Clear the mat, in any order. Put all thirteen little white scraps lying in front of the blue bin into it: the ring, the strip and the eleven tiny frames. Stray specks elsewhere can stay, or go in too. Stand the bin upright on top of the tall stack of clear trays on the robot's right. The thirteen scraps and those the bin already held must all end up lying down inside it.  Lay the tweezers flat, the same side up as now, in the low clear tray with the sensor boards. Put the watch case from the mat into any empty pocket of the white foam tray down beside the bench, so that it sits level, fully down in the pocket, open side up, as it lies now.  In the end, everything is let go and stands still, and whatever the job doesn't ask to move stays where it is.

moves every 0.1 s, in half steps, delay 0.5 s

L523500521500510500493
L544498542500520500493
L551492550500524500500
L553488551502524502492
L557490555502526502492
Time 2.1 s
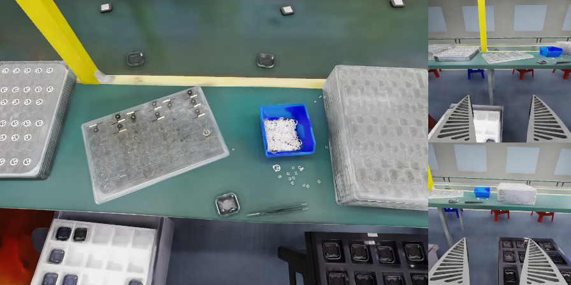C568 R564633180504536593600498496119e538583020 L436629187505535594600500495119e424581025

L551492552500524500500
L549492552500524500492
L553492553500524500492
L549494552502522502500
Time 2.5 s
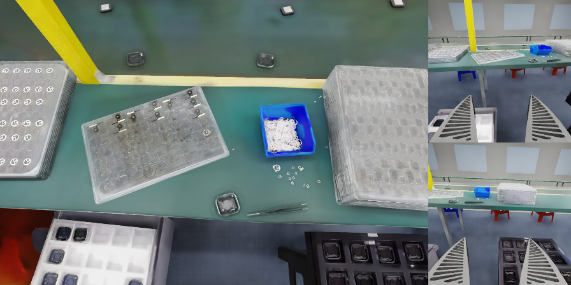C568 R564633180504536593600498496119e538583020 L444630194518536591598501481108e418591033

L549492552502524502492
L553494553500526502492
L547492552500522502500
L549492552500522502493
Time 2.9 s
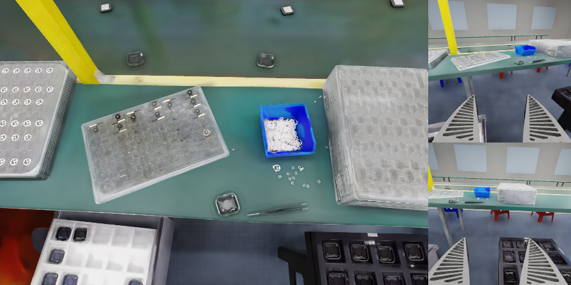C568 R564633180504536593600498496119e538583020 L455629204533537587593500464095e410605048

L553494553500526500493e457512608
L547492550502524500500e461504600
L545492550502522502492
L553492553500524502492
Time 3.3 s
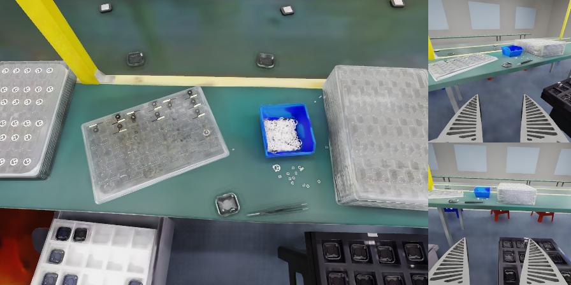C568 R564633180504536593600498496119e538583020 L464629213546538580587501450086e402613066

L545490552500522502500
L543490554502522502492
L549490554502524502492
L543488552502522502500
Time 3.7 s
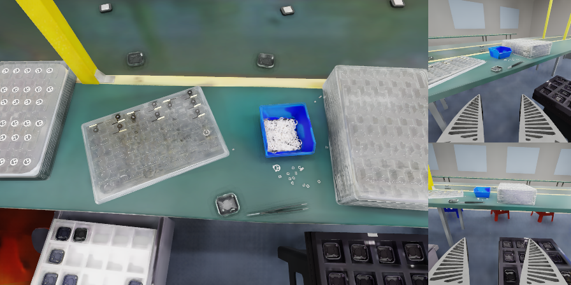C568 R564633180504536593600498496119e538583020 L474629222559538571577501436075e396615086

L541484554502522500492
L547486556500524500492
L541484556502522500500
L539482558502522502492
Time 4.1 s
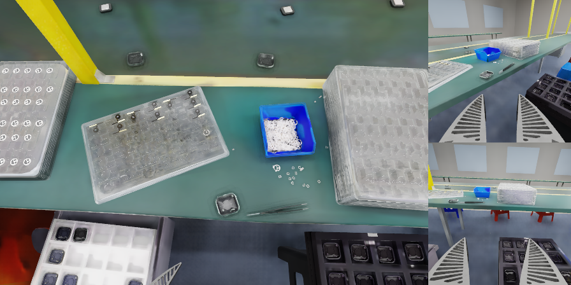C568 R564633180504536593600498496119e538583020 L485629231570539560565501424062e393613106

L545486560502524502492
L545482566504524502500
L547480564504522502491
L549480562502522500491
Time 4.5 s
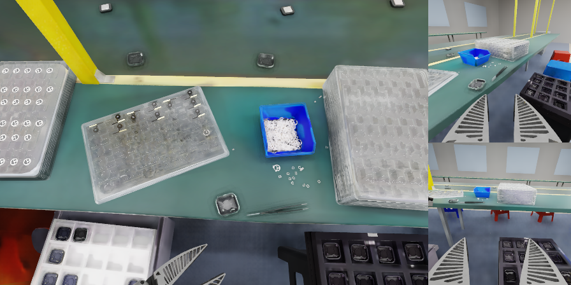C568 R564633180504536593600498496119e538583020 L495629240579540547552500414054e393608125

L553482559502524500500
L536482546502516500500
L538482540502514502500
L546496532500514504500
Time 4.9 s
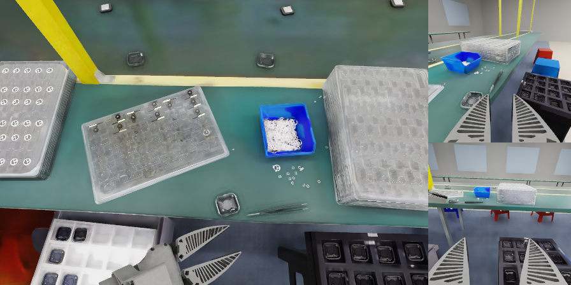C568 R564633180504536593600498496119e538583020 L505630250585541533536500407041e399600144

L546492530502514502500
L539492520502510502500e540446546
L533498512500506502500e530456533
L521494515502504502500
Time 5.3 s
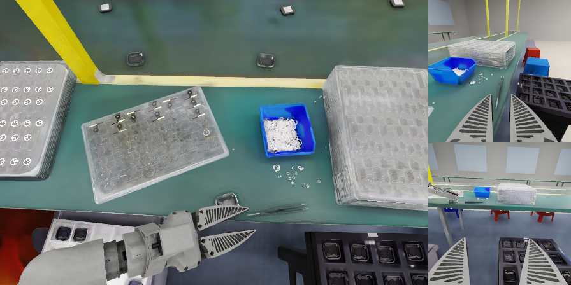C568 R564633180504536593600498496119e538583020 L513629258588542521523500403035e408590160

L518498509
L518500503500504502500
L514504501
L512500503
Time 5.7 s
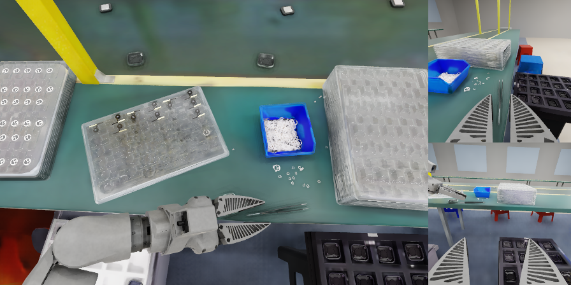C568 R564633180504536593600498496119e538583020 L521630261589544514516500401035e417582169

L510504501
L510504501500502502500e513474511
L510504501e515470515
L499492514
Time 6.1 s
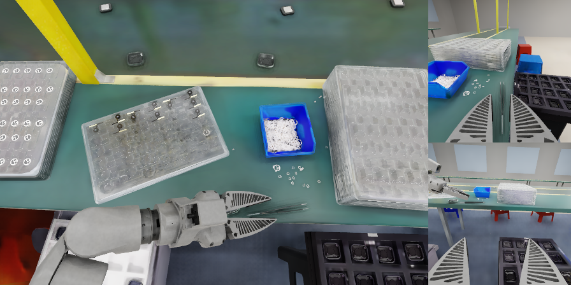C568 R564633180504536593600498496119e538583020 L525630263589545512514500401035e421578172

L497494510
L500498504
hold
hold
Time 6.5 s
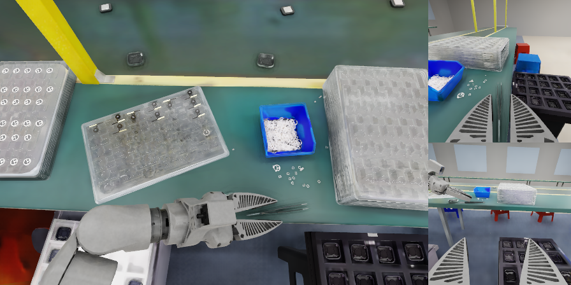C568 R564633180504536593600498496119e538583020 L527632262588545511512499401035e423576174

hold
hold
hold
L506510498500502502495
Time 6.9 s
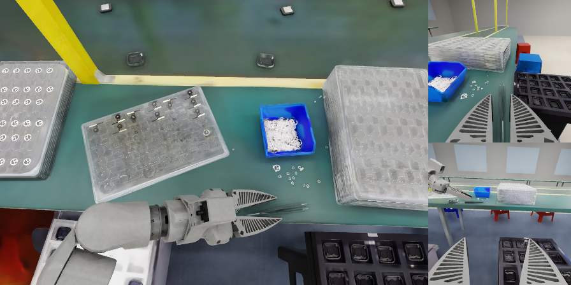C568 R564633180504536593600498496119e538583020 L527631263588545512513500401035e424574175

L514522495502502502495
L512524495502502500490
L502528496500500500490
L498522496498500502490
L498512496498500502490
L500506498500500502491
L500504498500500500493
L498506498500500500495
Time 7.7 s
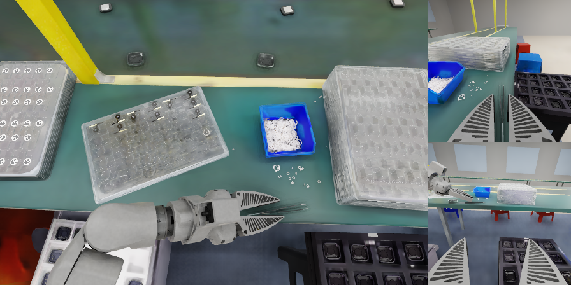C568 R564633180504536593600498496119e538583020 L529634263589545511512501401022e426574175

L496506498500500502495
L498506498500500502495e502494502
L498504500e504492504
L496504502
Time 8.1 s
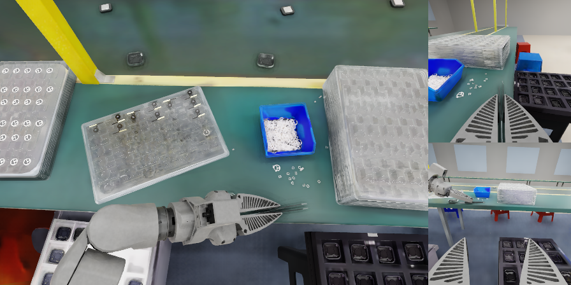C568 R564633180504536593600498496119e538583020 L529635263588545511512501401007e427574175

L496468502500500500505
L498432500
L500440500
L498474502
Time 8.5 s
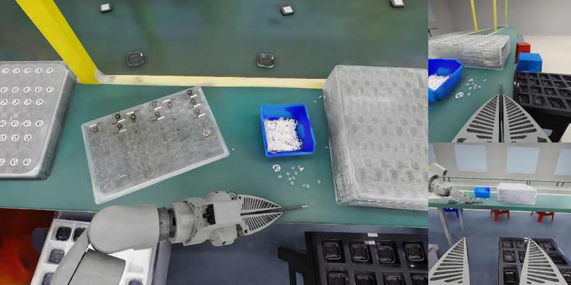C568 R564633180504536593600498496119e538583020 L529635262588545511512501401005e426574175

L500492502
L502494502
L502494502
L502492502
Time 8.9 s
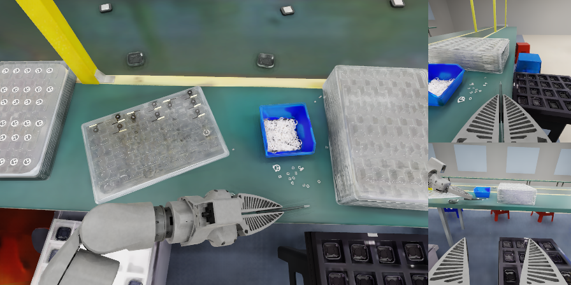C568 R564633180504536593600498496119e538583020 L529628262588546511512501401005e424573175

L502494500
L502496500
hold
hold
hold
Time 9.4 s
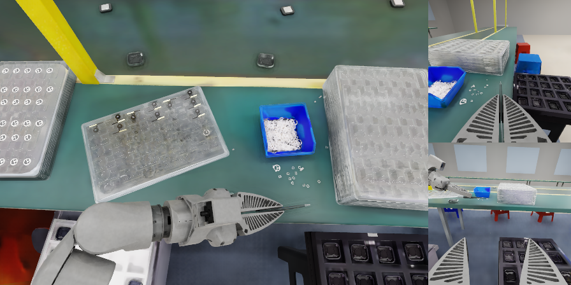C568 R564633180504536593600498496119e538583020 L529628262588546511512501401005e423572175

R500500500500500500495 L475498517500494500500
R500500500500500500495 L450498535500486500500
L438502539498482502500
R500500500500500500493 L438504535498482502500
R500500500500500500495 L436502537498482500500
L436504537498484500500
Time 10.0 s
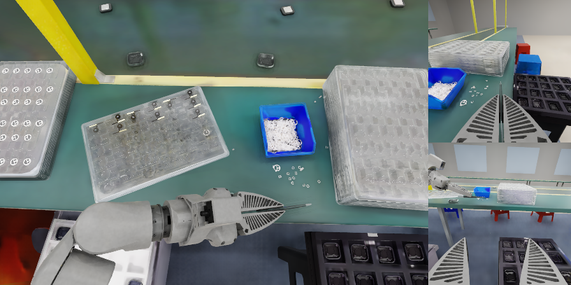C568 R564633180504536593600498496117e538583020 L528626264588545512513501401005e421572174

R500500500500500500492 L436506539500484502500
R500500500500500500495 L434504541500482502500
R500500500500500500495 L434504539498480500500
L461506522498488500500
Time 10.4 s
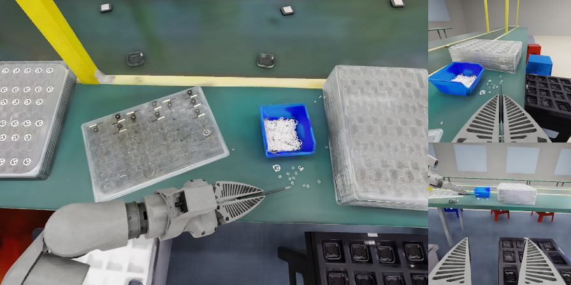C568 R564633180504536593600498496108e538583020 L515625272586545523526501403005e415573172

R500500500500500500495 L461508522498488500500
R500500500500500500495 L448504533500484500500
L440506535500482502500
R493498526 L440508535498480502500
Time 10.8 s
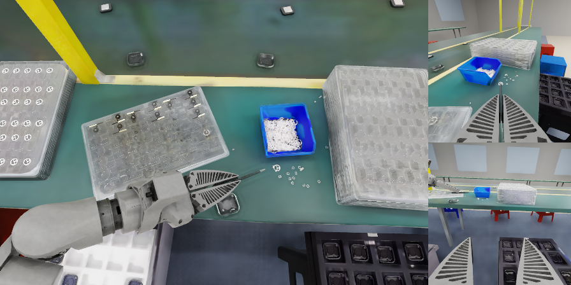C568 R564633180504536593600498496101e538583020 L503625280582546534538501407005e410573170

R489498553500504500500 L438508537498480500500
R485492561 L444508533500482500500
R487488563e515578549 L444510533498482500500
R485490567502502500500 L440512535498480500500
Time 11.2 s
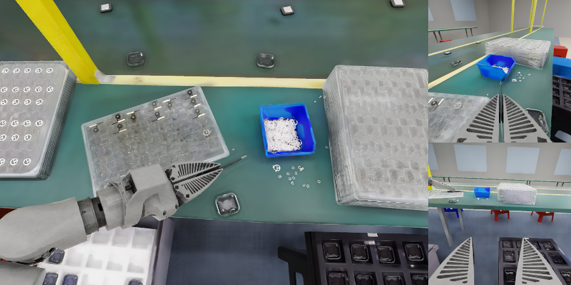C568 R564633180504536593600498496096e538585021 L494625287578546542547501412005e407574168

R485490565504504500500 L440512537498480500500
R487490565504504500495 L444530533498486500500
R487492567502504500495 L445542531498492500500
R487490565502504500494 L453540528
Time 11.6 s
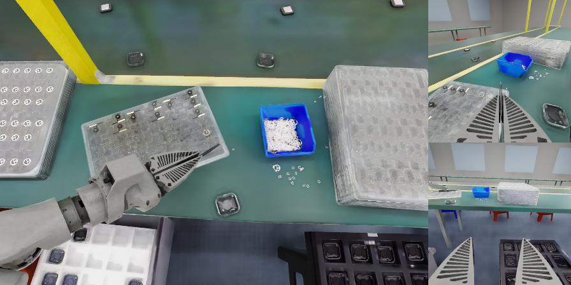C568 R562633190506537593600498494096e539596028 L483625294572546552558501419005e404574167

R487490569502504500490 L475524517
R486492573502504500490 L494512506
R489490561502502500495 L504510500
R489490563502504500490 L502510498500502502514
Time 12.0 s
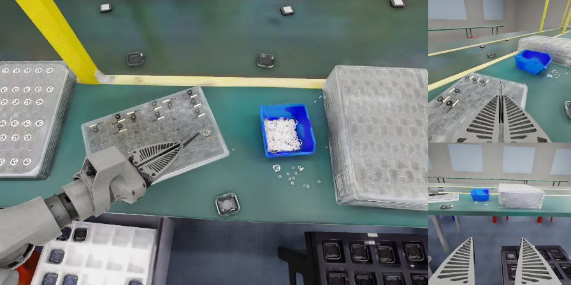C568 R559633202508536593600499491091e539609040 L471630301566546559567499426005e405574167

R485492569500504500495 L502506498500502502514
R487492561502504500495 L500504498500500502510e498508496
R489488563502504500490 L500504496e496508496
R485492569502504500495 L502508496
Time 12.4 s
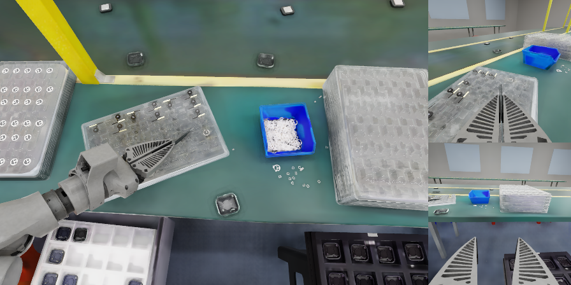C568 R556632215510535593599499489080e537619055 L467634304566546560567499426005e409571170

R487490561502504500493 L498504500
R487492561502504500490 L505478490500504500506
R485492569500504500495 L513458473500508500506
R485492565500502502493 L511460471500508502500
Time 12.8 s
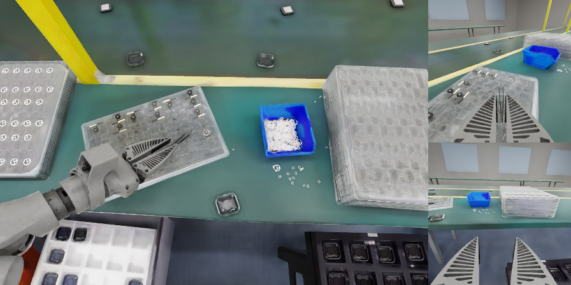C568 R554631226513535593599499487065e535624069 L468634303566546560567500426017e409571170

R485490565502504502495 L524484461498512502512
R485492567502504500490 L543498448498518502512
R484488571502504500490e498498570 L551506441498520502507
R486488573502504500490e504498570 L551508441498522502513
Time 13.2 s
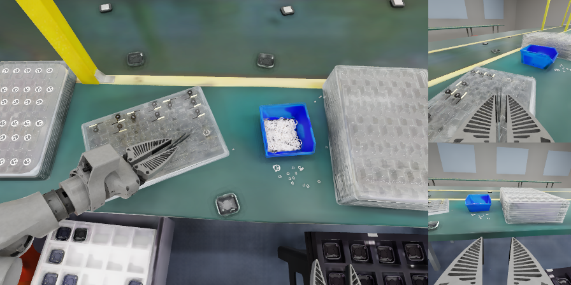C568 R552631239516535592599499484054e532626082 L469630301567546558565500424022e407572169

R486488573502502500490 L553508441498522502512
R486490571504502500490 L553504443498520502507e500514496
R491492561504502502490 L551504443498520502513
R497498554502502502495 L553508441498522502512
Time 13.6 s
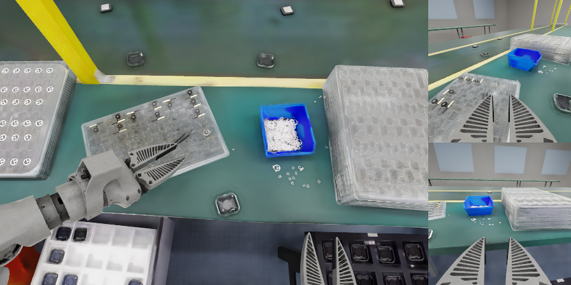C568 R549631251518535592598499481040e529626095 L476627293572547550557501418033e403573167

R500498546e512494543 L549508445498520502507
R500496532e518500531 L532502466500512502500
R509496526 L527502473500510502513
R507500526 L526506469500512502512
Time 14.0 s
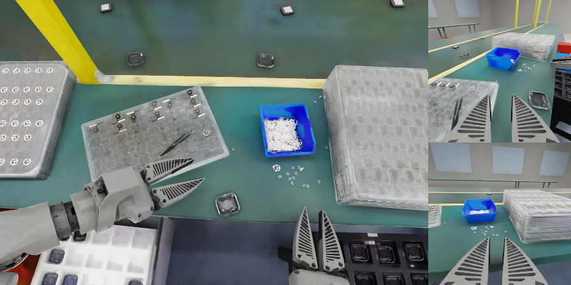C568 R547631264519534592598499480025e529625106 L486628282578548539544500410049e403574166

R507502524 L527504471500510502507
R505502522500502500500 L523500477500508502500
R505500518 L517504479498508502500
R505498514e521502513 L513506483498506502500
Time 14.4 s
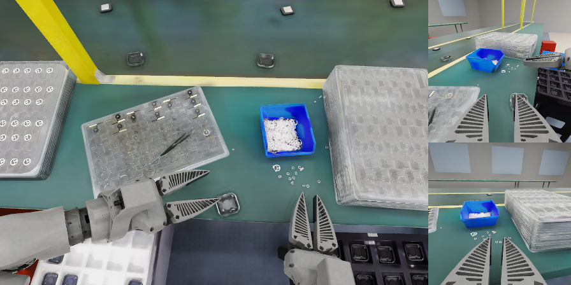C568 R546632270520534592598500479023e530624113 L493628274581549531535500406060e404575166

R505498512e525504511 L509502490
R507496512 L509502490500504500500
R501496510 L507504490e498488502
R499498510 L507504490500504502500e496486504
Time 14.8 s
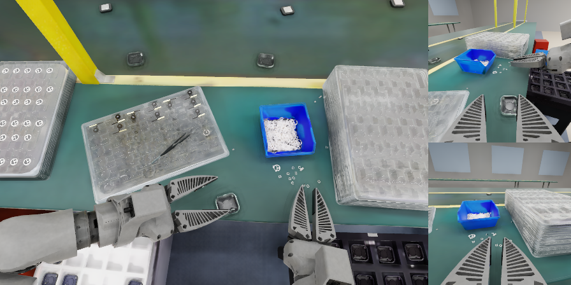C568 R547633274520535592598499479023e531624116 L498629269583550525529500404066e404575166

R499498510 L504494496
R498498508 L506494496
R498496504 L502502496
R498496502 L500504498
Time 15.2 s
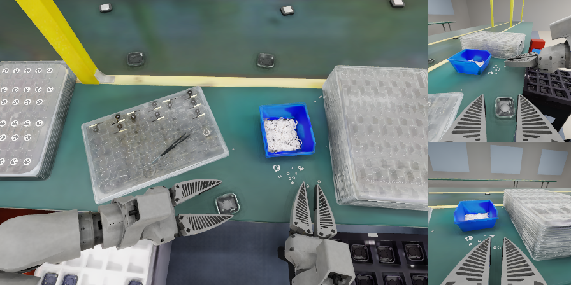C568 R549633276521535591597499478023e533624118 L500630267583550522526499404066e405575167

R498496502 L500504498
R498496502
hold
hold
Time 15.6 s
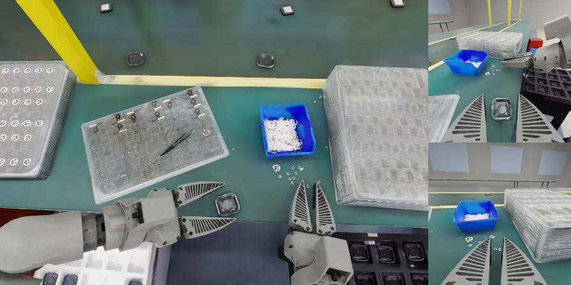C568 R548634277521535591598499478023e533624118 L500628267583551522525501403066e404573167

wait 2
R504512504502500500495 L508516500500500498495
R506524506502500500495 L514530501500498498495
R506526502 L512524501500498500490
R506522498 L506518500500500500493
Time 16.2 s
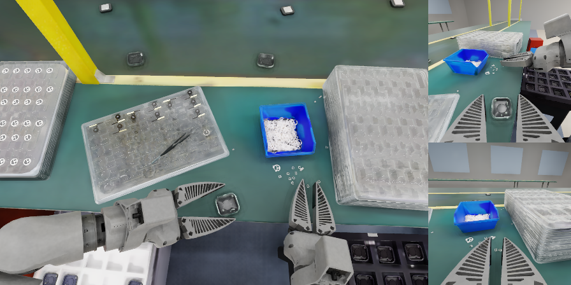C568 R548633277521534592598500478023e534624118 L500629266583551522526500403066e404574167

R504518498 L502520500
R504516498498502500495 L500516500500500500490
R504512498498502500495 L500508500500500502495
R504508498498502500492 L498502502500500502490
R502506498500500500493 L498502502500500500490
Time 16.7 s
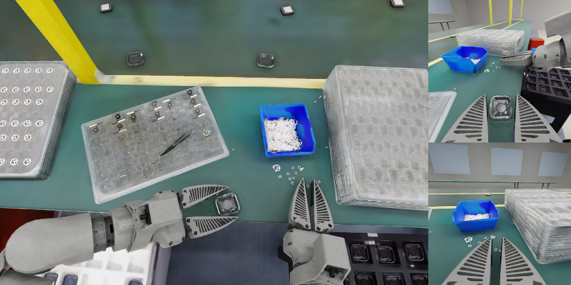C568 R549635278520533592598500478018e534624118 L502633267583550523527500404054e405575167

R502506498500500500495e508502498 L498500502502500500490
R504508496498500500495 L500500500502500500490
R502506496 L500500500500500500495
R500506498 L498500502500500500495
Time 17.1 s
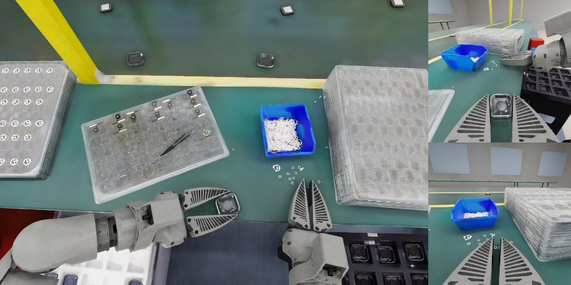C568 R549637278521533592597500478010e534624118 L502635266583550523527500404045e406576167

R500506498 L498500502500500500495
R500504498 L498500502500500502505
R498486494500500500505 L494478500
R497466488 L492456498
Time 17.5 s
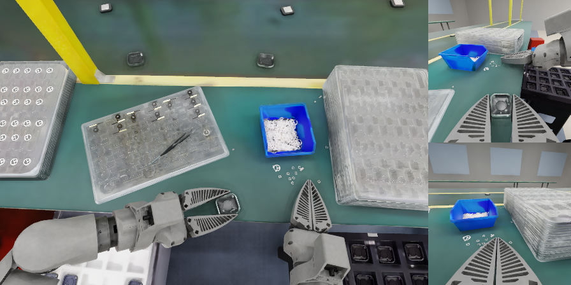C568 R549637278521533592597500478000e535624118 L503635266583550523527500404044e406576167

R496470492 L496462498
R492484498 L500482498
R492494500 L504494498
R492494502 L504494498
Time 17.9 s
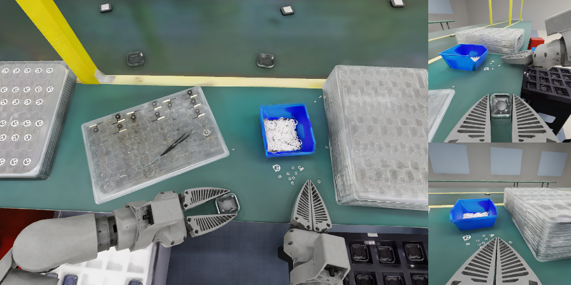C568 R550636278521534592597500477000e535624118 L502634267583551523527500404044e406576167

R496496502 L504494498
R496496502 L502496498
R498496502
hold
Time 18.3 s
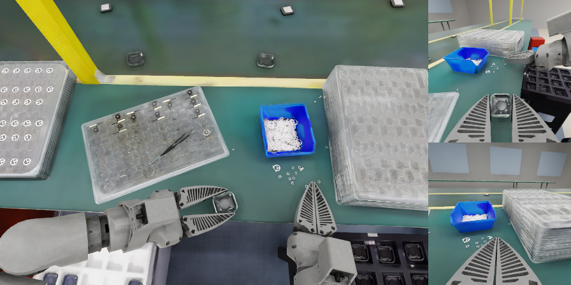C568 R550633277521533592597500477000e535624118 L501630267583551523527500404044e404574167

hold
hold
hold
hold
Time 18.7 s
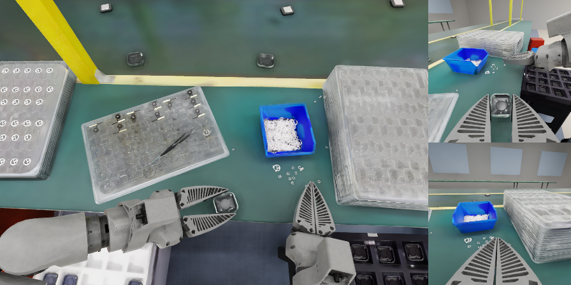C568 R549633277521534592597500478000e534624118 L501630267583551523527500404044e403575165

hold
R500500498500502500514 L483500477500496498500
R500502498500504500507 L466500452500490498500
L453518440498488502500
R502502498498504500500 L449526437498488504500
R504502498500506500500 L449522439498488504500
R502502498 L451522438498488502500
R502504498500504498507e506500502 L449530441498486502500
R506506498498506498507e506500504 L447540441496484502500
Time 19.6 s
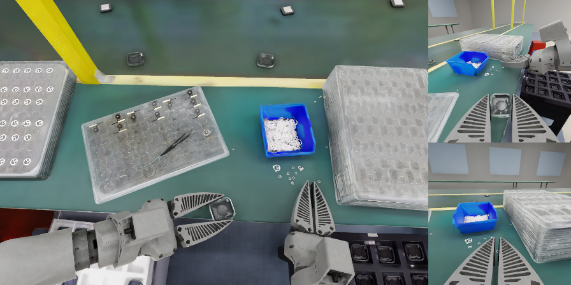C568 R548633277522533592597501477005e534624118 L497627260583549527531500405044e395577158

R504504500498506500505 L455542448496488504500
R502500502500504502506 L456554460496484504500
R498504502500504502506 L450558470498478502500e477514433
L458560470498482500500e483516441
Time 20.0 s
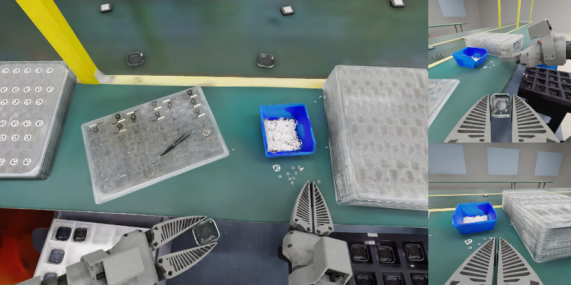C568 R549633276524533591597500474006e533623118 L488627250580548535540501408044e383579144

R500502502 L466572470496484500500
R500500502502504500500 L459570480498480500500
R500500502 L459570482498478500500
R500500502e512502505 L461572480496478500500
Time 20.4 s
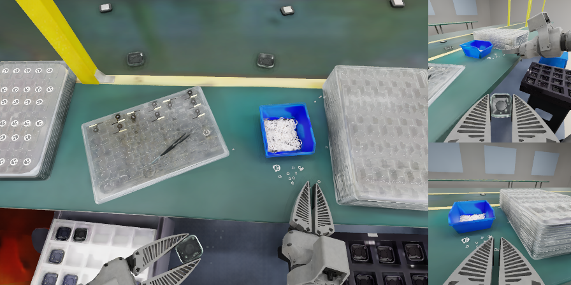C568 R550634276527534590596500471014e533623119 L478632244574549545551502414044e376578131

R502500500e516504505 L459570482496478500500
R506500502 L459568482498478500500
L461566482498478500500e504530456
R502502502 L461568482498478498500
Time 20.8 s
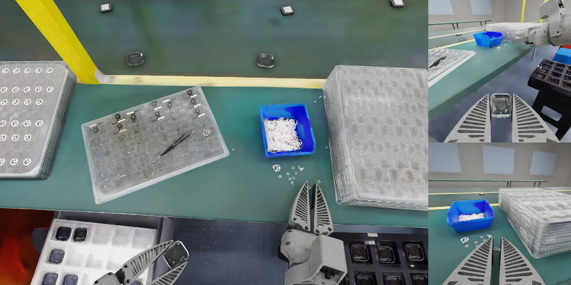C568 R550635277528534590595500470014e533623119 L470644240568550555562501422044e374581121

L461568484498478498500
R502502500 L455568486500478500500
L451566488500476502500
R502504500 L455564486500476500500
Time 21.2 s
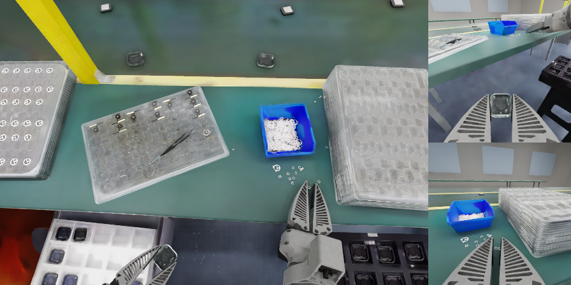C568 R550635277529534590595500470014e534624119 L462656238558550564574501432044e373584113

R502506500 L457564486500478500500
R502506500 L455568484498478500500
R502504498 L455564486498478500500
R502504498e514502503 L455564486500476500500
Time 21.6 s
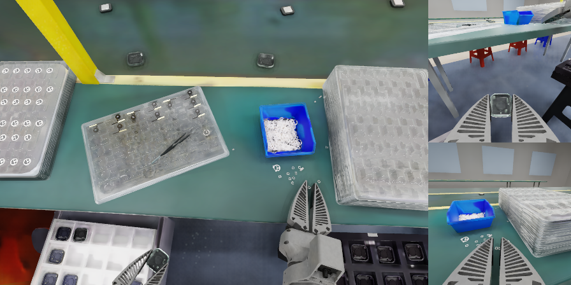C568 R550635277528534590595500470014e534624119 L454668236548550572583500445044e375590106

R502504498e514502503 L455564486500476500500
R504504500 L457562486498478500500
L457562488500478500500
L455564488500478500500e537544474
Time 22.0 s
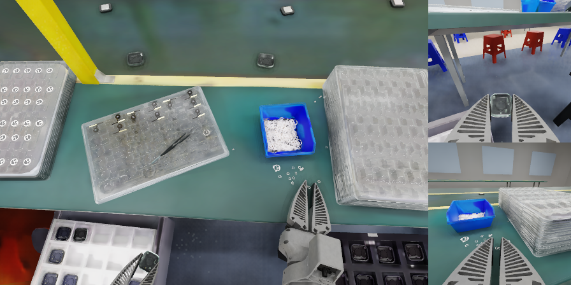C568 R550636277528534590595500470014e534624119 L445679234536550578591500458044e378597100

R500502500 L455568486500478500500e539544476
L469544490500484500500
R498504500 L476546491500488500500
L472552495500490500500
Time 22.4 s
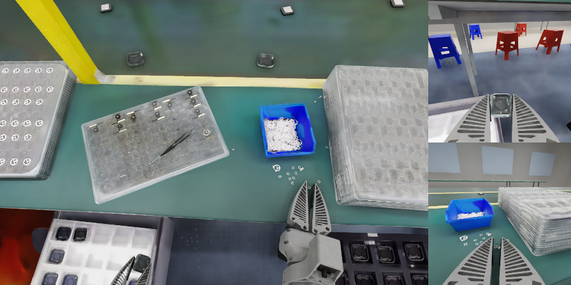C568 R550637277529533590595500469014e536624119 L437691233524550583596500473044e383603096

L470558496500490500500
L482532499500494502500
L490528499
L490530501
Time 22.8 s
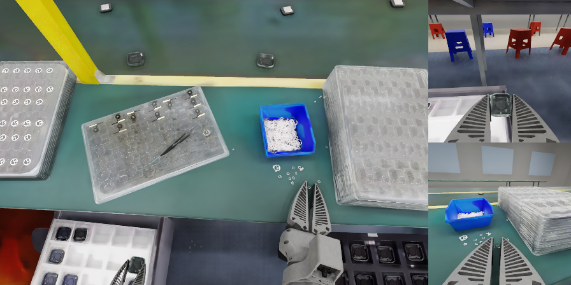C568 R550637277529534590595500469014e536624119 L430701231515550585599500483044e388610094

R500502500 L492532500
L494524500
L496520500
L496516500
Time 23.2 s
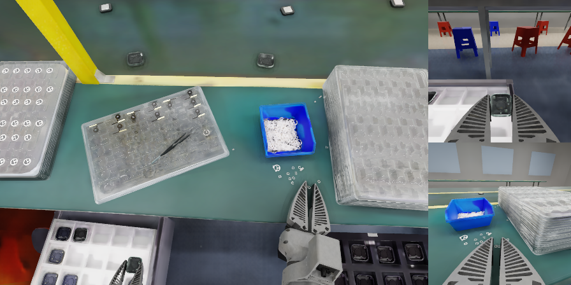C568 R550637277529533590595500469014e536624119 L426709230510551586599500488044e392613095

L498514500
L498512498
L498512498
L498512498
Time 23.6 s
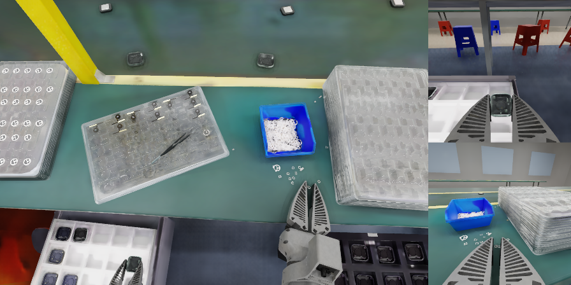C568 R550637277529533590595500469014e536624119 L424714230510551586599500488044e394615097

R500502500 L500512498
L502508498
L504504498
hold
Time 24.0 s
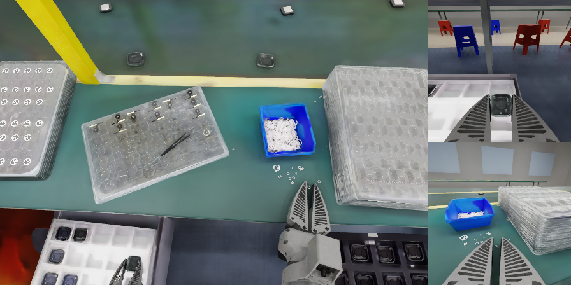C568 R550637277529533590595500469014e536624119 L423716230510551586599500489044e395616098

hold
hold
hold
hold
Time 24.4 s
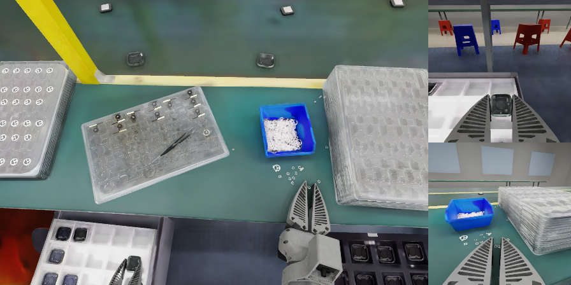C568 R550637277529533590595500469014e536624119 L423718230510551586599500489044e395616098

L502500498
L506500496
L506514496
L504528494
L500530500
L500524506
R500502498498500500495 L500512506502500498514
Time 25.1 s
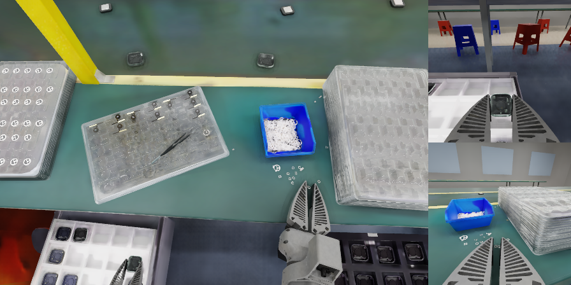C568 R550637277529533590595500469014e536624119 L423718230510550586599500488044e396617099

R500502498498500500495 L500502504500500498505
R500502500500500500493
R500502500500500500495
R500500500500500500495
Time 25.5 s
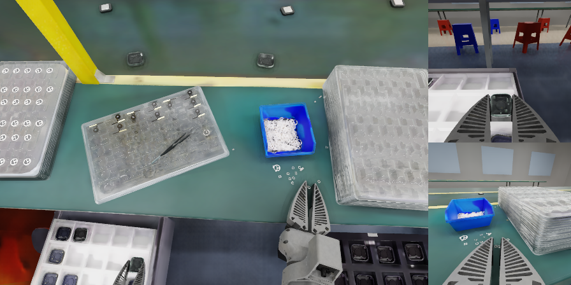C568 R550637277529533590595500469014e536624119 L424724229510551586599500488044e398618100

R500500498500500500495
R500500498500500500495
R500494498500500500505 L498484494
R500488496 L497472490
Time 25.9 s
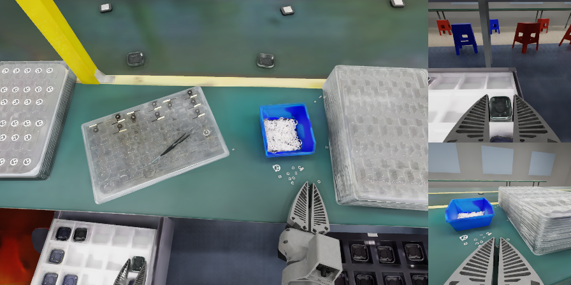C568 R550637277529534590595500469007e536624119 L424724230511550586599500488049e399619101

R500484496 L497472486
R500484496 L497480488
R500486498 L499484490
R500488498 L498488492
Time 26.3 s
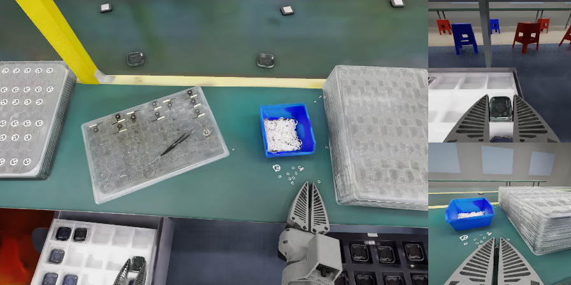C568 R550637277529534590595500469007e536624119 L424722230511550586599499488049e398618100

R500490498 L498490492
R502490500 L498490494
R500490500 L498490494
R500490500 L498492494
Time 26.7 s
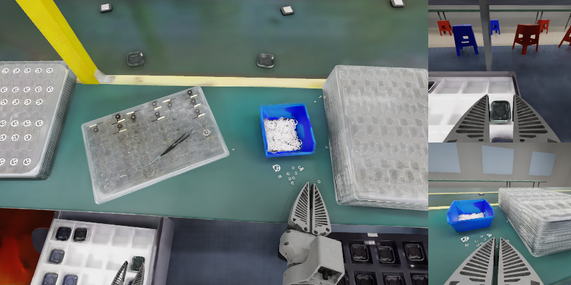C568 R549635276529534590595500470007e536624119 L424717228511550586599499488049e395616097

R502488500 L498492494
R502490500 L498496496
R502492502
R502494502
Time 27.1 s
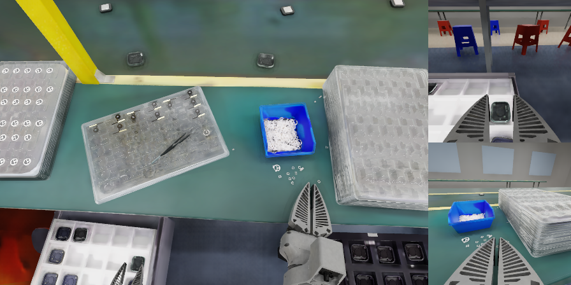C568 R549634276529534590595500470007e536624119 L424715227511550586599499488049e393615095

R502494502
R502494502
R502494502
R502496502
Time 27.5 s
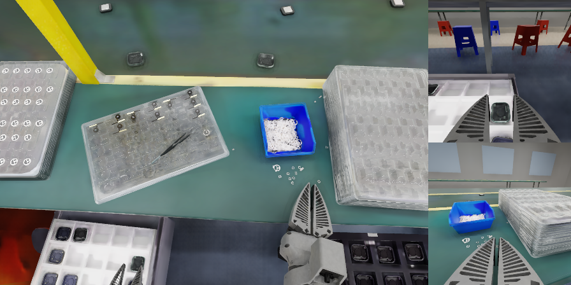C568 R549633276529534590595500470007e535624119 L424714227511550586599500488049e393614094

hold
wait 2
R495468524488498503500
R486436549478494507500
R477416567476490507500
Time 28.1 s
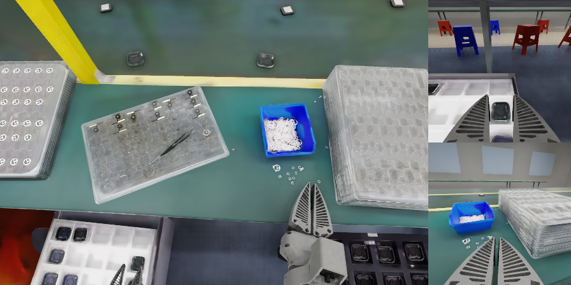C568 R549633276529534590595500469006e534621124 L424714227511551586599500488049e393614094

R474420573476490505500
R476444575480492505500
R474462577486492505500
R481480565488494503500e516424571
R487498561488496503500
R503514566488498501500
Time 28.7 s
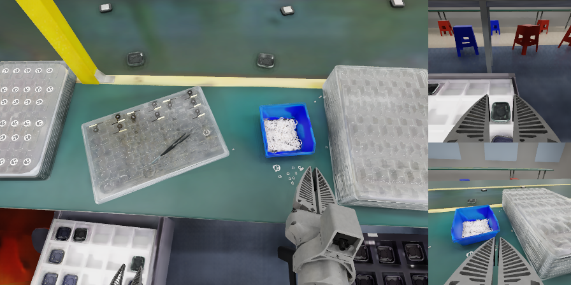C568 R548623286523550583596499474006e531610141 L424714227511551586599500488049e393614094

R498512548492498502500
R508526530494498502500
R507552524494498500500
R511558519492498500500
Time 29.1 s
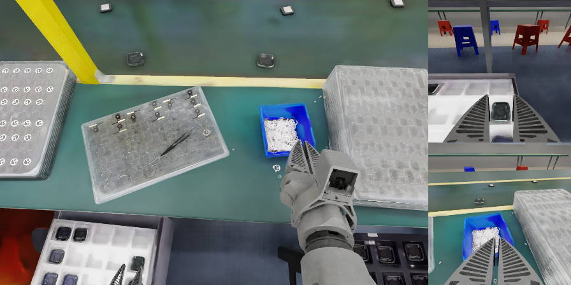C568 R543620299518559578597500478006e531593157 L424714227511551586599500488049e393614094

R511536515e519486511
R513518511e514498505
R516510505502502496514
R508504502502502498511
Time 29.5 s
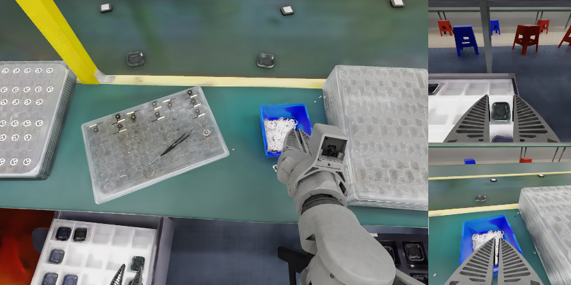C568 R542628307515565575598501480006e534583164 L424714227511551586599500488049e393614094

R504504500500500498507
R504506500
R504504500
R504500500
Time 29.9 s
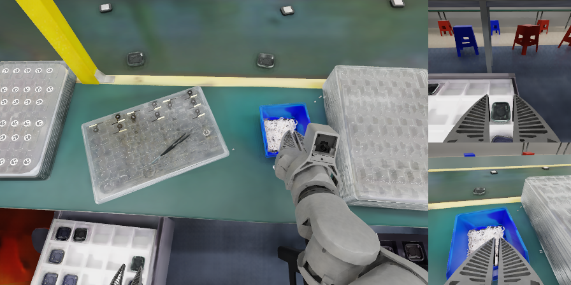C568 R543632309514566574598501480010e536581166 L424714227511551586599500488049e393614094

R499466476506494498500
R493436450510490497500
R492456430512484499500
R496482426514480501500
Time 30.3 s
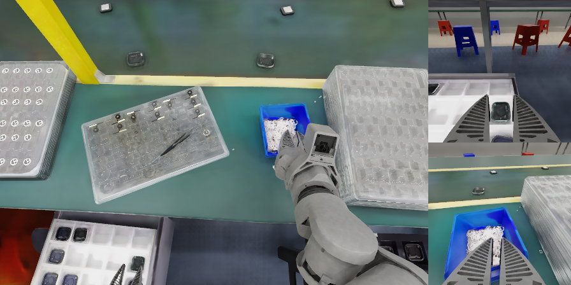C568 R543633309514566574598501480016e537583165 L424714227511551586599500488049e393614094

R503506448508486500500
R502524452510486499500
R497526446516480501500
R505544444518478499505e607588406
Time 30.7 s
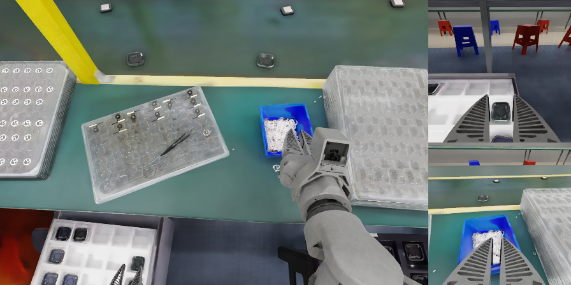C568 R541621302510559580599501487016e539592160 L424714227511551586599500488049e393614094

R508552454516480497505e606566411
R518548465514484497500
R511532477508490500500
R509528484506494498500
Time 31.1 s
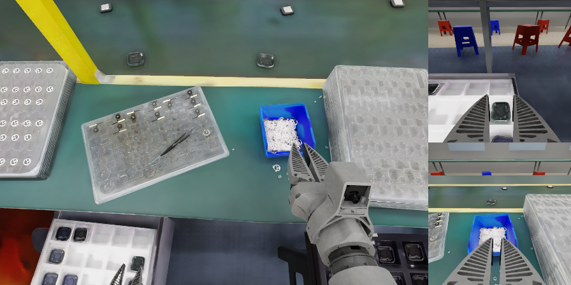C568 R541620292499550586600503500016e549607148 L424714227511551586599500488049e393614094

R501524486506492498500
R501526486506492500500
R505522488506494500500
R503522490
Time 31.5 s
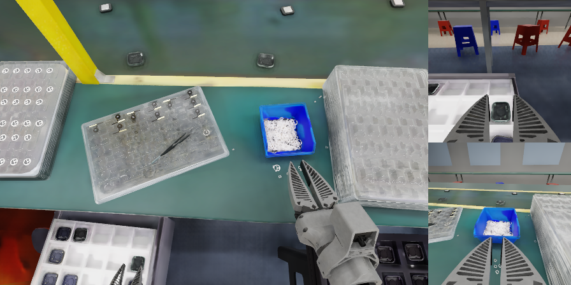C568 R541627286488542590599502512019e564618135 L424714227511551586599500488049e393614094

R501518490502496498500
R499516490504494500500
R502516492504496500500
R504520492502496498500
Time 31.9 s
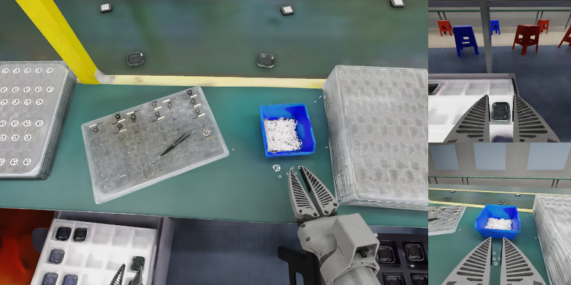C568 R541630284484537592599501517019e569620128 L424714227511551586599500488049e393614094

R502514494
R504510496
R500506498
R500506498
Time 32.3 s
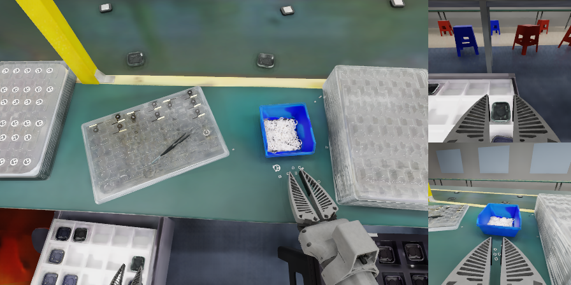C568 R541632282481534592598501520019e572621125 L424714227511551586599500488049e393614094

R500506498
R500506498
hold
hold
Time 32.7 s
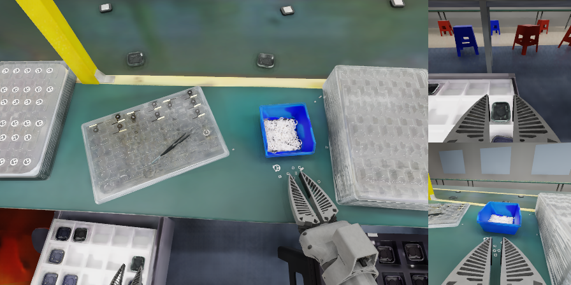C568 R541633282480534592598500521019e573622123 L424714227511551586599500488049e393614094

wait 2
R500510504
R498520506
R498520506
R498512504
R498506502500500502495
R496504500500500502495
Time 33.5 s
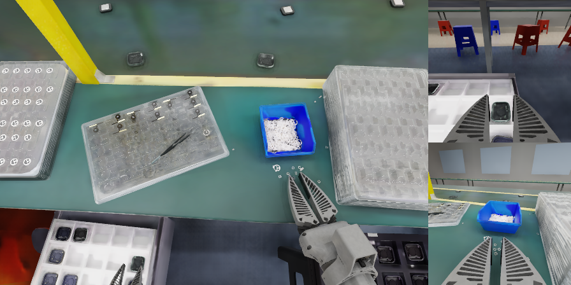C568 R541635282480534592598500521019e573622123 L424714227511551586599500488049e393614094

R498504498500500500491
R498504498500500500493
R498504498500500500494
R500504498498500500495
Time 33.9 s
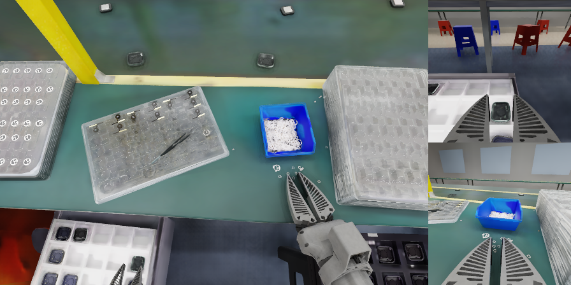C568 R541637282480534592598500521018e572622123 L424714227511551586599500488049e393614094

R500504500498500500495
R500504500498500500495
R500484494498500500505
R501466490
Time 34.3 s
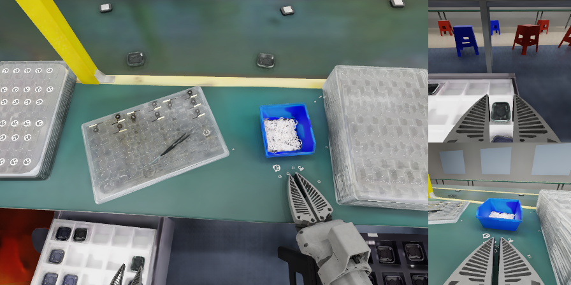C568 R541637282480533592598500521009e572622123 L424714227511551586599500488049e393614094

R504468494
R506480502
R506488504
R506488504
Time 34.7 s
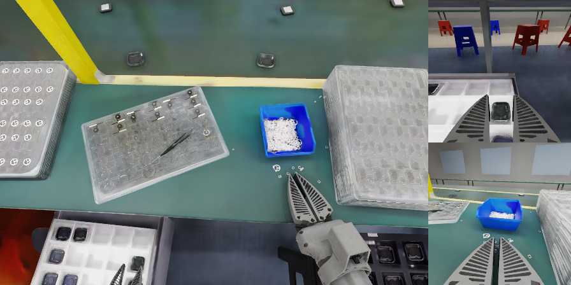C568 R541637282480534592598500521009e572622123 L424714227511551586599500488049e393614094

R506488504
R506488504
R504492504
R502494502
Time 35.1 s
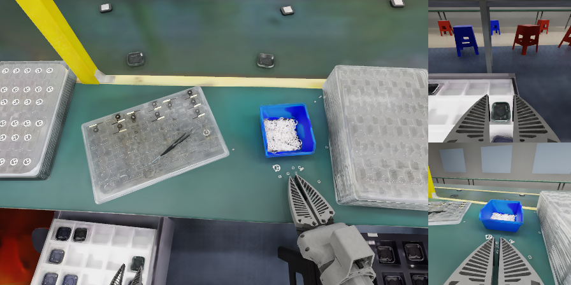C568 R540634280480535591598500522009e573622123 L424714227511551586599500488049e393614094

R502496502
hold
hold
hold
hold
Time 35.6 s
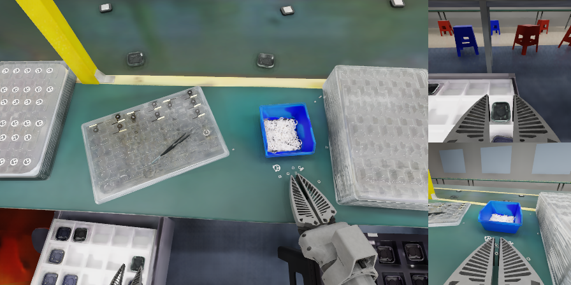C568 R541633281480534592598500521008e573622123 L424714227511551586599500488049e393614094

R499464514494504498500
R497428528486506497500
R490410549486504499500
R489420563486504499500
R492450573488504499500
R486470577492502498500
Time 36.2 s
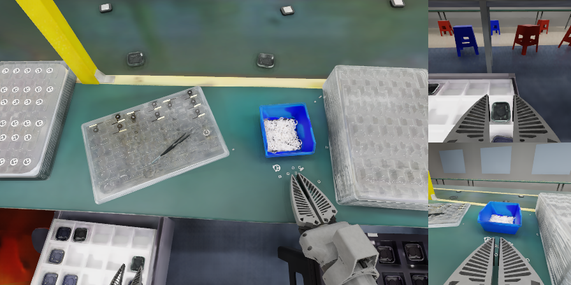C568 R542632281482537591598500520008e571619128 L424714227511551586599500488049e393614094

R487488565
R489500563496500498500
R489520565494502498500
R492512546
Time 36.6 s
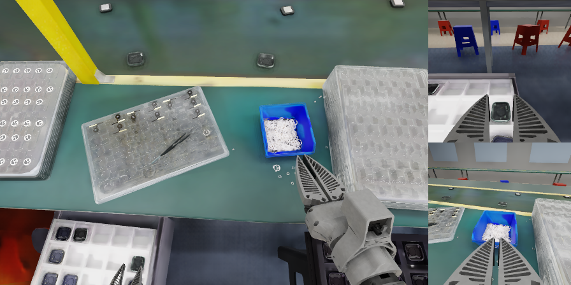C568 R542619292486547587599501516008e566610145 L424714227511551586599500488049e393614094

R492526530498500498500
R491554526496500498500
R493558522
R493534514
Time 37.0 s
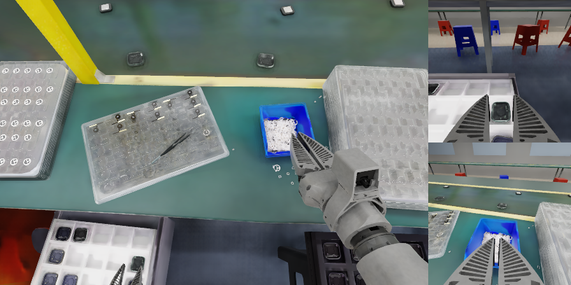C568 R540622305487552584599501515008e562600156 L424714227511551586599500488049e393614094

R492522508
R492510506500500498514
R494504502500500498511
R494498502502498498507
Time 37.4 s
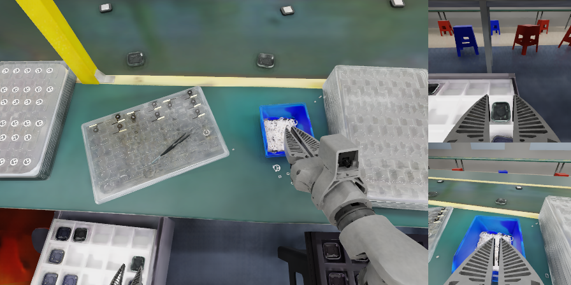C568 R540631310487554583599501514008e559596159 L424714227511551586599500488049e393614094

R496500500
hold
hold
R503470472504500500500
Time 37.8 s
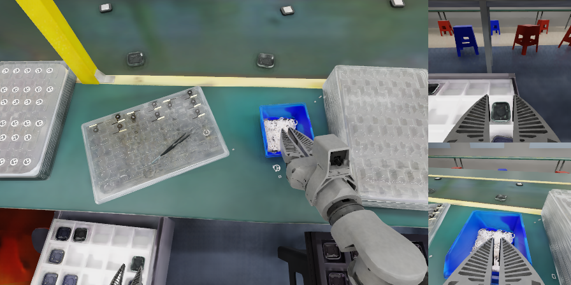C568 R540633311488554583599501514018e557596160 L424714227511551586599500488049e393614094

R505436446506498500500
R508452427508498502500
R508478423508496502500
R505502432506496502500
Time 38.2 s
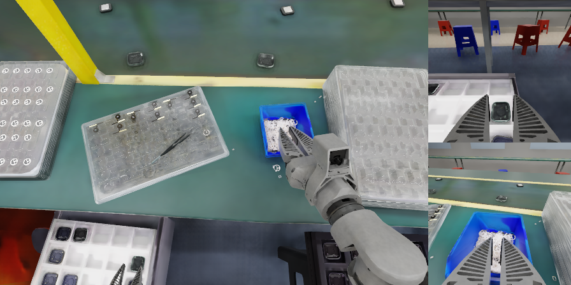C568 R539633311487554583599501515018e559597158 L424714227511551586599500488049e393614094

R507520436508498502500
R505534434510496503500
R505540436510496503500
R506528460
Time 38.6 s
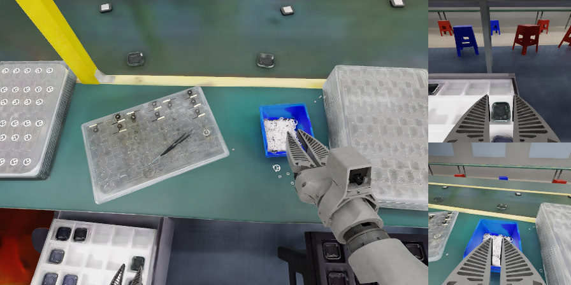C568 R540621300486548587599500516018e563605151 L424714227511551586599500488049e393614094

R505528472504500502500
R505524478506500502500
R507530476506498500500
R507524480
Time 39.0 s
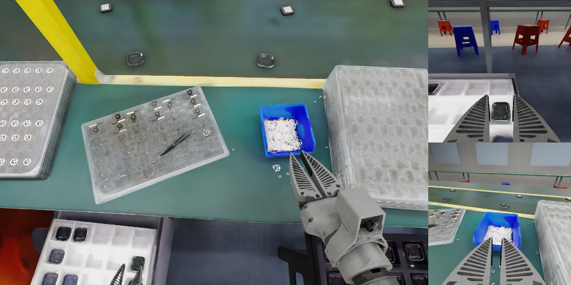C568 R540624288483541590598500519018e568615138 L424714227511551586599500488049e393614094

R505520484504498500500
R501516488
R503514488502500502500
R499510490
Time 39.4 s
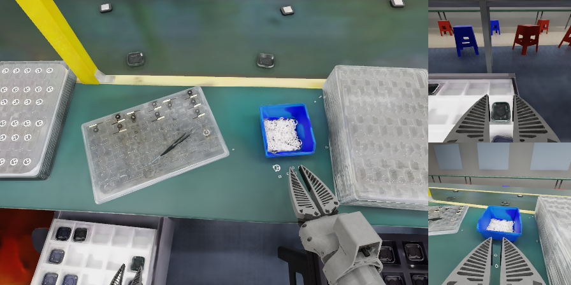C568 R541629283482537591598500520018e571619129 L424714227511551586599500488049e393614094

R502510492502500500500
R506508492
R503510490504500500500
R502506494
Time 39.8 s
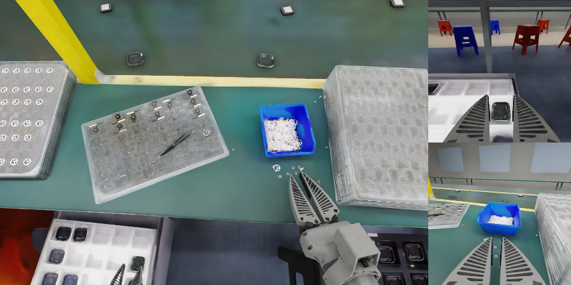C568 R541632281481535592598500520018e573621124 L424714227511551586599500488049e393614094

R500506496
hold
hold
hold
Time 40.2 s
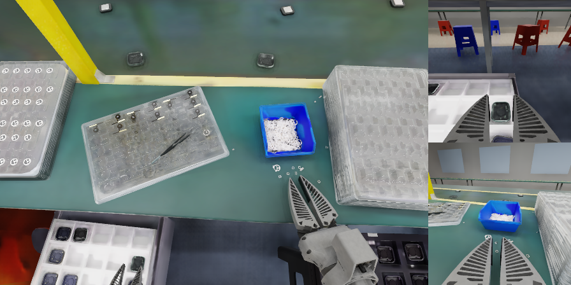C568 R541633279481534592598500520018e573622122 L424714227511551586599500488049e393614094

R498510502498498500495
R496520504498498500495
R498518506500498500493
R498510506
R500506502500500500494
R500506500498500500495
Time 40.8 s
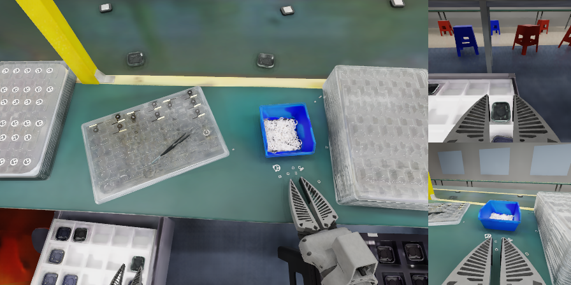C568 R541635279481534592598500521017e573623120 L424714227511551586599500488049e393614094

R498504500498500500495
R498504498
R498506498
R498506500
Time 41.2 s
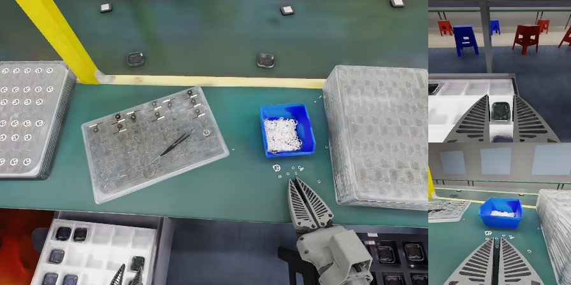C568 R541637280480533592598500521005e573623120 L424714227511551586599500488049e393614094

R500486494498500500505
R501466490
R504468494
R506480502
R506490502
R506490504
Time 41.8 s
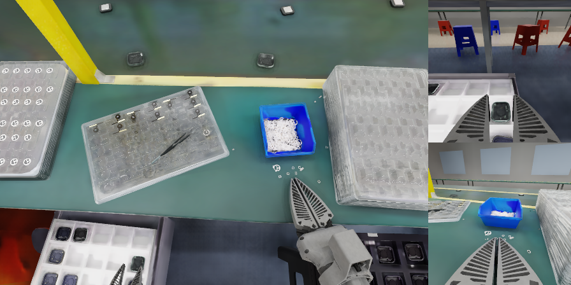C568 R541637279480534592598500521002e573623120 L424714227511551586599500488049e393614094

R506490504
R506490502
R506492502
R502496502
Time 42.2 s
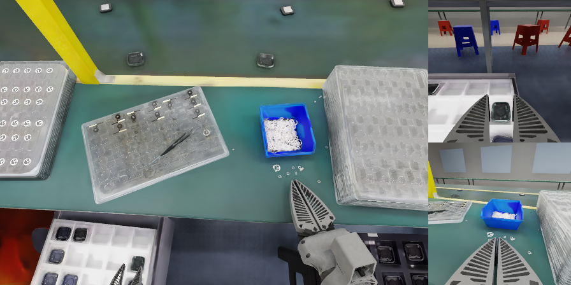C568 R540634278480535592598500522002e574623121 L424714227511551586599500488049e393614094

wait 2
R499458524488502497500
R498416546474506495500
R493406566476504495500
R486426571480502497500
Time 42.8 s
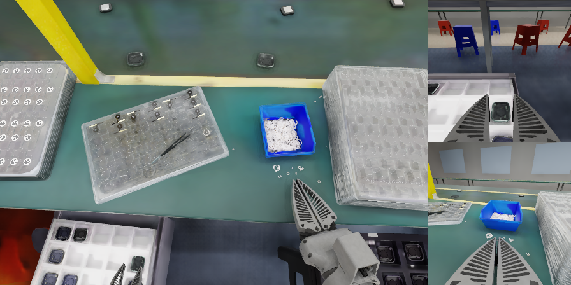C568 R541633278480534592598500521002e572620126 L424714227511551586599500488049e393614094

R489452563482502497500
R483474565484500497500
R484498571486502497500
R491504569488502495500
R491522553490502497500e488438543
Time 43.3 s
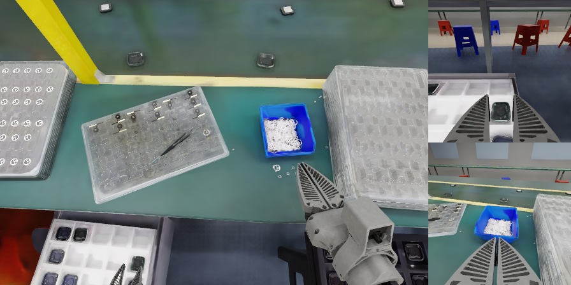C568 R542622288485551585599501517002e567609145 L424714227511551586599500488049e393614094

R496544538492502498500e491458526
R506558532492504498500
R503536520
R495516510
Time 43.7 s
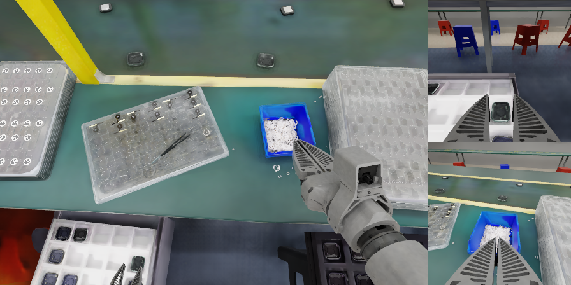C568 R540622301487561578599501516002e561595160 L424714227511551586599500488049e393614094

R496514508
R496514504502498498514
R496504502502498498511
R500504500500500496507
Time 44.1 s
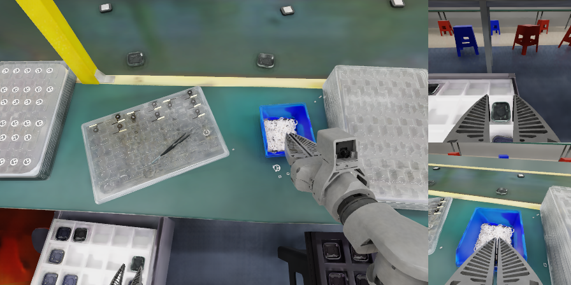C568 R540632306488566575599501514002e558587165 L424714227511551586599500488049e393614094

R502508498
R498506498
R498504498
R503472474504504498500
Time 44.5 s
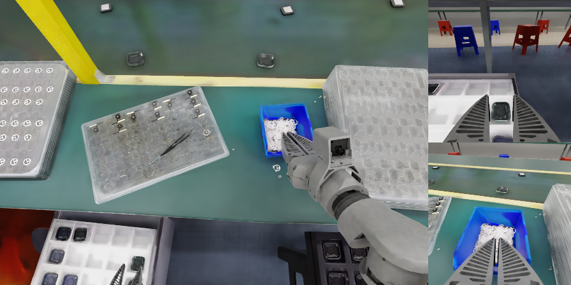C568 R539632308488565575599501515012e557586165 L424714227511551586599500488049e393614094

R510438451510508499500
R519452437514512501500
R529480432514516499500
R516506451508510500500
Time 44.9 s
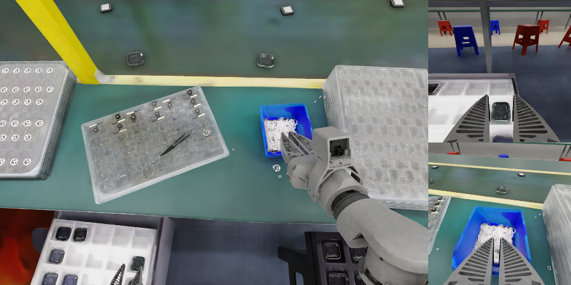C568 R539633308489565575599500515012e557589164 L424714227511551586599500488049e393614094

R516520453510512501500e519560443
R537522448516520501500e524576423
R534524462512514499500
R522538465512512501505
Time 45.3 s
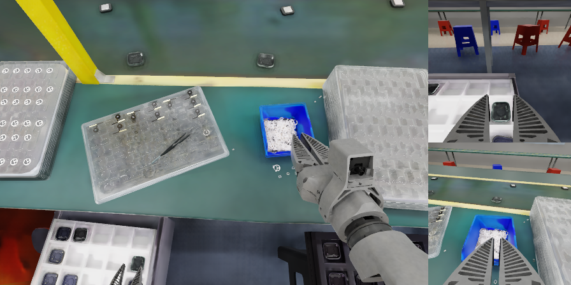C568 R545620298498557582600497505012e559598157 L424714227511551586599500488049e393614094

R532534466516516501505
R526546461512516501500
R517532475506510500500
R511526481506506500500
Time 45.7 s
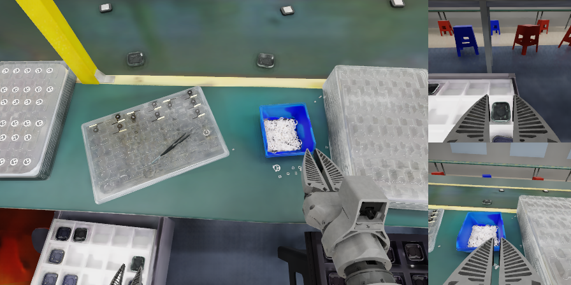C568 R548623290504550587600498496012e561611145 L424714227511551586599500488049e393614094

R513522483508508500500
R513526481506508500500
R511522485504506500500
R509516488504504500500e485514475
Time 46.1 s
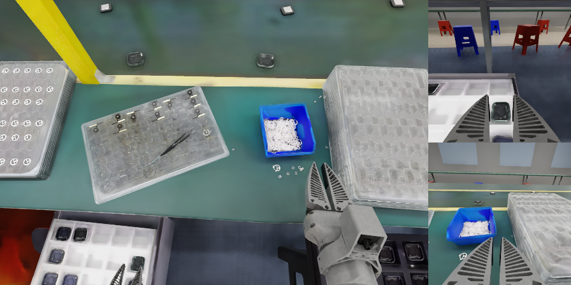C568 R553628285513542590599499486015e562619134 L424714227511551586599500488049e393614094

R507514490504504500500e483512477
R503514490
R508510492502504502500
R510508494504506502500
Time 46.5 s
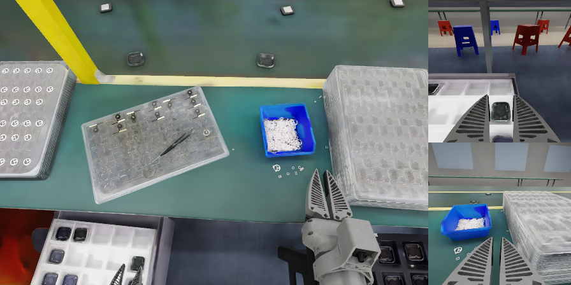C568 R555631282517537591598499482015e561622128 L424714227511551586599500488049e393614094

R508510494504506500500
R502512494
R502508496
R502504498
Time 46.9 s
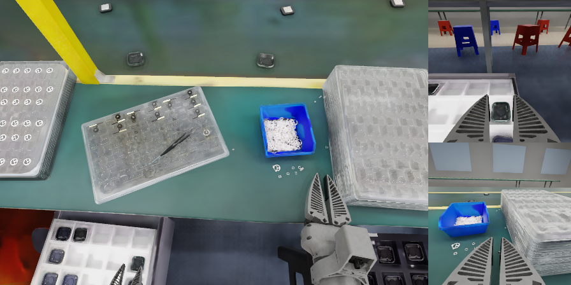C568 R556633280519535592598499480015e560624125 L424714227511551586599500488049e393614094

hold
hold
hold
hold
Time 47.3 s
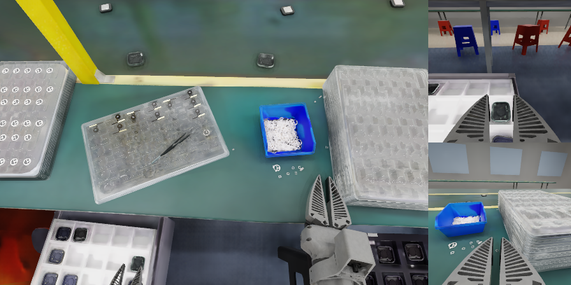C568 R557634280521533592598500478015e559625123 L423714227511551586599500488049e393614094

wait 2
R500510502500500502495
R500520504500500502495
R498520504500498500495
R496516502
R500508502500500500495
R502506500498500500495
R498504500
R498504500
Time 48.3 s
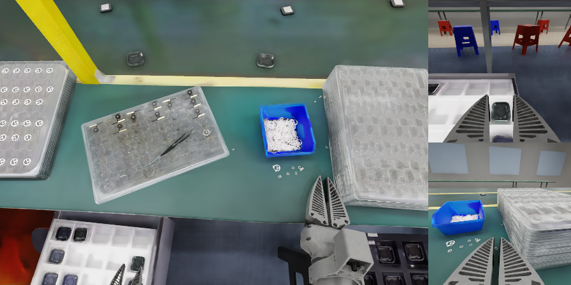C568 R557637280521534592597500478010e559625122 L423714227511551586599500488049e393614094

R498504500
R498504500
R496486494
R495466488
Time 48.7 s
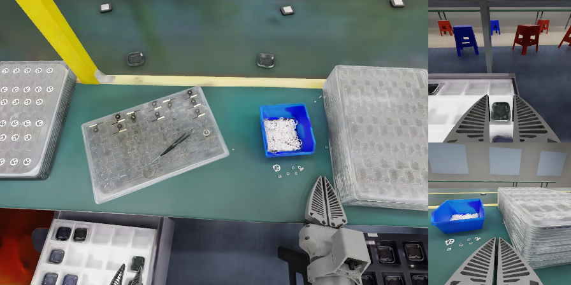C568 R558637280521533592597500477003e559625122 L423714227511551586599500488049e393614094

R500470494
R500486500e492500500
R500496502e490500501
hold
hold
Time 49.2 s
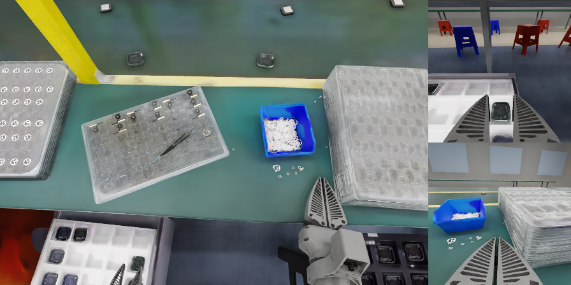C568 R557635279521534592598500478003e559625122 L423714227511551586599500488049e393614094

R506498500
hold
hold
hold
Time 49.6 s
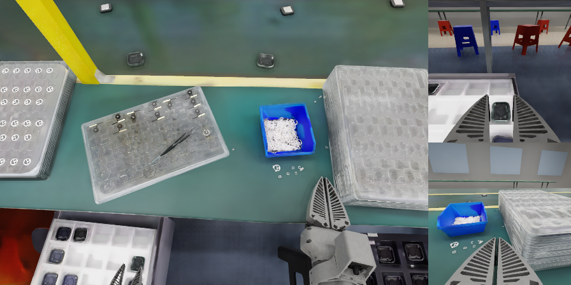C568 R556633279521534592598500478003e558625123 L423714227511551586599500488049e393614094

hold
R483470521494500502500
R466440544486498503500
R453418566486498505500
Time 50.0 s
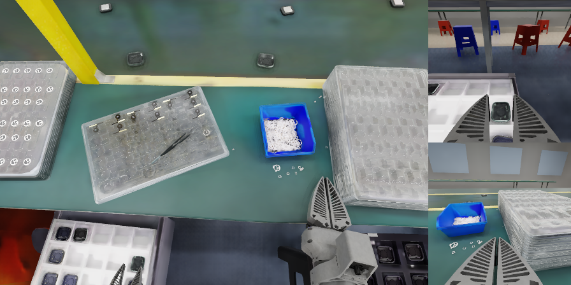C568 R557633279521534592598500478003e556623126 L423714227511551586599500488049e393614094

R454422574486498505500e432422612
R458448576490498504500e439424591
R458466574494498502500
R467480566494498502500
R471488568496498502500
R472500572496498500500
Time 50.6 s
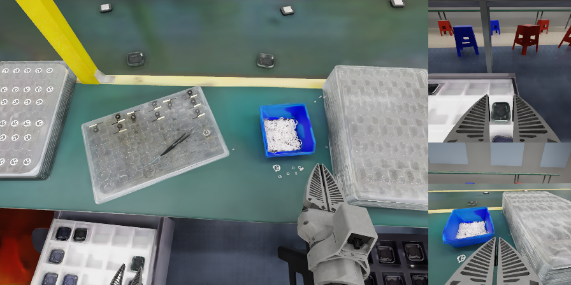C568 R552624289520545587598499478003e550615140 L423714227511551586599500488049e393614094

R479500555496500500500
R490516539498500500500
R494540532498500500500
R499548524496500500500
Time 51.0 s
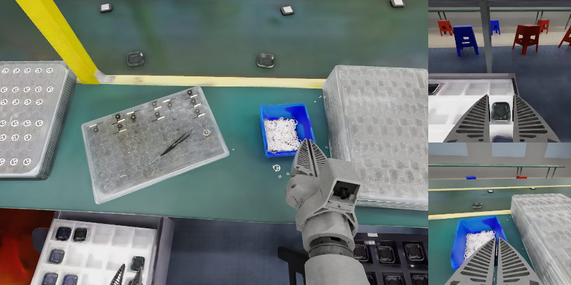C568 R546622302518550585598500479003e542602153 L423714227511551586599500488049e393614094

R499526518
R499510512
R496500508502500498511
R496494506502500498511
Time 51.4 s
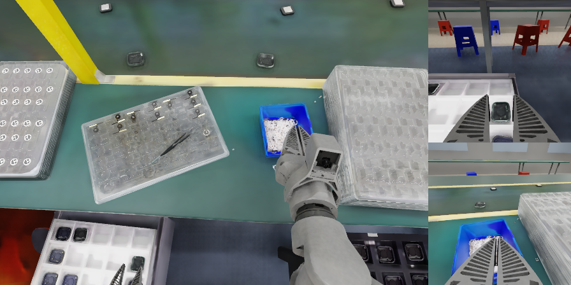C568 R543629310517554583598500480003e540594159 L423714227511551586599500488049e393614094

R494490504502498500508
R494490504
R498494502
hold
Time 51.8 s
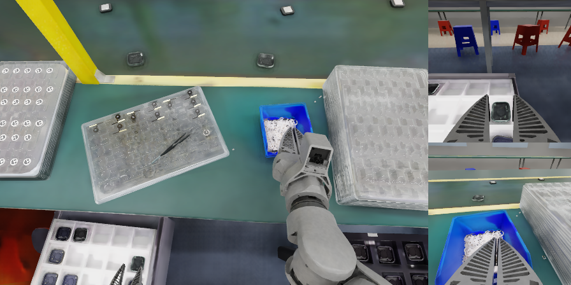C568 R544635312517555582598500479005e540592160 L423714227511551586599500488049e393614094

hold
R495466474504498498500
R489432448508494498500
R490450430508490502506
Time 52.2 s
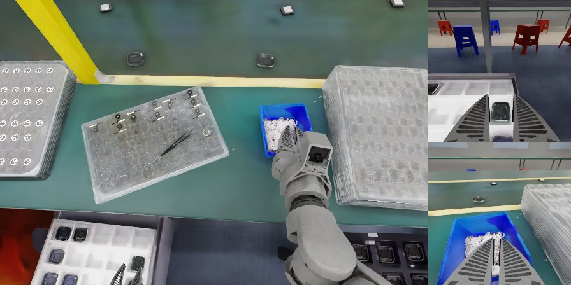C568 R543634312517554582598501480011e540593160 L423714227511551586599500488049e393614094

R500478426508490502506e519572441
R505496436506492500500e515560447
R505518438508490500509
R509530439512488499508
R507536442510488499505
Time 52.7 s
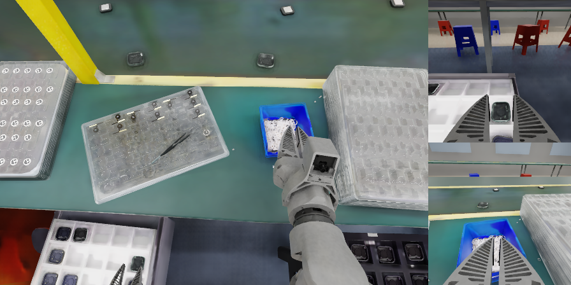C568 R541622305513550586599500484013e542600155 L423714227511551586599500488049e393614094

R502540460508488498509
R501538476508490500509
R505534484508494500505
R505526486506496498500
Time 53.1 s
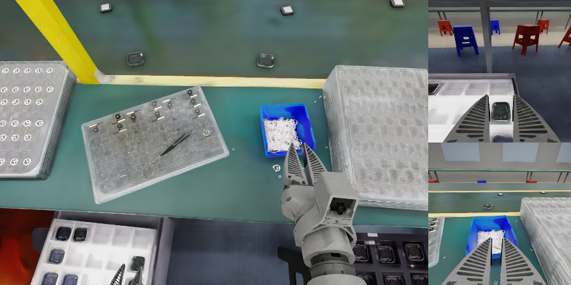C568 R542622293507543590600501492022e548612144 L423714227511551586599500488049e393614094

R503522488504496498500
R504516492504496500500
R502512494
R502512494504498500500
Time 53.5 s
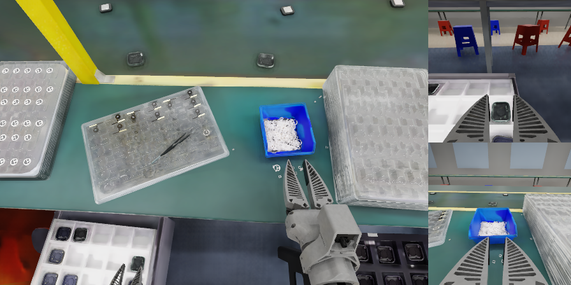C568 R541629287501538592600501499030e556620133 L423714227511551586599500488049e393614094

R500510494504496500500
R502512494
R502510494502498498500
R500506496
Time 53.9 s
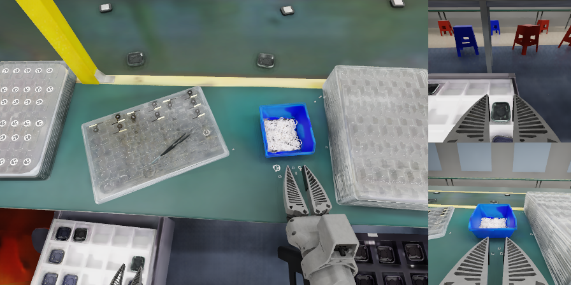C568 R542632285499536593600500501030e559622128 L423714227511551586599500488049e393614094

hold
hold
hold
hold
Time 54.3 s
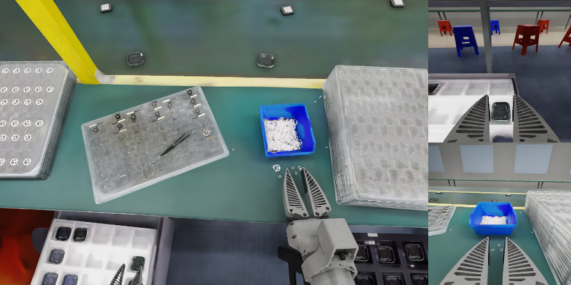C568 R542634285497534594600500503030e561623126 L423714227511551586599500488049e393614094

hold
hold
R500506504
R498514508
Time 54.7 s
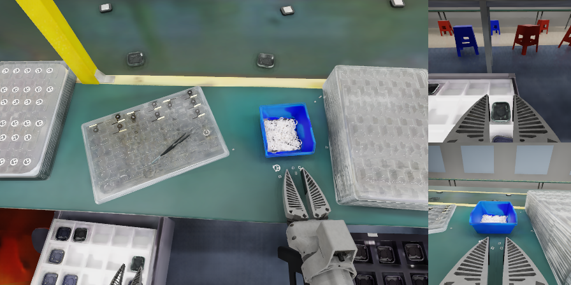C568 R542635284497534594600500504030e561623125 L423714227511551586599500488049e393614094

R500518506
R500512506
R500506504502500502495
R500506500500500502495
R500504498500500500490
R500504500498500500490
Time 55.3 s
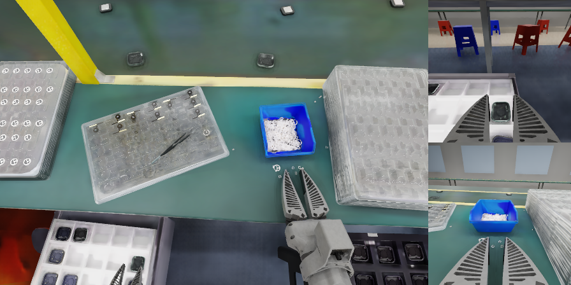C568 R542637285497534594600499504030e561624125 L423714227511551586599500488049e393614094

R500504500498500500490
R500504500498500500492
R500504500498500500493
R500504500500500500495
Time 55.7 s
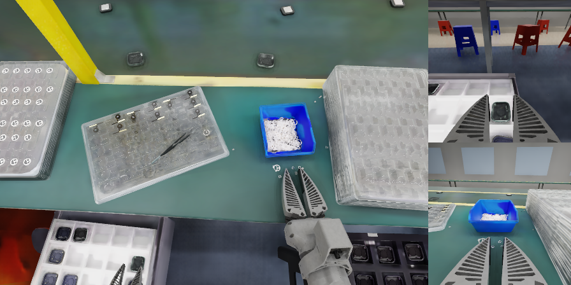C568 R542637286497533594600500504022e561624125 L423714227511551586599500488049e393614094

R500504500500500500495
R500504500500500500495
R500502498500500500495
R500484494500500500505
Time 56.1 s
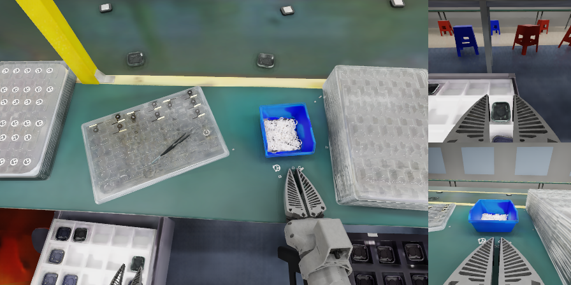C568 R541637286496533594600500504008e561624125 L423714227511551586599500488049e393614094

R499466488
R502468492
R506484500
R506494502
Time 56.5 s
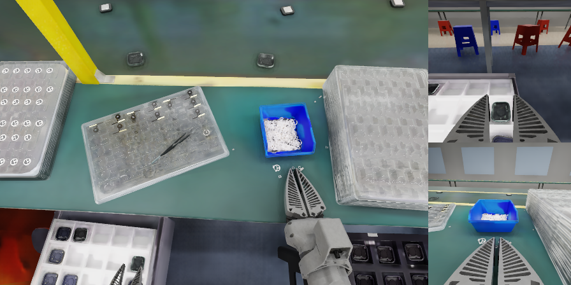C568 R542637286496533594600500504007e561624125 L423714227511551586599500488049e393614094

R506494502
R506492502
R506492502
R504494500
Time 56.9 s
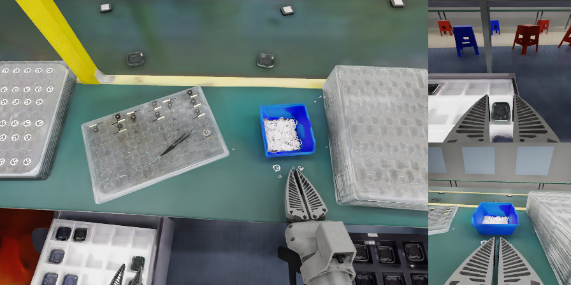C568 R541634284496534594600500504007e561624125 L423714227511551586599500488049e393614094

R502496500
hold
hold
hold
R492458508486498499500
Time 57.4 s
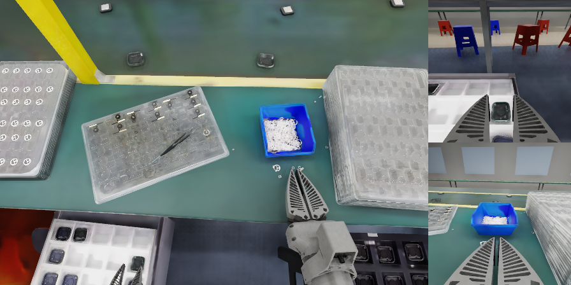C568 R541633284496533594600500504007e561623126 L423714227511551586599500488049e393614094

R485414519474498499500
R474398547478498499500
R469426564484496499500
R477454557488496501500
R481476561490498501500
R479500569488498501500
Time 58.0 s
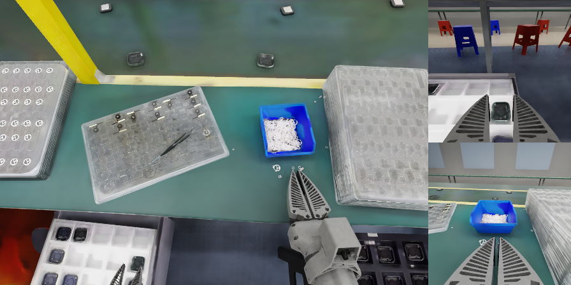C568 R542628285497543590600500504006e559619133 L423714227511551586599500488049e393614094

R479502565490498499500
R491516551494500498500
R492540538496500498500e503470520
R496558530494500498500e503478514
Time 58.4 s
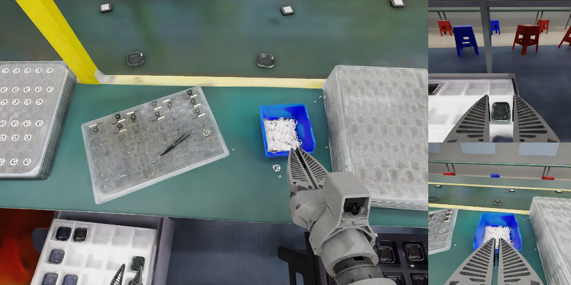C568 R538621295495553585600500505006e553605152 L423714227511551586599500488049e393614094

R507536524
R503516516
R499502510504498498514
R496498506502498498511
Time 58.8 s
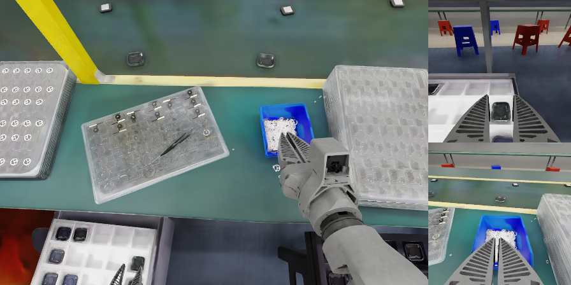C568 R534628305494559580600501507006e551595160 L423714227511551586599500488049e393614094

R500498504502500498507
hold
R498496502
hold
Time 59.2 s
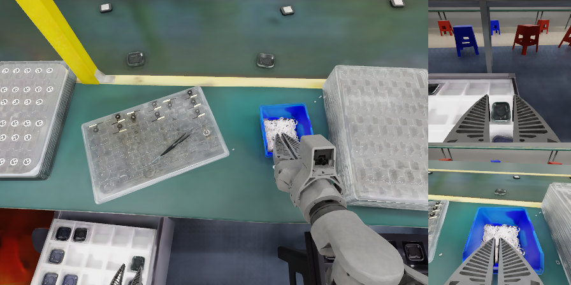C568 R535634308494561579600501506010e551593162 L423714227511551586599500488049e393614094

R499468476504498500500
R500436452508498500500
R505448436510498501500
R500472428512496501500
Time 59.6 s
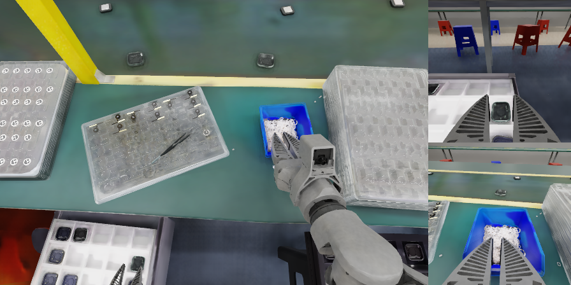C568 R535633308495560580600501506016e552594161 L423714227511551586599500488049e393614094

R501494446508498502500
R501520448512498501500
R499532446516496503500
R503538450514496501500
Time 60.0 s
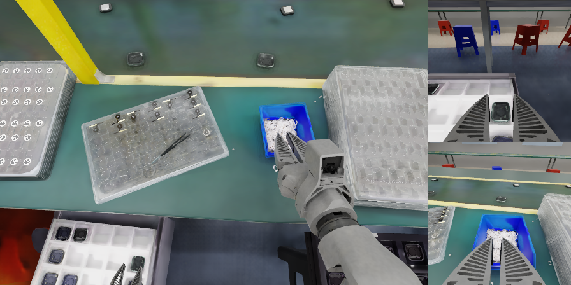C568 R535623301494555583600500507016e554599157 L423714227511551586599500488049e393614094

R502540464510498499500
R501536476510498499500
R499534482508498502500e526524455
R501528486506498500500
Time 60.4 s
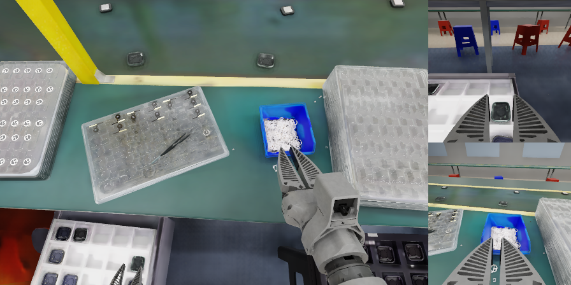C568 R534622291491546588600501509016e558611146 L423714227511551586599500488049e393614094

R501522488506498500500
R499518490
R499516490504500500500
R500512492
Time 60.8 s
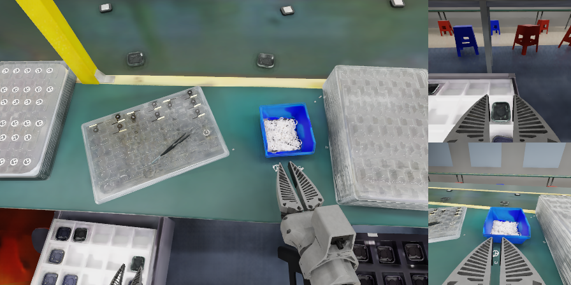C568 R534629286490539591599500511016e563619134 L423714227511551586599500488049e393614094

R498512492502498500500
R500510494504498500500
R500510494
R500508496
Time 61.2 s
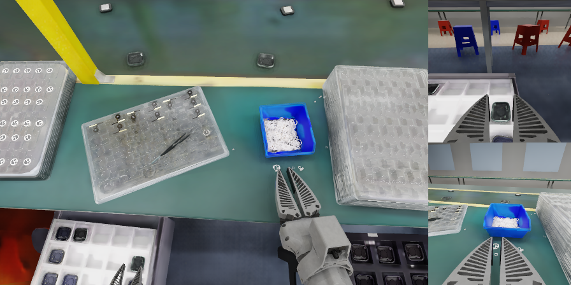C568 R534632284489536593599500512016e566621129 L423714227511551586599500488049e393614094

R500504498
hold
hold
R500512502500500500495
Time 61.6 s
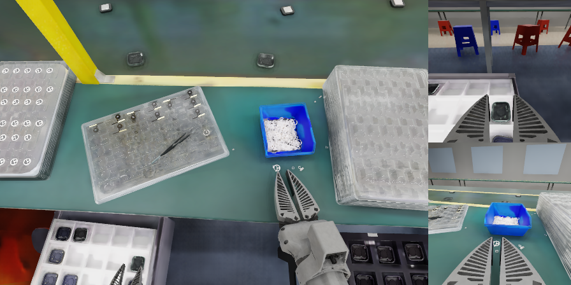C568 R534634283489534593599500512016e567622126 L423714227511551586599500488049e393614094

R498520506500500500495
R500522504500500500494
R498516502
R498508500500500500495
R498506500500500500495
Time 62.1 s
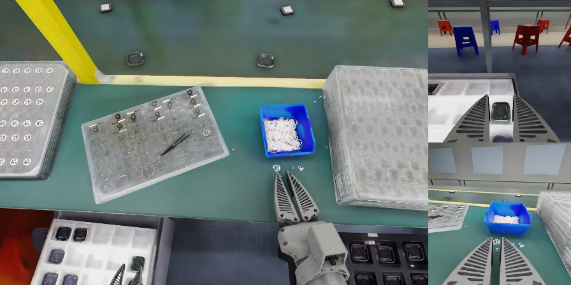C568 R534634283488534593599500512015e567622125 L423714227511551586599500488049e393614094

R500506500
R500506498
R500506498
R500506498
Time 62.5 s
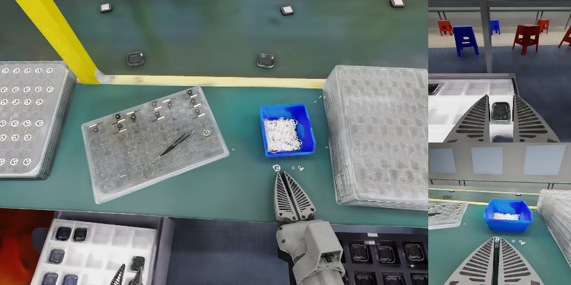C568 R534637284488533594599500512003e567623125 L423714227511551586599500488049e393614094

R500486494
R501468488
R502470492
R504484500
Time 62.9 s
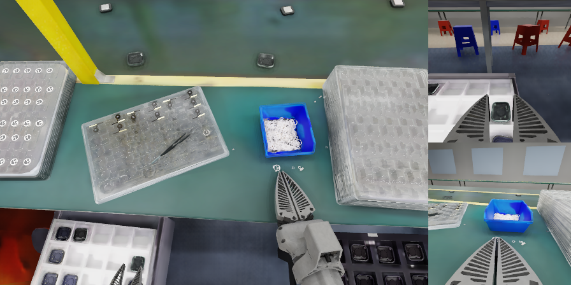C568 R534637284489533594599500512001e567623125 L423714227511551586599500488049e393614094

R504494502
R504494502
R504494502
R504494502
R504494502
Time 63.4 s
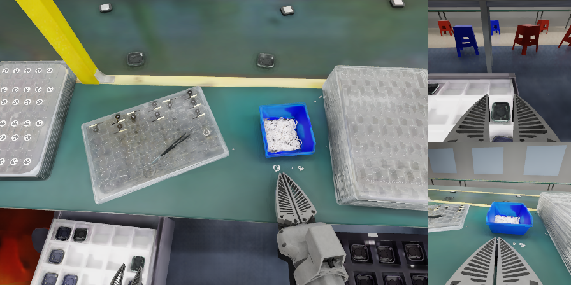C568 R533634282488534593599499513001e567623125 L423714227511551586599500488049e393614094

R504496502
R502496502
hold
hold
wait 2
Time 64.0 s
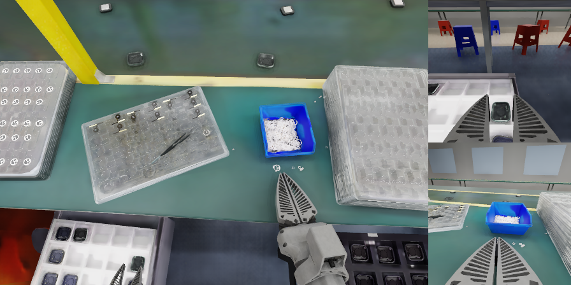C568 R534634282488534593599500512001e567622126 L423714227511551586599500488049e393614094

hold
R504462510490498501500
R507422520482498499500
R502406544486498497500
R495424558488496497500
R500456570490498499500
R500472576492498500500
R495490566494498498500
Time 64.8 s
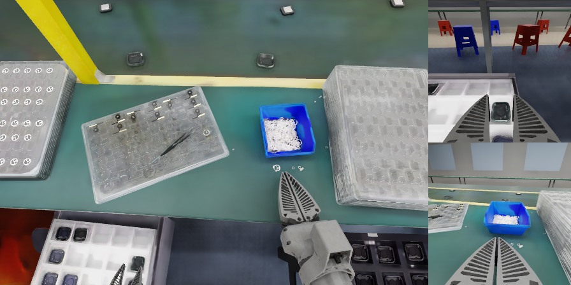C568 R536628284488541591599500513001e566618133 L423714227511551586599500488049e393614094

R499500568494500498500
R495518568494500498500
R496512548
R496526532498500498500
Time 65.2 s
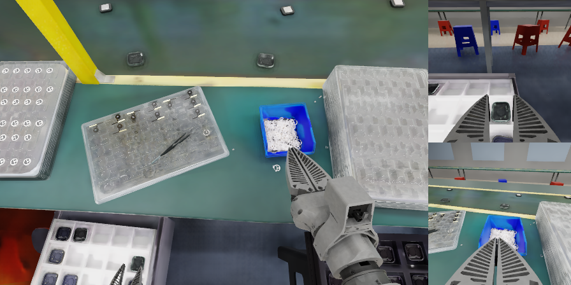C568 R535620296487549586599501515001e563606150 L423714227511551586599500488049e393614094

R493554526496498498500
R493560522
R497538516
R495524510
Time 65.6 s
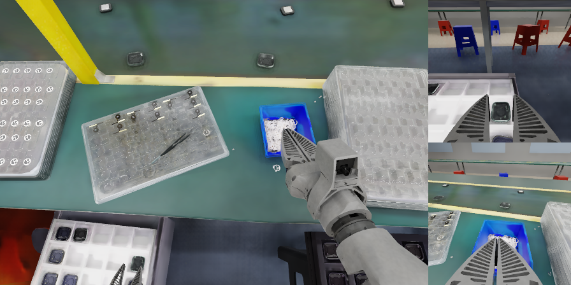C568 R536622307487552584599501514001e560597158 L423714227511551586599500488049e393614094

R496510504500500498511
R496504502500500498511
R496500500500500498508
R498504500
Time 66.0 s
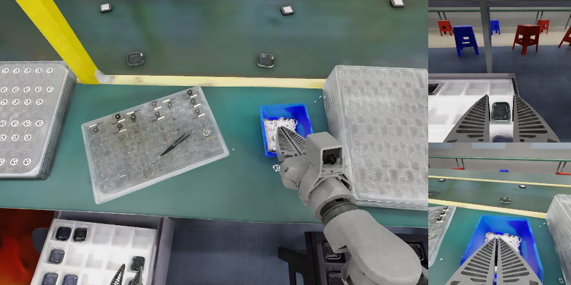C568 R535632311487554583599501515001e558594160 L423714227511551586599500488049e393614094

hold
hold
R501468474504498500500
R505434448506498500500
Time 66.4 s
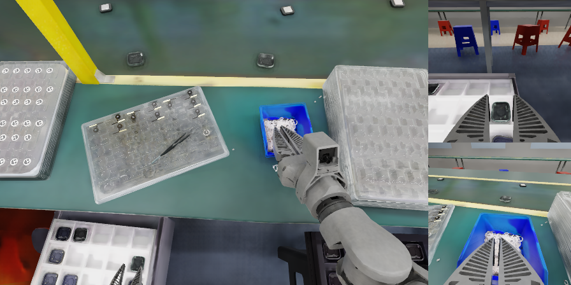C568 R535633312487554583599501515010e557594161 L423714227511551586599500488049e393614094

R521452431508498502508
R524482427508496502508
R525502437504498502505
R529520440506498502511
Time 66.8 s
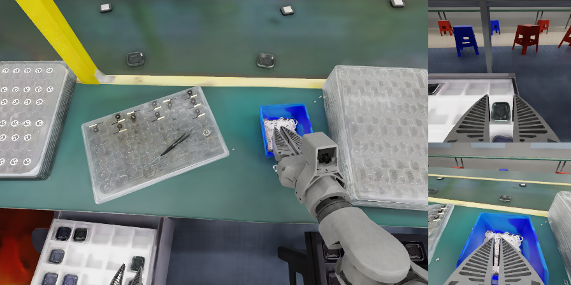C568 R534630311487553584599500515010e559596159 L423714227511551586599500488049e393614094

R529532440510496501510
R529538444510498501506
R526540463508498502512
R521540479508498502511
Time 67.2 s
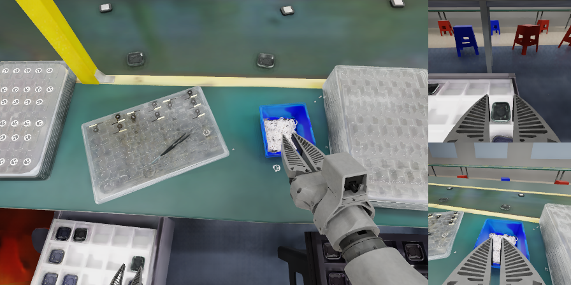C568 R538620298485548587599500517016e566605150 L423714227511551586599500488049e393614094

R521536489508500502507
R515530489
R511526489504500500500
R510522494
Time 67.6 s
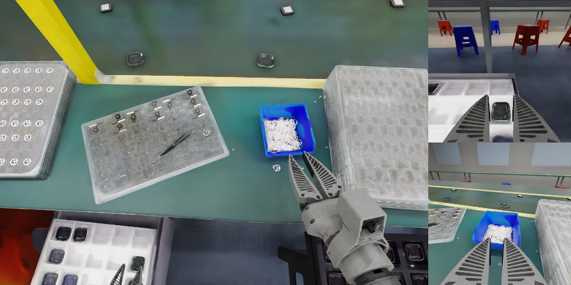C568 R541625289482541589598500520030e573613138 L423714227511551586599500488049e393614094

R508520494502498500500
R508518494
R508518494502500500500
R508516494e495510482
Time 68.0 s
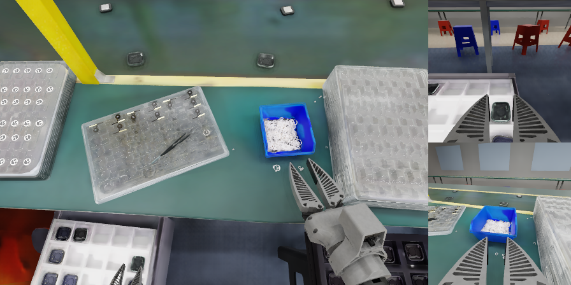C568 R544630287481537591598500520035e576617131 L423714227511551586599500488049e393614094

R506518494502500500500
R504510496
R504506498
R504502500
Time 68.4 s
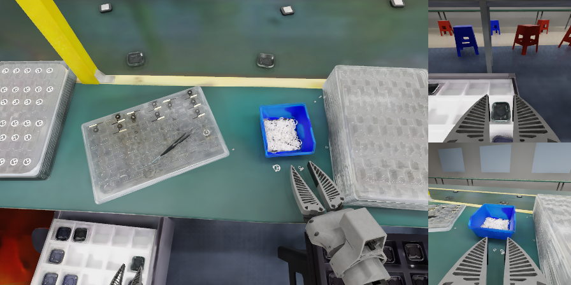C568 R545632287480535592598500521035e577618129 L423714227511551586599500488049e393614094

R504500500
R504502500
R504502500
R504500500
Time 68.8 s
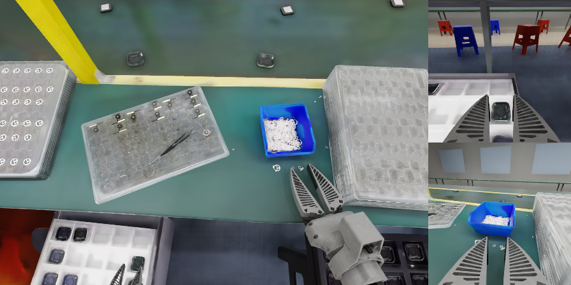C568 R545634286480534592598500521035e577619127 L423714227511551586599500488049e393614094

hold
hold
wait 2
R500508504
R500518508
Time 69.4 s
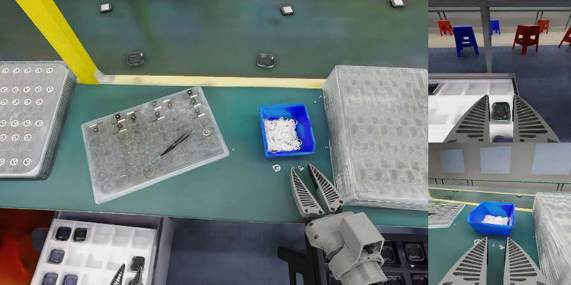C568 R546634286480534592598500521035e577619127 L423714227511551586599500488049e393614094

R496520506
R492516502
R492508502500498500495
R494506500500498500495
R494504498500498500490
R492504498500498500490
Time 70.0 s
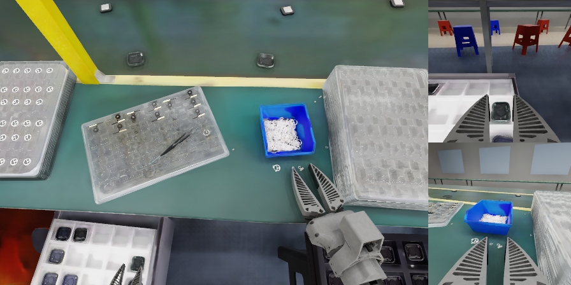C568 R547637287481534592598500521035e576619127 L423714227511551586599500488049e393614094

R494506498498500500490
R496508498498500500490
R496504498498500500491
R494504498498498500493
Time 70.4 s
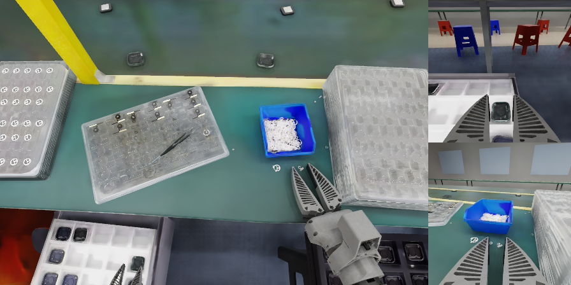C568 R546637287480533592598500521027e576619127 L423714227511551586599500488049e393614094

R494504498498498500495
R496504498500500500495
R498504498500500500495
R498502498500500500495
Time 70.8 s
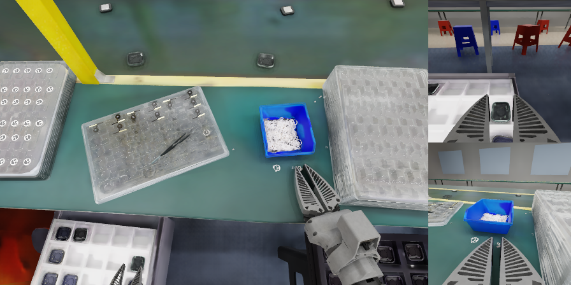C568 R546637287481533592598500521011e576619127 L423714227511551586599500488049e393614094

R498502498500500500495
R500484494500500500505
R501464488
R508468494
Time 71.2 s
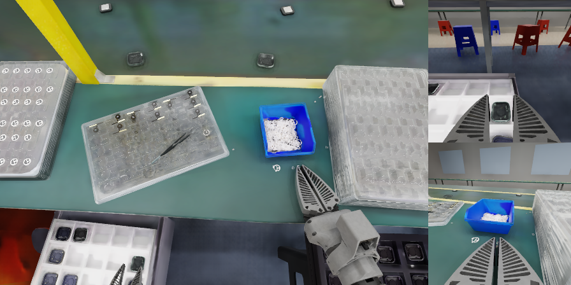C568 R546637287480534592598500521006e576619127 L423714227511551586599500488049e393614094

R512482501
R512492503
R512492503
R510492503
R510492503
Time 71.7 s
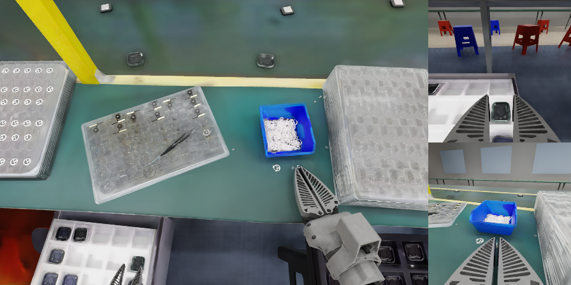C568 R544634285479534592598500522006e577619127 L423714227511551586599500488049e393614094

R508494504
R506494502
R504496502
hold
hold
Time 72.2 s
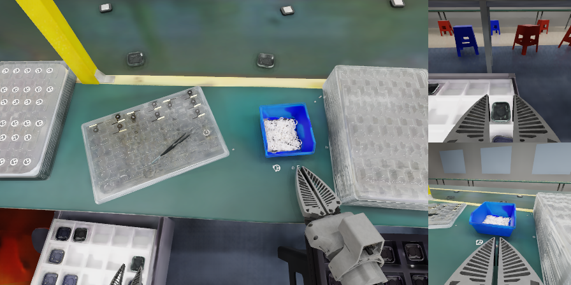C568 R545633286480534592598500522006e577619127 L423714227511551586599500488049e393614094

hold
R492462506490502499500
R483426513482504497500
R472410539486504497500
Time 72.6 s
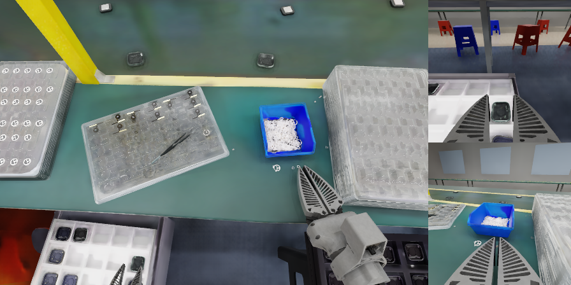C568 R546633286480534592598500521006e576617130 L423714227511551586599500488049e393614094

R469428560488504497500
R470460572490502499500
R470474576492500500500
R479486567
R481492567496500498500
R481508569494500498500
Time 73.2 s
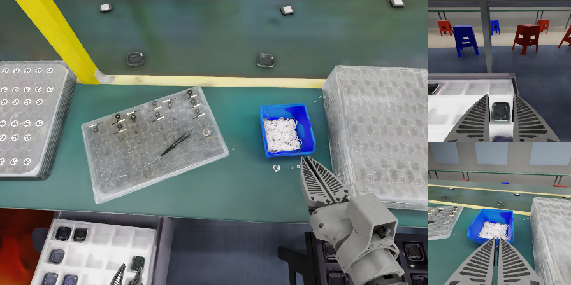C568 R544622292485546588599500517006e571610142 L423714227511551586599500488049e393614094

R485500555
R488518539498502498500
R489548529
R489548523496500498500
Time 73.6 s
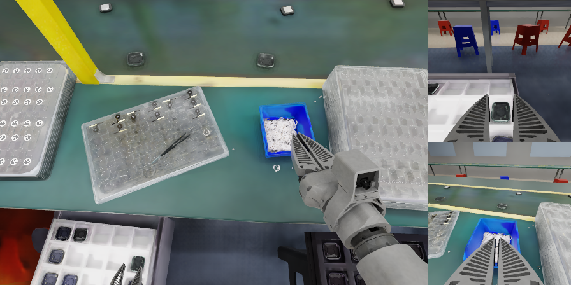C568 R540622304486551585599501516006e564600156 L423714227511551586599500488049e393614094

R493530514
R493512512
R492506506502498500514
R494500504502500500511
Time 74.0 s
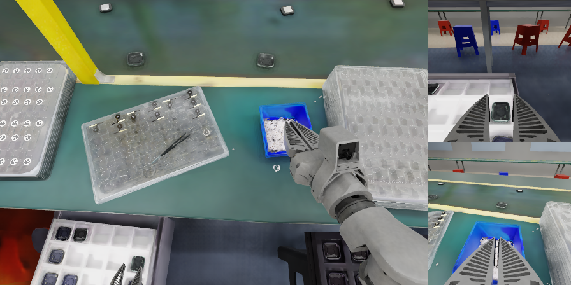C568 R539629313487554583599500515006e559593162 L423714227511551586599500488049e393614094

R496498502502500498507
R496500500
R496500500
hold
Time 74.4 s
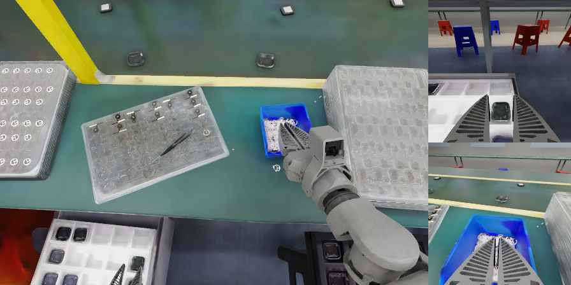C568 R538633315487555583599501515009e556591163 L423714227511551586599500488049e393614094

R501464472504500500500
R505428442506500500500
R514446425506502500500
R516478425506502500500
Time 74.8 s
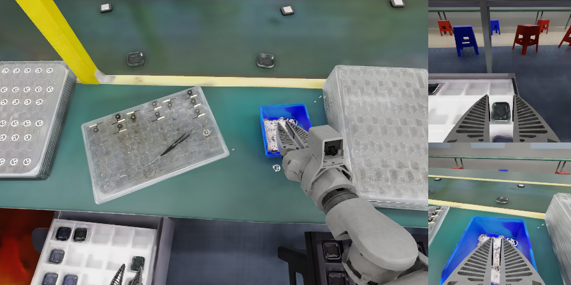C568 R538633315487554583599501515015e557592162 L423714227511551586599500488049e393614094

R512494429504502502500
R516512429506502502509
R517526431510502501509
R517534437510504501505
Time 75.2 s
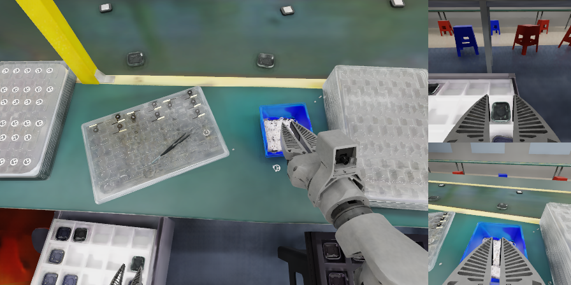C568 R539621307488550586599499514015e561598157 L423714227511551586599500488049e393614094

R516540461508504502507e507548434
R513542481508504502507
R508538492508502502500
R506530494506502502500
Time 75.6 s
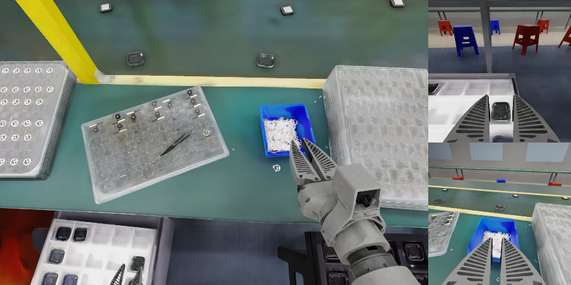C568 R541621294489545589599500512022e565609146 L423714227511551586599500488049e393614094

R506528494
R504522496502500500500
R502518496504500500500
R504516496
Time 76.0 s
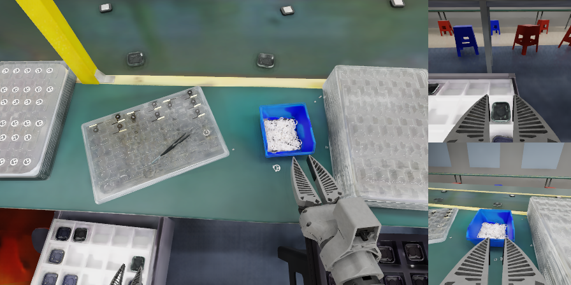C568 R544627289491538592600500510028e567617135 L423714227511551586599500488049e393614094

R502516496502502500500
R504514498
R502516498502500500500
R500510498
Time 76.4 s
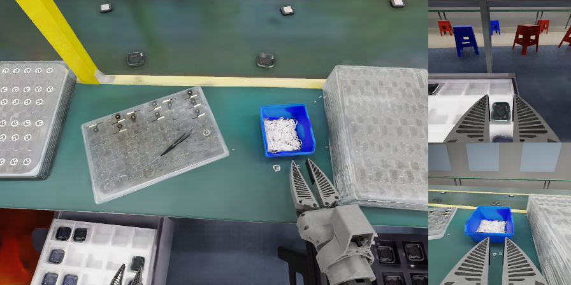C568 R544631289491536593600500509028e567620131 L423714227511551586599500488049e393614094

R500508498
hold
hold
hold
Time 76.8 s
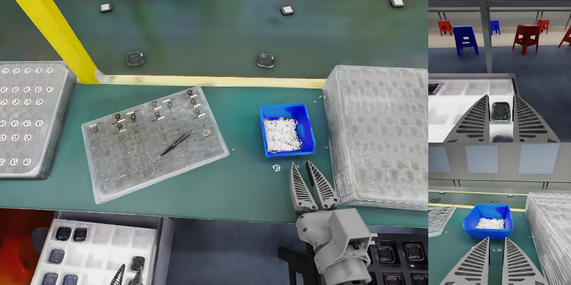C568 R545633288492534594600500508028e567621129 L423714227511551586599500488049e393614094

R498504500500490500500
R498504500500480498500
R504510504500488498495
R506512510500498500495
R496512508
R496508506
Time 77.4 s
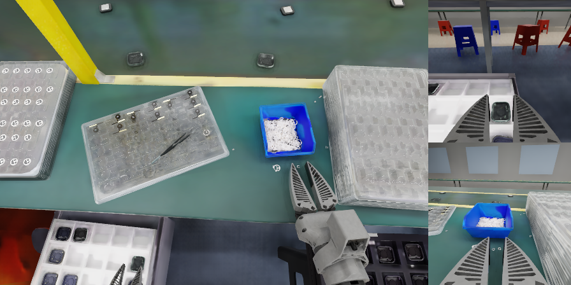C568 R544634288489534593599500511028e569621128 L423714227511551586599500488049e393614094

R496506502500498500495
R498506500500498500495
R498506498500500500490
R498506498498500500491
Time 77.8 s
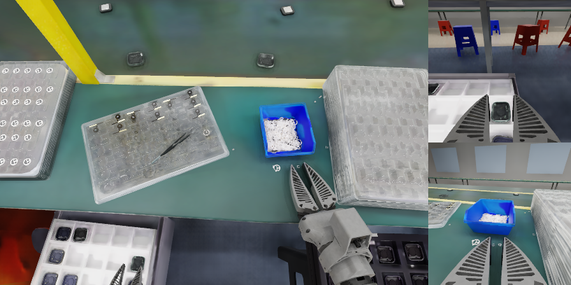C568 R545637289485534593599500516023e572620128 L423714227511551586599500488049e393614094

R498506498498500500493
R498506498498500500495
R500504498498500500495
R500504498498500500495
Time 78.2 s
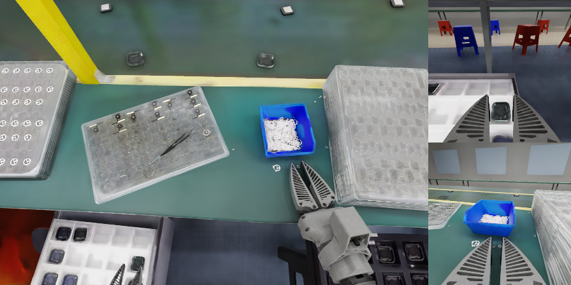C568 R545637289484533593599500517015e572620128 L423714227511551586599500488049e393614094

R500504500498500500495
R500504500498500500505
R500486494
R501466490
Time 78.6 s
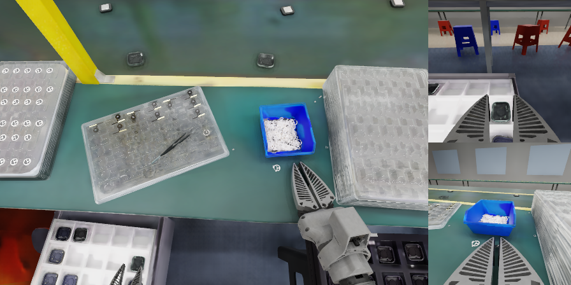C568 R545637289484533593599500517008e572620128 L423714227511551586599500488049e393614094

R504470494
R506482500
R506490502
R506492502
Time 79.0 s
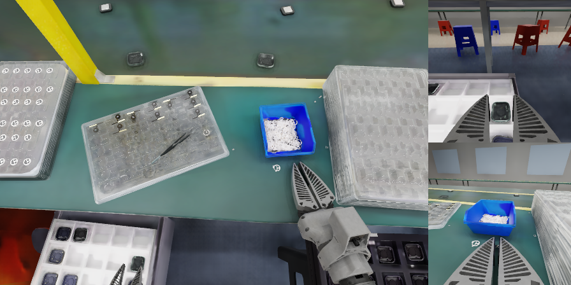C568 R544637289484534593599500517008e572620128 L423714227511551586599500488049e393614094

R506492502
R506492502
R504494502
R502496502
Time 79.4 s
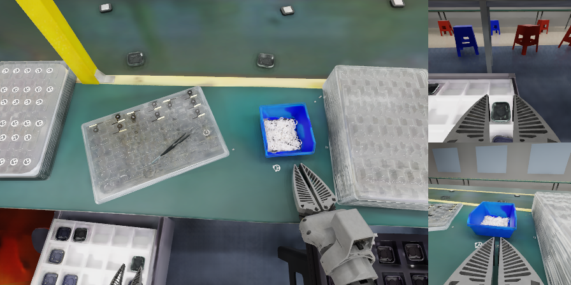C568 R544634288484535592598500517008e572620128 L423714227511551586599500488049e393614094

hold
hold
R498462502492510500500
R496426502484522499500
R479416525484520501500
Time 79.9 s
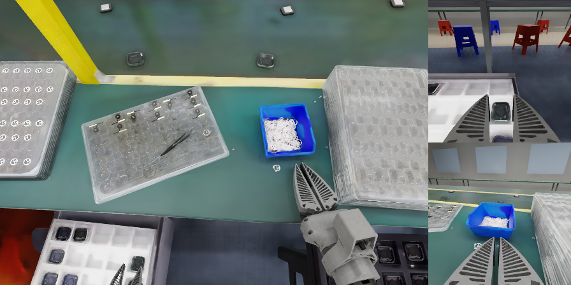C568 R545633288484534593599500517008e570619131 L423714227511551586599500488049e393614094

R470430548486516501500
R477458567490514501500
R476474575494508502500
R482486571496506500500
R486494571496508500500
R486504573496508500500
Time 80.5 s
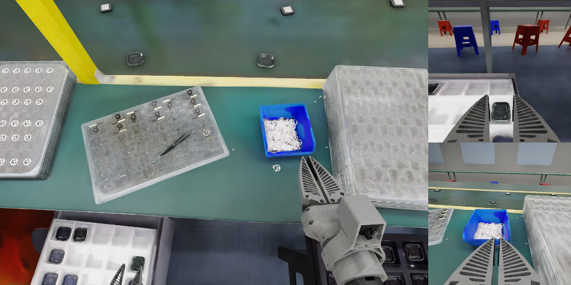C568 R545623291499546589600500501008e561613142 L423714227511551586599500488049e393614094

R485504559496506500500
R490522541498506498500
R494546532498506498500
R495552524496504498500
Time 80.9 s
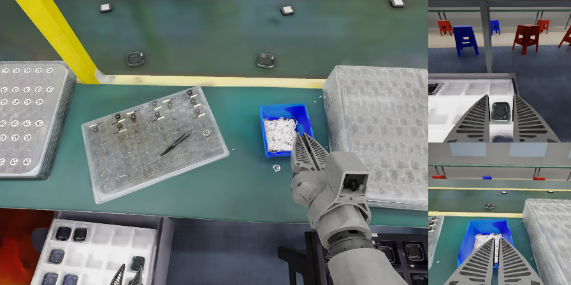C568 R543622305504550586600501495008e552601155 L423714227511551586599500488049e393614094

R495530516
R495514512
R494506508502500498514
R494500504502500498511
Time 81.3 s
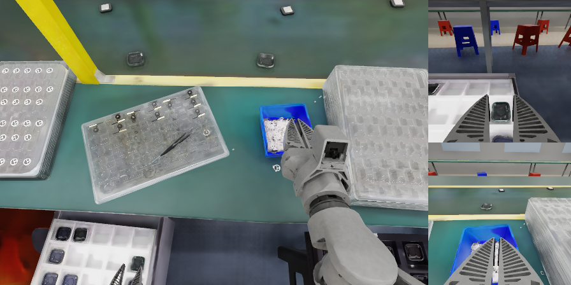C568 R543628314508553584599500490008e546592162 L423714227511551586599500488049e393614094

R494496502502500498507
R496496502
R496496502
R496496502
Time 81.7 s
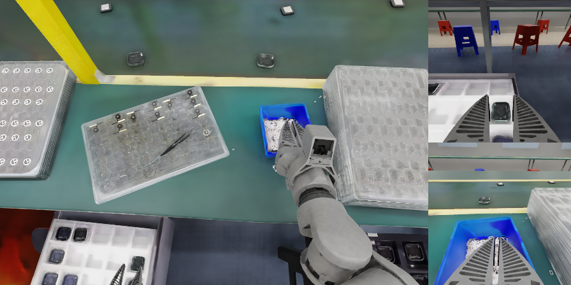C568 R543634316509555583599500488011e544589163 L423714227511551586599500488049e393614094

R493464476504496500500
R492432452506492500500
R498444428508490502500
R500460420508490500500
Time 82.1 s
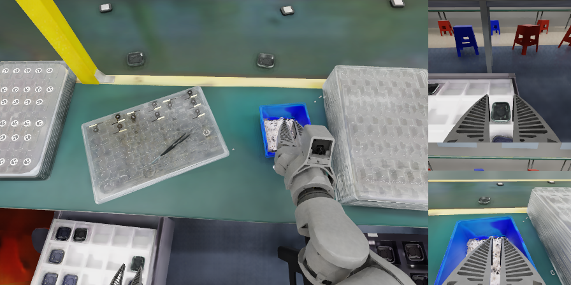C568 R542633316510554583599500488017e544590162 L423714227511551586599500488049e393614094

R500490416508490500500
R498508418508488500500
R500522428506490500500
R493540442508488500500
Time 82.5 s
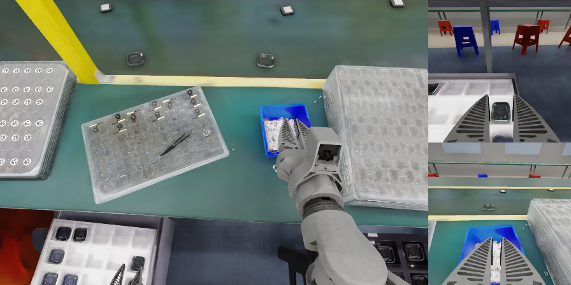C568 R540620309506549587600501493017e548598158 L423714227511551586599500488049e393614094

R488552453510488501500
R492548464506492500500
R493544482504494498506
R490538495504494498506
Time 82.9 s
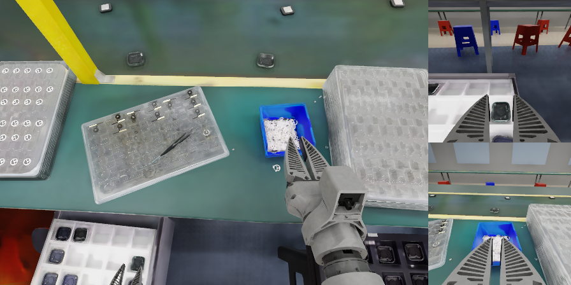C568 R539617295499543590600500501017e555611146 L423714227511551586599500488049e393614094

R494538498504496500500
R496532498
R496528498502496500500
R496522498
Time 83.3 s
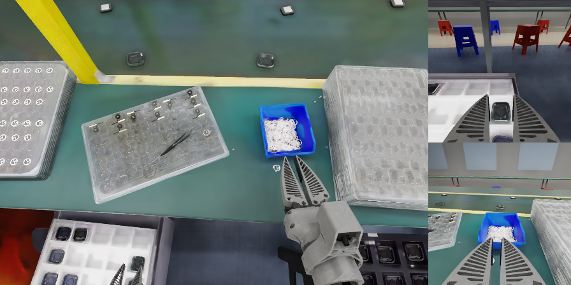C568 R536624288493537593600500508019e561618135 L423714227511551586599500488049e393614094

R500520498e497506490
R498520498
R494518498500498500500
R496516498
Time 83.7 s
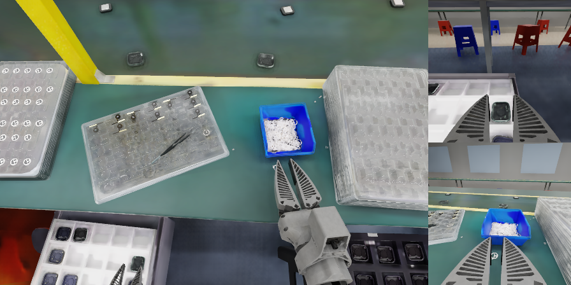C568 R534629289490535593599501511022e563620132 L423714227511551586599500488049e393614094

R496516498502498500500
R500512498
R502510496
R502508498
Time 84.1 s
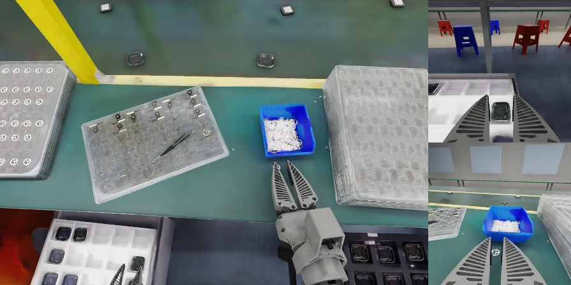C568 R533632289489534593599500511022e563621131 L423714227511551586599500488049e393614094

R502506498
R502506498
R500504498
hold
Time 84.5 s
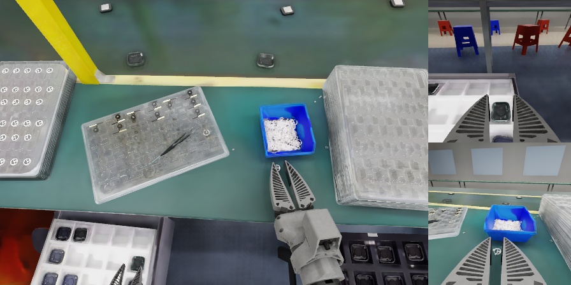C568 R533633289488533594599500512022e563621130 L423714227511551586599500488049e393614094

hold
hold
R500510502
R498520506
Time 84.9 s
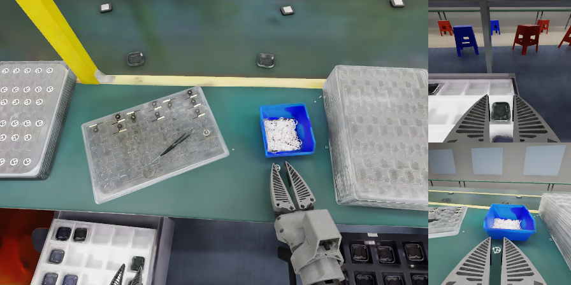C568 R533634288489533594599500512022e563621129 L423714227511551586599500488049e393614094

R498522506
R498516504
R498506502498500500495
R498504500498500500495
R498504500498500500490
R500506500498500500491
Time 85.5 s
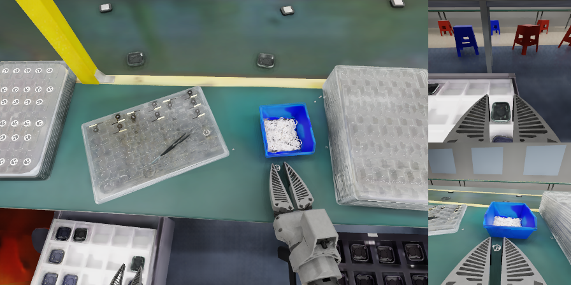C568 R533637289489533594599499512022e563621129 L423714227511551586599500488049e393614094

R500504500498500500493
R500504500498500500494
R500504498498500500495
R500504498498500500495
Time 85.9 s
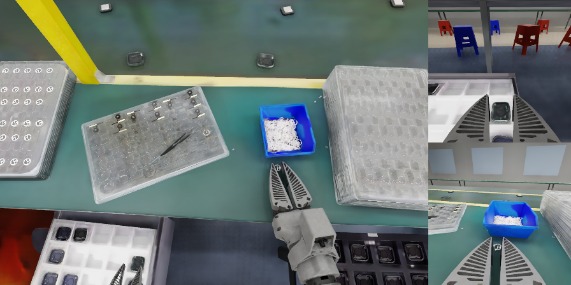C568 R533637289488533594599500512014e563621129 L423714227511551586599500488049e393614094

R500486494500500500505
R501466488
R504470492
R506486500
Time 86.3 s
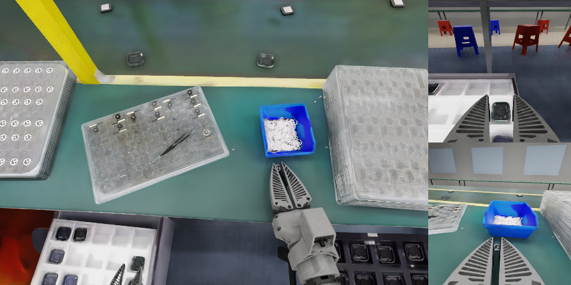C568 R533637290489533594599499512012e563621130 L423714227511551586599500488049e393614094

R504496500
R504496500
R504494502
R504494502
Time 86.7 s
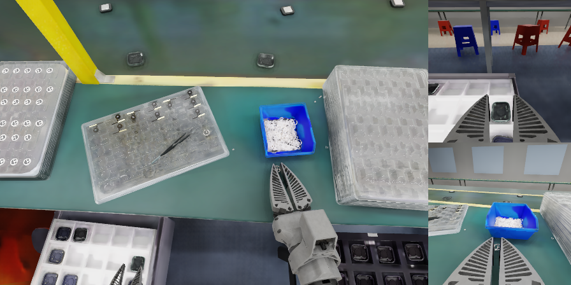C568 R532633288488534593599499513012e563621130 L423714227511551586599500488049e393614094

R504496502
R502496500
hold
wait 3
R506462500486498499500
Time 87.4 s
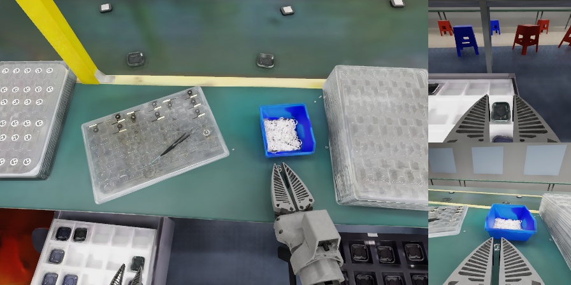C568 R532633288488534593599499512012e563621130 L423714227511551586599500488049e393614094

R512422499474498497500
R506408534478496495500
R495432560484496497500
R499460550492498498500
R493474552496498500500
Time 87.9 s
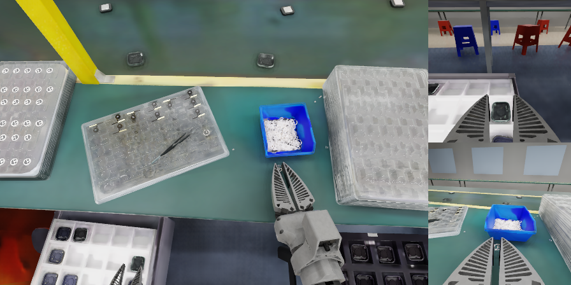C568 R534633287488539591599500513012e563618134 L423714227511551586599500488049e393614094

R489492563494498498500
R496484574494500498500
R496488576494500498500
R496496578494498498500
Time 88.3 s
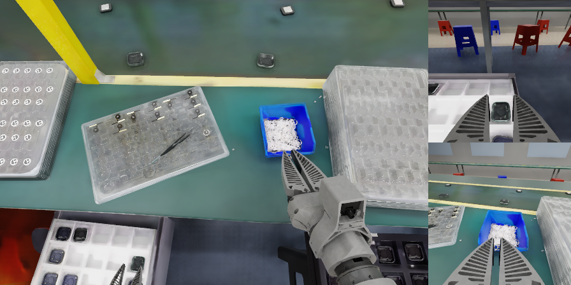C568 R536621295489550586599500513012e560606150 L423714227511551586599500488049e393614094

R497496566
R498512548498500498500
R494540534496500496500
R491546526494498496500
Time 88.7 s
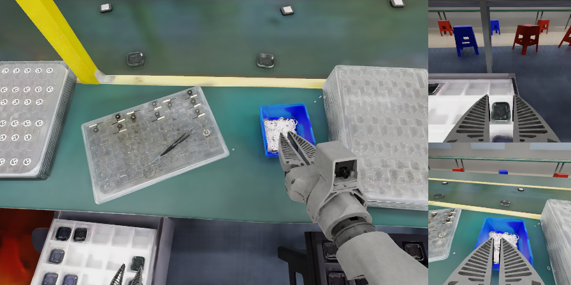C568 R535623307488556582599501514012e557595160 L423714227511551586599500488049e393614094

R493524520
R495506514
R494500508502500498514
R496496504502500498511
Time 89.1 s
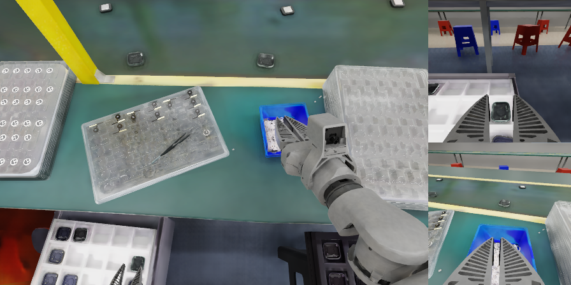C568 R535630316488559579599501515012e552583167 L423714227511551586599500488049e393614094

R496494504502500498507
R498494504
hold
R498494502
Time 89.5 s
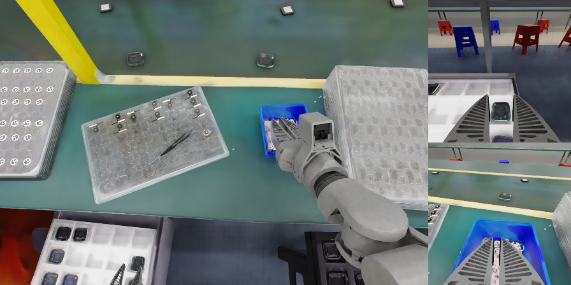C568 R535634318488561578599501515015e547577169 L423714227511551586599500488049e393614094

R497462488504500498500
R501434472506502496500
R496442460506504494500
R484458459508506492500
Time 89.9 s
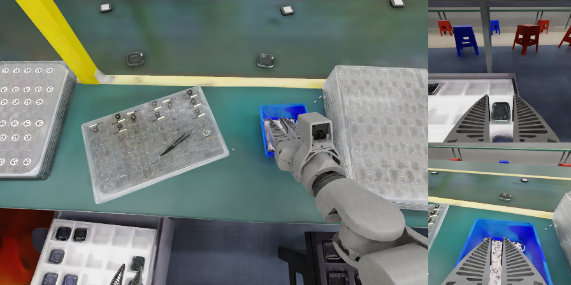C568 R534634319488561579599501514021e548578169 L423714227511551586599500488049e393614094

R472482467508504494505
R465504478506502498505
R471512485504502498500
R480508491504502498500
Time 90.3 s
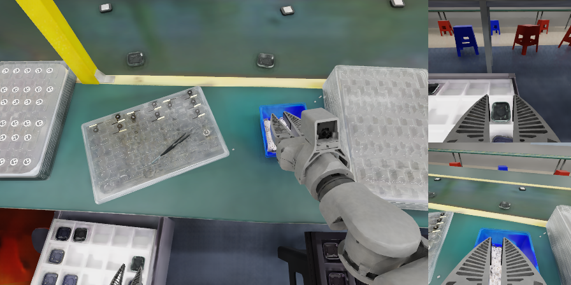C568 R534622316492557582599496513021e550584167 L423714227511551586599500488049e393614094

R484504493504502498500
R486504493
R484504495502502498500
R486504495502502496500
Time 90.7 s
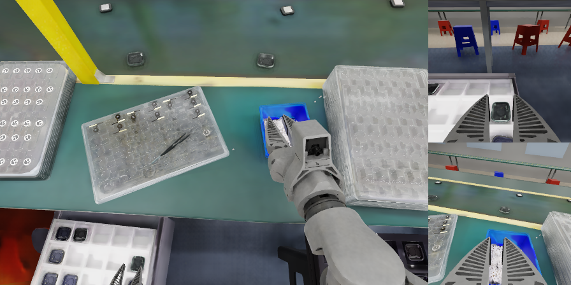C568 R529619311496553585599492509025e549591163 L423714227511551586599500488049e393614094

R484506495504502498500
R488504495
R492506494
R496504498
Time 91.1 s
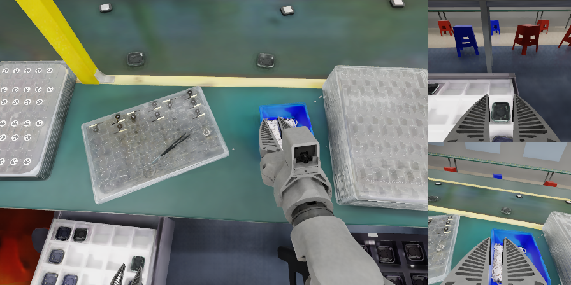C568 R527619310499551586599490507025e547593161 L423714227511551586599500488049e393614094

R498506498
R498506498
R498504498
hold
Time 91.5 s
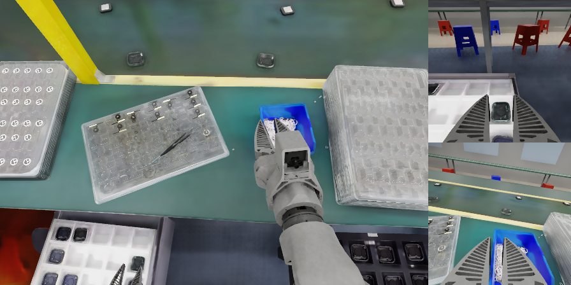C568 R525619310500549587599490506025e546595160 L423714227511551586599500488049e393614094

hold
hold
hold
hold
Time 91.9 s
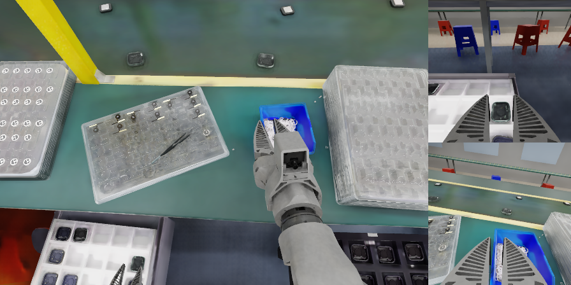C568 R525619310500550587599489506025e546595160 L423714227511551586599500488049e393614094

R500524508
R499550518500498498500
R501558518500498498494
R505546518500500500494
R505524512500502500494
R500508506
R498496504500500500481
R500494504500500500482
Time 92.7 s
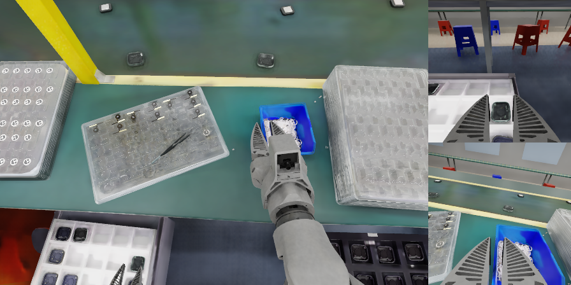C568 R524627312499550587599488507023e545595159 L423714227511551586599500488049e393614094

R500494502500500500496
R500496502
R500496502
R500484502
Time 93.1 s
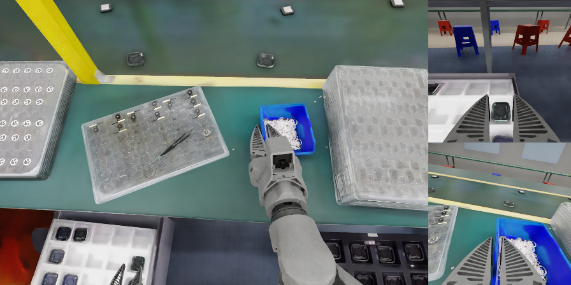C568 R525632313500550587599488507005e544595159 L423714227511551586599500488049e393614094

R500474500
R500446500
R500424502
R500444502
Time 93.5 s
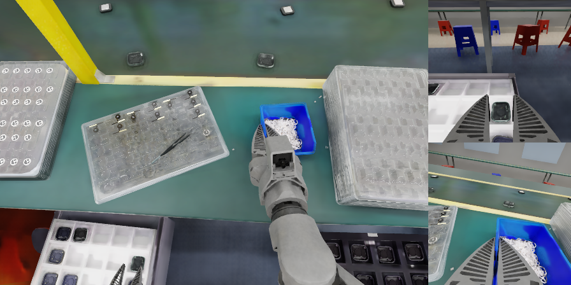C568 R525631313500550587599488507004e544595160 L423714227511551586599500488049e393614094

R498476502
hold
hold
hold
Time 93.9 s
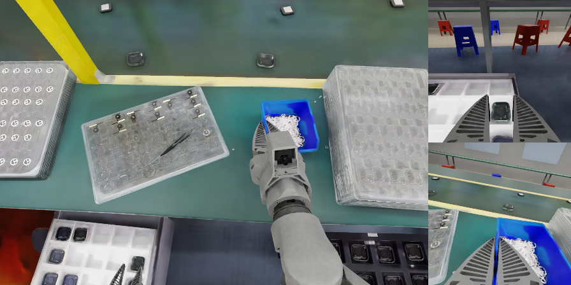C568 R525623313501550587599487507004e544593161 L423714227511551586599500488049e393614094

hold
hold
hold
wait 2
R522470497
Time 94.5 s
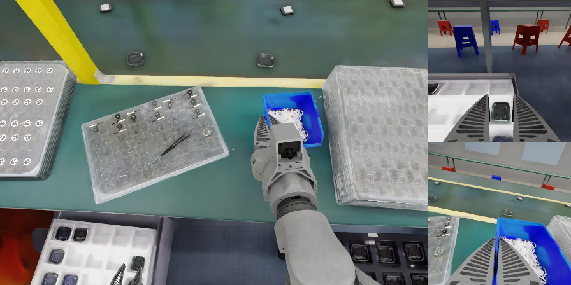C568 R525620313500550587599488507004e545591162 L423714227511551586599500488049e393614094

R544440496
R564426499
R566432497
R574454494
R578474494
R564490495
R564502495
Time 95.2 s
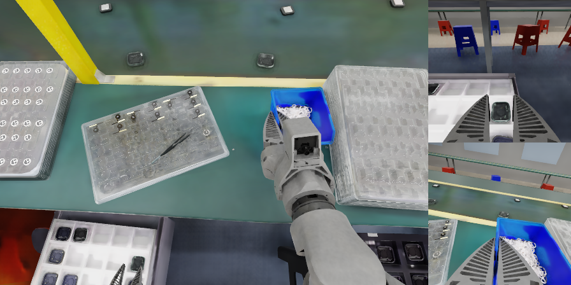C568 R531611313500550586599489507004e549589164 L423714227511551586599500488049e393614094

R570508492
R576510492
R574510492
R576510492
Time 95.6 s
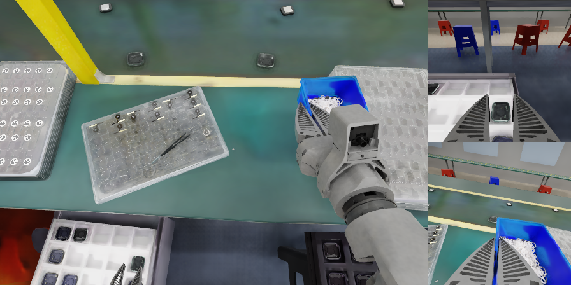C568 R544603312500550587599488507004e557588165 L423714227511551586599500488049e393614094

R574506492
R574504492
R576504492e555500483
R578504494e553498483
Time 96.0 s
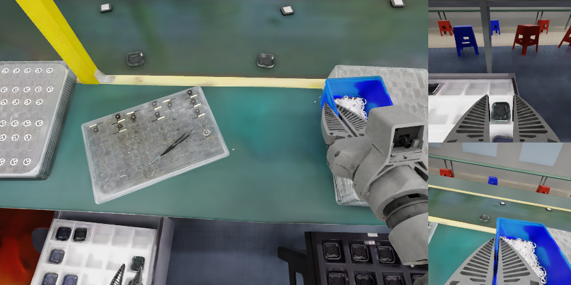C568 R556604311500550587599488507004e565588163 L423714227511551586599500488049e393614094

R564520495
R544530498
R522536497
R512530497
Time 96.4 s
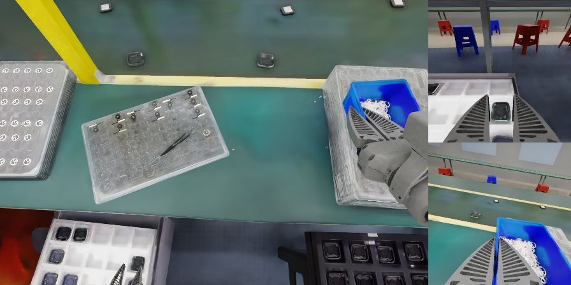C568 R570605309499550587599489507004e573588161 L423714227511551586599500488049e393614094

R504518500500500498518
R504512500500500498518
R504508500500500498514
R504510498
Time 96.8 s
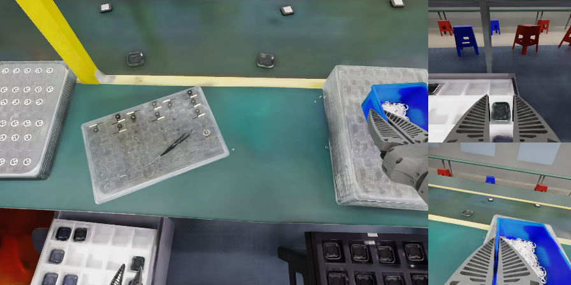C568 R579608308500550587599489507004e579589159 L423714227511551586599500488049e393614094

R504510498
R502506500
hold
R501472484504502504507
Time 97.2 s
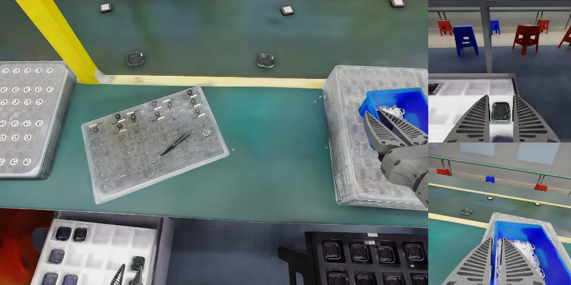C568 R579609309500550587599489507020e579590158 L423714227511551586599500488049e393614094

R500442468508504508507
R499444446511504511519
R497460432511504511516
R497484442508504508527
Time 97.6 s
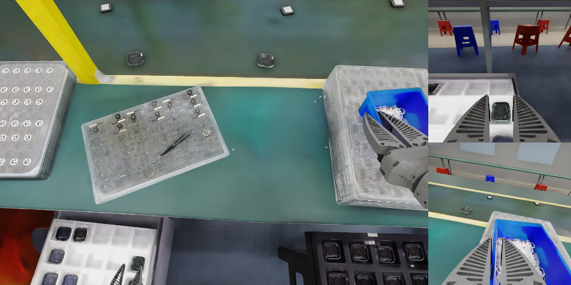C568 R579610308500550587599489507020e580591157 L423714227511551586599500488049e393614094

R494500458504502506521
R490502470502500506512e513518477
R495500478e517510481
R505494484502502502500
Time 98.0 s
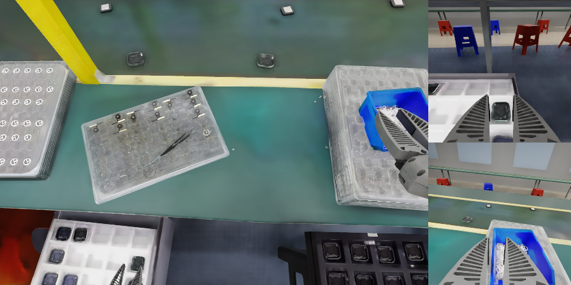C568 R580597300500542591600495502039e581595153 L423714227511551586599500488049e393614094

R501494486
R499494488502500504500
R497498488
R497498488502500504500
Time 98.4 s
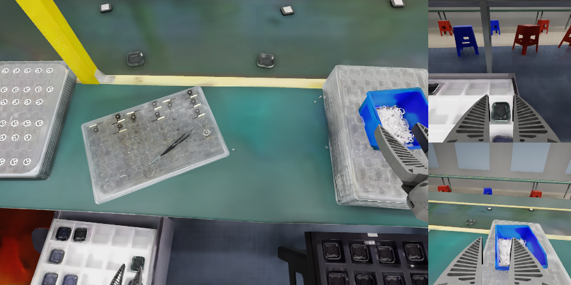C568 R579596293500540592600497501058e583601148 L423714227511551586599500488049e393614094

R499496488e517502485
R498498492e517498489
R504498498
hold
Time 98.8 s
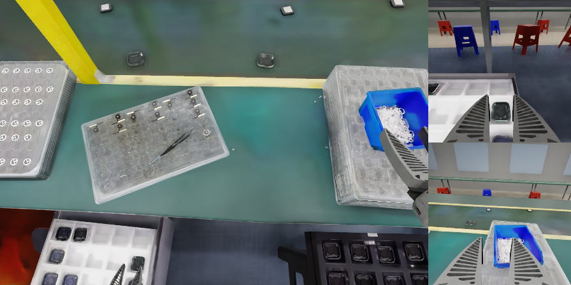C568 R579595291500538592600499501058e584602145 L423714227511551586599500488049e393614094

R496500500
R496500500
R496500500
hold
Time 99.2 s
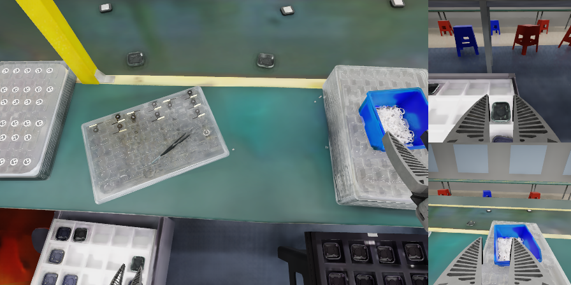C568 R580594290500537593600500500058e586602144 L423714227511551586599500488049e393614094

hold
hold
hold
hold
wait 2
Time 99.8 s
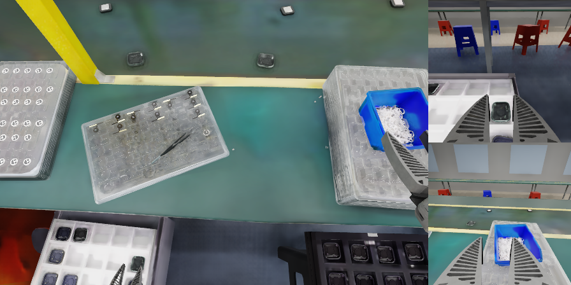C568 R579595290500537593600500501058e586602144 L423714227511551586599500488049e393614094

hold
hold
hold
hold
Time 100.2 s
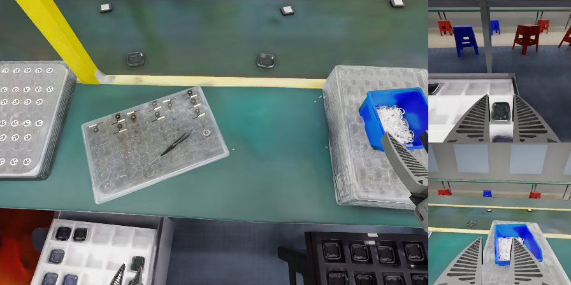C568 R579595290500537593600500501058e586602144 L423714227511551586599500488049e393614094

hold
hold
hold
hold
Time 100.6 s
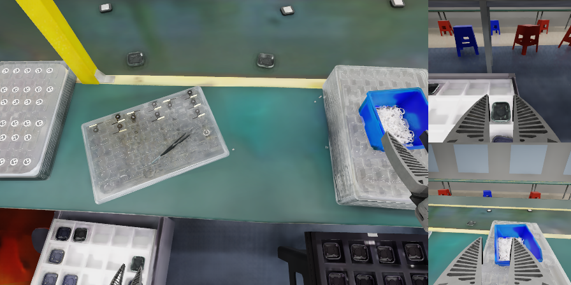C568 R579595290500537593600500501058e586602144 L423714227511551586599500488049e393614094

done
